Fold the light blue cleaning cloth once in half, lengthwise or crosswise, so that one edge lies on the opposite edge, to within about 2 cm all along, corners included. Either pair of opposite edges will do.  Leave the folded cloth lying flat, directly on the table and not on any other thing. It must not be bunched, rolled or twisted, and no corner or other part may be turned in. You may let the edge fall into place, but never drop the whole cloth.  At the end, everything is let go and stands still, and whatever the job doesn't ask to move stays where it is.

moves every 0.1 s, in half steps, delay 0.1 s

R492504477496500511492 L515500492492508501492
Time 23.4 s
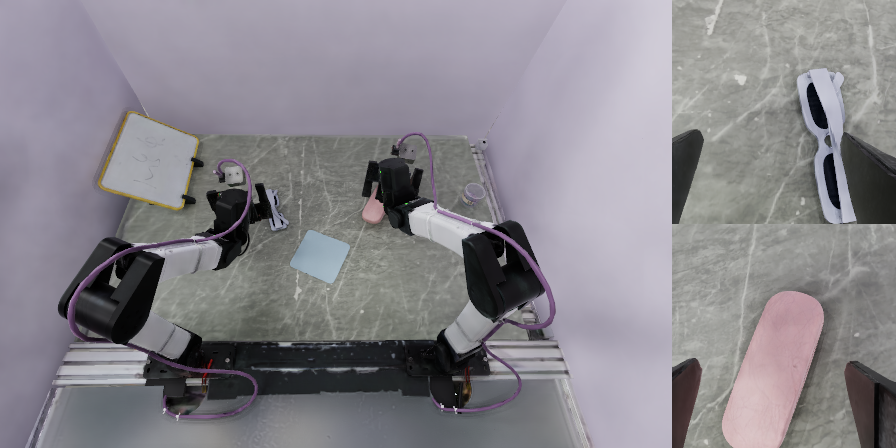C558 R543684400509547588599504487091 L445689387489535593598490515090

R485506456493500521492 L528500484484516502492
R477512429489500534483 L545500475474524502482
R470500414489502544488 L559486473470530501488
R467484432494502541491 L556474483480526499491
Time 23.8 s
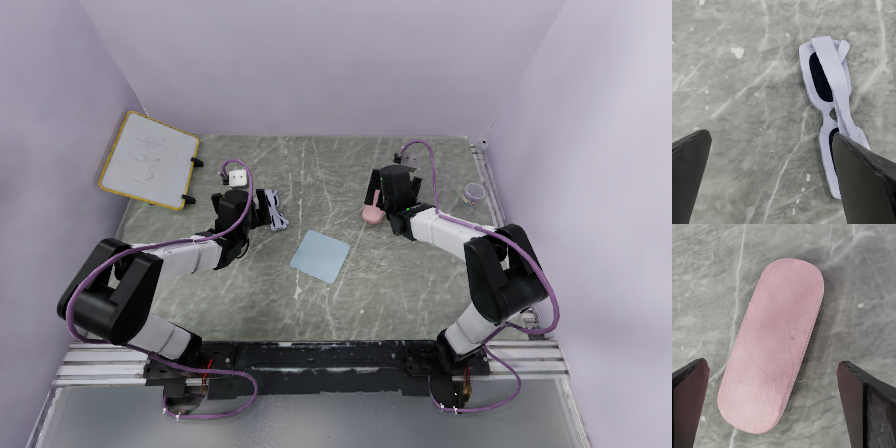C558 R543689393507553584599510486077 L447693384493545589599494511076

R461486431495500545487 L557478479478528499488
R460498427493502548488 L554490471472530500488
R467508430492500540491 L549492474474526500491
R462504427491500544488 L553488476474528500488
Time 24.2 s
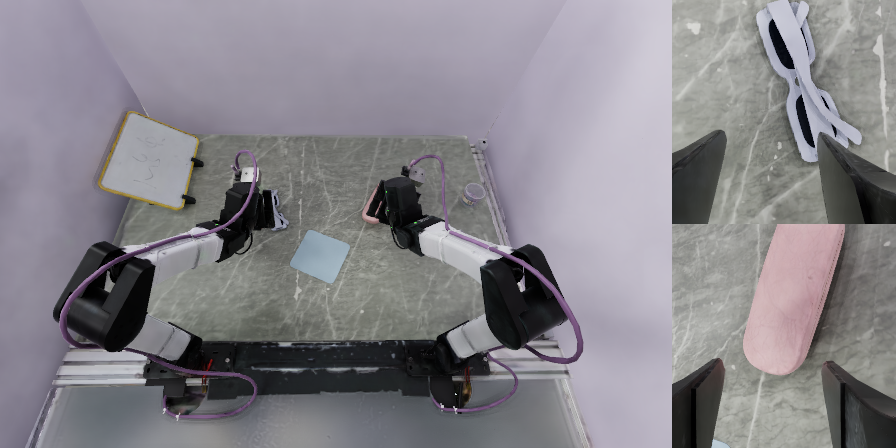C558 R539690382497557582595527484061 L455693381504556583600494499060

R461500429491502546488 L556494471472530502488
R466500436492502542492 L551496474476526502491
R463504431493502544488 L552504472472530502487
R461506429491502546489 L552512468468530503488
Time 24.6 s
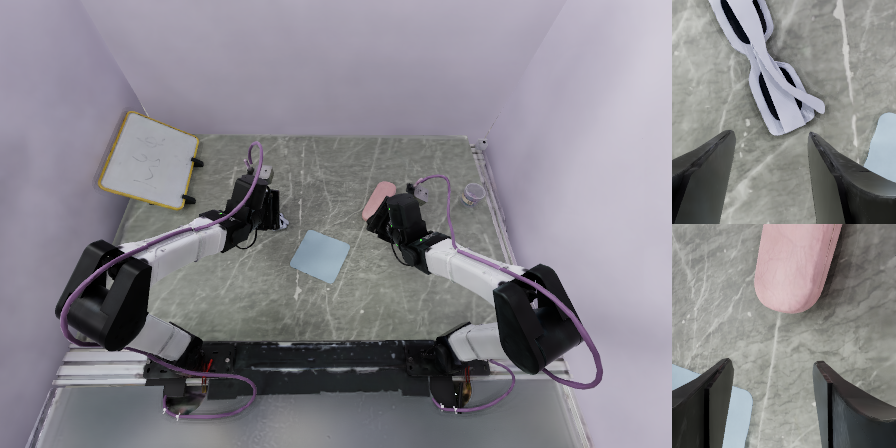C558 R535692372487561579589543481049 L462692377513566574599493488047

R464506437492500542491 L546510473472528504491
R460502439495500545494 L552510472472530502494
R459496446497502545494 L550510470474530502495
R461498445499502543500 L548508472474528502500
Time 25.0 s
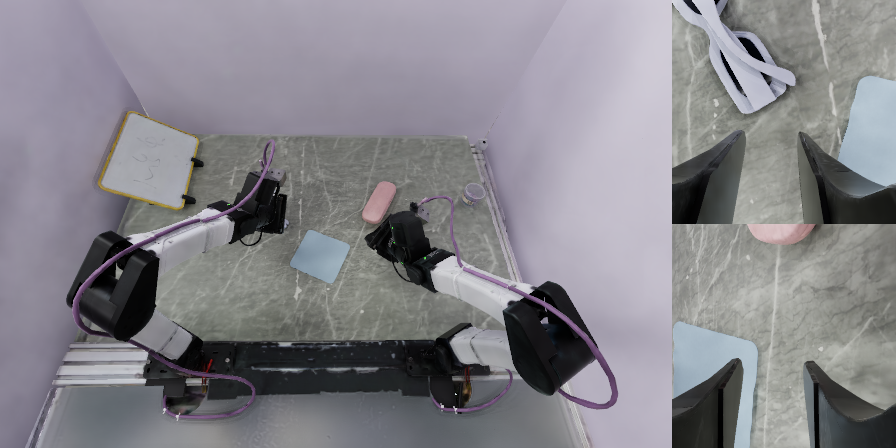C558 R532697360478564574580555477036 L468695373520576562597493478034

R467488467501502534500 L535502480482522501500
R470484478503502532500 L532500483486518500500
R471482484505502530500 L528498486488516500500
R474488478504500528500 L531498489488516500500
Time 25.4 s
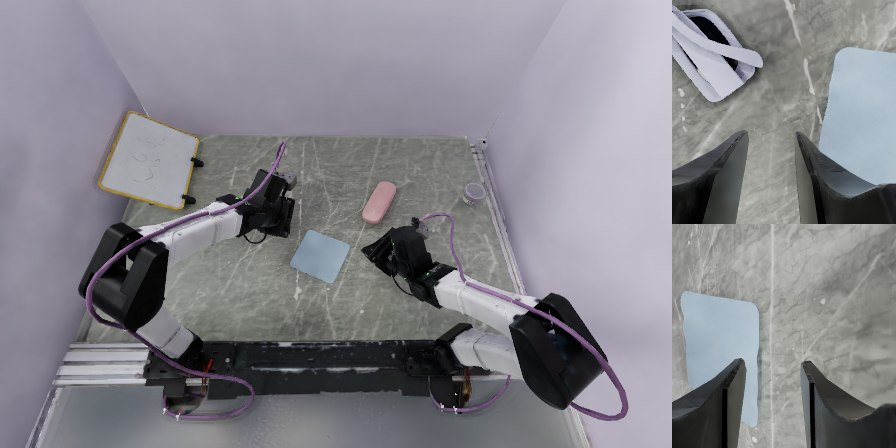C558 R529700353471563572572564473034 L472698369524582552595491470032

R475486480504500524500 L531496491490516500500
R478482487506500523500 L525494494492514499500
R476480492505500521500 L523494494494514499500
R480484491505500519500 L522492497494512499500
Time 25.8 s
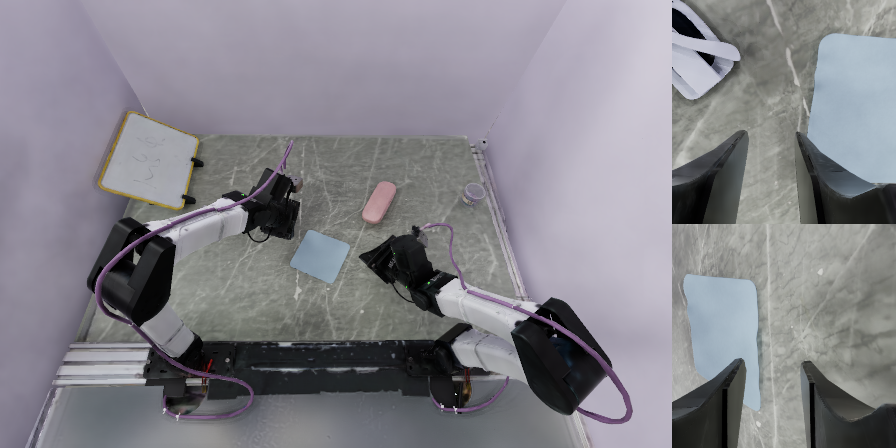C558 R528702349466562571567568472034 L475699367526585546594490466032

R480484489505500517500 L524492496494512499500
R480484489505500517500 L524492496494512499500
R483480495506500515500 L520490499496510499500
R486480500506500513500 L516490500498508498500
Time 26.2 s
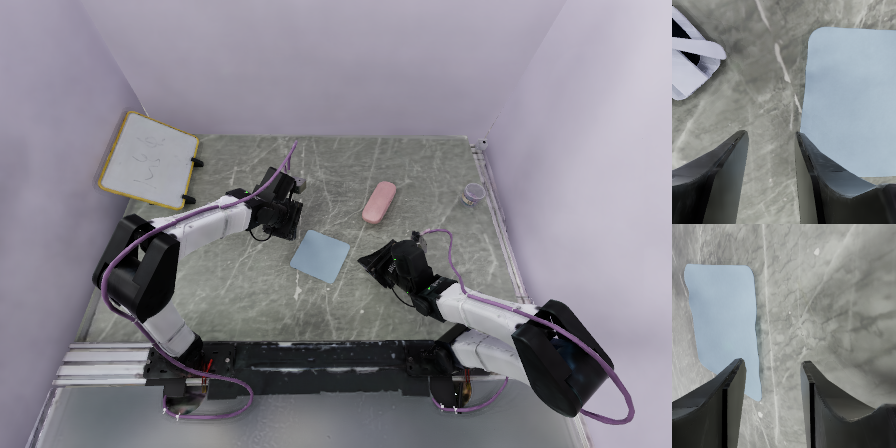C558 R526703347464562570564571470034 L476700366527587542592489464032

R486478504508500511500 L514488502500506498500
R486478504507500509500 L513488504502506498500
R488480504507500509500 L513488504502506498500
R490482504507500507500 L513488504502506498500
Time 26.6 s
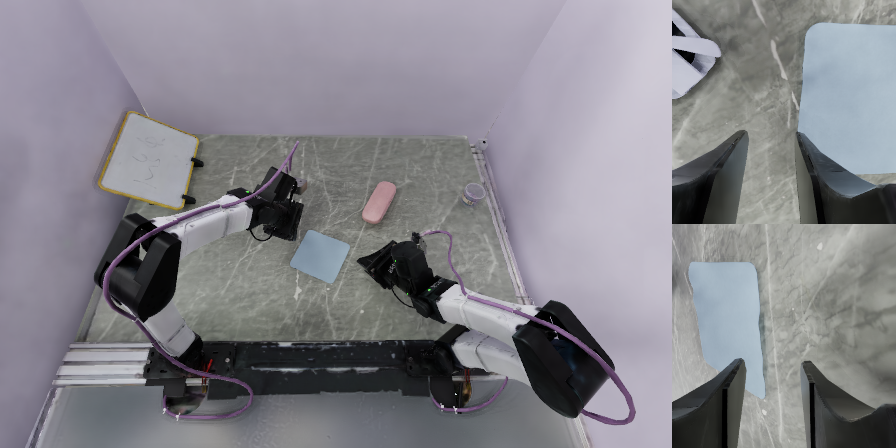C558 R526703346463561570562572470034 L476700366527587541592488463032

R493484505507500507500 L513488504
R495488505505500505500 L509492503
R496494503 L504498499
hold
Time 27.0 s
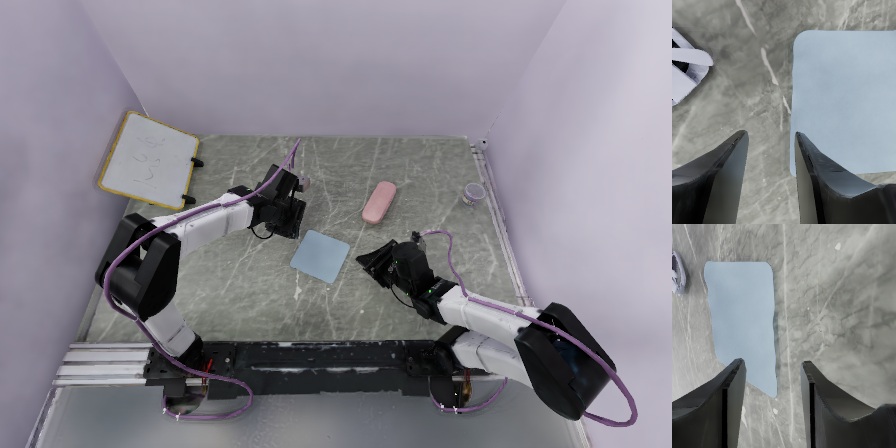C558 R525700347461557572560575473034 L478698367529586541591488461032

hold
hold
hold
R492512499496496499481 L505516495491500505500
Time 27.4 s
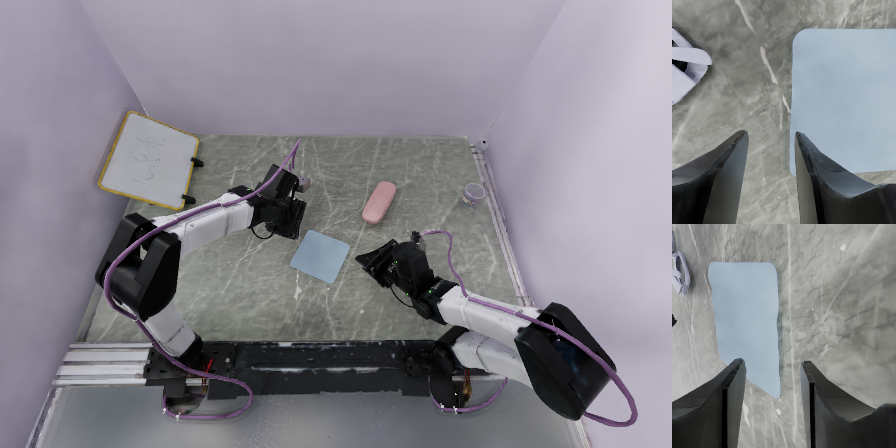C558 R524700347461557572560576473034 L478699366529587540591488461032

R482522501494492501481 L512534488483502509500
R472532502492490501470 L520548483474502512500
R468536503490488504483 L519550479472502512500
R466524505495488505491 L515542477474500512500
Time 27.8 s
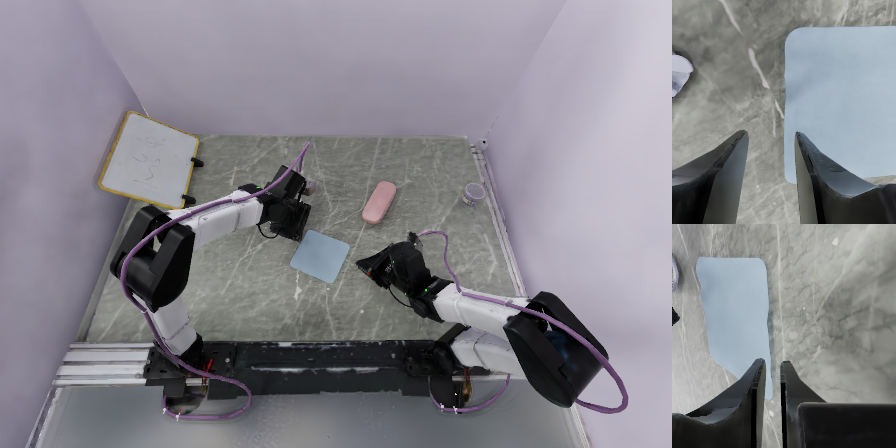C558 R523704347459560569561574472005 L481704365526591533591489459032

R469508507499490506500 L509528480479498507500
R470502513501494506500 L504520485486496504500
R470500515503496506500 L500516488492496501500
R472502516 L499516492494494501500
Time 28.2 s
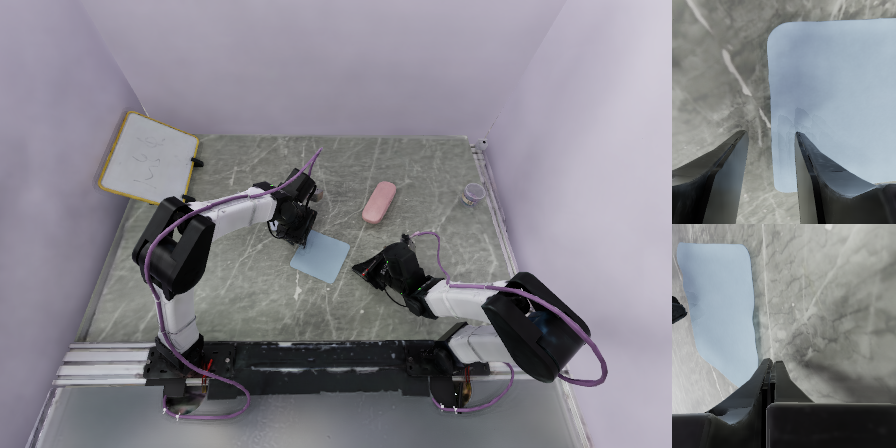C558 R520708346456562566561574472000 L482709363523594524590489458032

R474498518 L501514494496494501500
R475494522505500505500 L501514494496494501500
R475494524505500503500 L501512496
R475498524 L500510498
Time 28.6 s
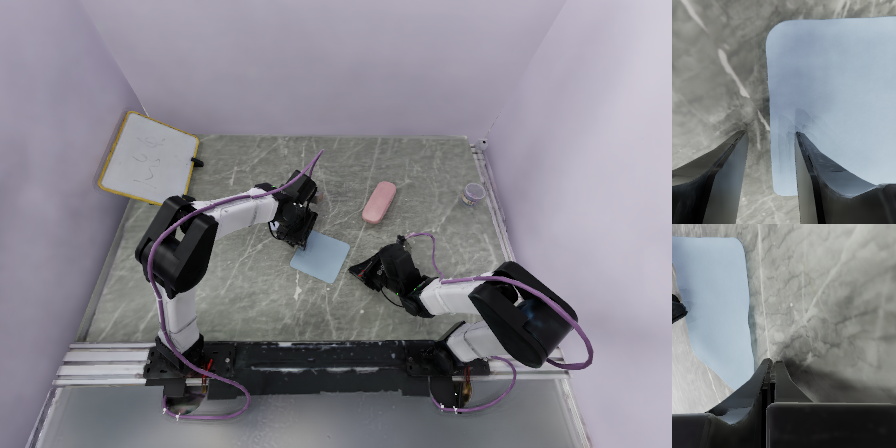C558 R518710346455561565561574472000 L482711363522595523590489458032

R479498521 L500510498
R487498518 L500510498
R492498515 L500510498
R494498515 L500510498
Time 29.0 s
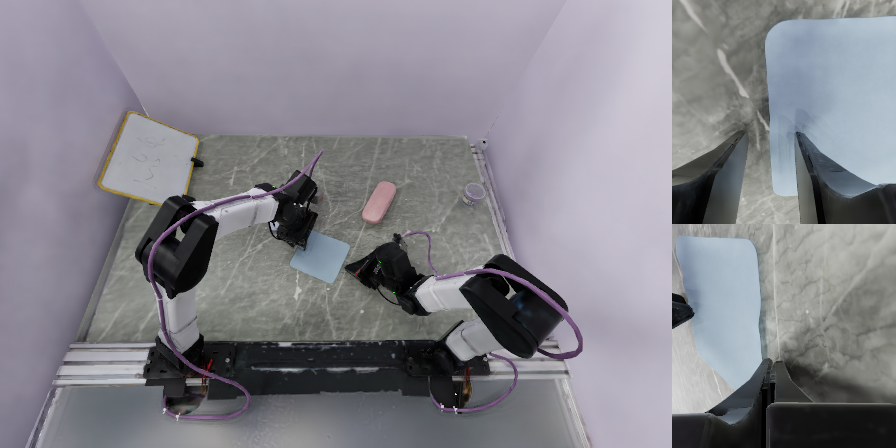C558 R515710347453560565560575474000 L482711363522595523590489458032

R494498515 L500510498
R494498515 L500510498
R496498513 L500508498
R499498506 L500510498
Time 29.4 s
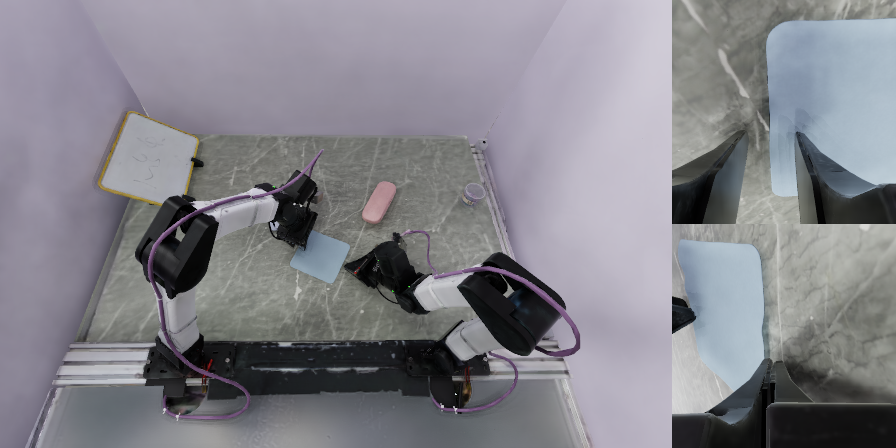C558 R515710349454560565560575473000 L482711363522595523591489460032

L500508498
L499508496
L499508496
L499508496
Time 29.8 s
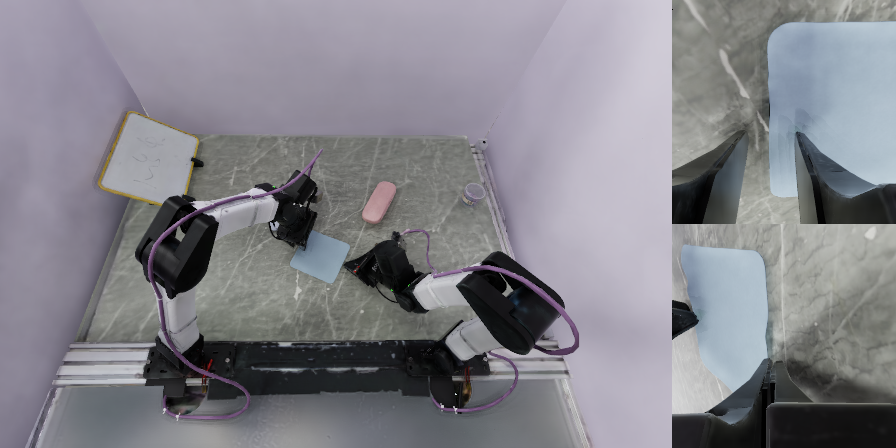C558 R515710349455560566560575473000 L483711363522595523591489461032

L499508496
L499508496
R500502500 L499508496500502500492
R502504498 L499510496500502500492
R500504500 L499510496500502500469
R500504498 L499512494498502498474
R500504500 L499510492498502498484
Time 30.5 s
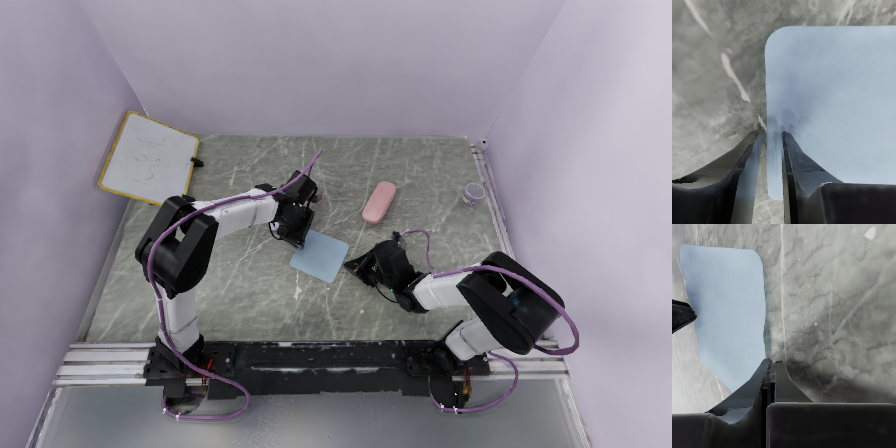C558 R515710349455560566561575473000 L483711363522594524591488461012

R500504500 L493512493498502502492
L493512493496502503492
L493512493497502505492
L493512493
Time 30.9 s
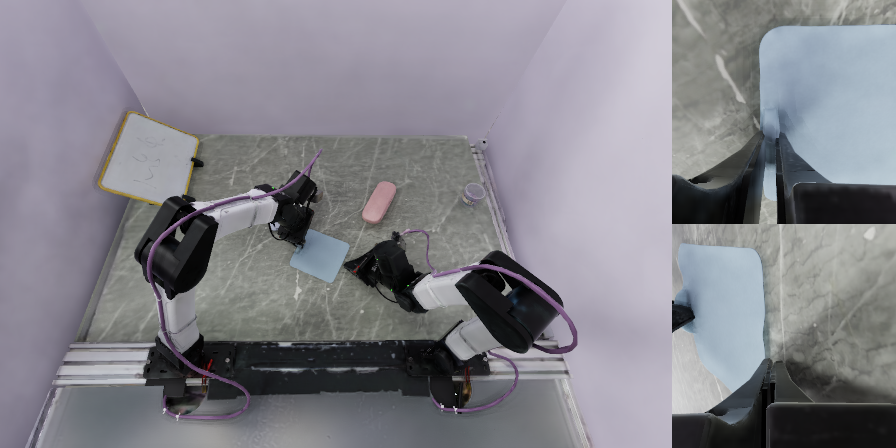C558 R515710349455560566560575473000 L483711363523594524591487461008

L493510493
L493512493
L493512493
L493512493
R502502498 L493510493
R502502498 L493510493
L493512493
R502502498 L493512493
L497484496
L502454500
L508434497
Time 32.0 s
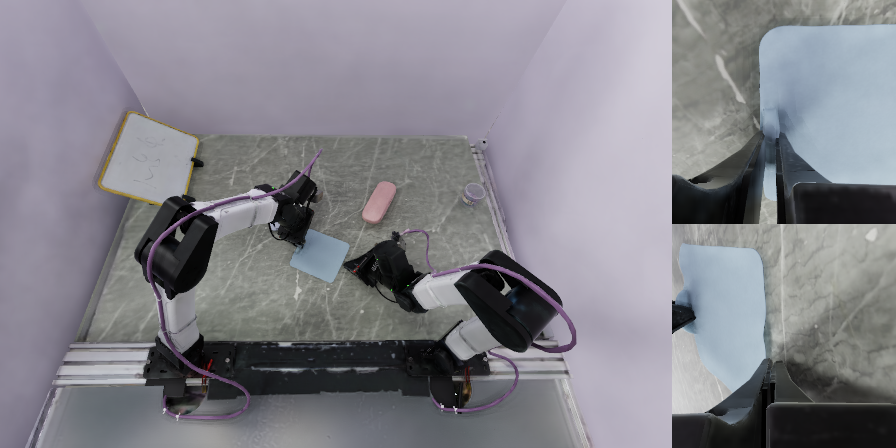C558 R515710349454560566560575473000 L483711363523594524591487461008

L513416494
L519406491
L520406487
L524416482500500500492
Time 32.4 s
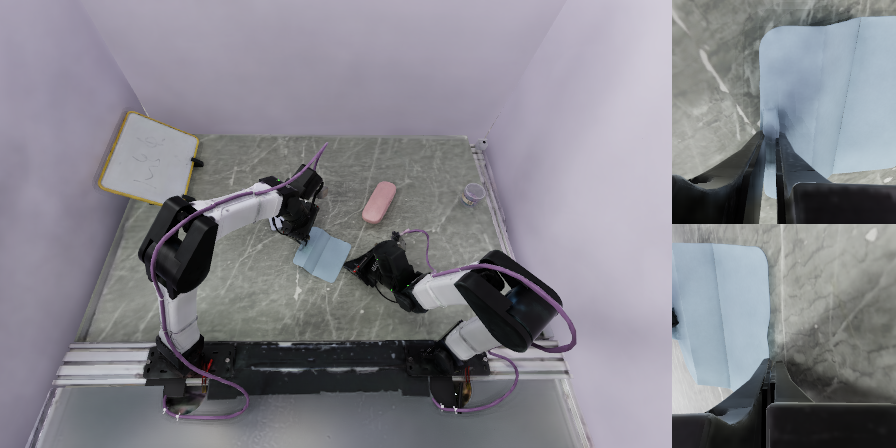C558 R515710349454560566560575473000 L487705363523595522591487460008

L527428480502498498492
L531446479501498494492
L535462480499498492492
L540472484500498488492
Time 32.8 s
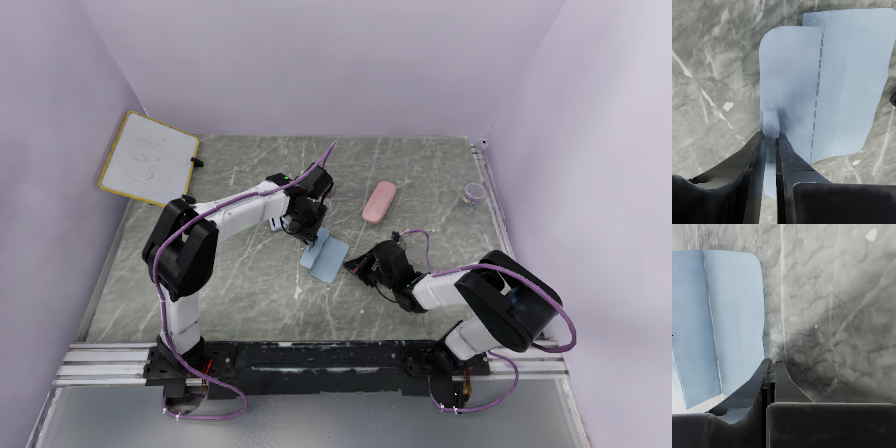C558 R515710349454560566560575473000 L492701359523595520591486460008

L543480487500498486492
L536482494500498488492
L532490495500498490492
L527492494501498492492
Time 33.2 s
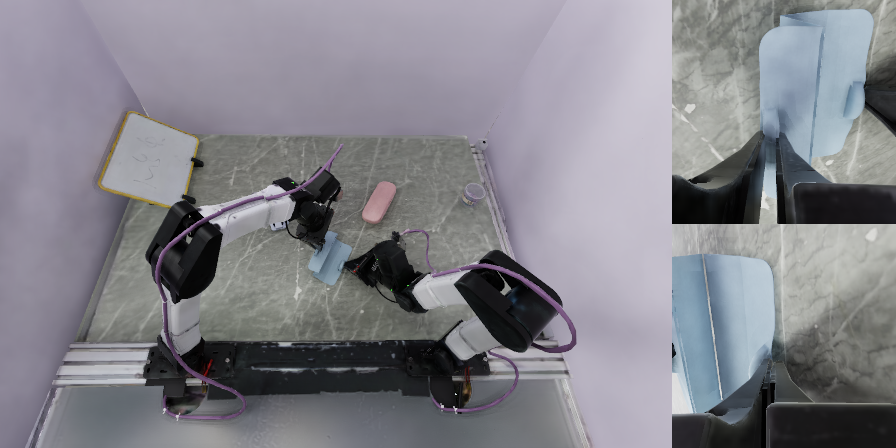C558 R515710349454560566560575473000 L498701357527594519590482461008

L525492494501498492492
L523490494503500493492
L522488497503500493492
L518486497
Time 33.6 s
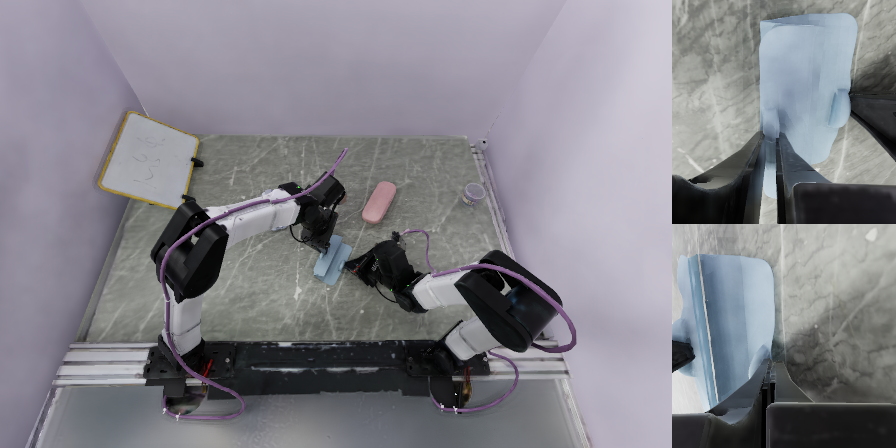C558 R515710349454560566560575473000 L501703355529594518590480462008

L518486497
L518486497
L514484498
L510484500
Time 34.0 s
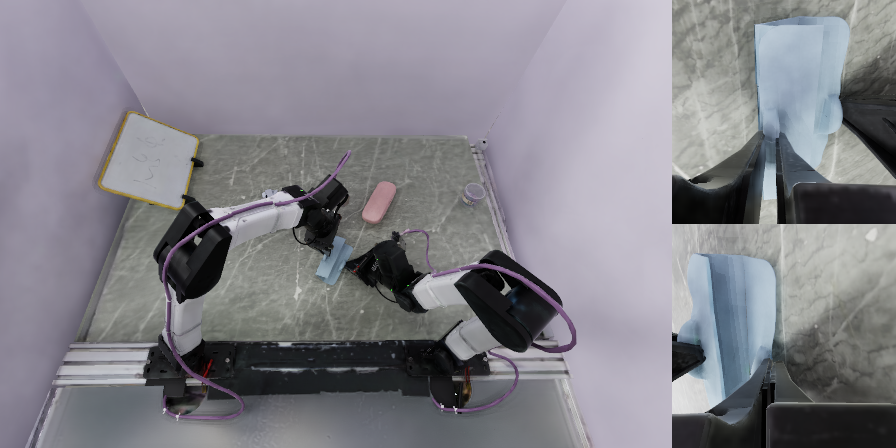C558 R515710349454560566560575473000 L503704354530594518590478462008

L508482501
L505480503
L505478503
L505480503
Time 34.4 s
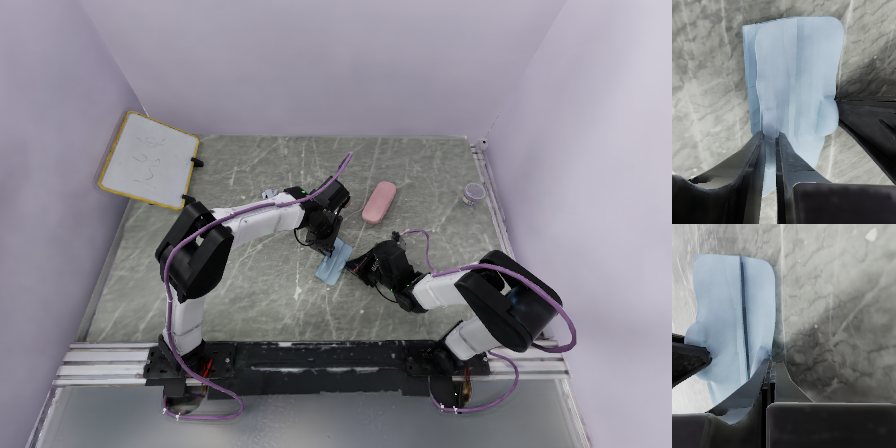C558 R515710349454560566560575473000 L504705354530594518590478462008

L505480503
L503480504
L503480504
L503480504
L503480504
L503482504
L501486504
L499488504
L497490505
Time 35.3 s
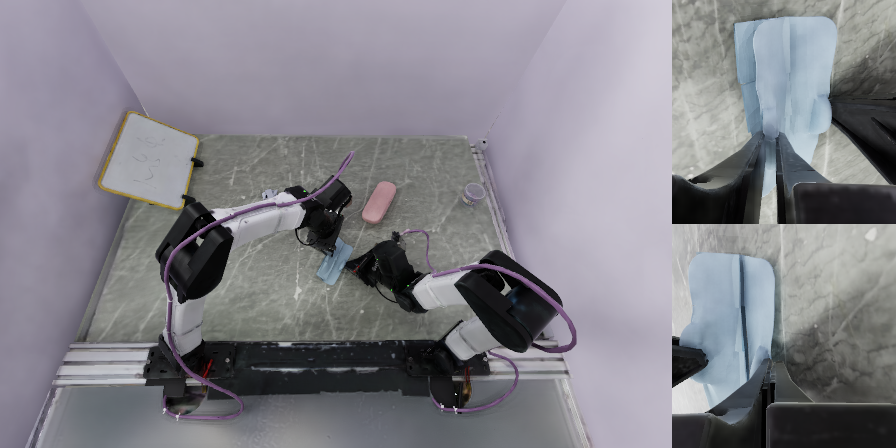C558 R515710349454560566560575473000 L505703354531593518590478461008

L496494503
L496496503
hold
hold
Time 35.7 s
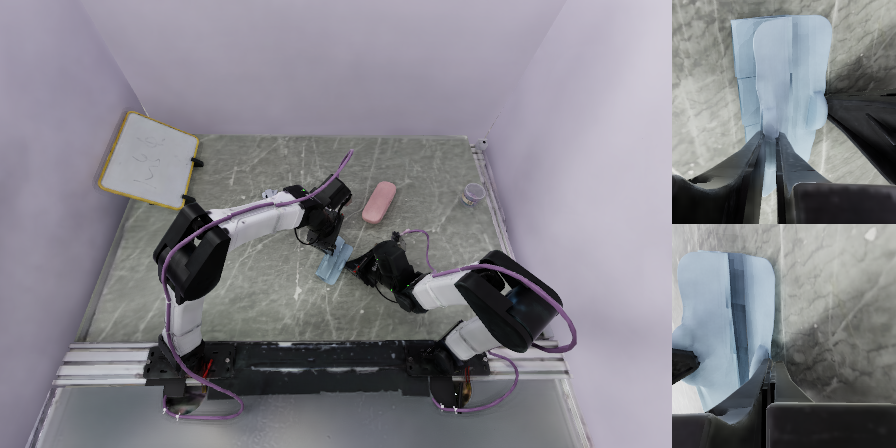C558 R515710349454560566560575473000 L505702354531593519589478461008

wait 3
L494502503
L489502506
L489508506
L487514506
L488514504
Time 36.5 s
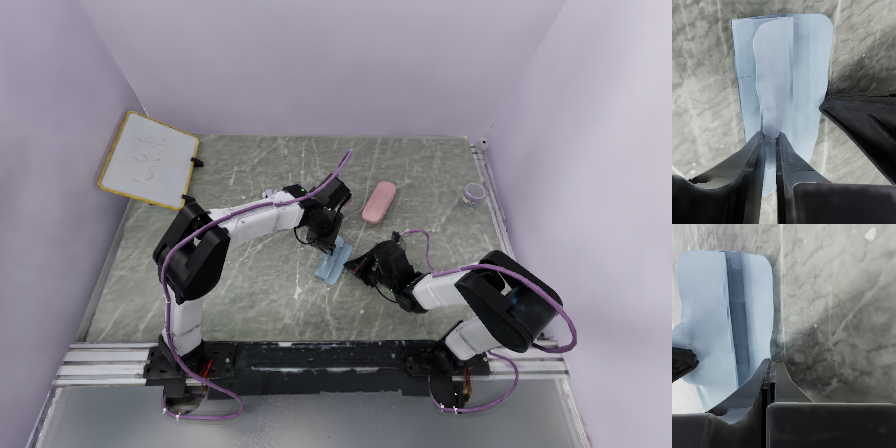C558 R515710349454560566560575473000 L504702354531593519590478462008

L490514502
L492514499
L492514499
L494512499
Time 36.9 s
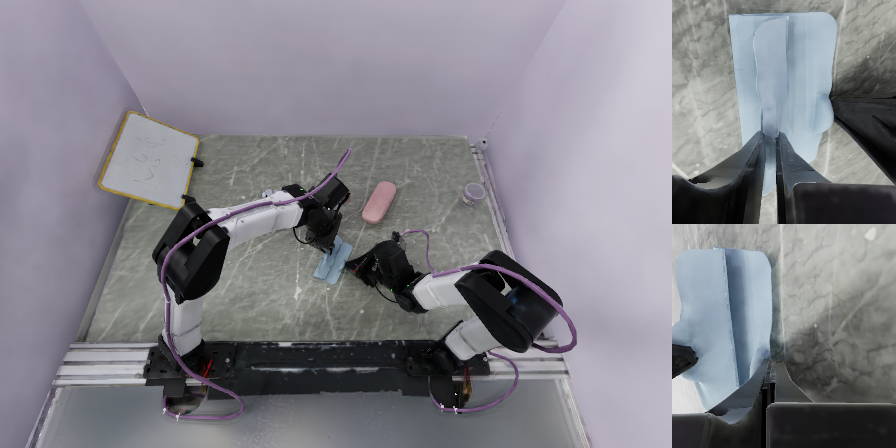C558 R515710349454560566560575473000 L504703354531593519590478462008

L498506502
hold
hold
hold
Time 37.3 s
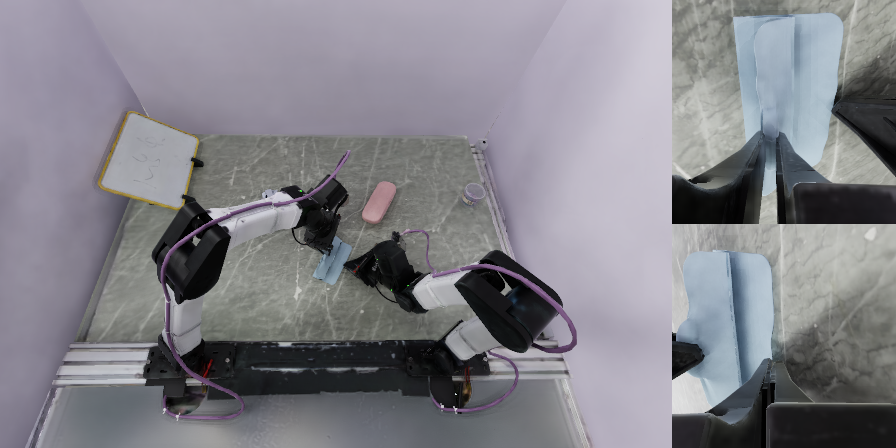C558 R515710349454560566560575473000 L503704355531593519590479461008

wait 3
L505498495
L511498492
L519494489
L526492486
L532490485
L538490484
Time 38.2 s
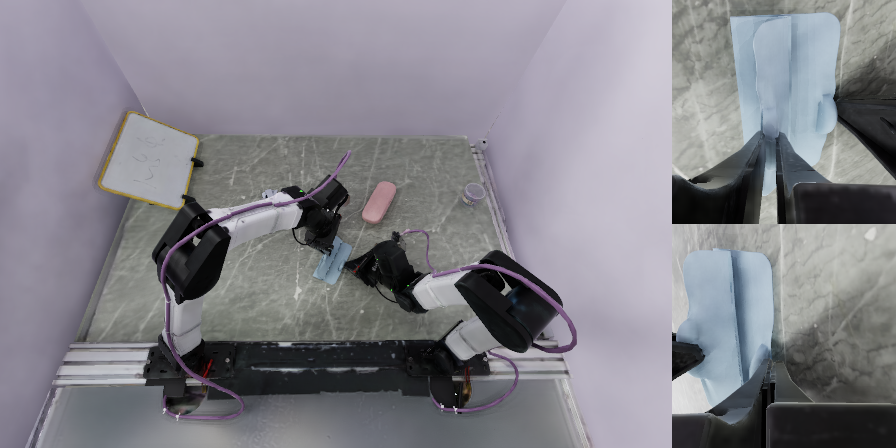C558 R515710349454560566560575473000 L504704354531593519589478461008

L538494486
L534504487497496505492
R502500498 L528514486497496505492
R504500497 L524524486495494507492
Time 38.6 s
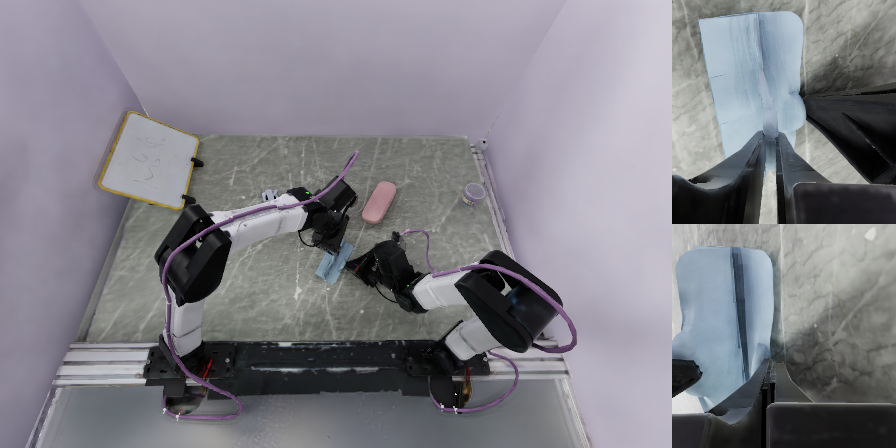C558 R515710349454560566560575473000 L509701353534592520588476459008

R504498497 L518532487495494507492
R506498497 L517536491495494509492
R508496497 L516536496497494507492
R508494497 L516536498499496506492
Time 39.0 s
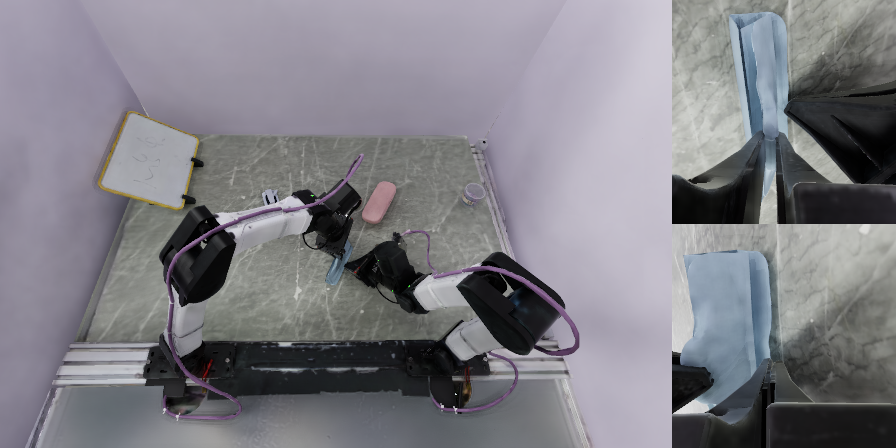C558 R515710348454560565560575473000 L511702350534592519588476459008

R508492499 L514536500499496506492
R505492503 L512536498499496506492
R503492506 L512536498499496506492
R499492508 L510536498497496509492
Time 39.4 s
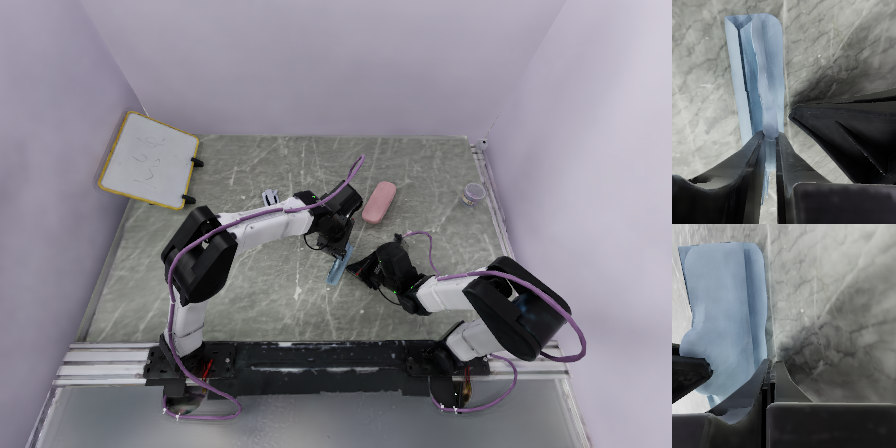C558 R516710347454561564561574472000 L512702350535592519588475459008

R499492508 L508536499497496509492
R499492508 L508536497497496509492
R499492508 L506536497497496509492
R499492508 L504534497497496509492
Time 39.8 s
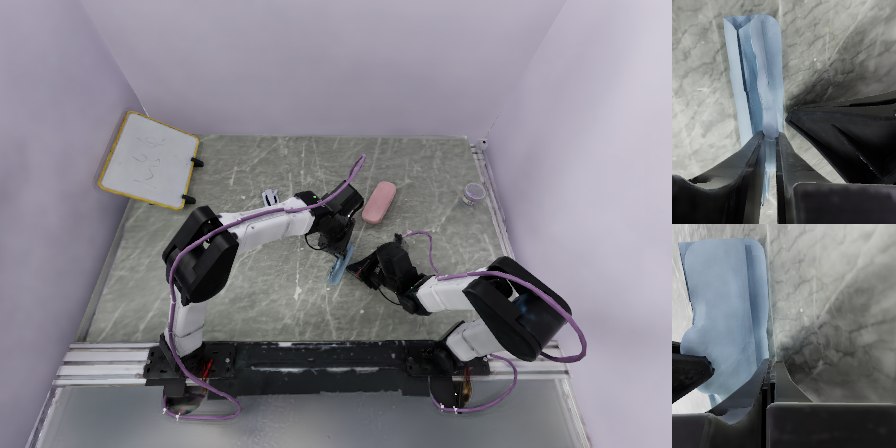C558 R516710347454561564561574472000 L513702351535592519588475460008

R499492508 L497534496497496509492
R499492508 L493534497497498509492
R499492508 L493534497498498510492
R499492506 L493534497498498510492
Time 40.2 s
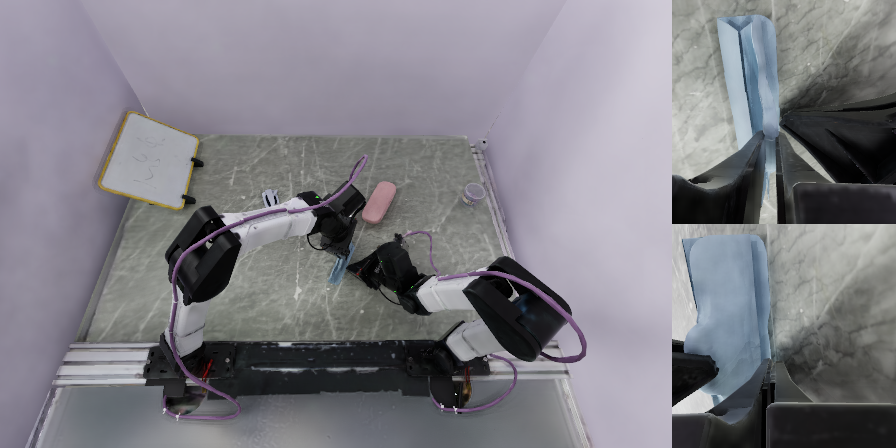C558 R516710347454561564561574473000 L514702351535592519588475460008

R499492506 L493532497497498509492
R499494506 L491534495498498510492
R499494506 L489534496498498510492
R499494506 L489534496498498510492
R497494505 L489532496497498509492
R497494505 L489532496497498509492
R497494505 L489534496498498510492
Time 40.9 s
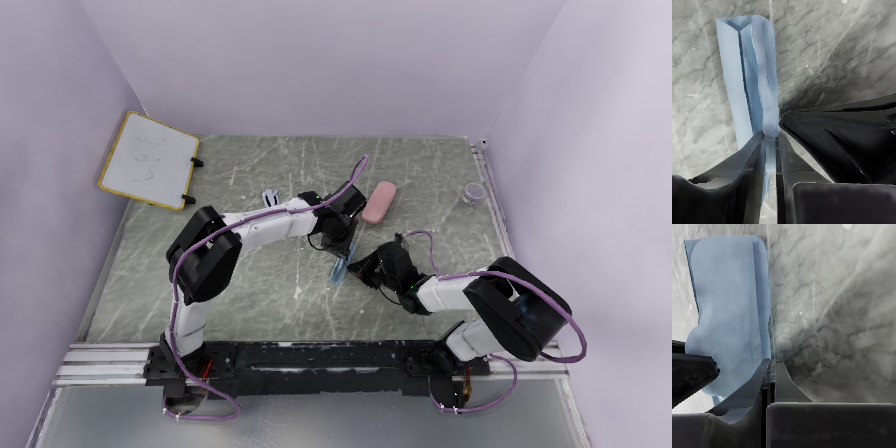C558 R517710347455561565561574473000 L515702351535592520588475460008

R496494503 L489532496498498510492
R494494503 L489532496497498509492
R494494503 L489532496497498509492
R494494501 L489532496497498509492
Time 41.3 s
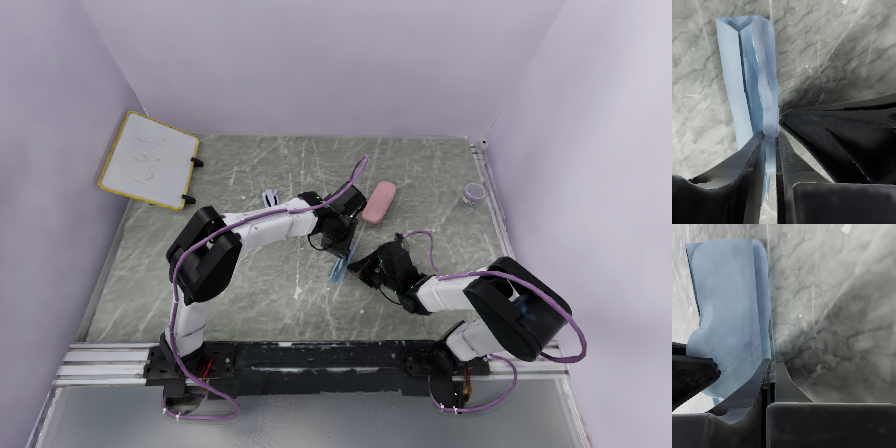C558 R517710348455561565561574473000 L515702351535592520588475461008

R496496501 L489532496497500509492
R496496501 L489532496497500509492
R496498501 L489532496497500509492
R496498501 L489532496497500509492
L489532496497500509492
L489532496497500509492
L487532496497498509492
L489532496497498509492
L489532496497500509492
L487532494498500510492
L487532494498500510492
L487532494497500509492
L489512494497500509492
L491492493497500509492
L481484497497500509492
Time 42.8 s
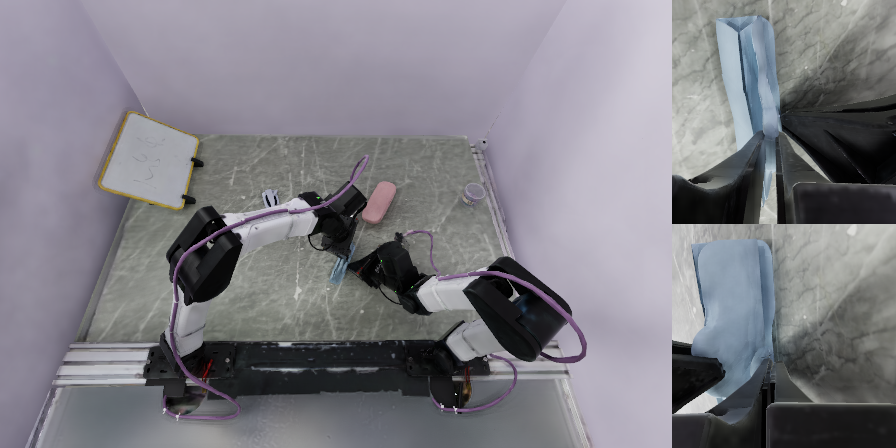C558 R517710348455560566561575473000 L515702351535592520588475461008

L470478503495500509492
L457470509497500507492
R502504498 L448462514497500507492
R504506497 L453462513
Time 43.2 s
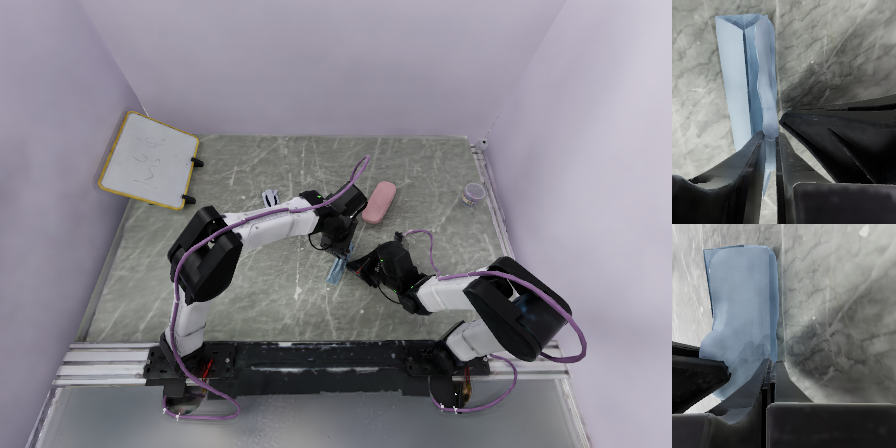C558 R516709348454559566560576474000 L513702351532593519589477461008

R504506497 L452456514
R504506497 L453452509
R502504498 L455450509
R502504498 L461448508
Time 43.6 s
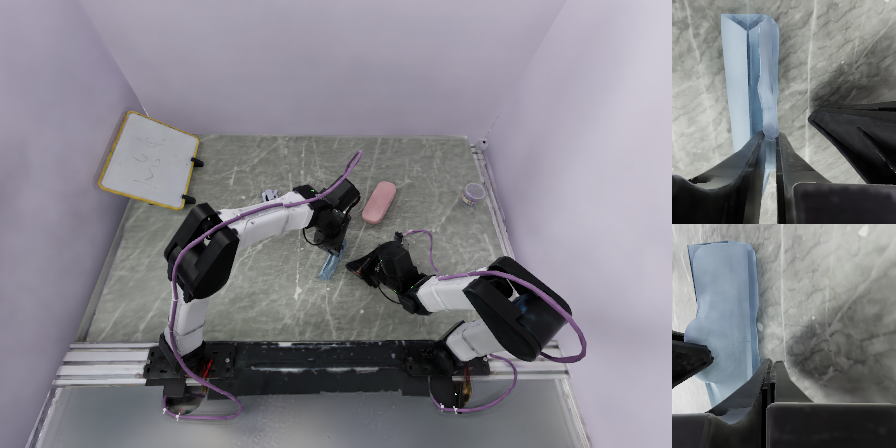C558 R516709348454559566560576474000 L508702353529594518590479463008

R502504498 L466450505501504496492
R502504498 L470452503503504495492
L472454502503504493492
L470456501501504494492
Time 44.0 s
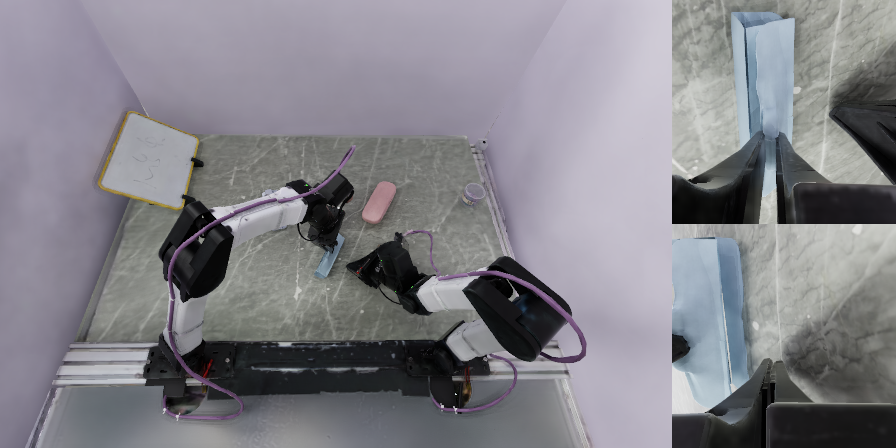C558 R516709348454560566560575474000 L505701355528594519591480463008

L470460501501504496492
L477462497501504494492
L483462493499504494492
L486462490499504494492
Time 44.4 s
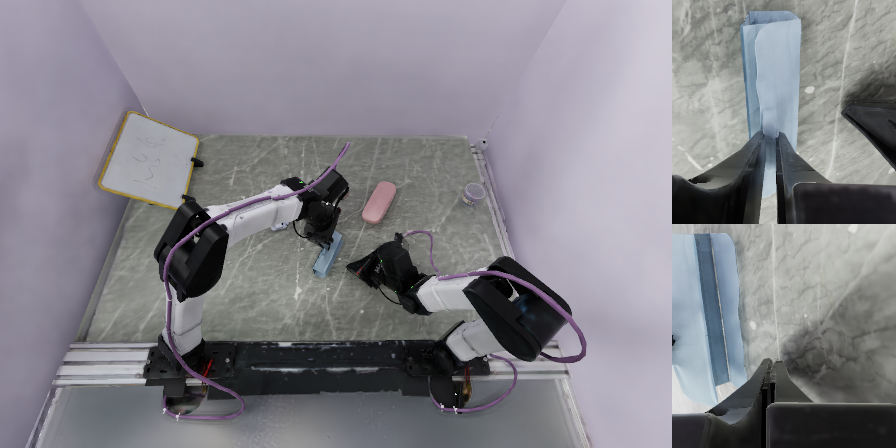C558 R517710348454560565561575473000 L502700357528594520591481463008

L489462492499504494492
L489462492501504494492
L489462492501504494492
L491464493501504494492
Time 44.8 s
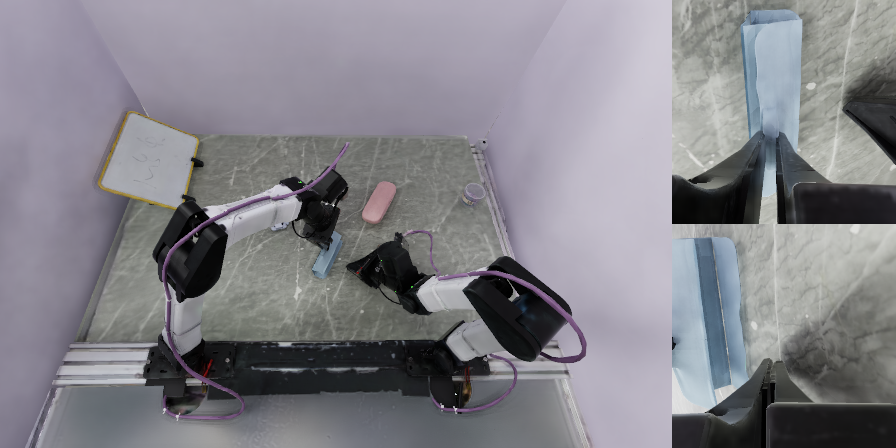C558 R516710348454560565561575473000 L502699357529594519591480463008

L493476495
L497494494
L499508496
L500510498
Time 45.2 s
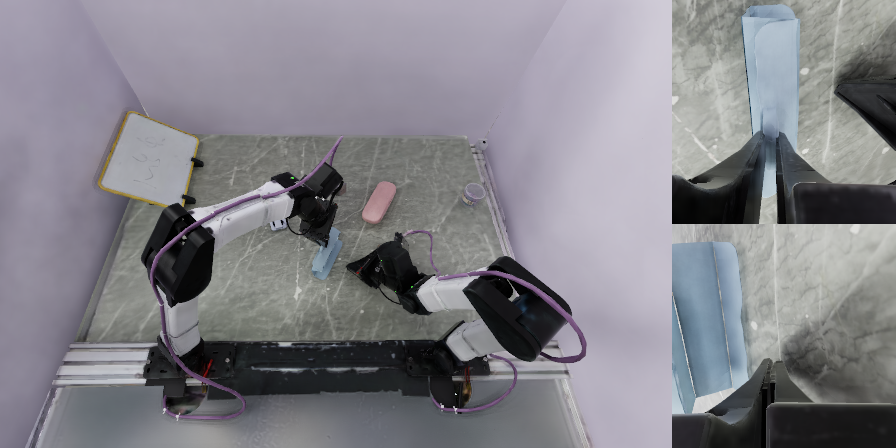C558 R516710348454560565561575473000 L501694356532593520589478461008

L500510500
L500508500
L500508500
L500508500
L500508500
L500508500
L502506502
L502506502
L502504502
L502504502
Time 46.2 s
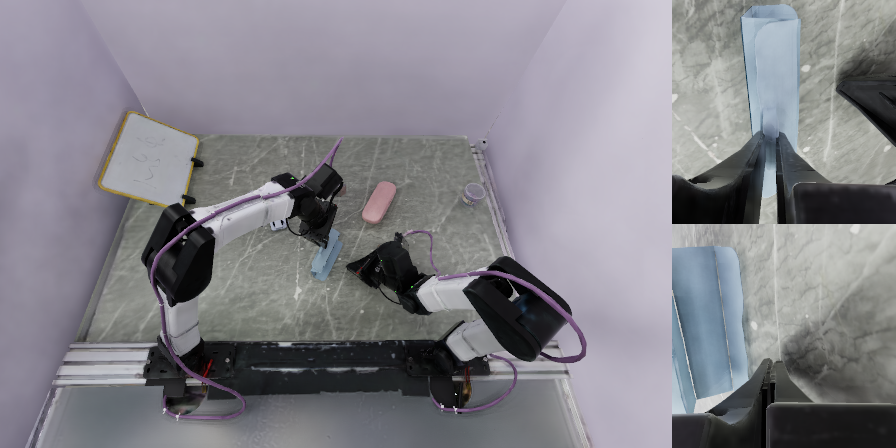C558 R516710348454560565561575473000 L500695356531593519589478461008

hold
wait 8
R489492506 L491500507
R476484512 L481502511
R455482521 L468504517
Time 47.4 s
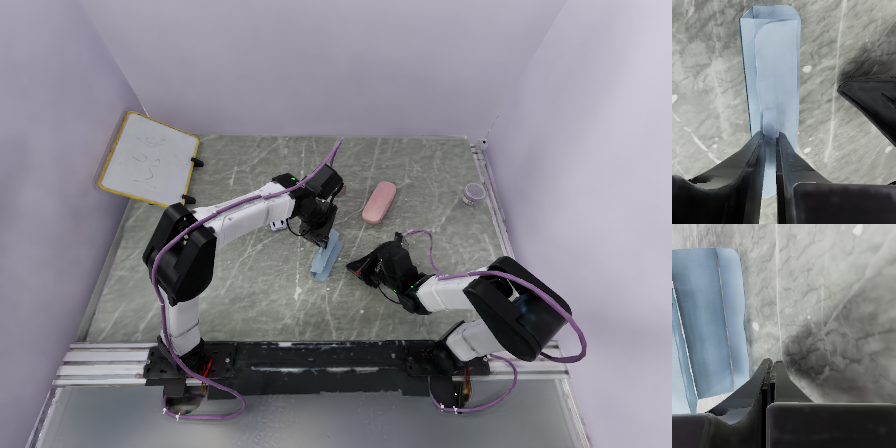C558 R516709349454560566560575474000 L500695356531593519589478461008

R439488524 L455506521
R436506520493502497500 L453504521
R444514519493504497500 L460498516
R458516515493504497500 L473492510503506495492
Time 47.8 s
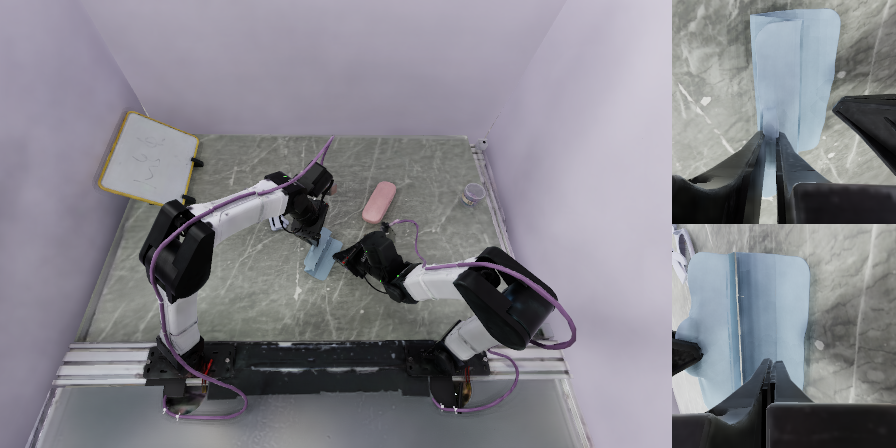C558 R506705354452558567559577476000 L494698359528594518591480464008

R465516511495504497500 L485486506503506495492
R471516511495504497500 L490482504503506493492
R475516508 L492480503503506493492
R483516505 L492480503503504493492
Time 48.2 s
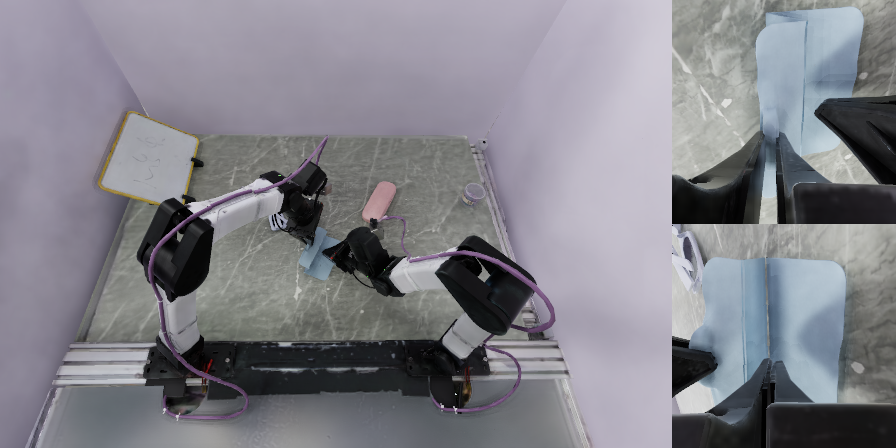C558 R499706357453558567559577475000 L491700360528594518591480463008

R490520502 L494480501503504493492
R491522497 L498480500503504495492
R493524495 L498480498503504495492
R493522495 L500478498503504493492
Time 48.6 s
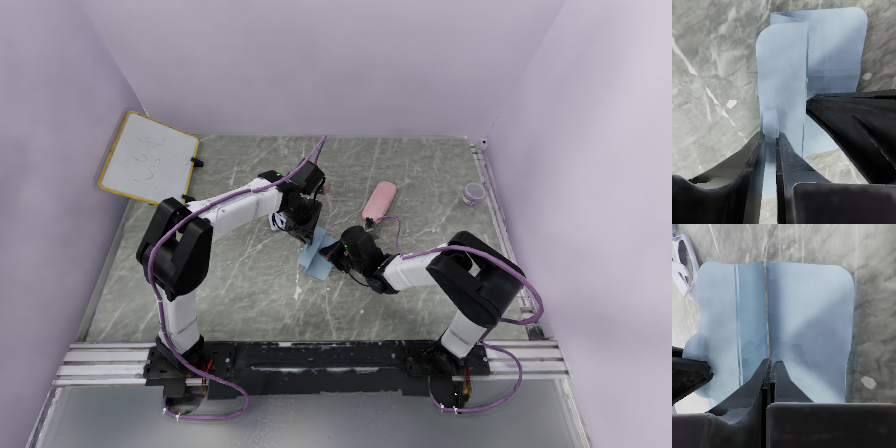C558 R497708358454560566560575474000 L490700360528594517591480463008

R494516499 L500478498503504493492
R494510501 L500478498503502495492
R498508498 L498480500503502495492
R499508496 L500488500
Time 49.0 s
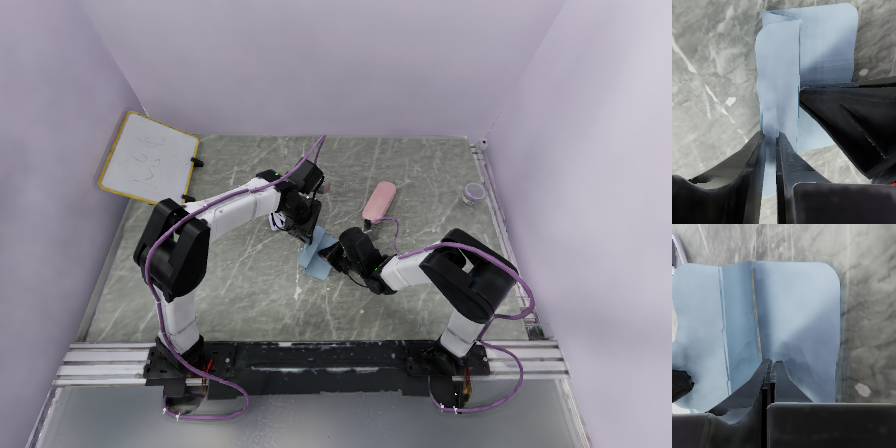C558 R497710358454560566560575473000 L490698360530594518590478462008

R501508494
R501508494 L498504498
R501508494 L498506498
R501508494 L498506498
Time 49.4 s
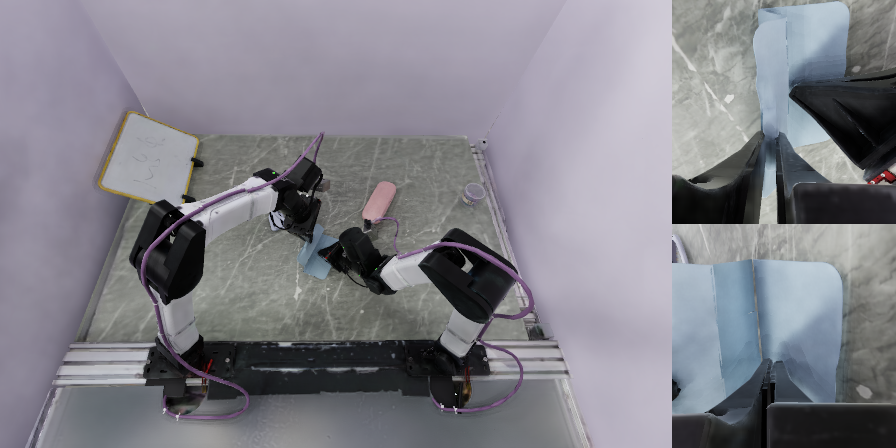C558 R497710358454559566560576473000 L490696360532593519589478461008

R501508496 L498506500
R501508496 L500504500
R503508495
R503508495
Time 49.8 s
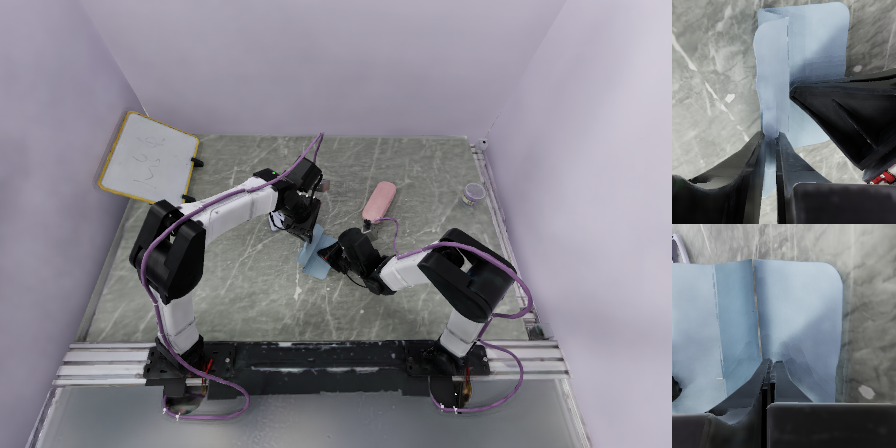C558 R496710358454559567559576474000 L490697360531593519589478461008

R503508495
R503508495
R503508495 L508494497
R503506495 L515486494498500498492
R503508495 L526482488497500492492
R503506495 L536480486494498487492
R503506495 L534480487494498487492
R505506495 L538484486493498483492
R506506497 L541488488493498481492
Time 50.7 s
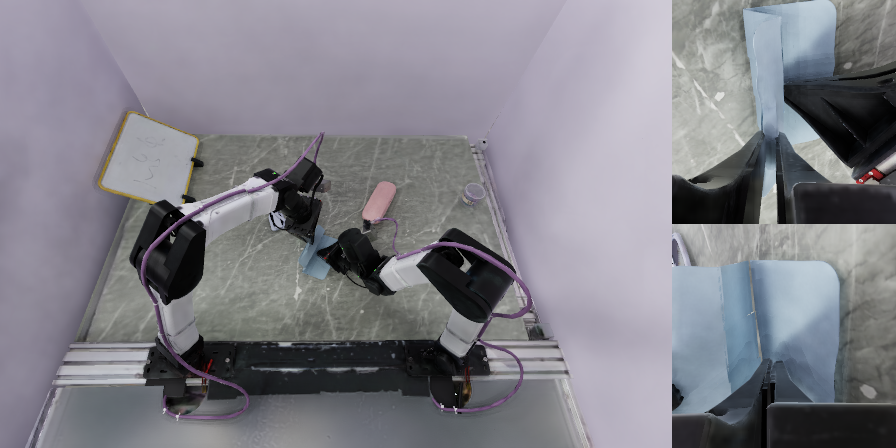C558 R496710358454559567559576474000 L492696359534593517589474462008

R506506497 L541490488493500481492
R506506497 L537494488494500485492
R506506497 L535500489496500486492
R506506497 L533504489496498488492
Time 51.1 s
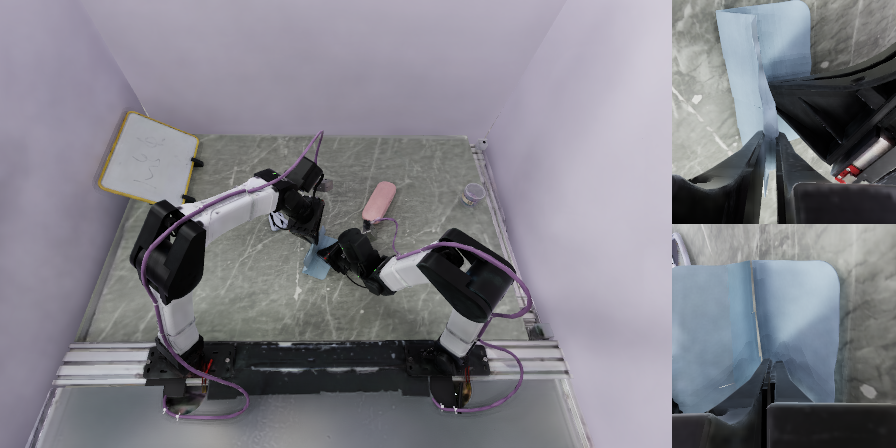C558 R496710358454559567559576474000 L495695358540591514587468463008

R506506497 L533508489496498488492
R504506497 L533508489496498488492
R504506497 L527506492496500490492
R504506497 L523504492497500492492
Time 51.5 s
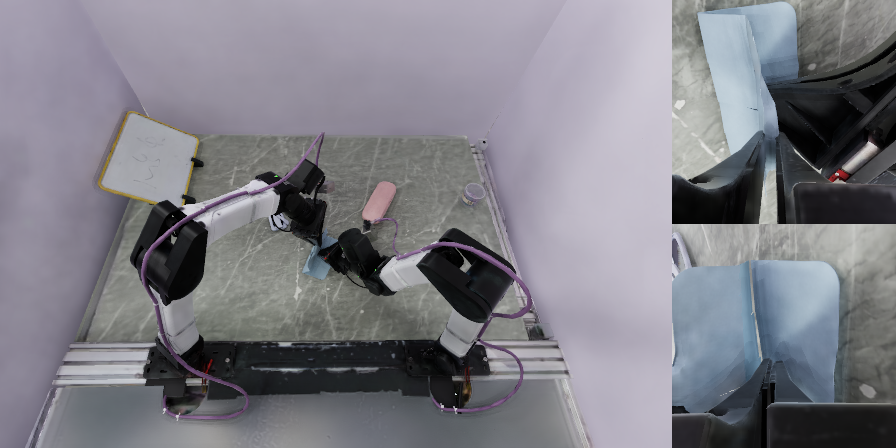C558 R496710358454559567559576474000 L497696357543589513586464463008

R504506497 L519504495499500494492
R504506497 L517504495
R504506497 L516504496
R504506497 L516502496
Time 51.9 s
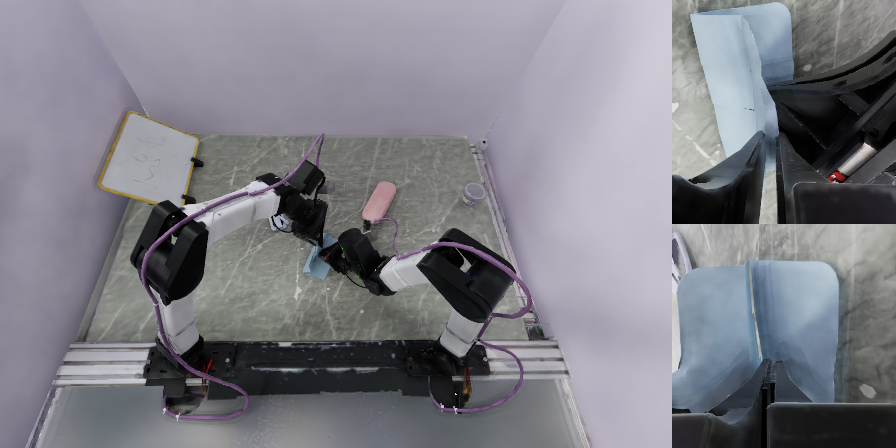C558 R496710358454559567559576474000 L498696357544589513586463464008

R504506497 L516502496
R503506495 L510502498
R503506495 L506502501
R503506495 L504502501
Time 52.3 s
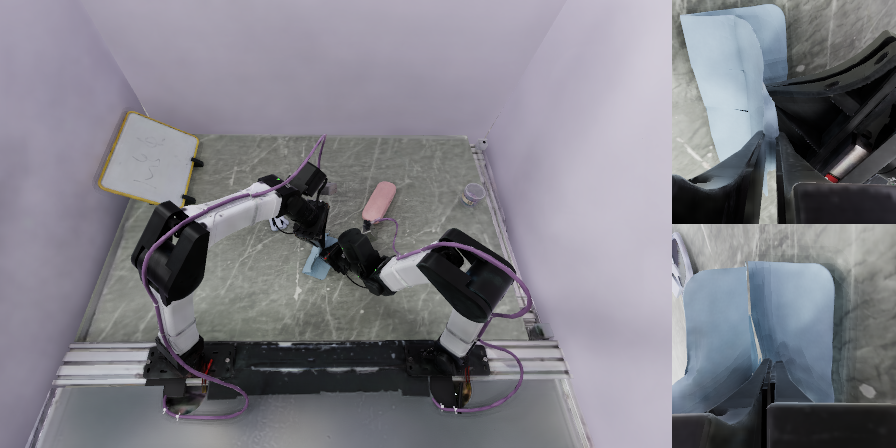C558 R496710358454559567559576474000 L499696356545589513585462464008

R504506497 L504500501
R504506497 L504500501
R502504498 L504500501
R501504496 L504500501
R501504496
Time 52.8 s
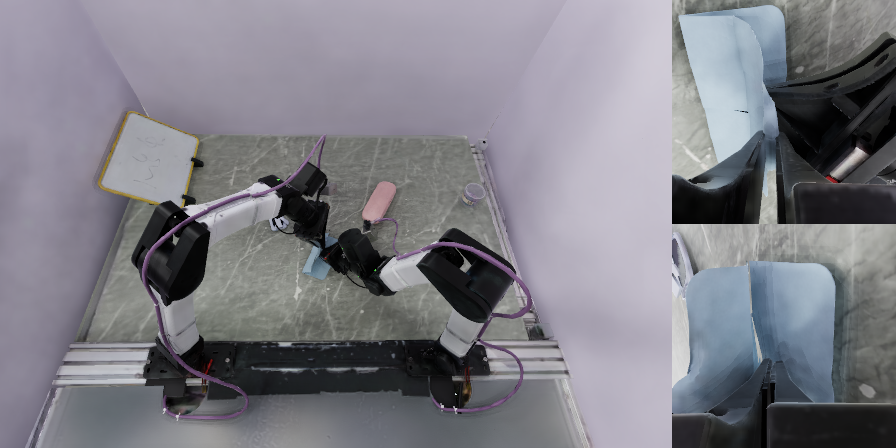C558 R496710358454559567559576474000 L500697356545588513585462464008

R502504498
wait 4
R502504500 L504498501
R502508500 L508498499
R502508500 L510500498
R500506498 L512500498503500504492
R500506498 L510500498
R500506498 L508498501
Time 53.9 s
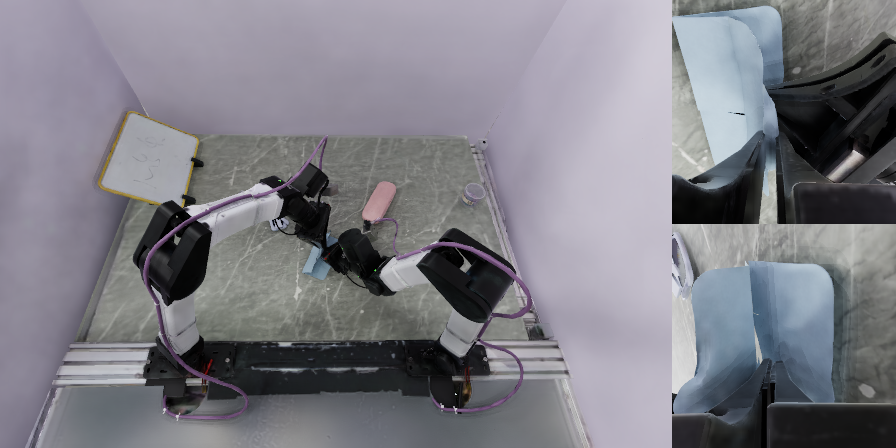C558 R496710358454559567559576474000 L501697355545589512585462463008

R502506500 L505496503
R502506500 L501494506
R502506500 L497492507
R500506498 L497492507
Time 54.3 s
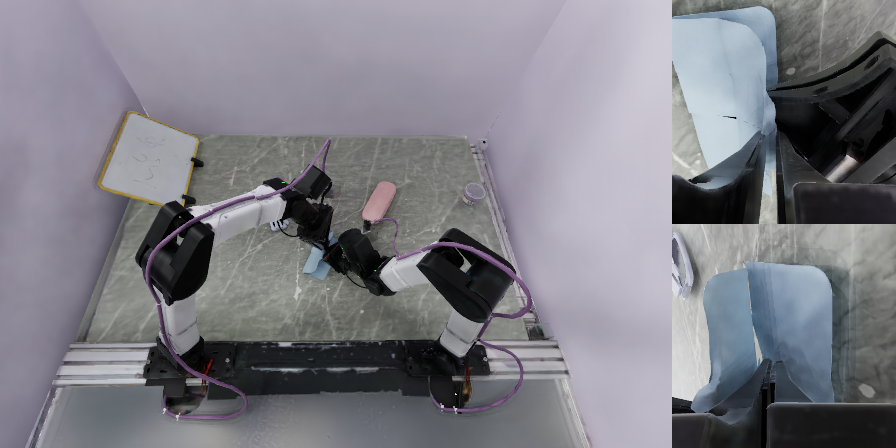C558 R496710358454559567559576474000 L502698355545589512585462463008

R500506498 L497494507
R500506498 L497494507
R502506500 L499494506
R502506500 L499496504
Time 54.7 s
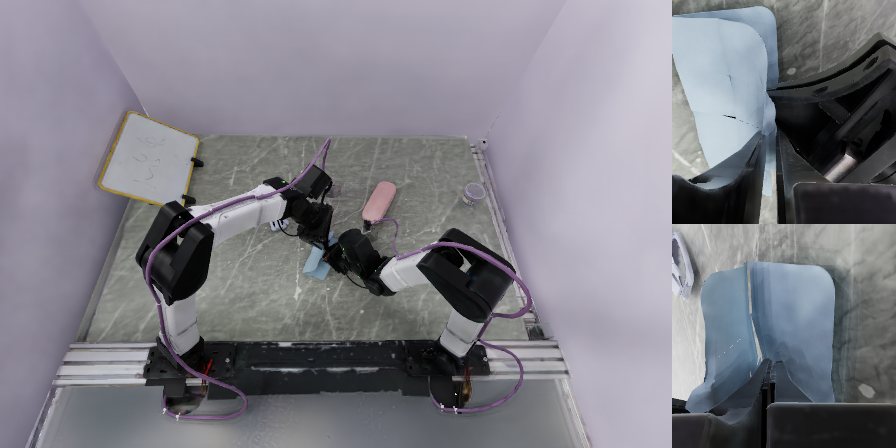C558 R496710358454558567559576474000 L502697355544589512585463463008

R502506500 L501498504
R500506498
R500506498
R502506500
R502506500
R502506500
R500506498 L500498502500500498514
R500506498 L500498502500500498511
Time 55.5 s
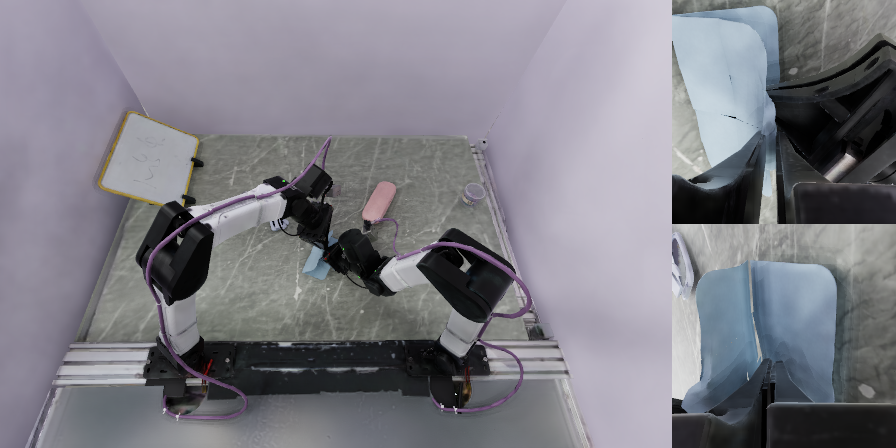C558 R496710358454558567559576474000 L501697355543589513586464464009

R502506500 L500498502500500498509
R502506500 L495504497
R502506500 L490508489494500503500
R500506498 L490508489494500503500
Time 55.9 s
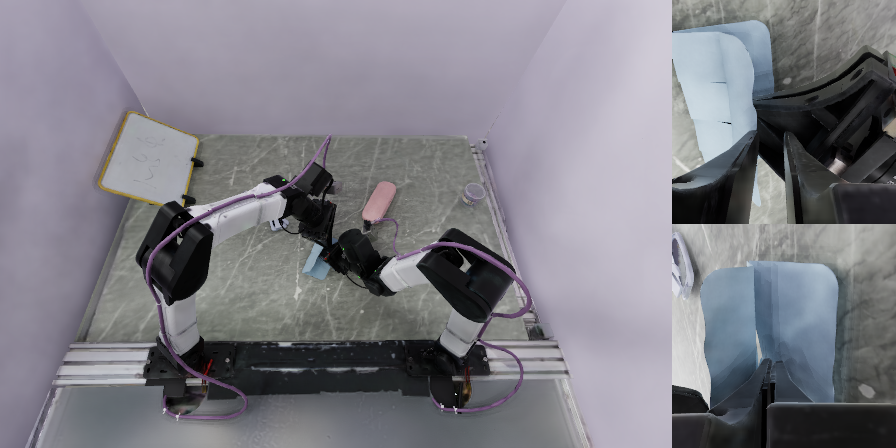C558 R496710358454558567559576474000 L503696357545588515585463463019

R502500498 L490504489494500503500
R504494497 L490500489494500503500
R513490494 L487488492497500507509
R523488490 L483474495498500510509
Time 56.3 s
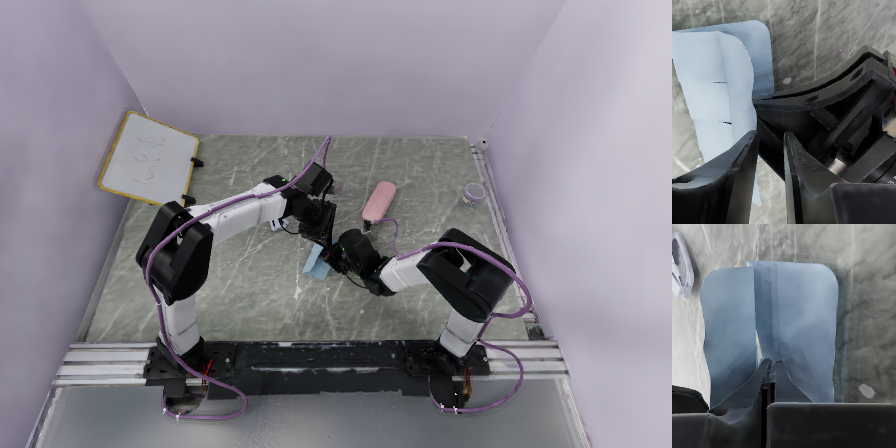C558 R496710358454558567559576474000 L503696357545588515585463463019

R541488479 L480462503500500514517
R555486475 L479456511502500516511
R570486471 L476466512503500520518
R575484472 L471482509503500522511
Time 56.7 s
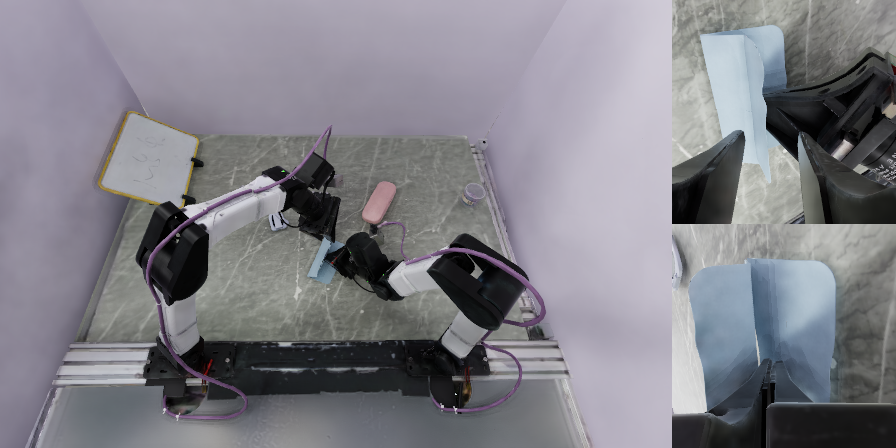C558 R502710354454560565559576473000 L503689359544588517586465463038

R575468474504500499514 L470498505502502524516
R565456478506498499512 L472506500500502524509
R552450486506498499511 L476508502499502522506
R537448490508496501529 L480506499501502518505
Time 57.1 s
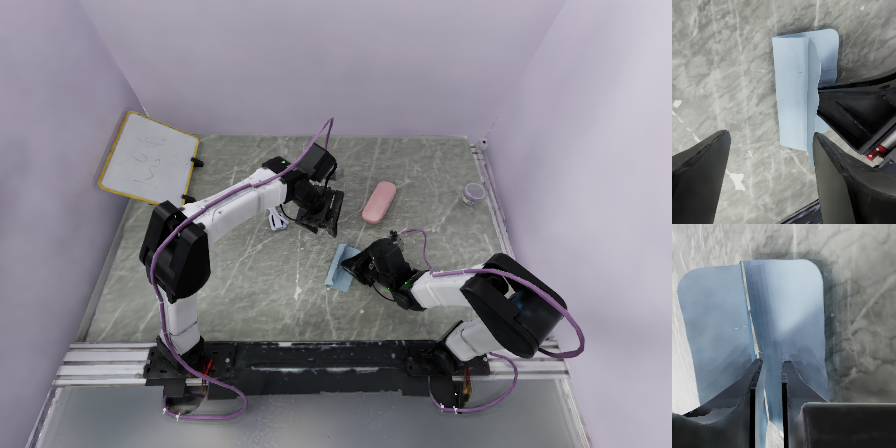C558 R514709348456563564561574470011 L501686361539590519588470463055

R518436501511498504529 L483506497500502514500
R509432507513498506521 L485508494500504512500
R509442507511500506500 L487506496500504512500
R500438516514500510500 L489506496500504510500
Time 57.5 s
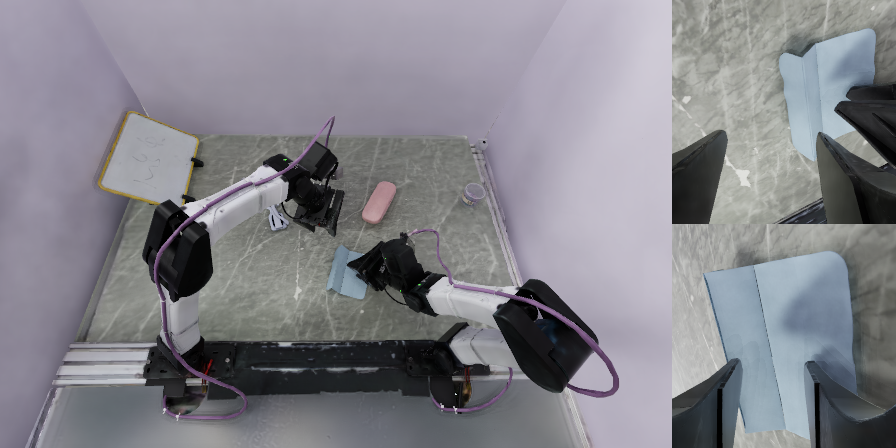C558 R520706344457566562564570468039 L500686361536592519589473463059

R495432521516500514500 L489506496502504510500
R492426526519500515500 L489506496500504510500
R488420528521500515500 L491504497501502508500
R486416530523500517500 L494502501
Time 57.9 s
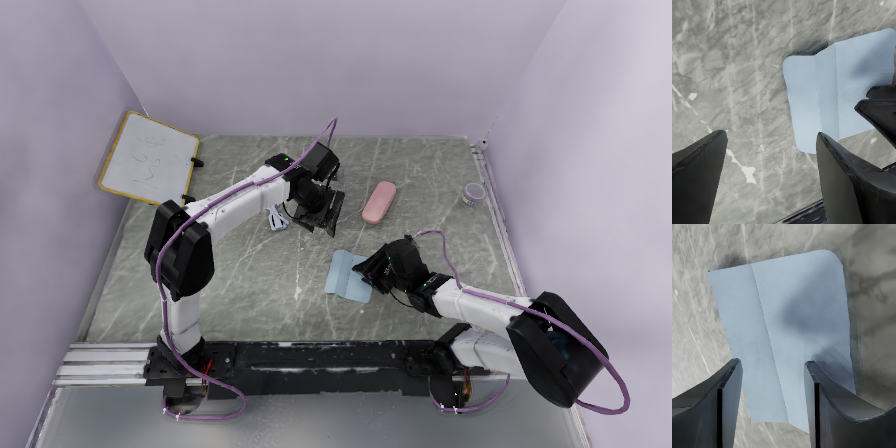C558 R523707341459570559566567466039 L499686361533593518589476462059

R481414535525500518500
R476414542527500520500
R471414547530500522500
R467414550530502522500
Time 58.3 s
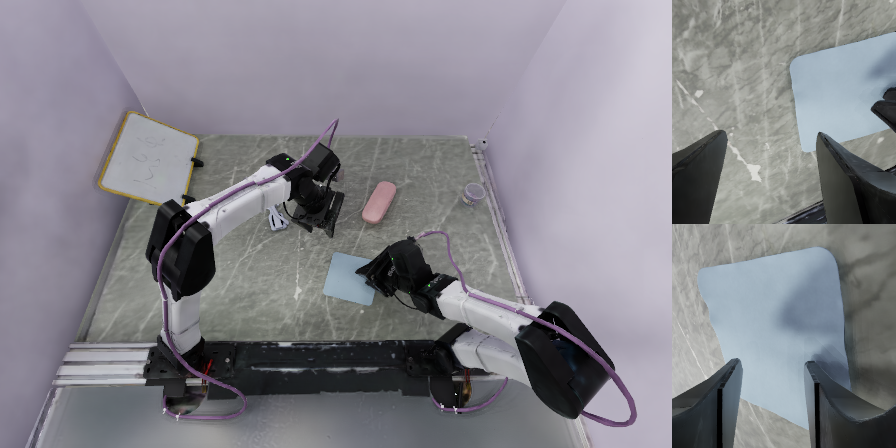C558 R525707340460572557567565464039 L499687361531593519590478461059

R467414550530502522500
R467414550530502524500
R469416549530502522500
R473426545527502520500
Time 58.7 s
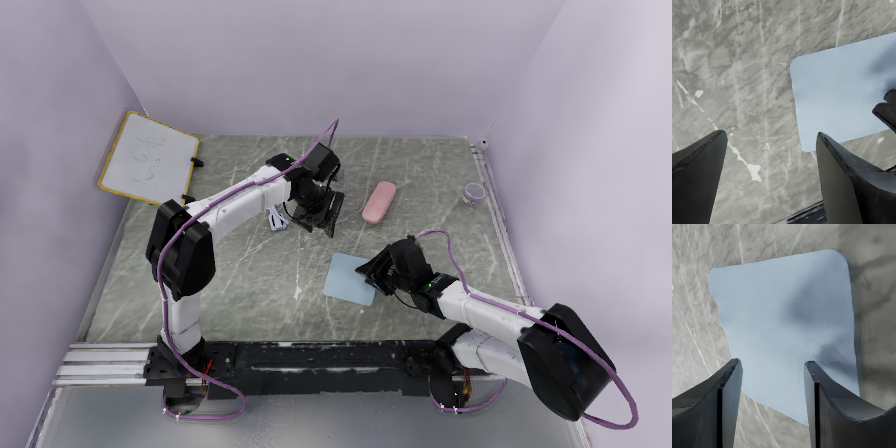C558 R525704341459570559566567466039 L499687361531593519590478461059

R477444534521502515500
R485466523514502512500
R490482514509500507500
R493488509505500505500
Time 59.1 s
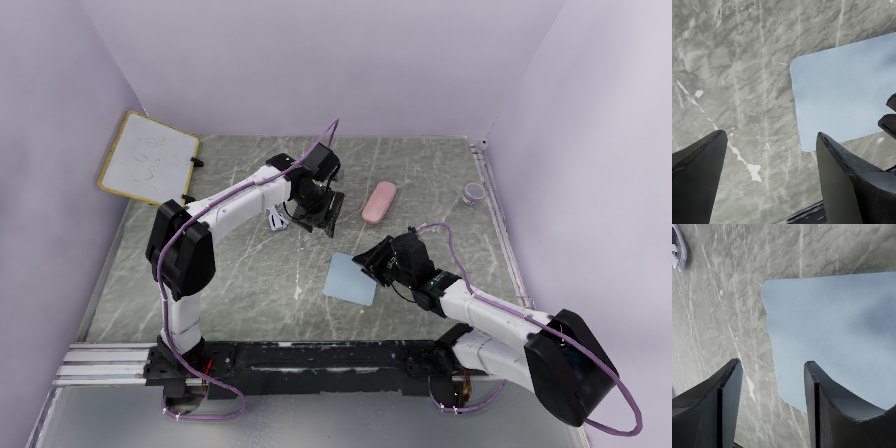C558 R522697345455562564562574472039 L499687361531593519590478461059

R499496504
hold
R502504498
R499506496
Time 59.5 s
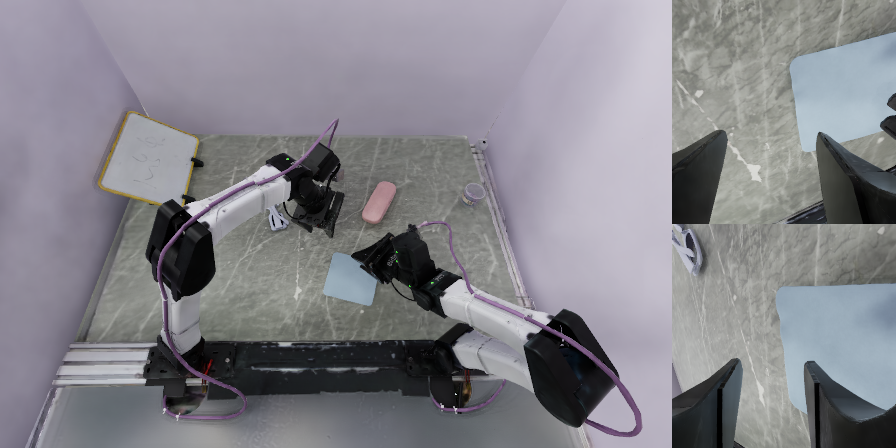C558 R521695346454559566560576474039 L499687361531593519590478461059

R501506496
R501506496
R499506496
R501506496
R502506498
R501506496
R526494500498500490500 L517500489504498501500
R551482504498498484500 L533500479507496503500
R576468508498498476500 L550500468511492504491
R584458507500492472500 L557502463513490504491
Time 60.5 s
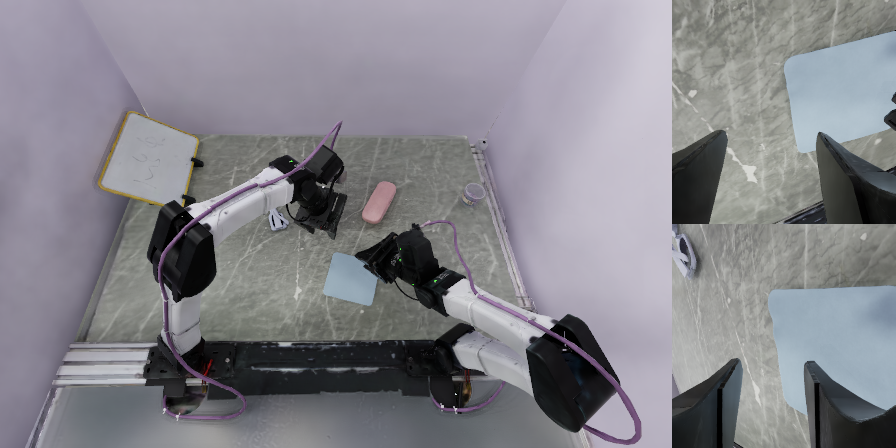C558 R526694348457561566561574472039 L501687359530593520590480461059

R574470497495488470500 L548502472513488504493
R575484486491484467500 L543506479515484506493
R578490482489484465500 L542510481515482508494
R572490481489484467500 L538512484515484506495
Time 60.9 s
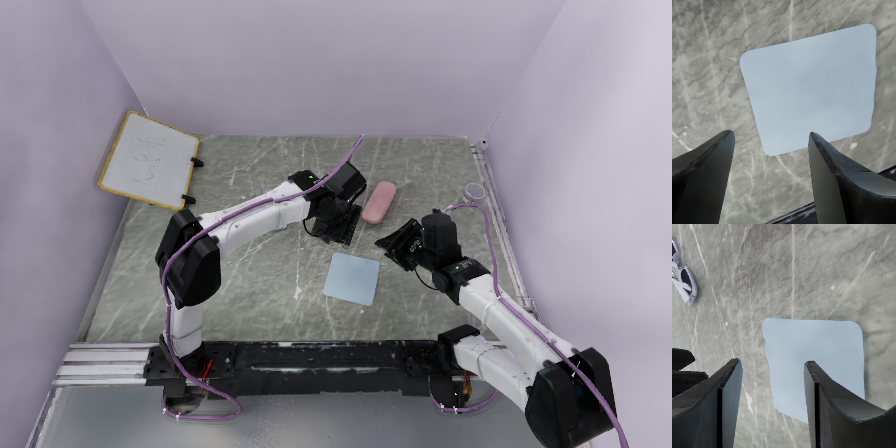C558 R538687352464564568568567472039 L510687352528593525591484461047

R574482484491484467500 L546516481515484506494
R574480484491482467500 L548520480515484508494
R571482487491484471500 L543518487515484508500
R573486489491484471500 L546522483515484508494
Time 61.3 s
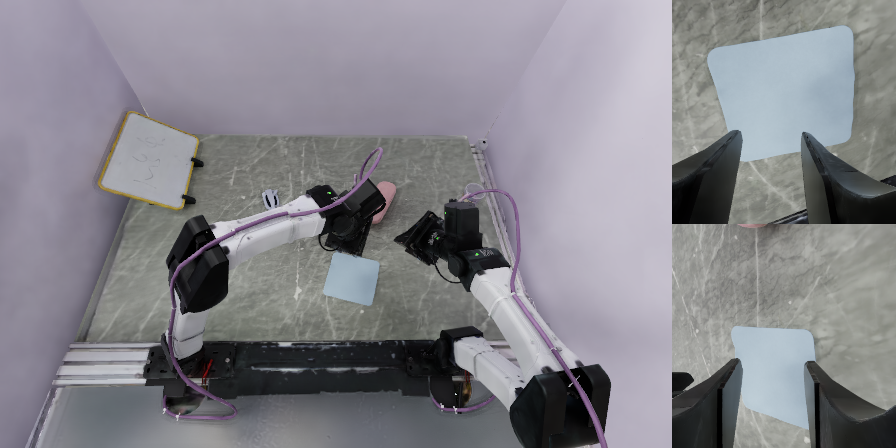C558 R550682353473570566577557472039 L518688347524592532592489463040

R575492486489482469500 L544522481517482507494
R567494486489484471500 L536520486517482505500
R569488489489484471500 L540524482517482507500
R565488490492484473500 L538524484515484508500
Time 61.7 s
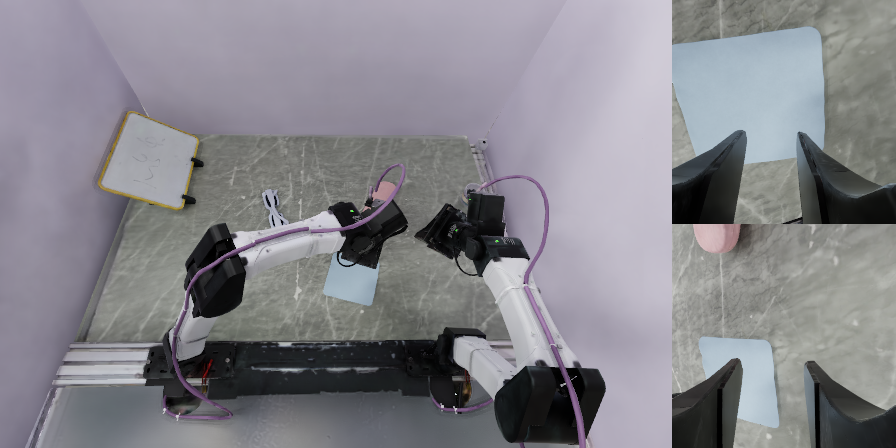C558 R563679354481574564584546472039 L525691342520590539594494466034

R564488492490484475500 L537524488515484508500
R543496489491486481500 L517520493511486508500
R532498487491486483500 L505520493510486511500
R526500488492488485500 L500518498510486511500
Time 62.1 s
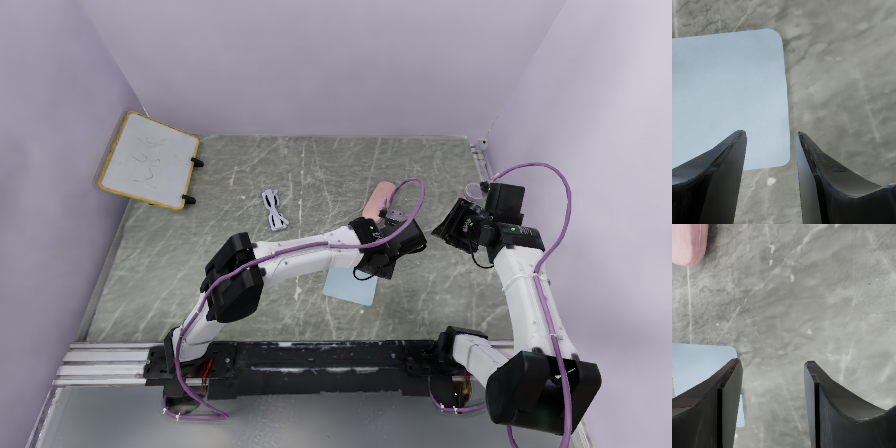C558 R572676355487577562590536474039 L533694338519588544595495469034

R531496491494490487500 L502518498510488511500
R530494495494492489500 L501520494508490511500
R525498494495492491500 L497520492508492511500
R519498493495492491500 L495516497508492511500
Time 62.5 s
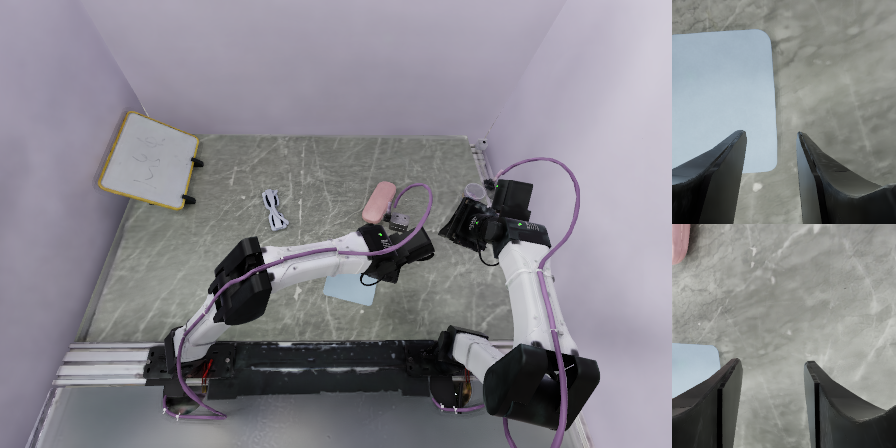C558 R577675355490579561592531475039 L536695337517586547596497472034

R517498493495492493500 L492514499508492511500
R515496494495494493500 L494514499507492509500
R517496495497494492500 L492516499505492509500
R511498494495494495500 L490516500505494509500
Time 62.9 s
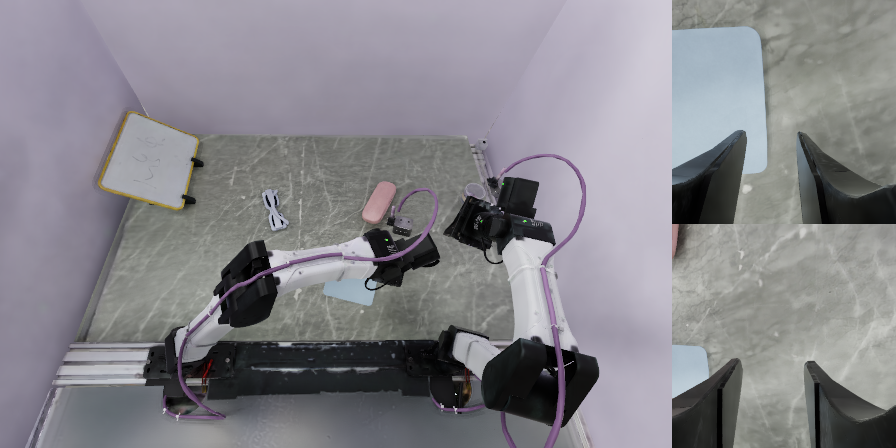C558 R579674355492579560593527477039 L538696336515586549596498473034

R507502493495496497500 L488512502504494510500
R503502493495496497500 L484512504504496510500
R501502492496496499500 L483508507504496510500
R501502492 L483510505504496510500
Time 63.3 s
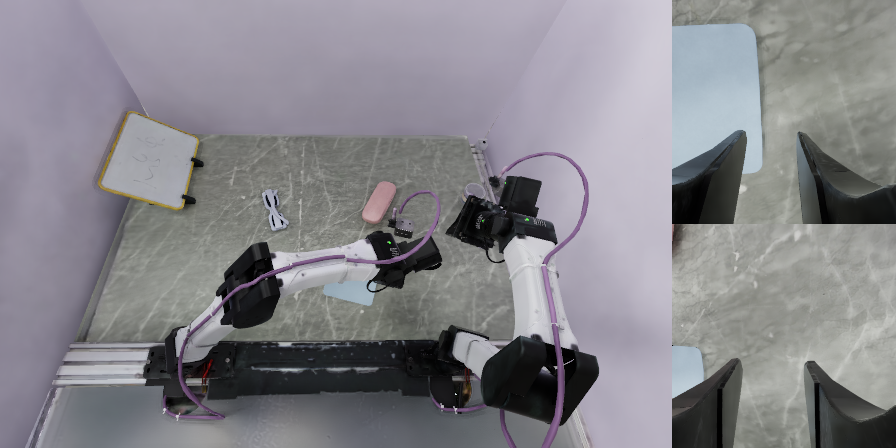C558 R581674355492579560594526477039 L539696335515586550596499474034

R501502492 L483510505504496510500
R501502494 L484508504503496508500
L488506504503498506500
L494502503
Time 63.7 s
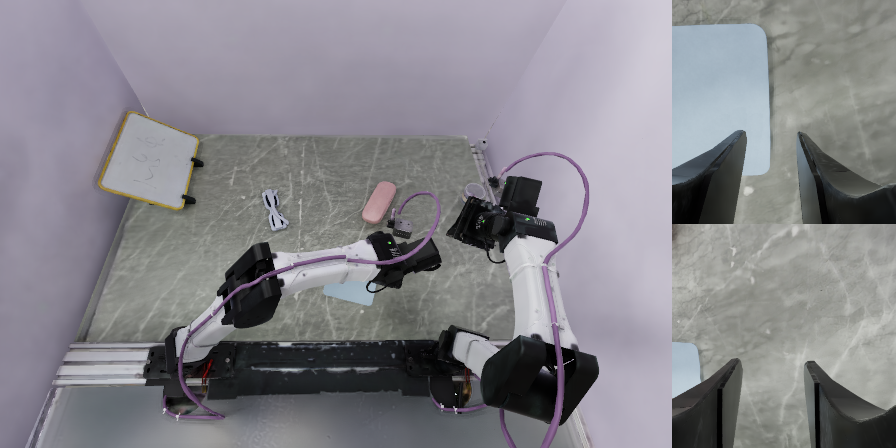C558 R581675354492580559594525478039 L537697336512585551597502475034

hold
hold
hold
hold
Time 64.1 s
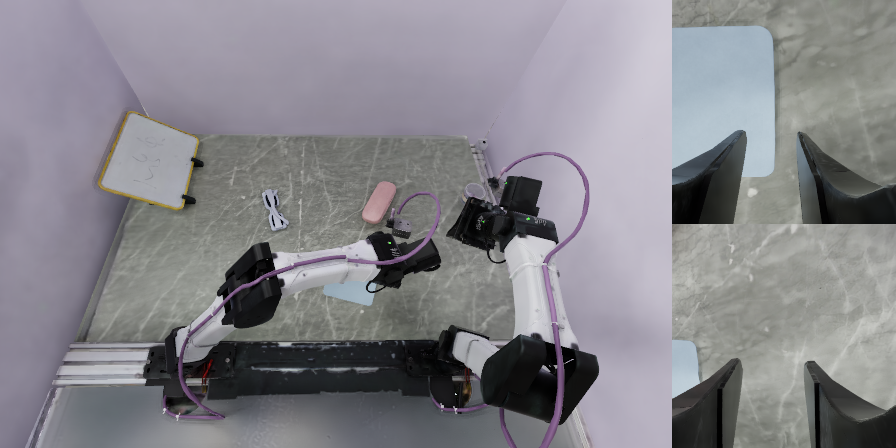C558 R581675354492581558594525478039 L537697336510585552597503475034

L500522498493498509500
L499540496486498516500
L499556496481496523500
L489558492480496525500
L484548486477496524500
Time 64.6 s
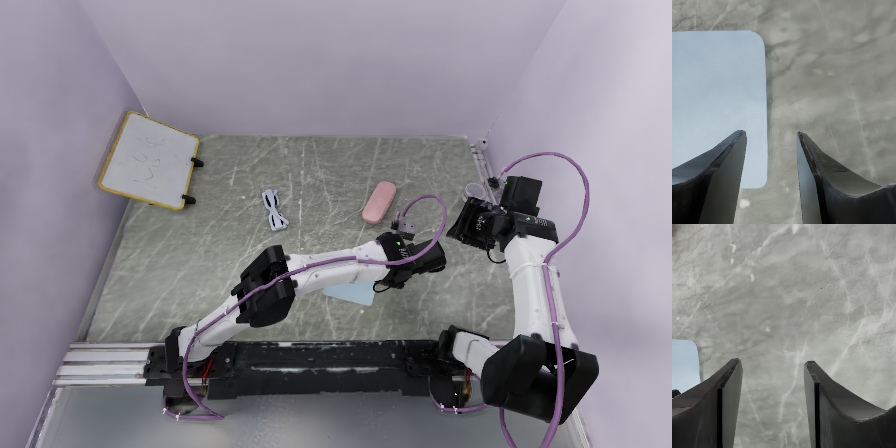C558 R581675354492581558594525478039 L539703337504587549597509476034

L481534485479498519500
L484522488480498515500
L482514491483498511500
L483514493487498506500
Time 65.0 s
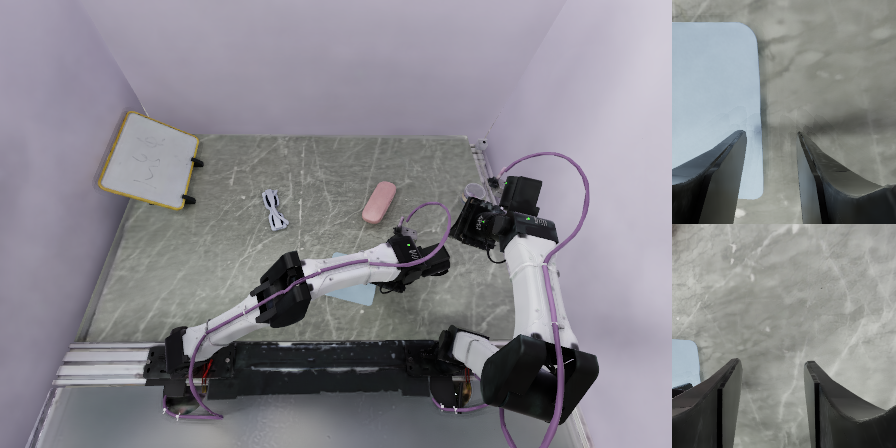C558 R581675354492581558594525478039 L538709336496590544596516476034

L481516495488498504500
L485518496490496502500
L490516498492498499500
L490518498492498499500
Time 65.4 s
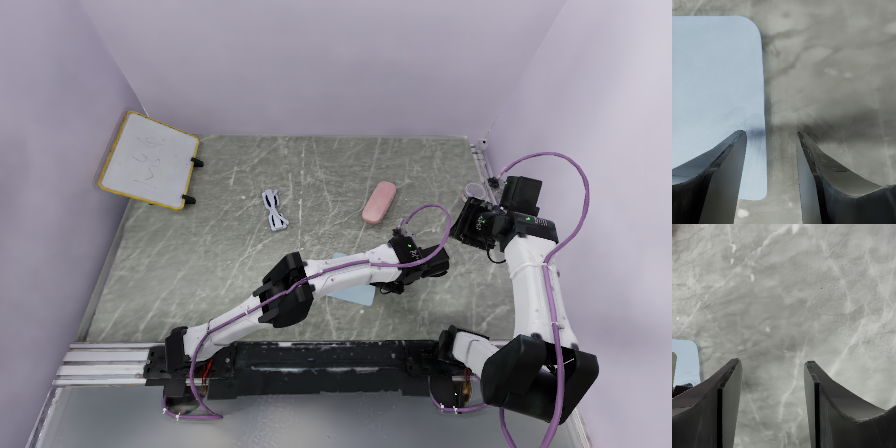C558 R581675354492581558594525478039 L537710335494590543595518476034

L490520500492498501500
L490520500492498501500
L490520498492498501500
L490520500492498501500
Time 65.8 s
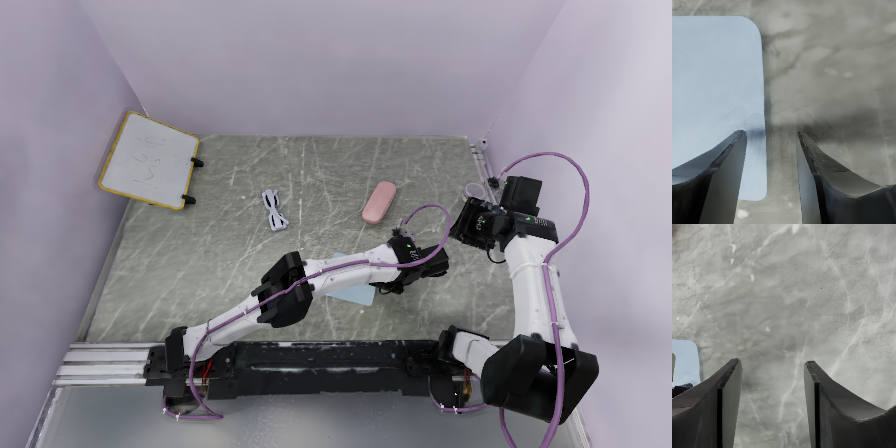C558 R581675354492581558594525478039 L537710335495590543595517476034

L490520500492498501500
L490520500492498501500
L490520498492498501500
L490520498492498503500
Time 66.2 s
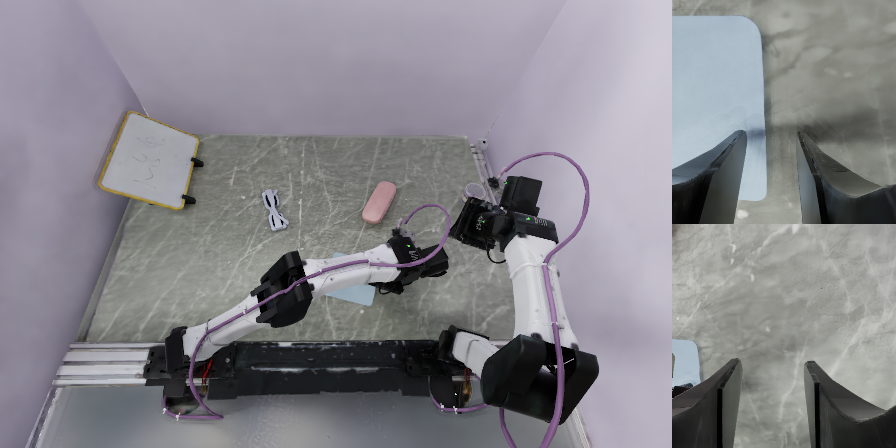C558 R581675354492581558594525478039 L537710335495590543596517476034

L490520498492498503500
L490518500492498503500
L490518500492498503500
L490518498492498503500
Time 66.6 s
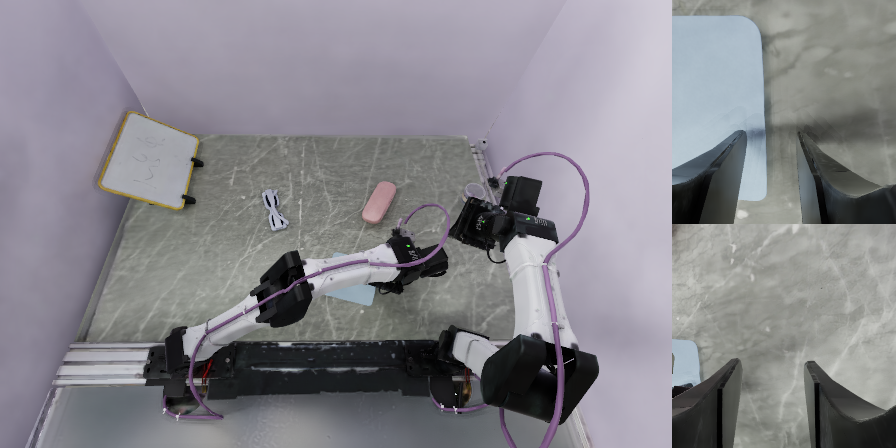C558 R581675354492581558594525478039 L537710335495590543596516476034

L490518498492498503500
L490518498492498503500
L490518498492498503500
L490518498494498503500
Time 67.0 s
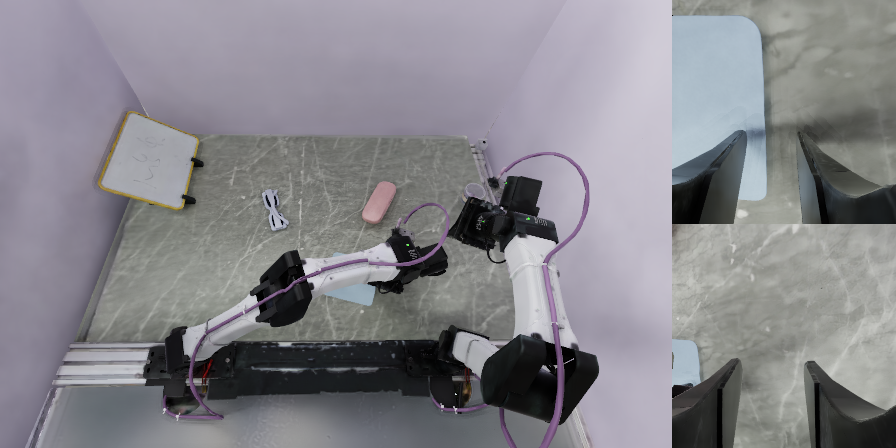C558 R581675354492581558594525478039 L537710335495591542596516476034

L490518498495498505500
L490518500495498505500
L484506498495498505500
L479492497495498505500
L477498497495498505500
L478502499495498505500
L478506499495500505500
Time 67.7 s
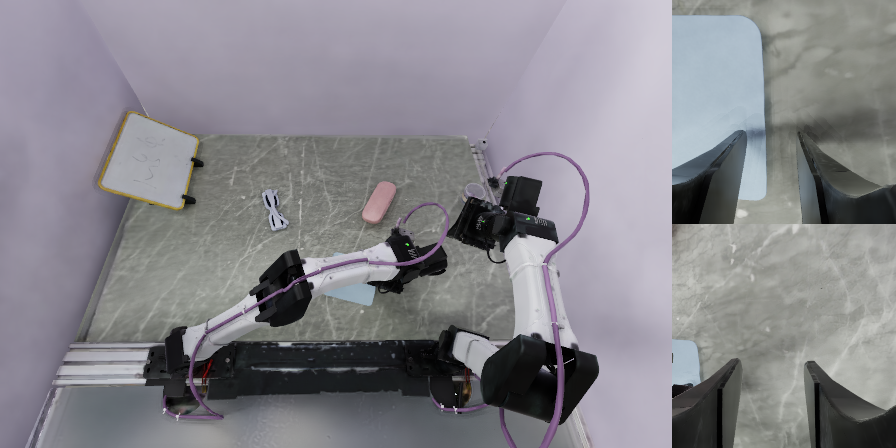C558 R581675354492581558594525478039 L537710335496591542596515476034

L480508499495500505500
L478508499495500507490
L478508499495500507490
L476510500495500509468
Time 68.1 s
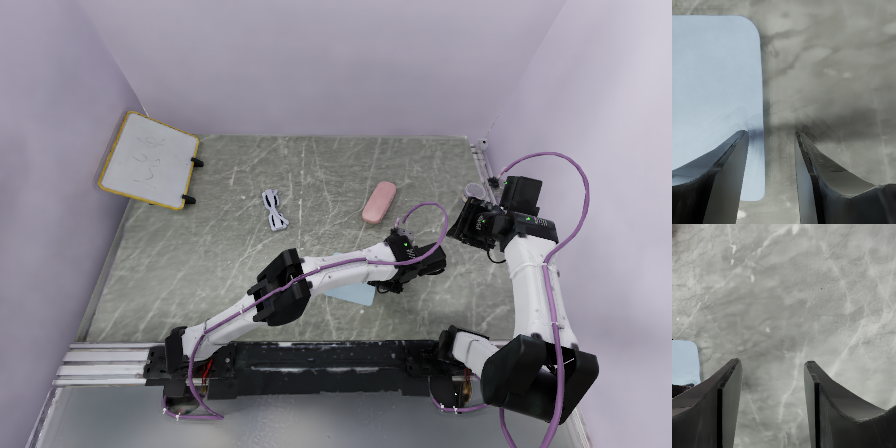C558 R581675354492581559594525478039 L537710335497591541596513477029

L476510500495500509474
L474508500497500509484
L477510497495500509492
L477510497495500509492
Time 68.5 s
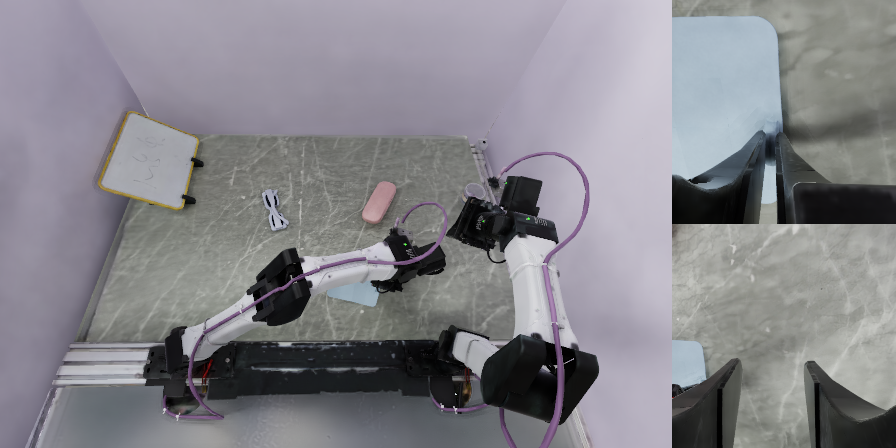C558 R581675354492581559594525478039 L537711335497591541596513477008

L478508499495500509492
L480508499497500509492
L480508499497500509492
L482508499497500509492
L482508499497500509492
L482508499497500509492
L484508498497500509492
L484508498497500507492
L484508498497500507492
L485508496497500507492
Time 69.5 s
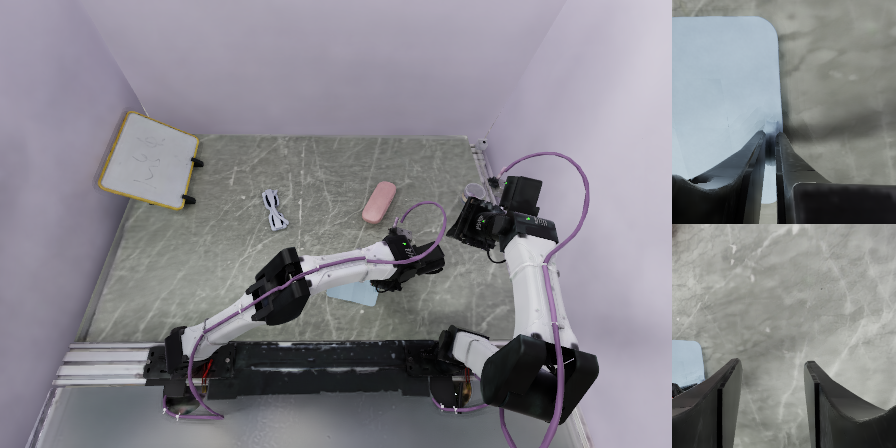C558 R581675354492581559594525478039 L536711336497591541596514477008

L488508498497500507492
L487508496497500507492
L487508496497500507492
L489508496497502507492
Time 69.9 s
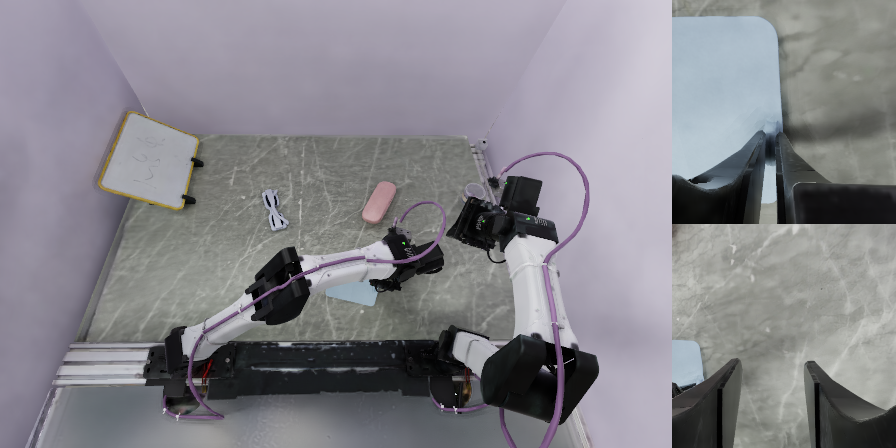C558 R581675354492581559594525478039 L536711336497591541596514477008

L489506496
L491508495
L491506495
L493506497
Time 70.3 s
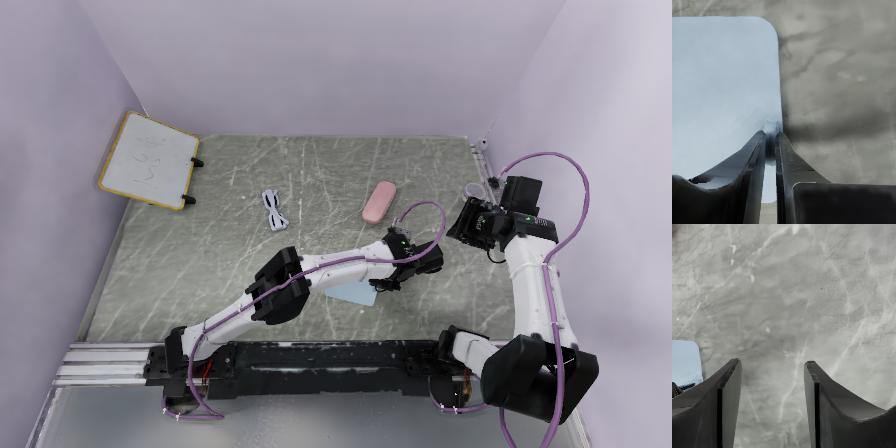C558 R581675354492581559594525478039 L536711336496591541596514477008

L493506497
L495506497
L495506497
L497506496
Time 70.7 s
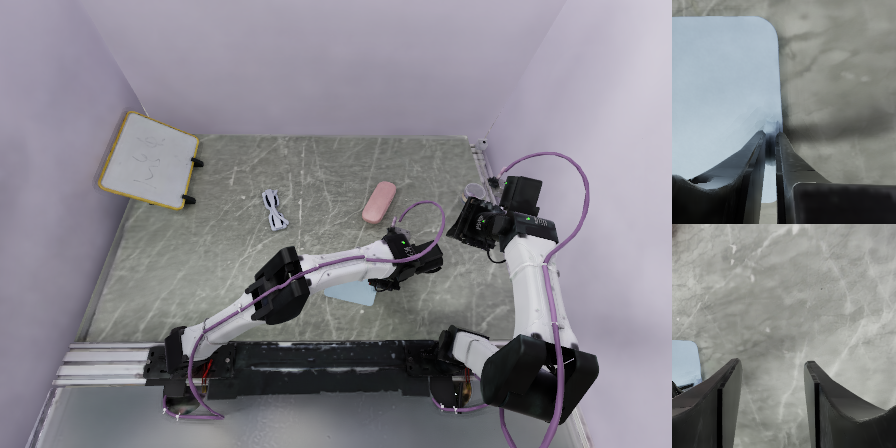C558 R581675354492581559594525478039 L535711336495591540596515477008

L497506496
L497506496
L499506496
L499506496
L501506496
L501506496
L503506495
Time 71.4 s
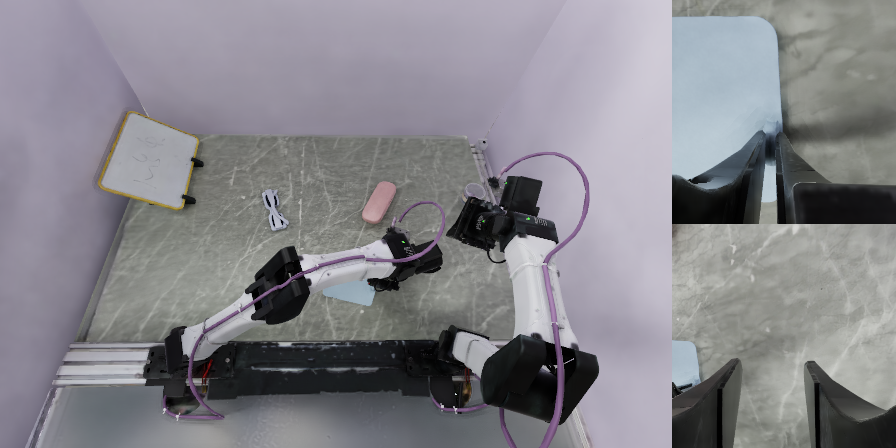C558 R581675354492581559594525478039 L534711336494591540596516477008

L504506497
L502506498
L500488498496500486492
L498472500494500473492
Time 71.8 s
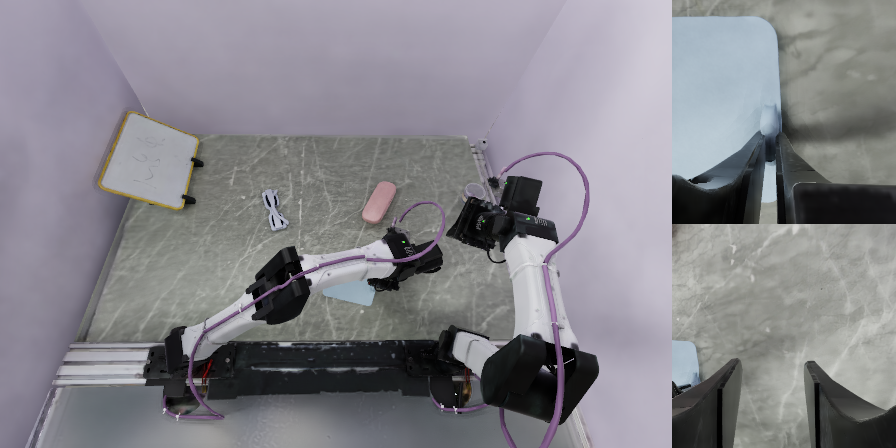C558 R581675354492581559594525478039 L534711336494591540596516476008

L494454501489500457492
L497438505487500445492
L510424513490500433492
L523410517494500422492
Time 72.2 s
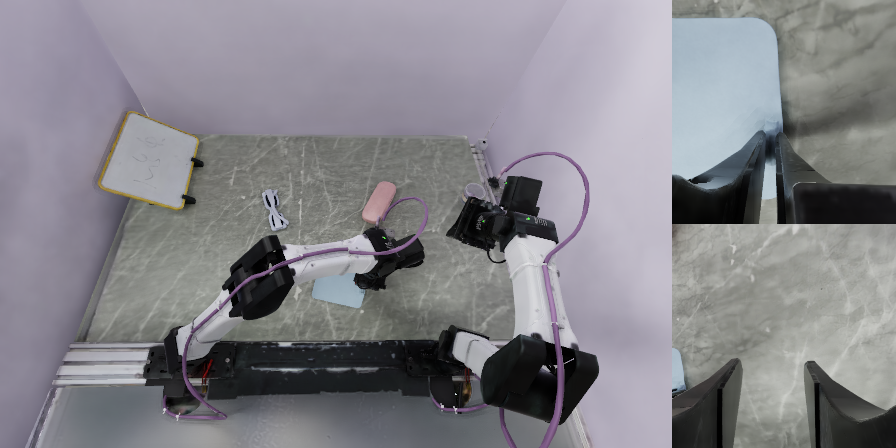C558 R581675354492581559594525478039 L525711334500595532597508477008

L534400523499500413492
L541390528502500407492
L544384536503500402492
L547380541507500400492
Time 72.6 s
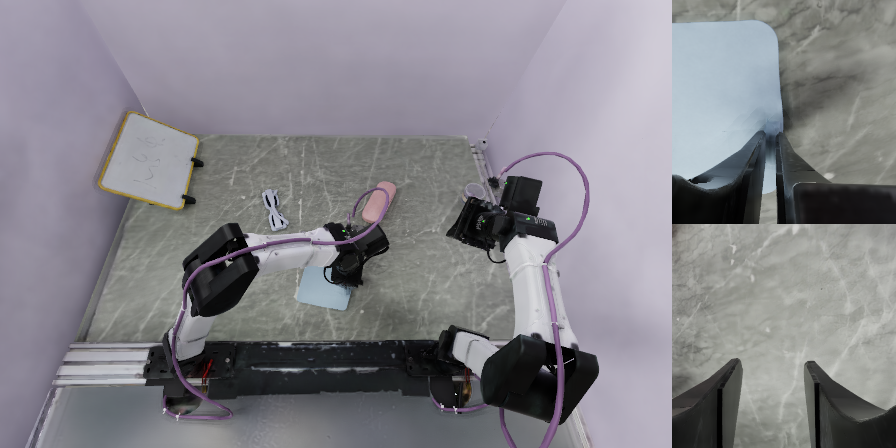C558 R581675354492581559594525478039 L516710333518596521597485482008

L545382544508500398492
L541384542511500399492
L539388543513502399492
L539388543515502399492
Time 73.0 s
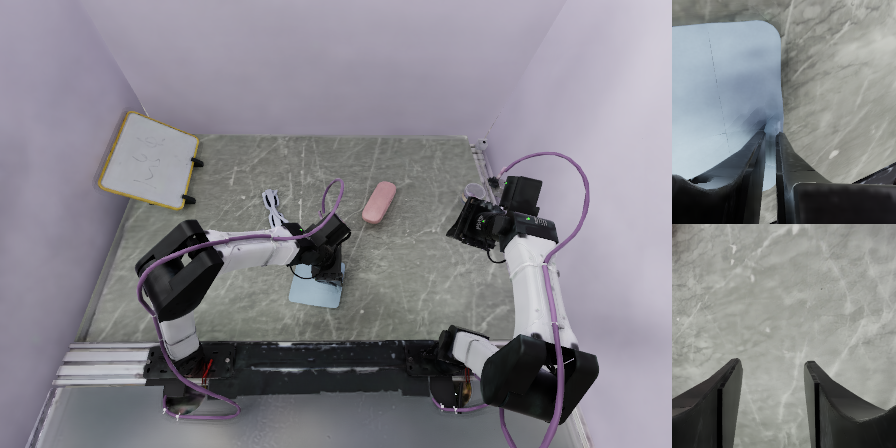C558 R581675354492581559594525478039 L510708334543589515590458491008

L537390545515502399492
L533390545517502398492
L533392545517500400492
L529398544520500408492
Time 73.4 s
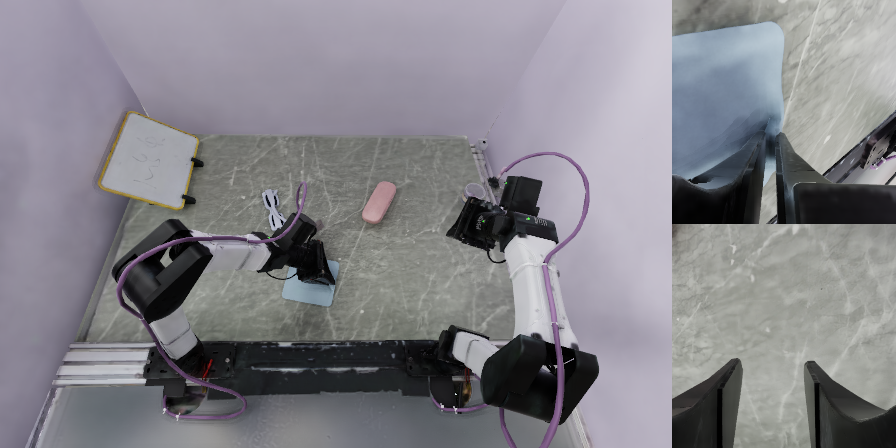C558 R581675354492581559594525478039 L506709336568573512573432499008

L533398541522502422492
L534404537524504430492
L532406536525504437492
L525412531526504443492
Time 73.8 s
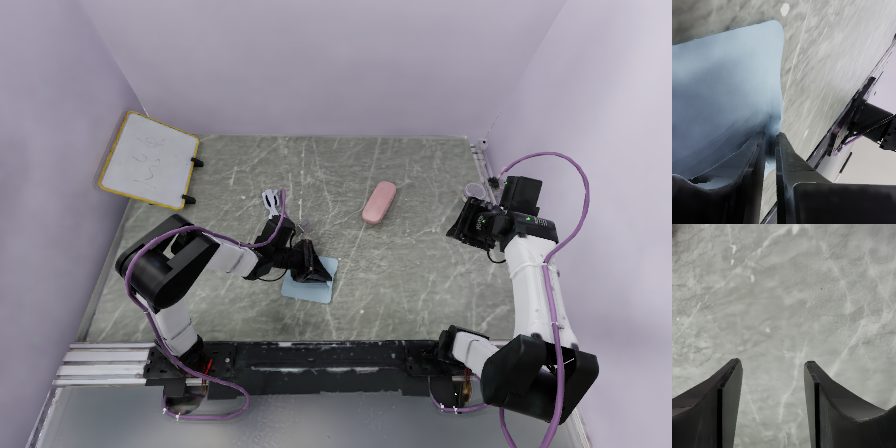C558 R581675354492581559594525478039 L505708338583555512555416505008

L521416529525502450492
L519418529527502453492
L515422530526502458492
L514424528526502462492
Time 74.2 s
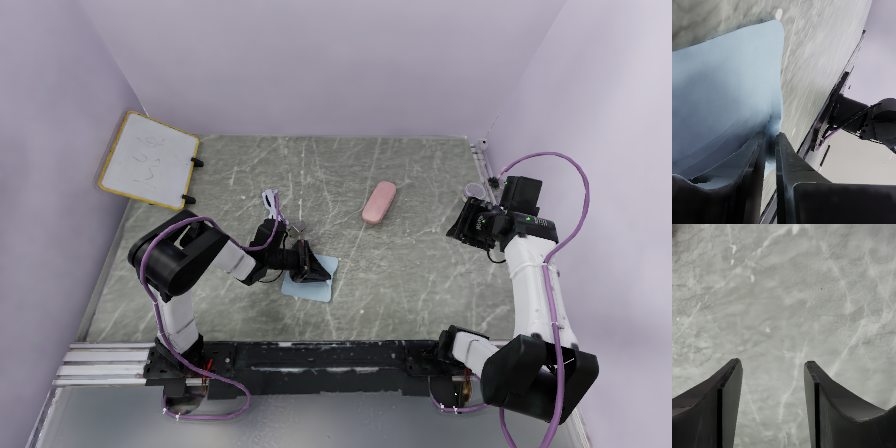C558 R581675354492581559594525478039 L504708339589544512544410507008

L516424526527502467492
L518426522528502473492
L519426521527502476492
L519428519527502476492
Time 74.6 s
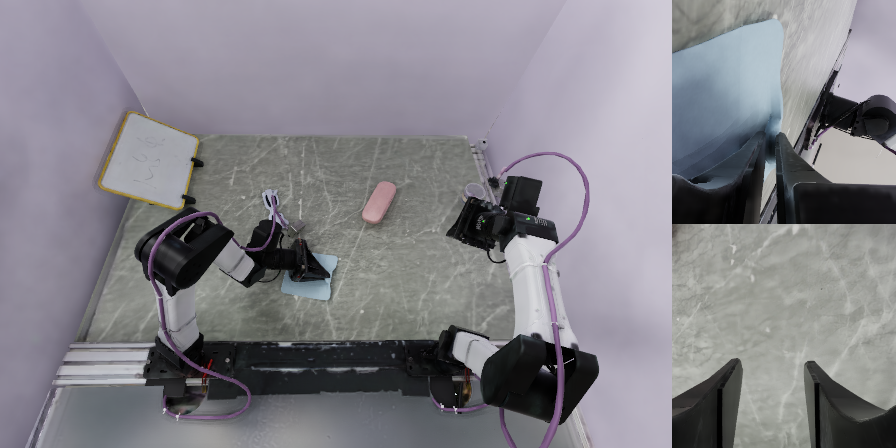C558 R581675354492581559594525478039 L504708340591539513539408506008

L519428519525502478492
L519430519525502478492
L517432518525502478492
L517436518523502480492
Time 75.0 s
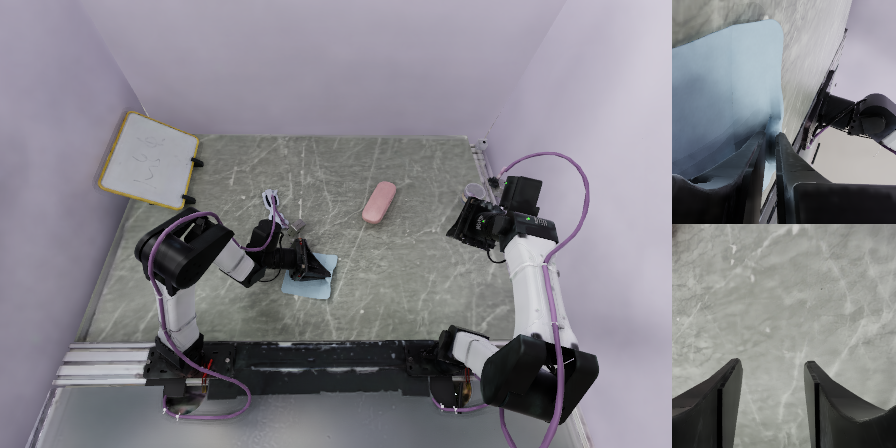C558 R581675354492581559594525478039 L504706340592537513537407505008

L515444516522502484492
L510460513517500489492
L507478509511500492492
L505492507506500497492
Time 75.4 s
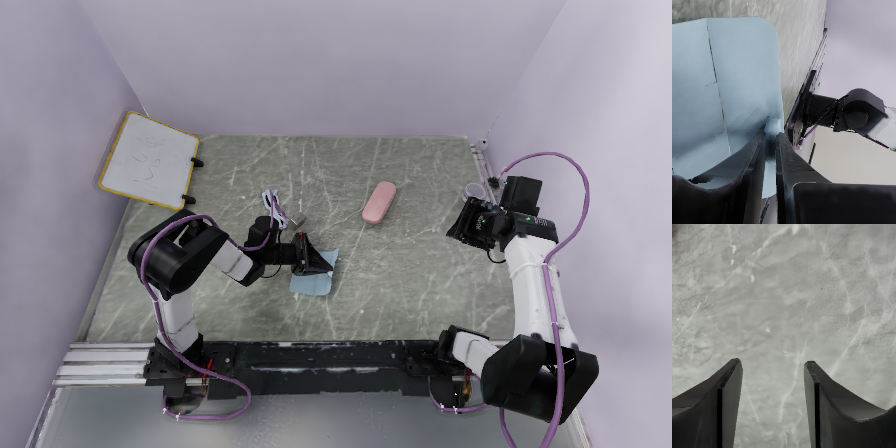C558 R581675354492581559594525478039 L506699342594530515530405497008

L503500504
L502506502
L502506502
L500506502
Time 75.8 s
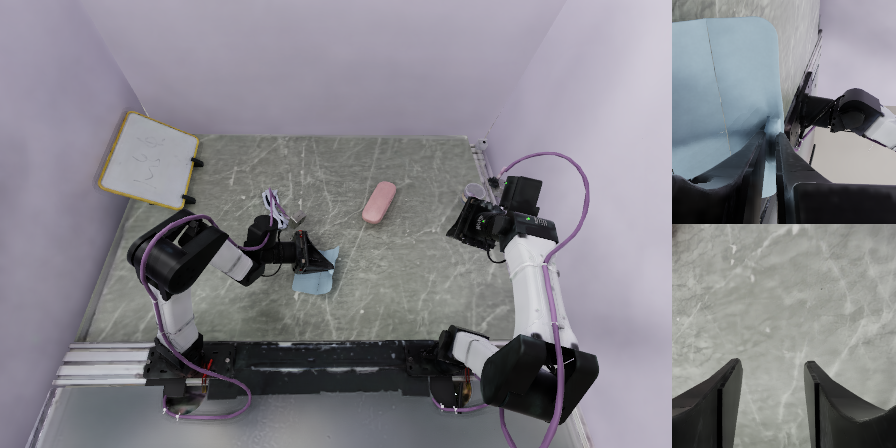C558 R581675354492581559594525478039 L506698342595528516529404496008

L501506504
L500506502
L500506502
L500508500
L498508500
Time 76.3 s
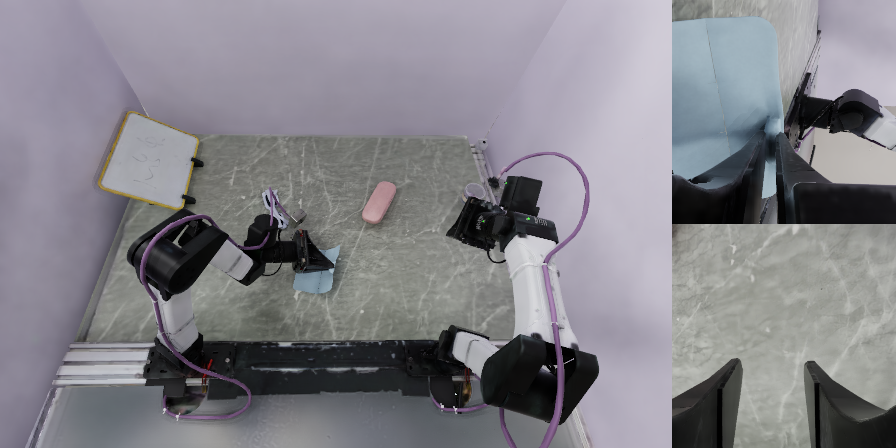C558 R581675354492581559594525478039 L506697343595527516529404495008

L498510498
L498508498
L498508498
L500506498
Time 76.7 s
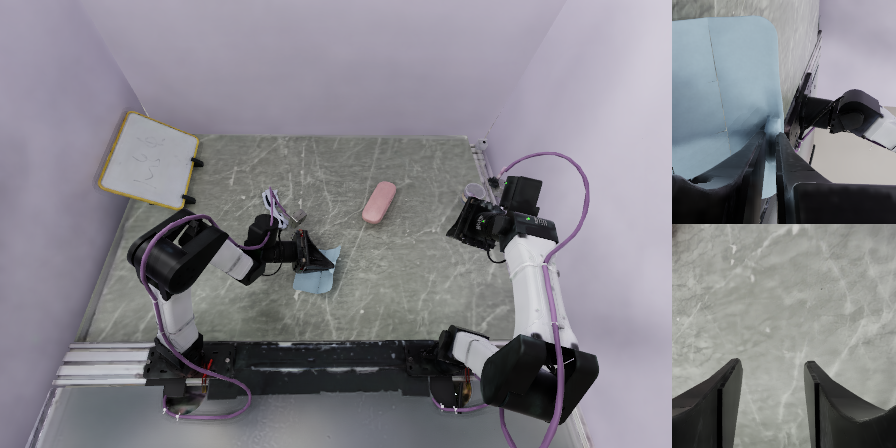C558 R581675354492581559594525478039 L506698343595528516529404496008

L500504498
hold
hold
hold
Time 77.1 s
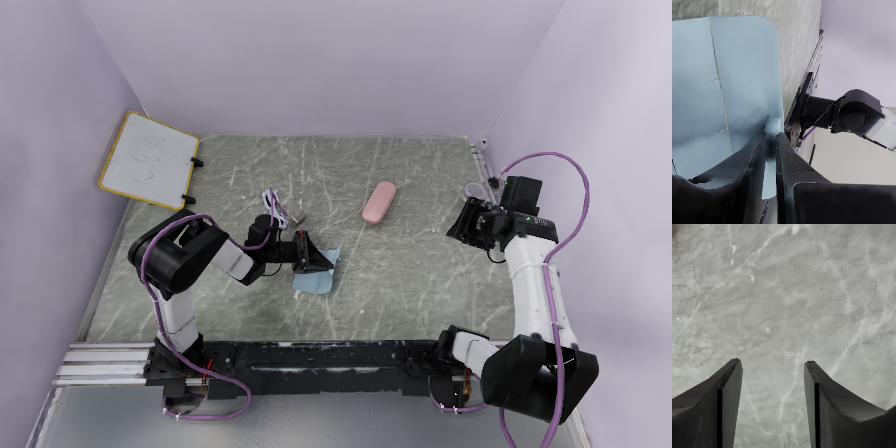C558 R581675354492581559594525478039 L506698342595529516529405496008

hold
L506490499504500516492
L512478498509500531492
L522466497513500545492
L530454495518500550492
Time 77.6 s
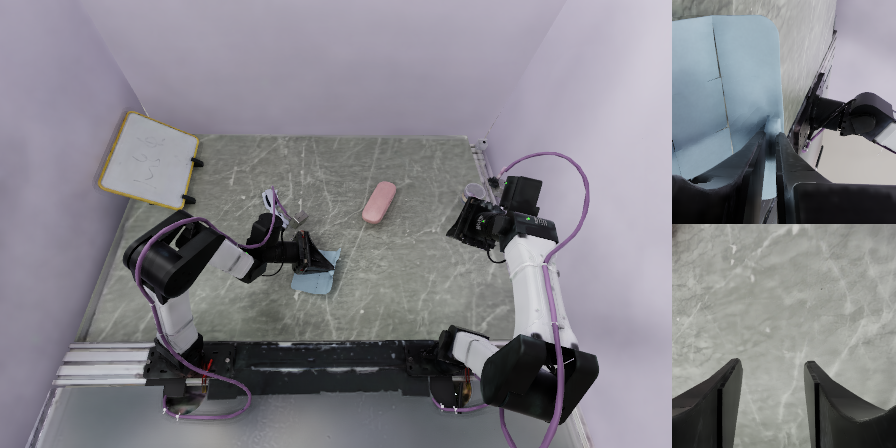C558 R581675354492581559594525478039 L507698342592536516537407495008

L527472492515498558492
L520502485508494568492
L514520484507492572492
L512518484509492571492
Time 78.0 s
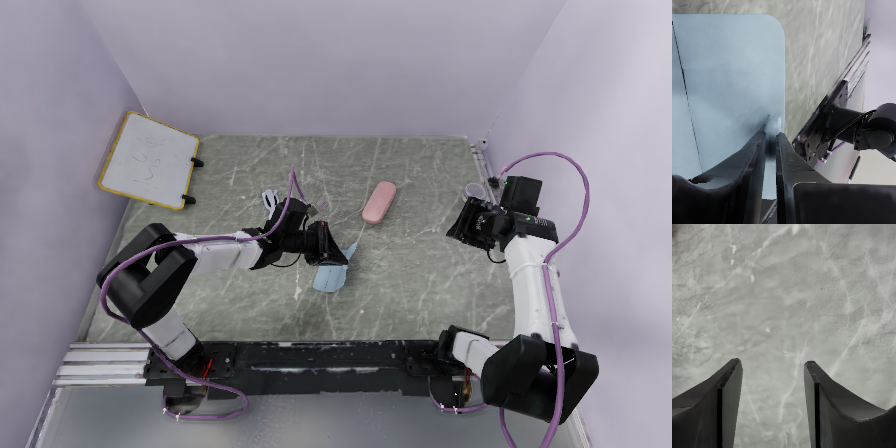C558 R581675354492581559594525478039 L515691342582554518556419485008

L508516489511492569492
L505520493513492569492
L497530494511492571492
L489536492511492571492
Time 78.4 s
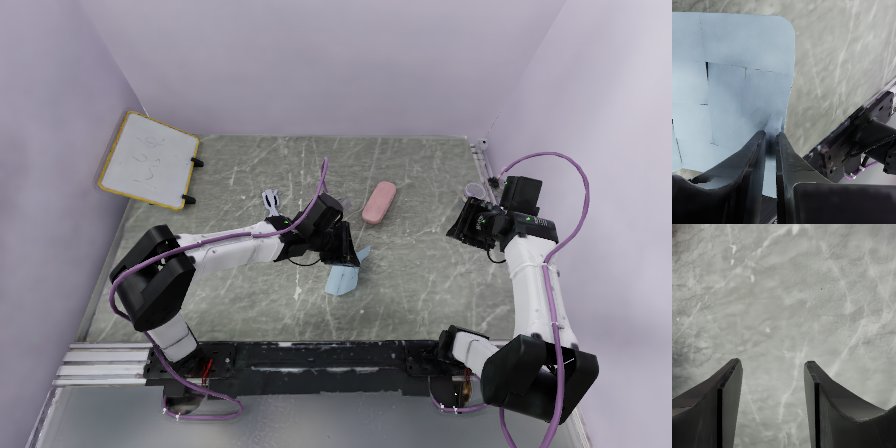C558 R581675354492581559594525478039 L522689340565573523576439479008

L483528495511492571492
L479522497513492571492
L475516498515492571492
L467516497515494571492
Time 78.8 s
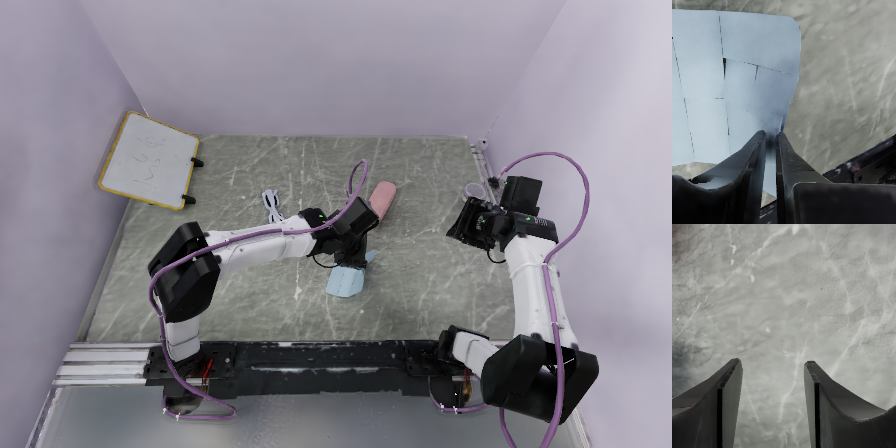C558 R581675354492581559594525478039 L526692339541587528590464476008

L457514497515494571492
L453512499515494573492
L450508502517494572492
L449506500517494572492
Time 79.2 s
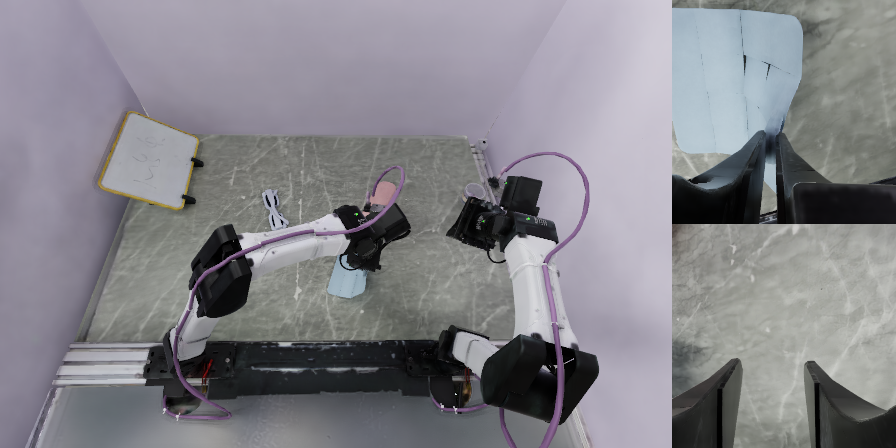C558 R581675354492581559594525478039 L527693339517593534596492474008

L445502498517492570492
L443498497516492566492
L437494500507492535492
L431490501501492506492
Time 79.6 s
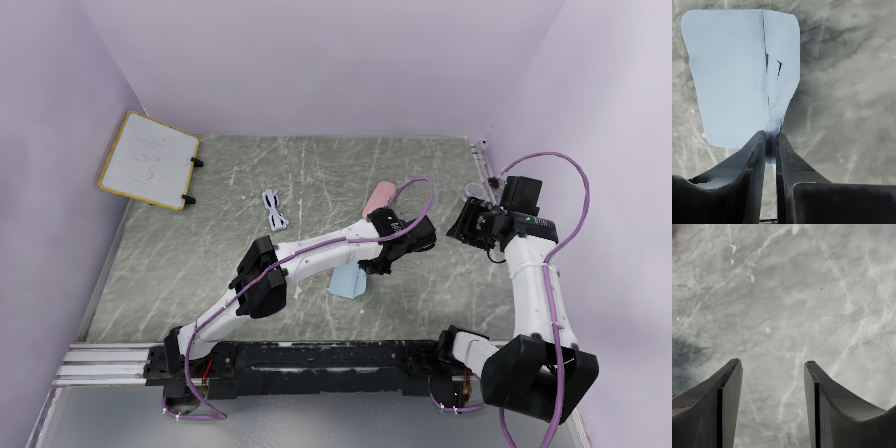C558 R581675354492581559594525478039 L527695340494591540595518473008

L431484501495492481492
L464460514495492452492
L498444525498492432492
L512452522497494426492
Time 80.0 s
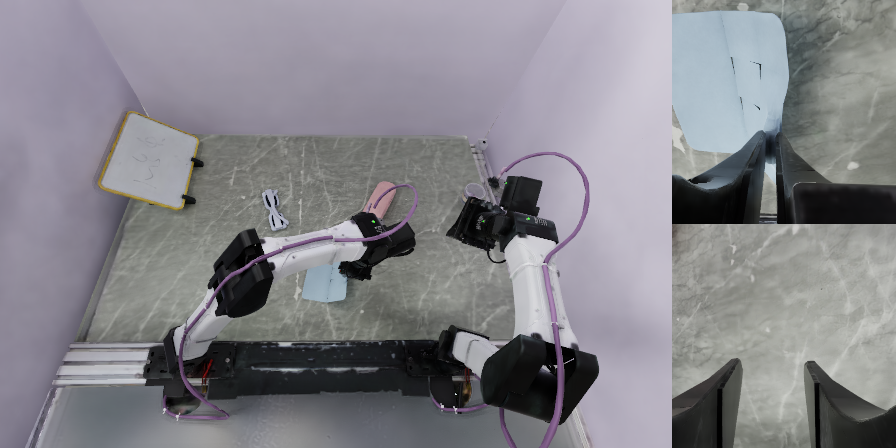C558 R581675354492581559594525478039 L514697337492594535595517475008

L512468514493498428492
L512478510491500431492
L512478512491502429492
L512474514491502429492
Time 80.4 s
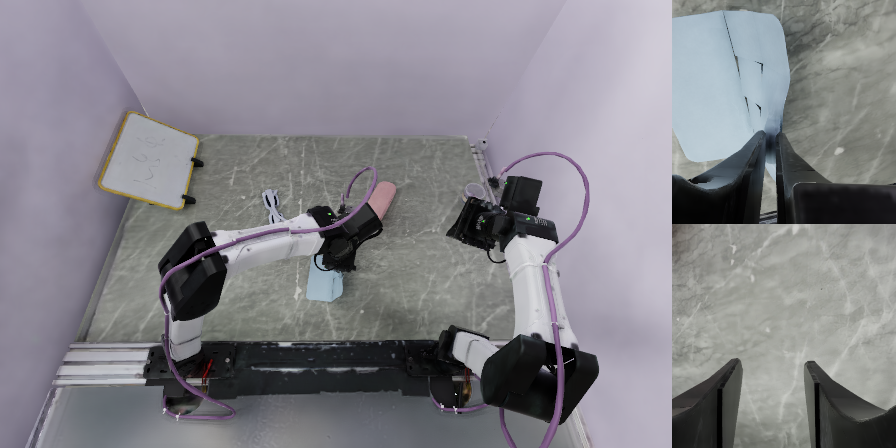C558 R581675354492581559594525478039 L511696339519594530597487479008

L512470514493502426492
L512466514493502426492
L510468511493502426492
L508466511493504426492
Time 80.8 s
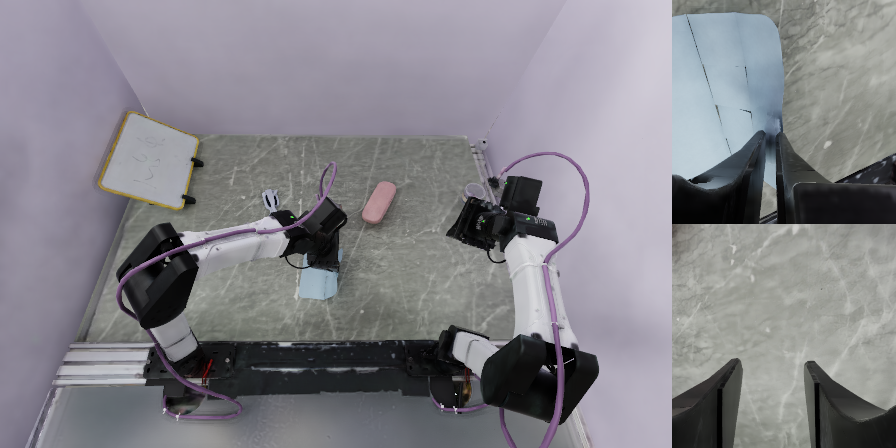C558 R581675354492581559594525478039 L508697340543587524590460483008

L506466511494504424492
L506464511494504424492
L505462509494502424492
L505458509494502422492
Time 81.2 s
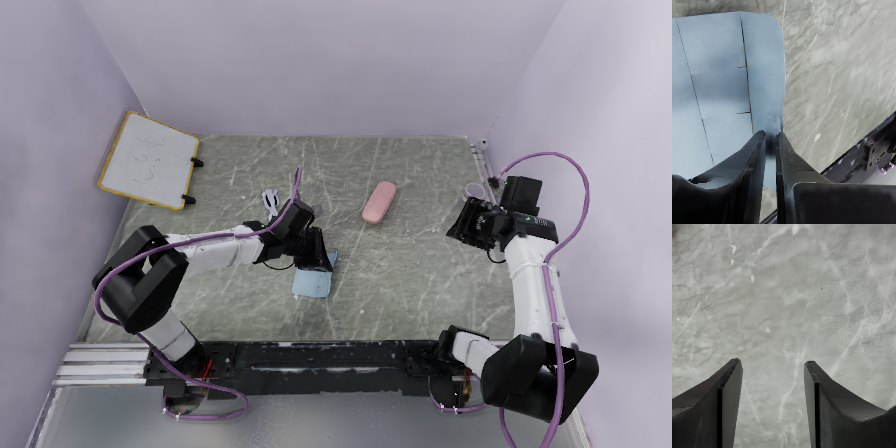C558 R581675354492581559594525478039 L504700341565573520576436488008

L511452506498504438492
L509452507499504441492
L509458507500506447492
L500474502495506452492
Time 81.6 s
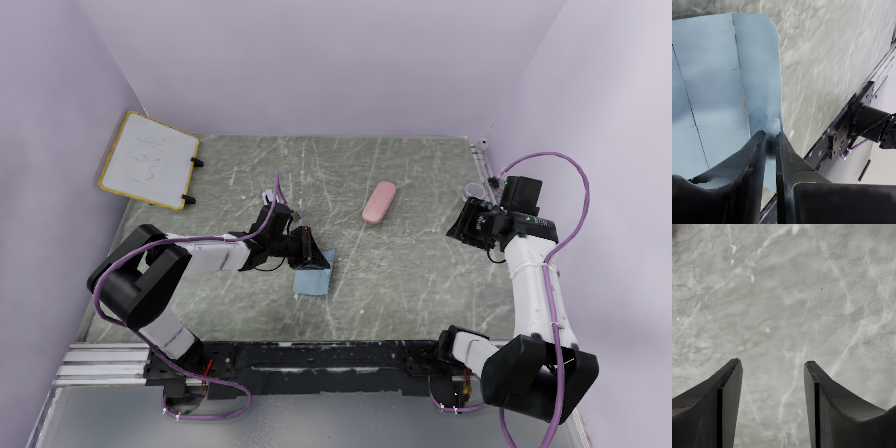C558 R581675354492581559594525478039 L503697343582554519557418491008

L498484500494504464492
L498478498495504466492
L497474496497504466492
L491480497496504464492
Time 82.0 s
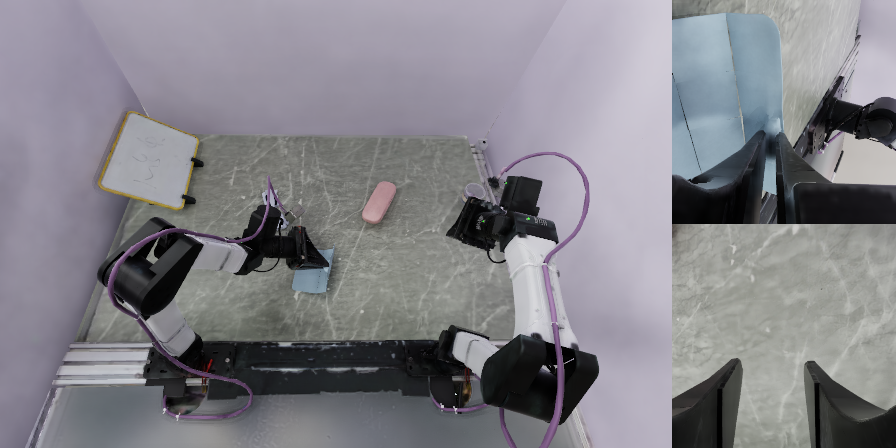C558 R581675354492581559594525478039 L503697344589542518544410494008

L488488498495502468492
L493484495496504474492
L499476494501504482492
L501472494502504486492
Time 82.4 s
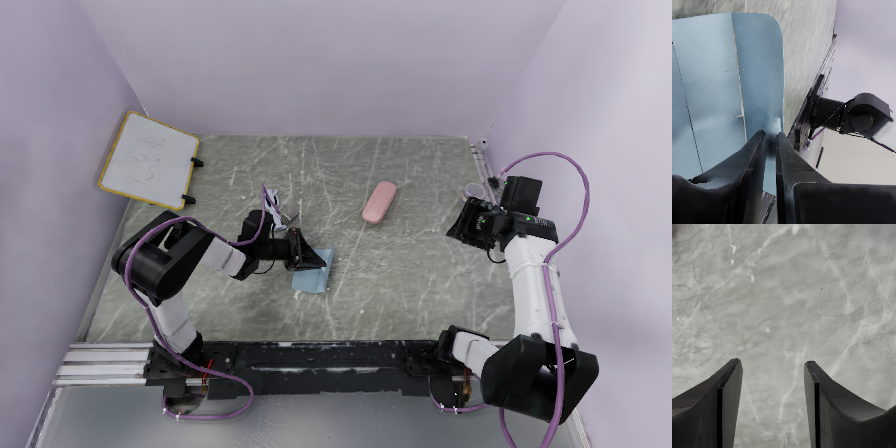C558 R581675354492581559594525478039 L501698344593534517535406497008

L499478492500504490492
L499484492499502492492
L497488492499502494492
L497490494
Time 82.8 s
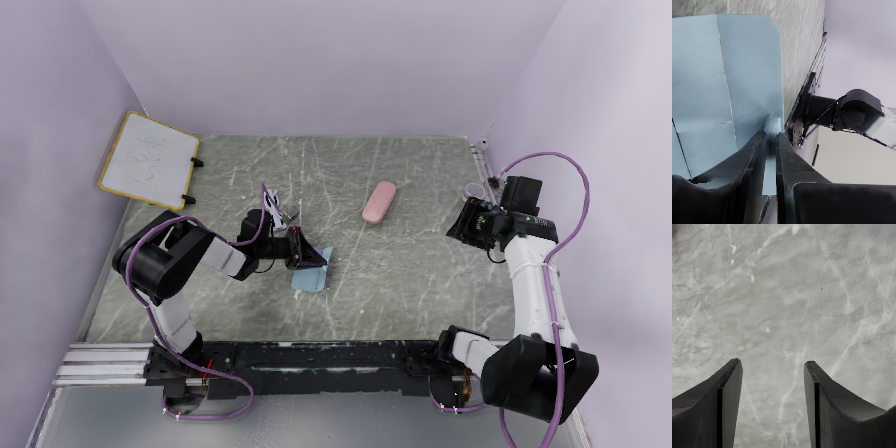C558 R581675354492581559594525478039 L502696344594530517531405496008

L497492496
L498492498
L500494500
L500496500
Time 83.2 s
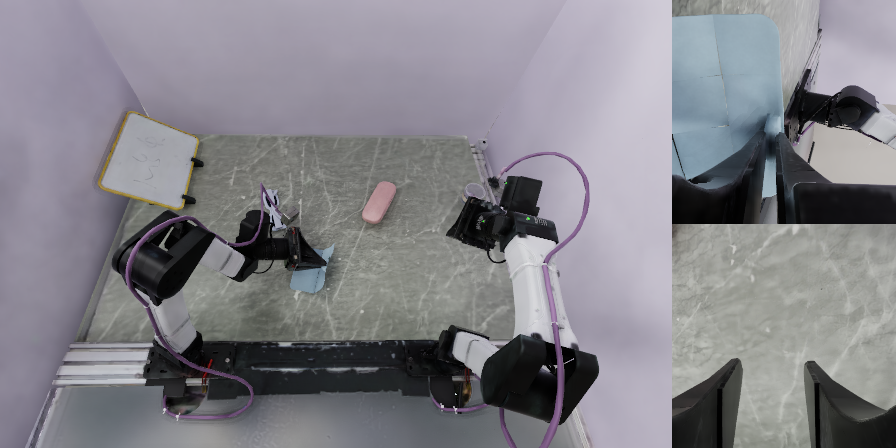C558 R581675354492581559594525478039 L501696343594529516530405496008

L500496502
L500496502
L500496502
hold
hold
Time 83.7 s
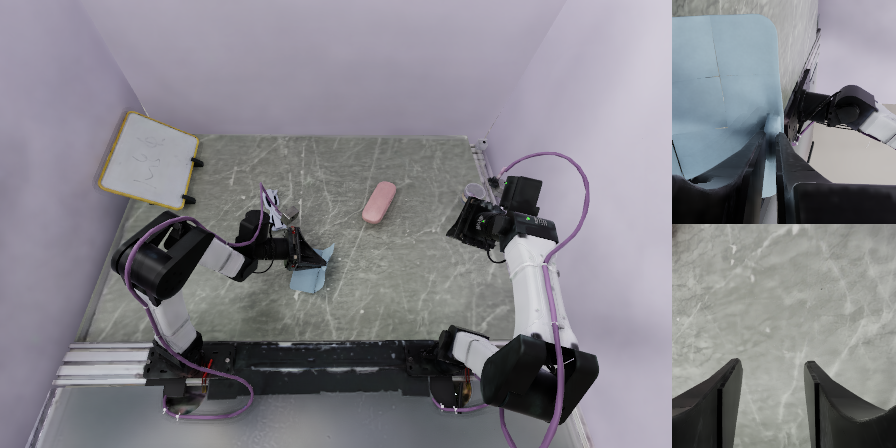C558 R581675354492581559594525478039 L501695343595528516529405496008

hold
hold
hold
hold
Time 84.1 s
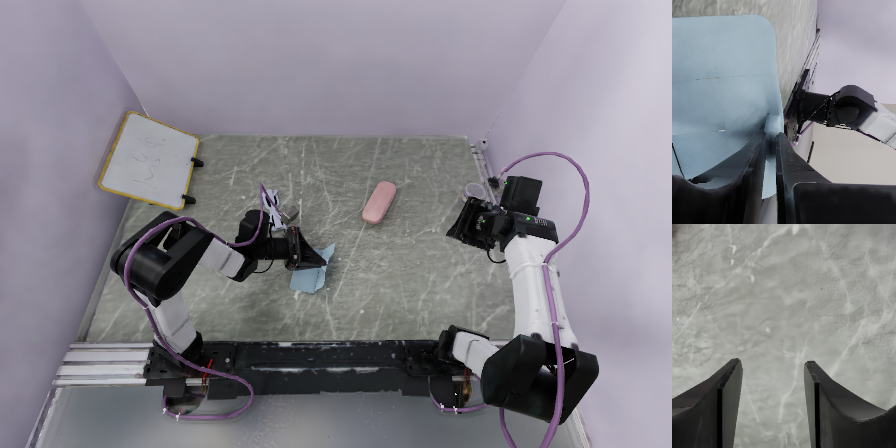C558 R581675354492581559594525478039 L501695343595528516529404496008

L508484499
L517468495
L531446493
L542434494
L550432494
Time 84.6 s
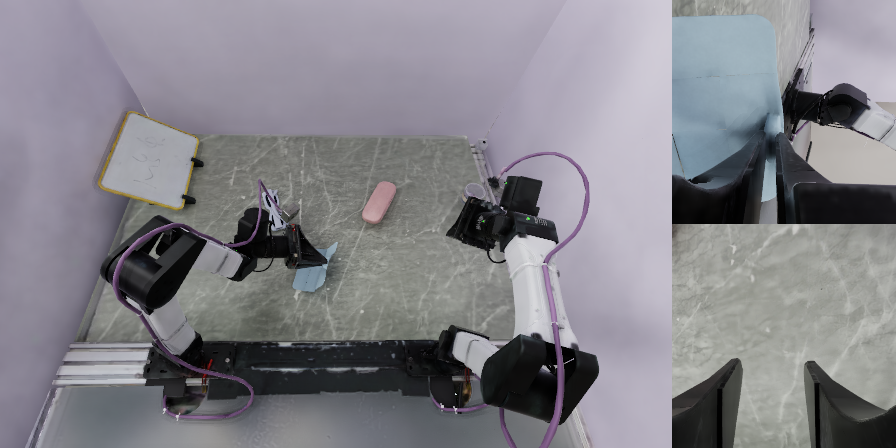C558 R581675354492581559594525478039 L503690343595527516528404493008

L548436497494498503492
L542450500491496505492
L536460498489494506492
L529472502491494505492
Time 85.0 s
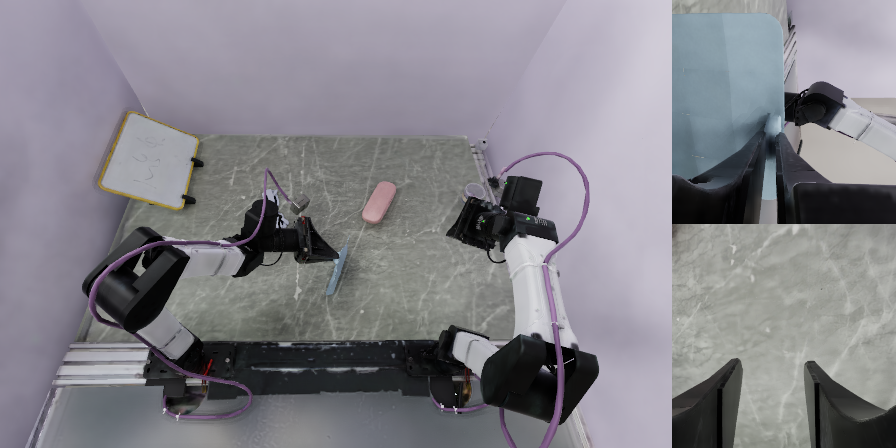C558 R581675354492581559594525478039 L509679341596525515527404491008

L523478503493494505492
L515486506495496505492
L513492506495496505492
L511494504
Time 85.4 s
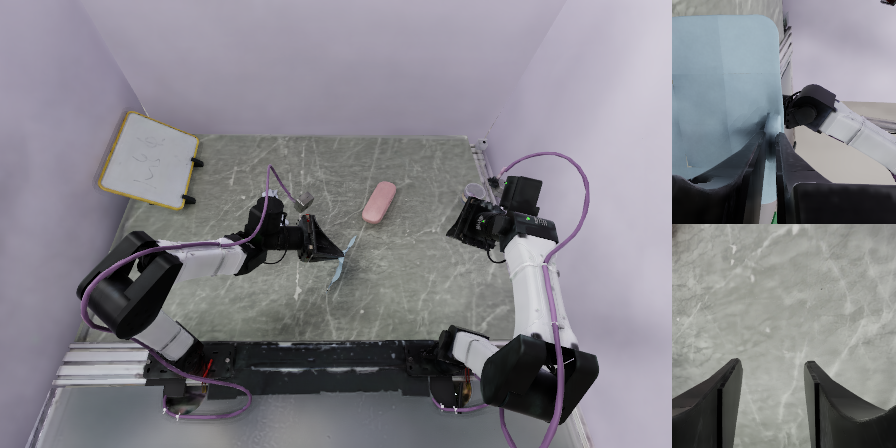C558 R581675354492581559594525478039 L511676341595527515529404494008

L511494504
L511492504
L511490504
L509490505
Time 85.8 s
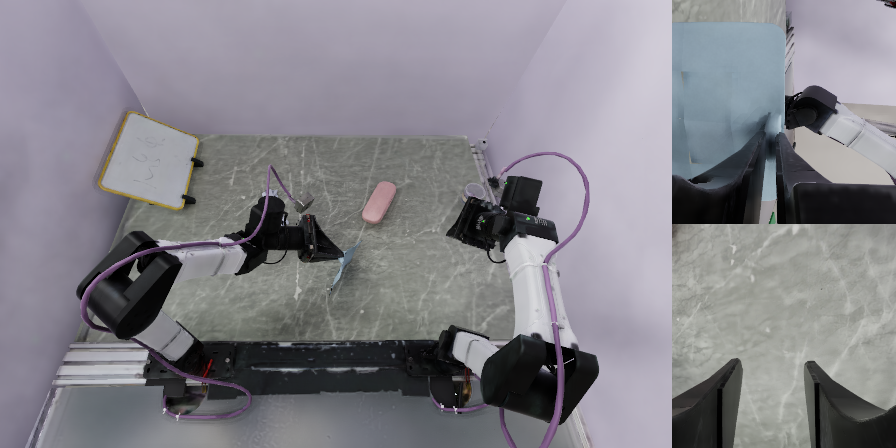C558 R581675354492581559594525478039 L512676341594529515530405496008

L505494503
hold
hold
hold
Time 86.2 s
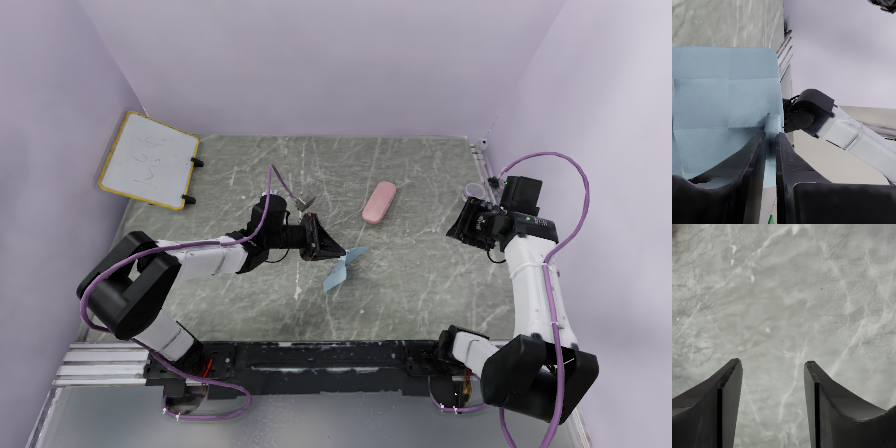C558 R581675354492581559594525478039 L513675341594529516530405496008

hold
hold
hold
hold
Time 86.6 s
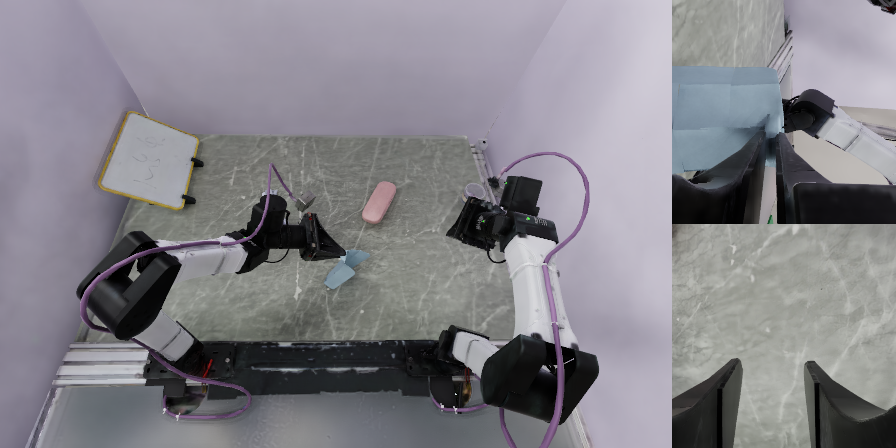C558 R581675354492581559594525478039 L513676341594529516530405496008

hold
hold
hold
hold
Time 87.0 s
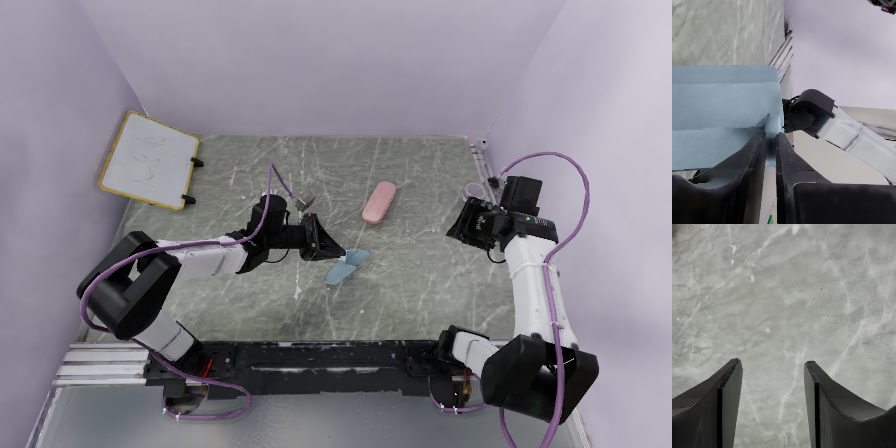C558 R581675354492581559594525478039 L513676341594529516530405496008

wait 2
L503490504511500492492
L505480507522500486492
L506470511535502480492
L506470513545502479492
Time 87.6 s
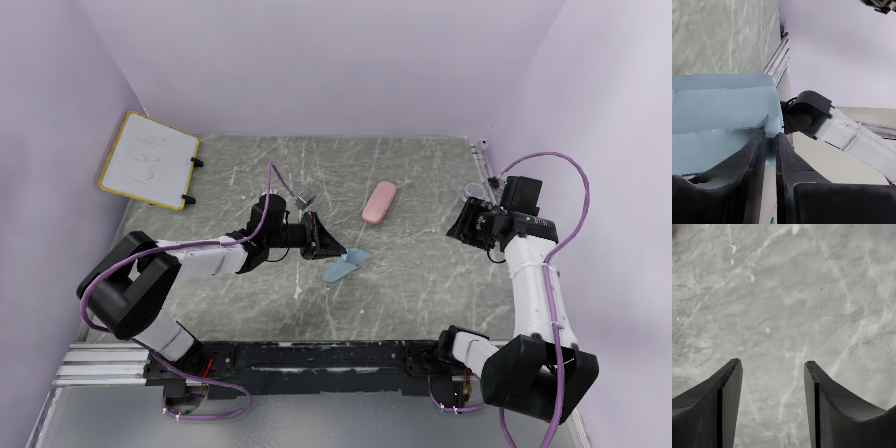C558 R581675354492581559594525478039 L513673342595526518527404492008

L506480513551502478492
L504490514551504478492
L504504516553504478492
L504510514553504478492
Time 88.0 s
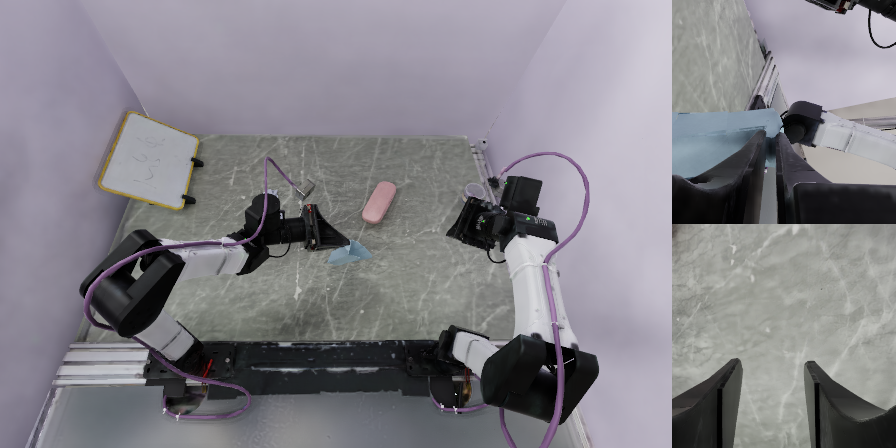C558 R581675354492581559594525478039 L515666345597510521516406471008

L502512510555506477492
L499508508555506477492
L497506505542506483492
L492506501529502489492
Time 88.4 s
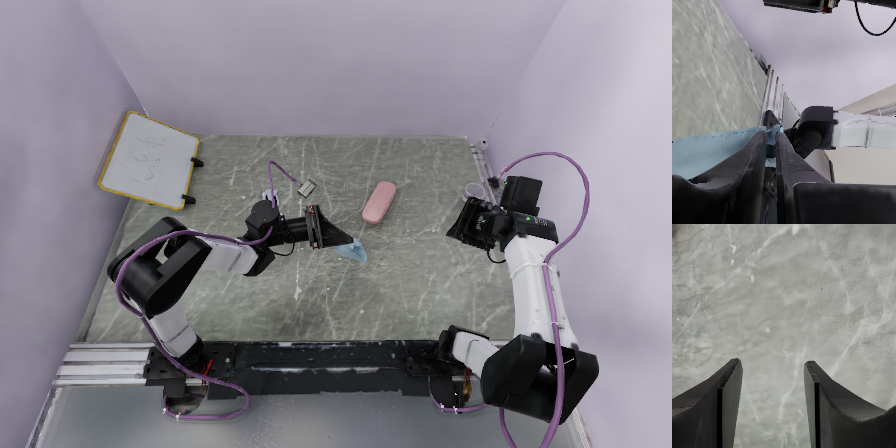C558 R581675354492581559594525478039 L517667347598496518505413451008

L490504500517500495492
L490510502512500498492
L490518502506498501492
L490520504
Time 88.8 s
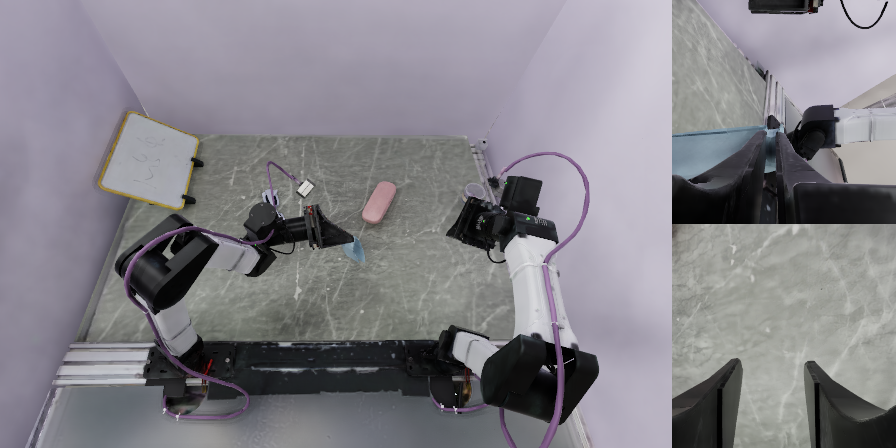C558 R581675354492581559594525478039 L517665346598490516501418443008

L492522503
L494522501
L498518500
L500508500
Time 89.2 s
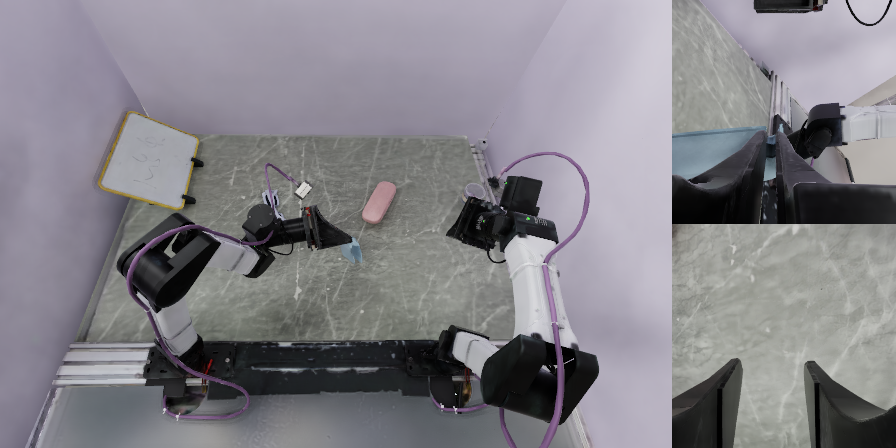C558 R581675354492581559594525478039 L516667347598490517502419442008

hold
hold
hold
hold
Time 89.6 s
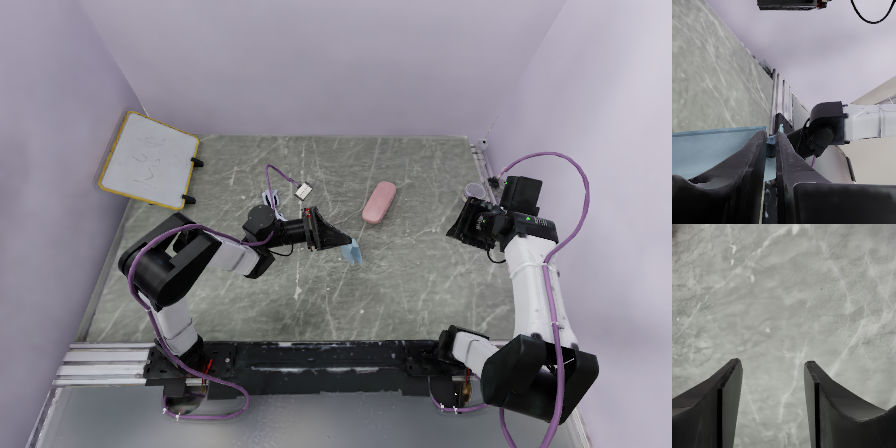C558 R581675354492581559594525478039 L516667347598490517502419442008

hold
L469500499
L439502499498500502492
L435502498
L426490491
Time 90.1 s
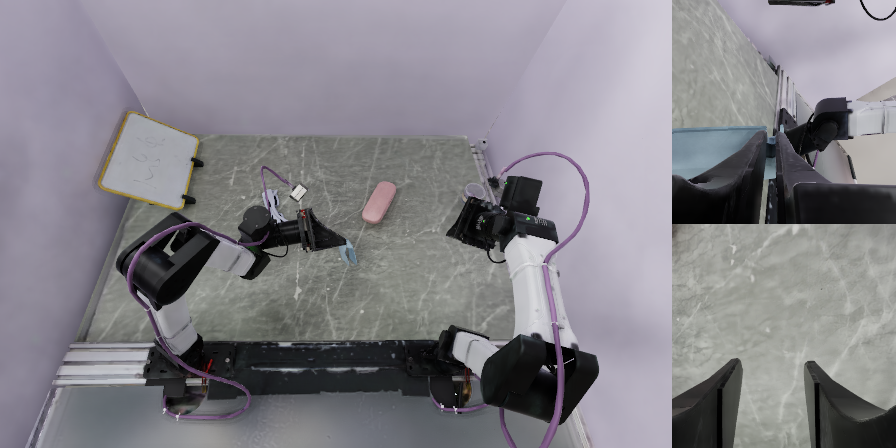C558 R581675354492581559594525478039 L511671348598493519505417444008

L426480481504504497492
L423484475504506497492
L419490474500504500492
L420494470498504500492
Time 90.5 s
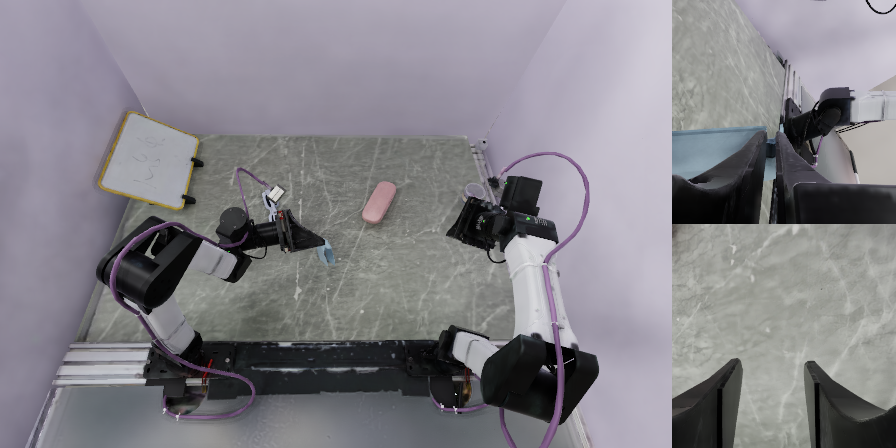C558 R581675354492581559594525478039 L498672348598494521507417444008

L454508467492506501492
L489516471490506502492
L530514483484508502492
L549514492476506504492
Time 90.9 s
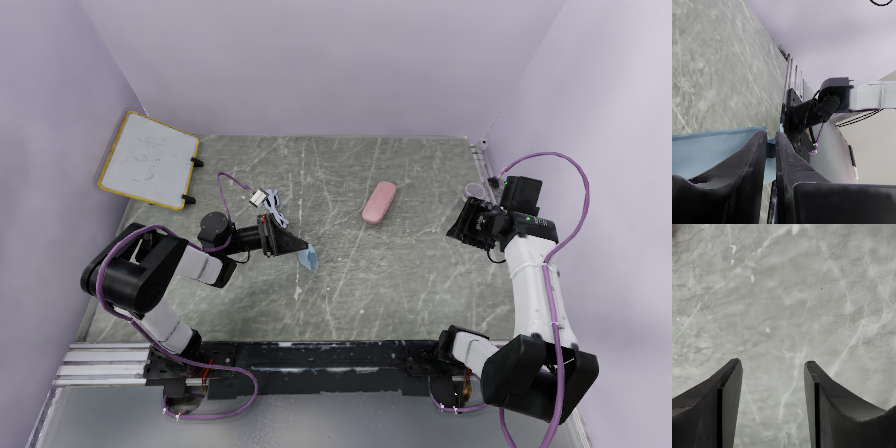C558 R581675354492581559594525478039 L491673345597495522508416446008

L558512507469504507492
L563506529463498508492
L560506547457496509492
L555512554451494512492
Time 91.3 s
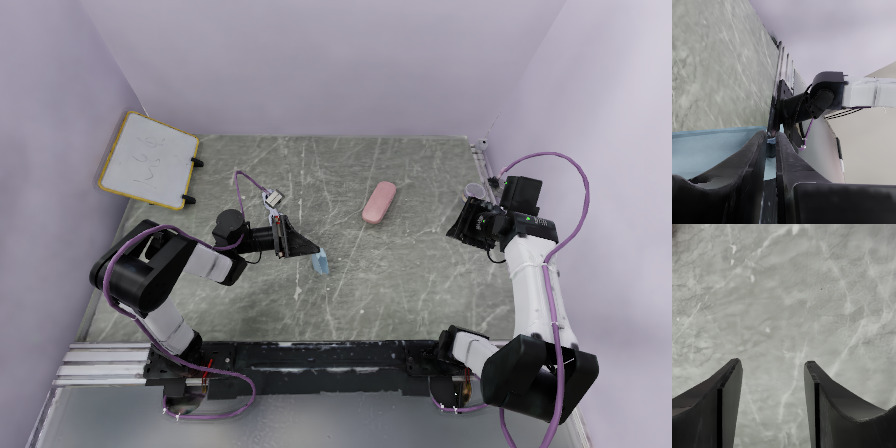C558 R581675354492581559594525478039 L498674344599499517507412453008

L550520559446494514492
L546522562442494517492
L544524560444496519492
L537526553446496518492
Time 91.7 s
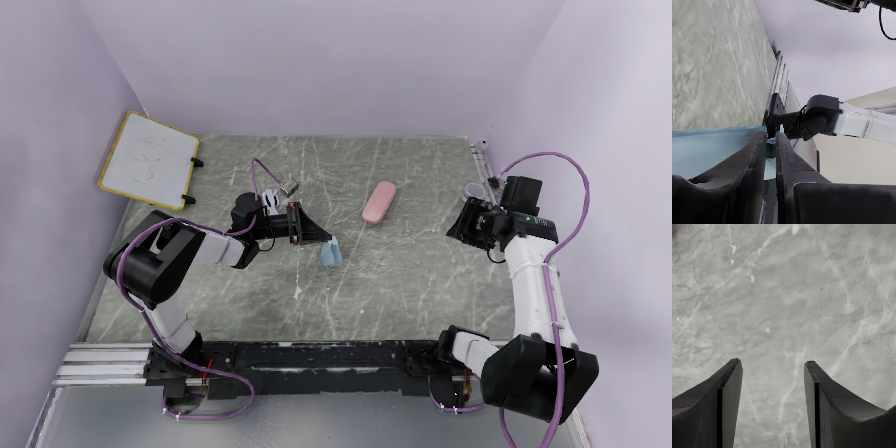C558 R581675354492581559594525478039 L505675354598507518512405470008

L528526538454498517492
L524526527462498516492
L523524519468500515492
L523520517474500512492
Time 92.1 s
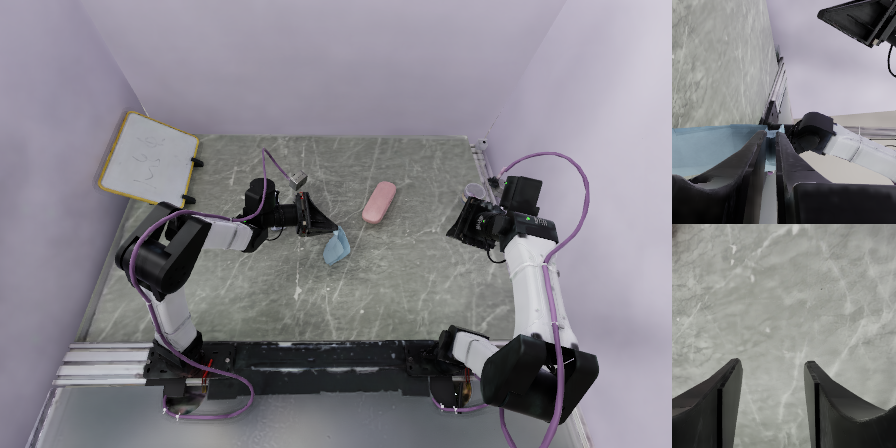C558 R581675354492581559594525478039 L509678361597516518519403486008

L523518515478500512492
L524514508484500513492
L525510504488498514492
L526508500494498515492
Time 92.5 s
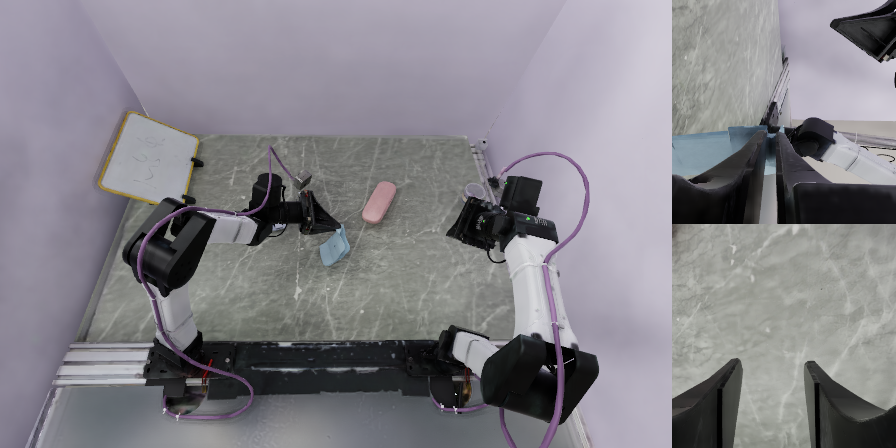C558 R581675354492581559594525478039 L511681363596522517523403494008

L526508498497500517492
L520504501498500512492
L514500502500500510492
L509498503
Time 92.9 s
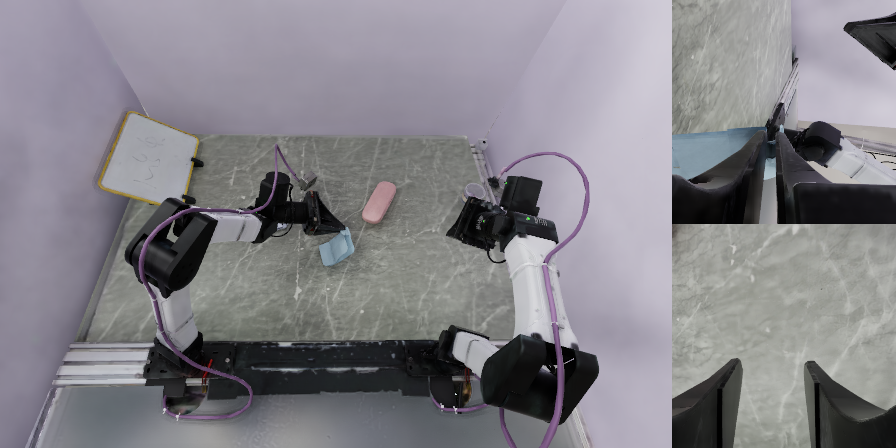C558 R581675354492581559594525478039 L513682363595528516529404495008

L508496501
L510492500
L510490500
L510488500
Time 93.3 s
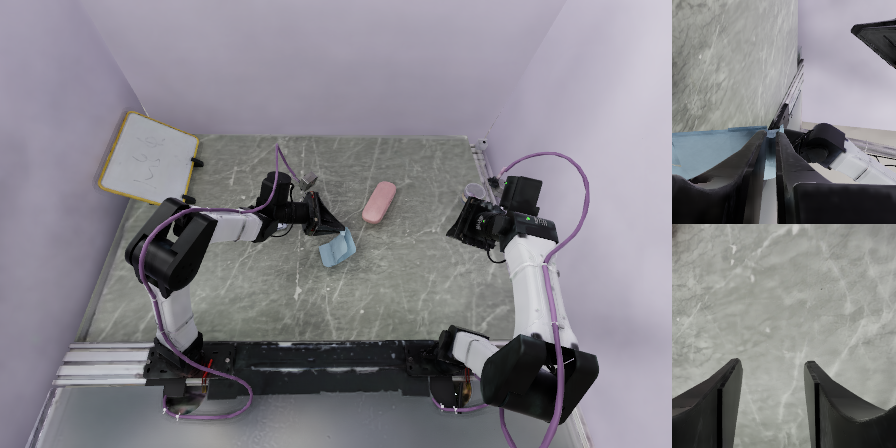C558 R581675354492581559594525478039 L513683363594530517531405496008

L506492499
L502496500
L500496500
L500496500
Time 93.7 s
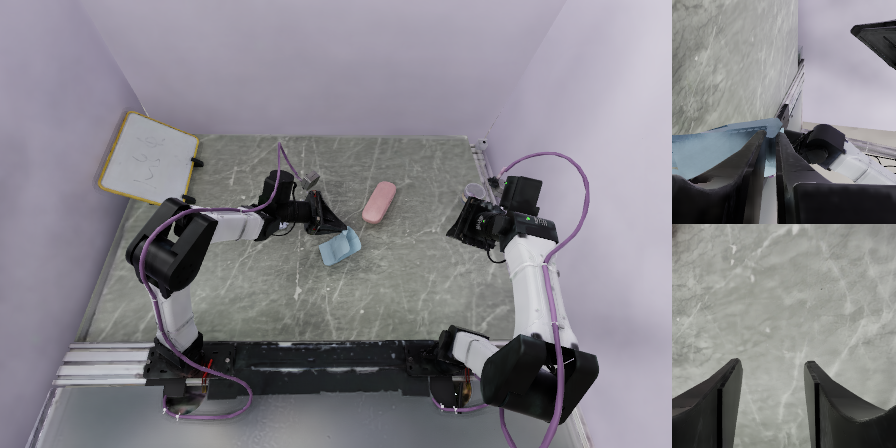C558 R581675354492581559594525478039 L514683363594531516532405496008

L500494500
L500494500
L500494500
L500494500
L500494500
L500494500
L500494500
L507508503502500502492
L513520506503500506492
L522534511506500515492
L526548512506500525492
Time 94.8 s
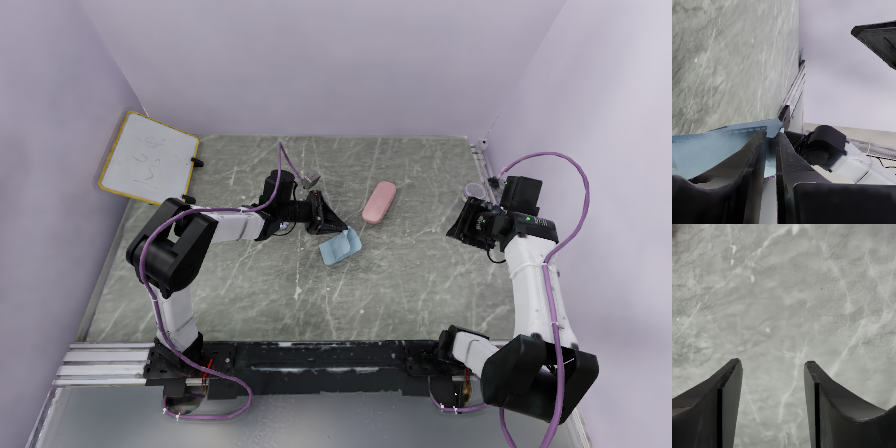C558 R581675354492581559594525478039 L515682363594531517532406494008

L532570509504500538492
L531590505501498548492
L534602499501496557492
L534608497501496561492
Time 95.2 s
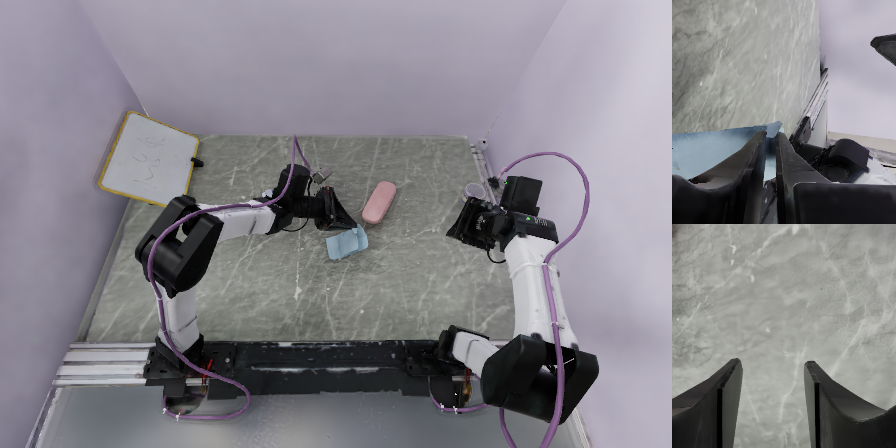C558 R581675354492581559594525478039 L522684365589541519543411487008

L532610495504496564492
L526608498504494564492
L508596499500494553492
L500590498500494551492
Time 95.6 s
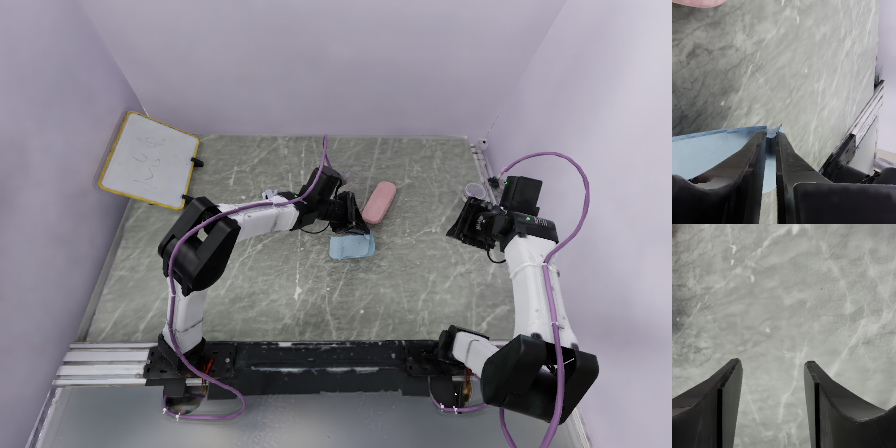C558 R581675354492581559594525478039 L531692365578559521563424481008

L493586497499494549492
L498580498499494547492
L493570495498496539492
L491568491498496537492
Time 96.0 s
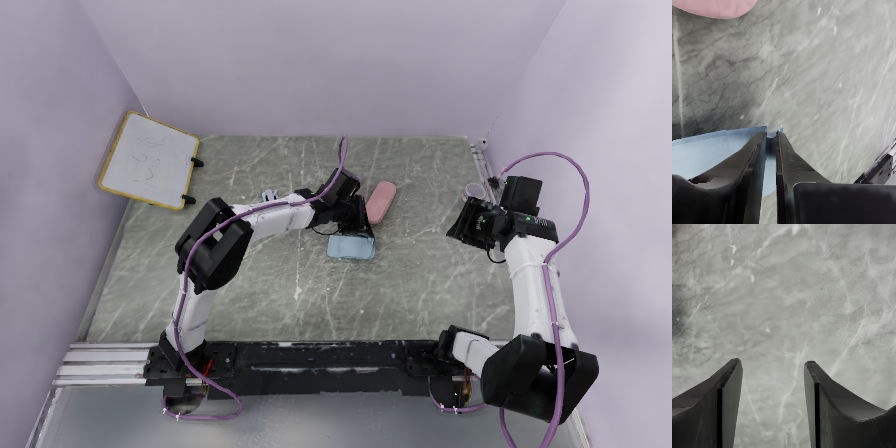C558 R581675354492581559594525478039 L533697365566571525575437480008

L487566494498496537492
L490564498500496538492
L491562495500496538492
L491564491501496544492
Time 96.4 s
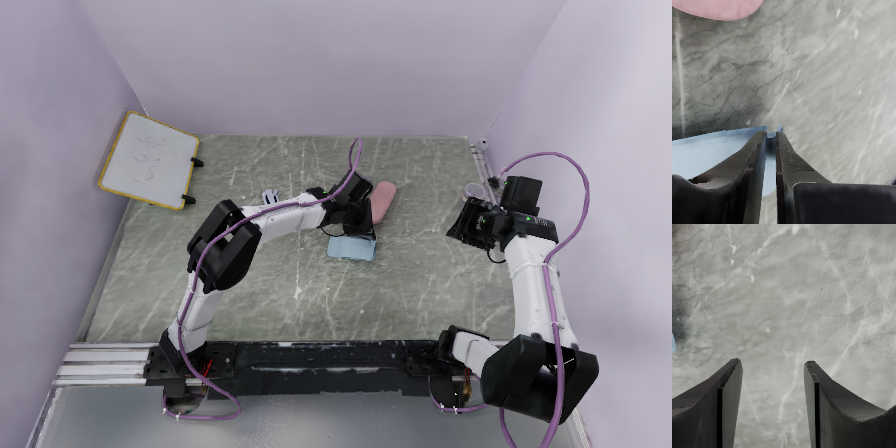C558 R581675354492581559594525478039 L535700365557577527582447479008

L486566490502496552492
L481562493501496544492
L472560492497496535492
L462558492494496527492
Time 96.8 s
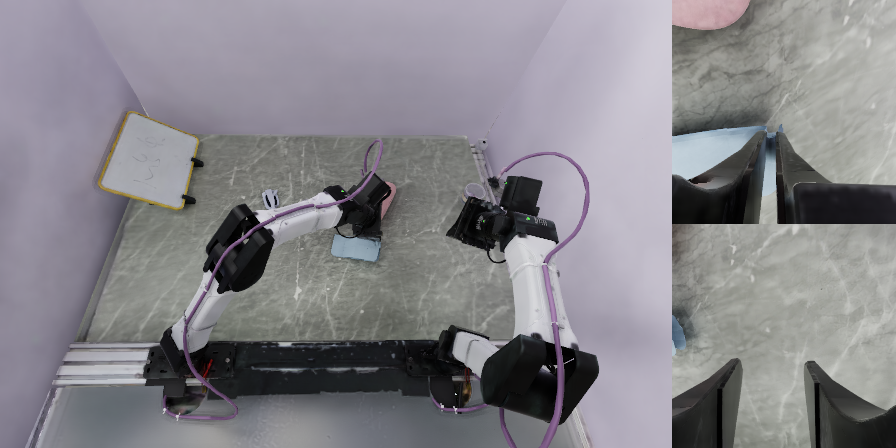C558 R581675354492581559594525478039 L538702365546583530588460476008

L467552497493496519492
L476546500494496515492
L480544499494496513492
L482540501494498511492
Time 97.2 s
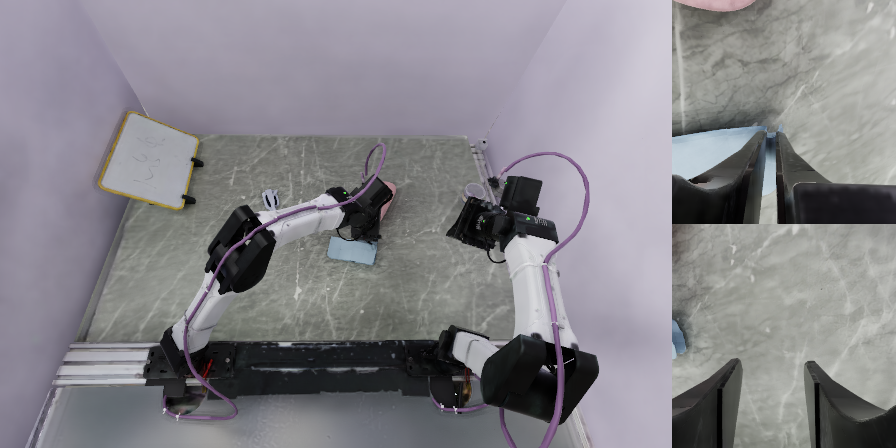C558 R581675354492581559594525478039 L536704363541586530591465477008

L486526500495498509492
L492508503
L499494506
L499494506
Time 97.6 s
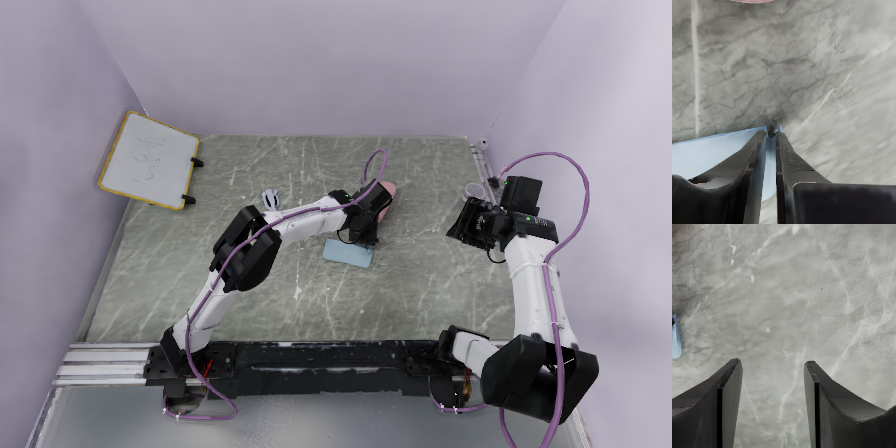C558 R581675354492581559594525478039 L534709363536589528592469478008

L500496502
hold
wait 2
L502496500502500498514
L502496500502500498511
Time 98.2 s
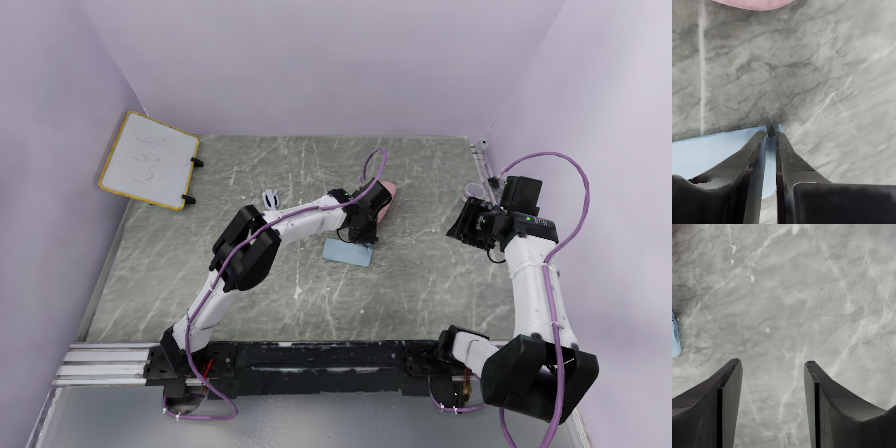C558 R581675354492581559594525478039 L533709363536589528593469479008

L502488500502500498515
L500480500
L489452496502500502511
L479422493503500506508
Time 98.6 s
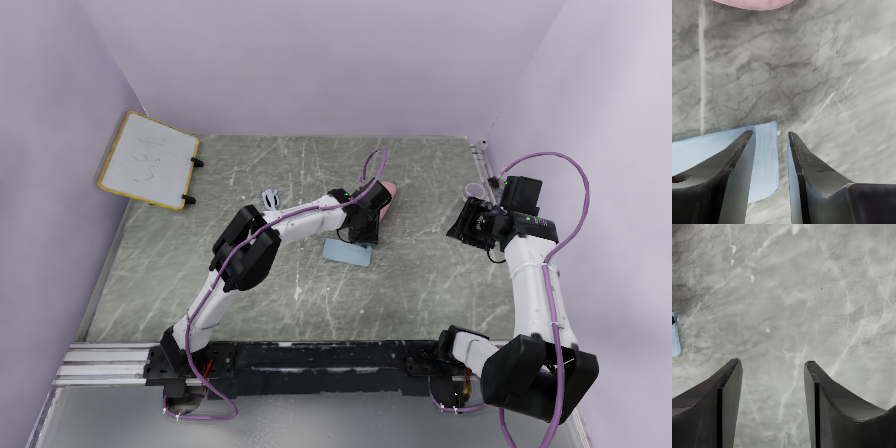C558 R581675354492581559594525478039 L533709363536589528593469479024

L459394484504500514522
L446370476509500517517
L430366466512502522527
L418376456511502529515
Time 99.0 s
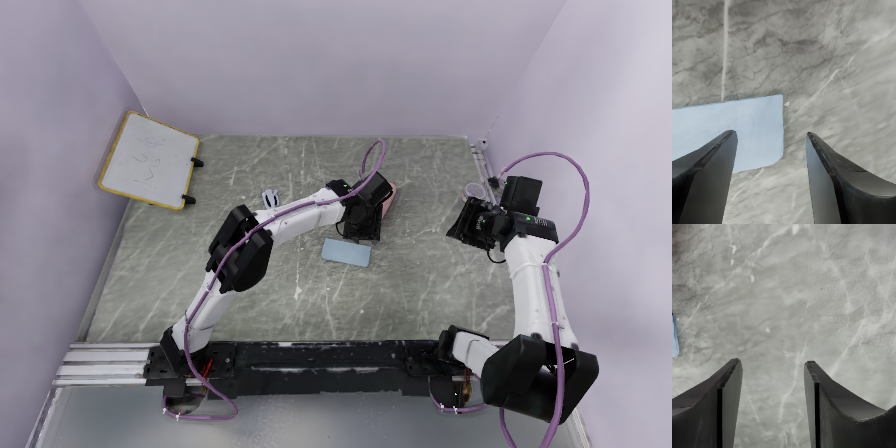C558 R581675354492581559594525478039 L529699363530591529595475479048

L436414463508502523511
L457452468503502518500
L474480478502502512500
L485488484501502508500
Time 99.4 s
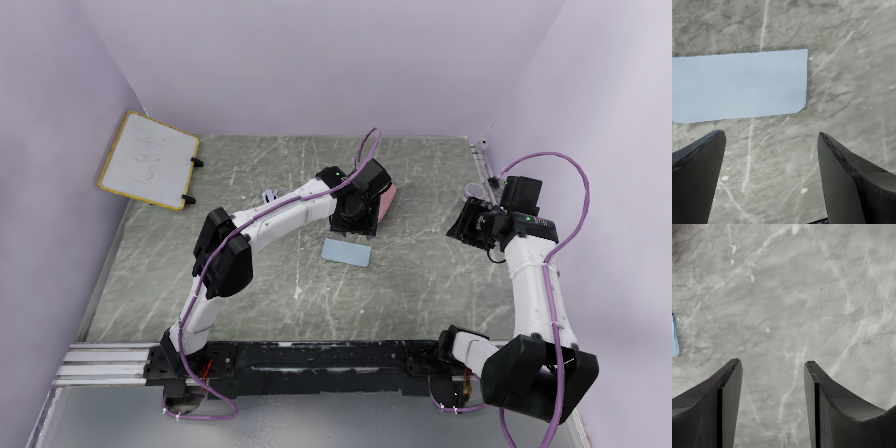C558 R581675354492581559594525478039 L521688360522592532596485478061

L492484489
L496484488
L498484490
L501484494
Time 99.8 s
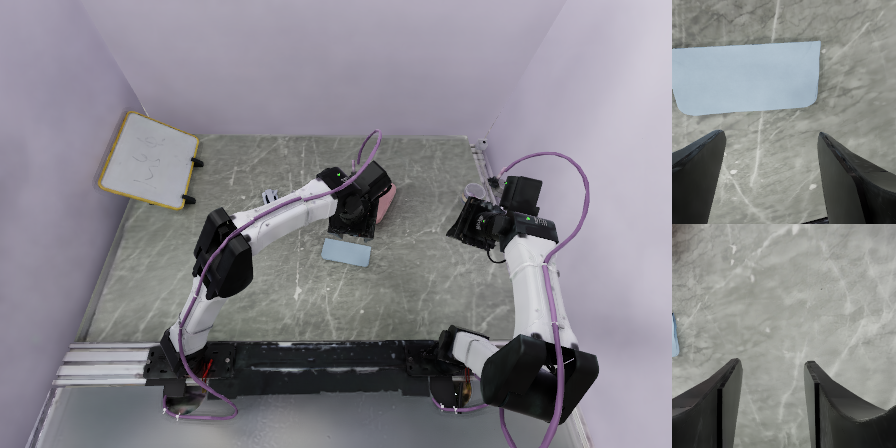C558 R581675354492581559594525478039 L519688358519593532597488478061

L500484498
L500488502
L500494502
hold
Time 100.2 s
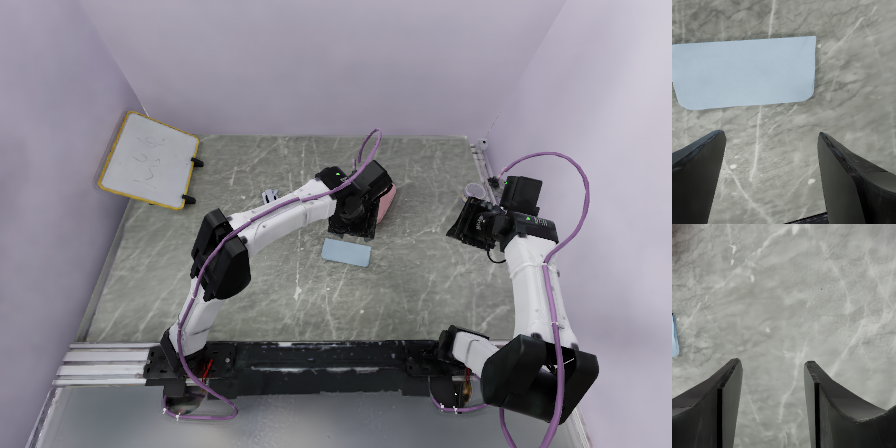C558 R581675354492581559594525478039 L520686358520592533597488477061

hold
hold
hold
hold
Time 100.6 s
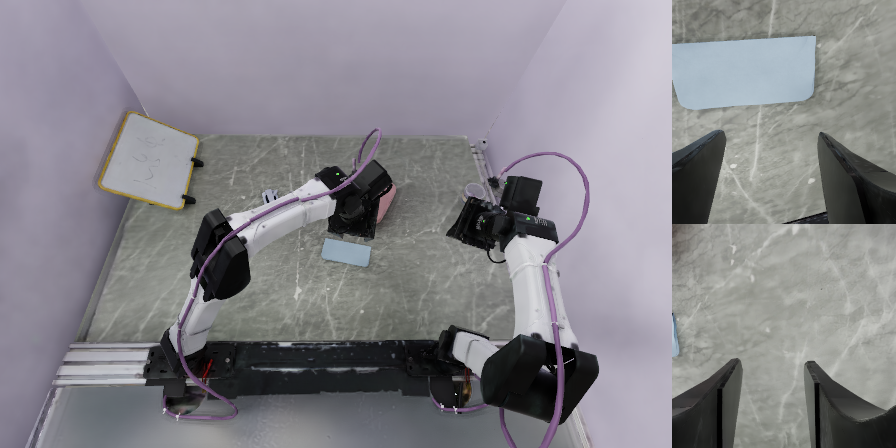C558 R581675354492581559594525478039 L520686358520592533597488477061

hold
hold
hold
hold
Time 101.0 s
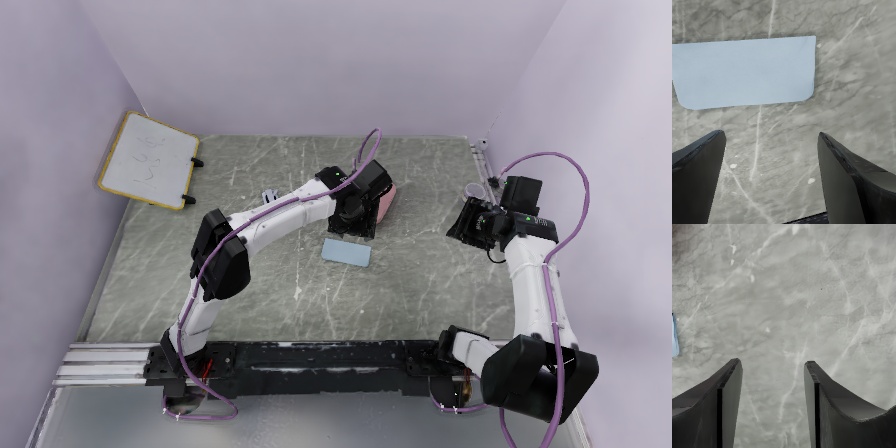C558 R581675354492581559594525478039 L520685358520592533597487477061

hold
hold
L500504500
L500504500
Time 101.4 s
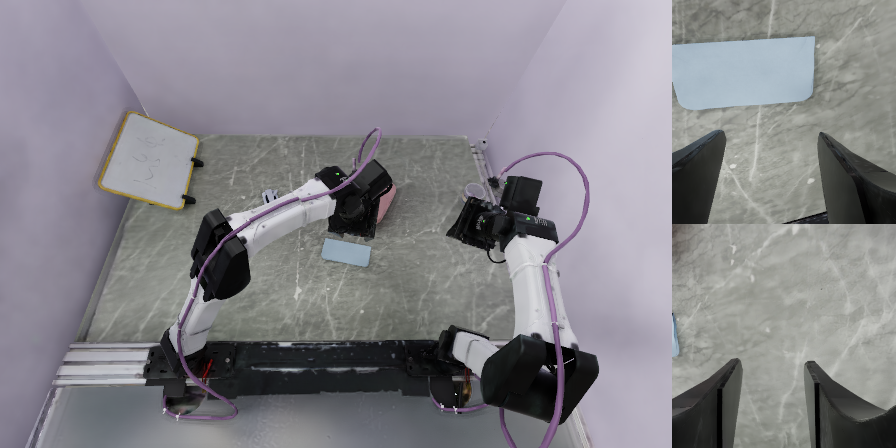C558 R581675354492581559594525478039 L520685358520592533596487477061

L500504500
hold
L500504500
done
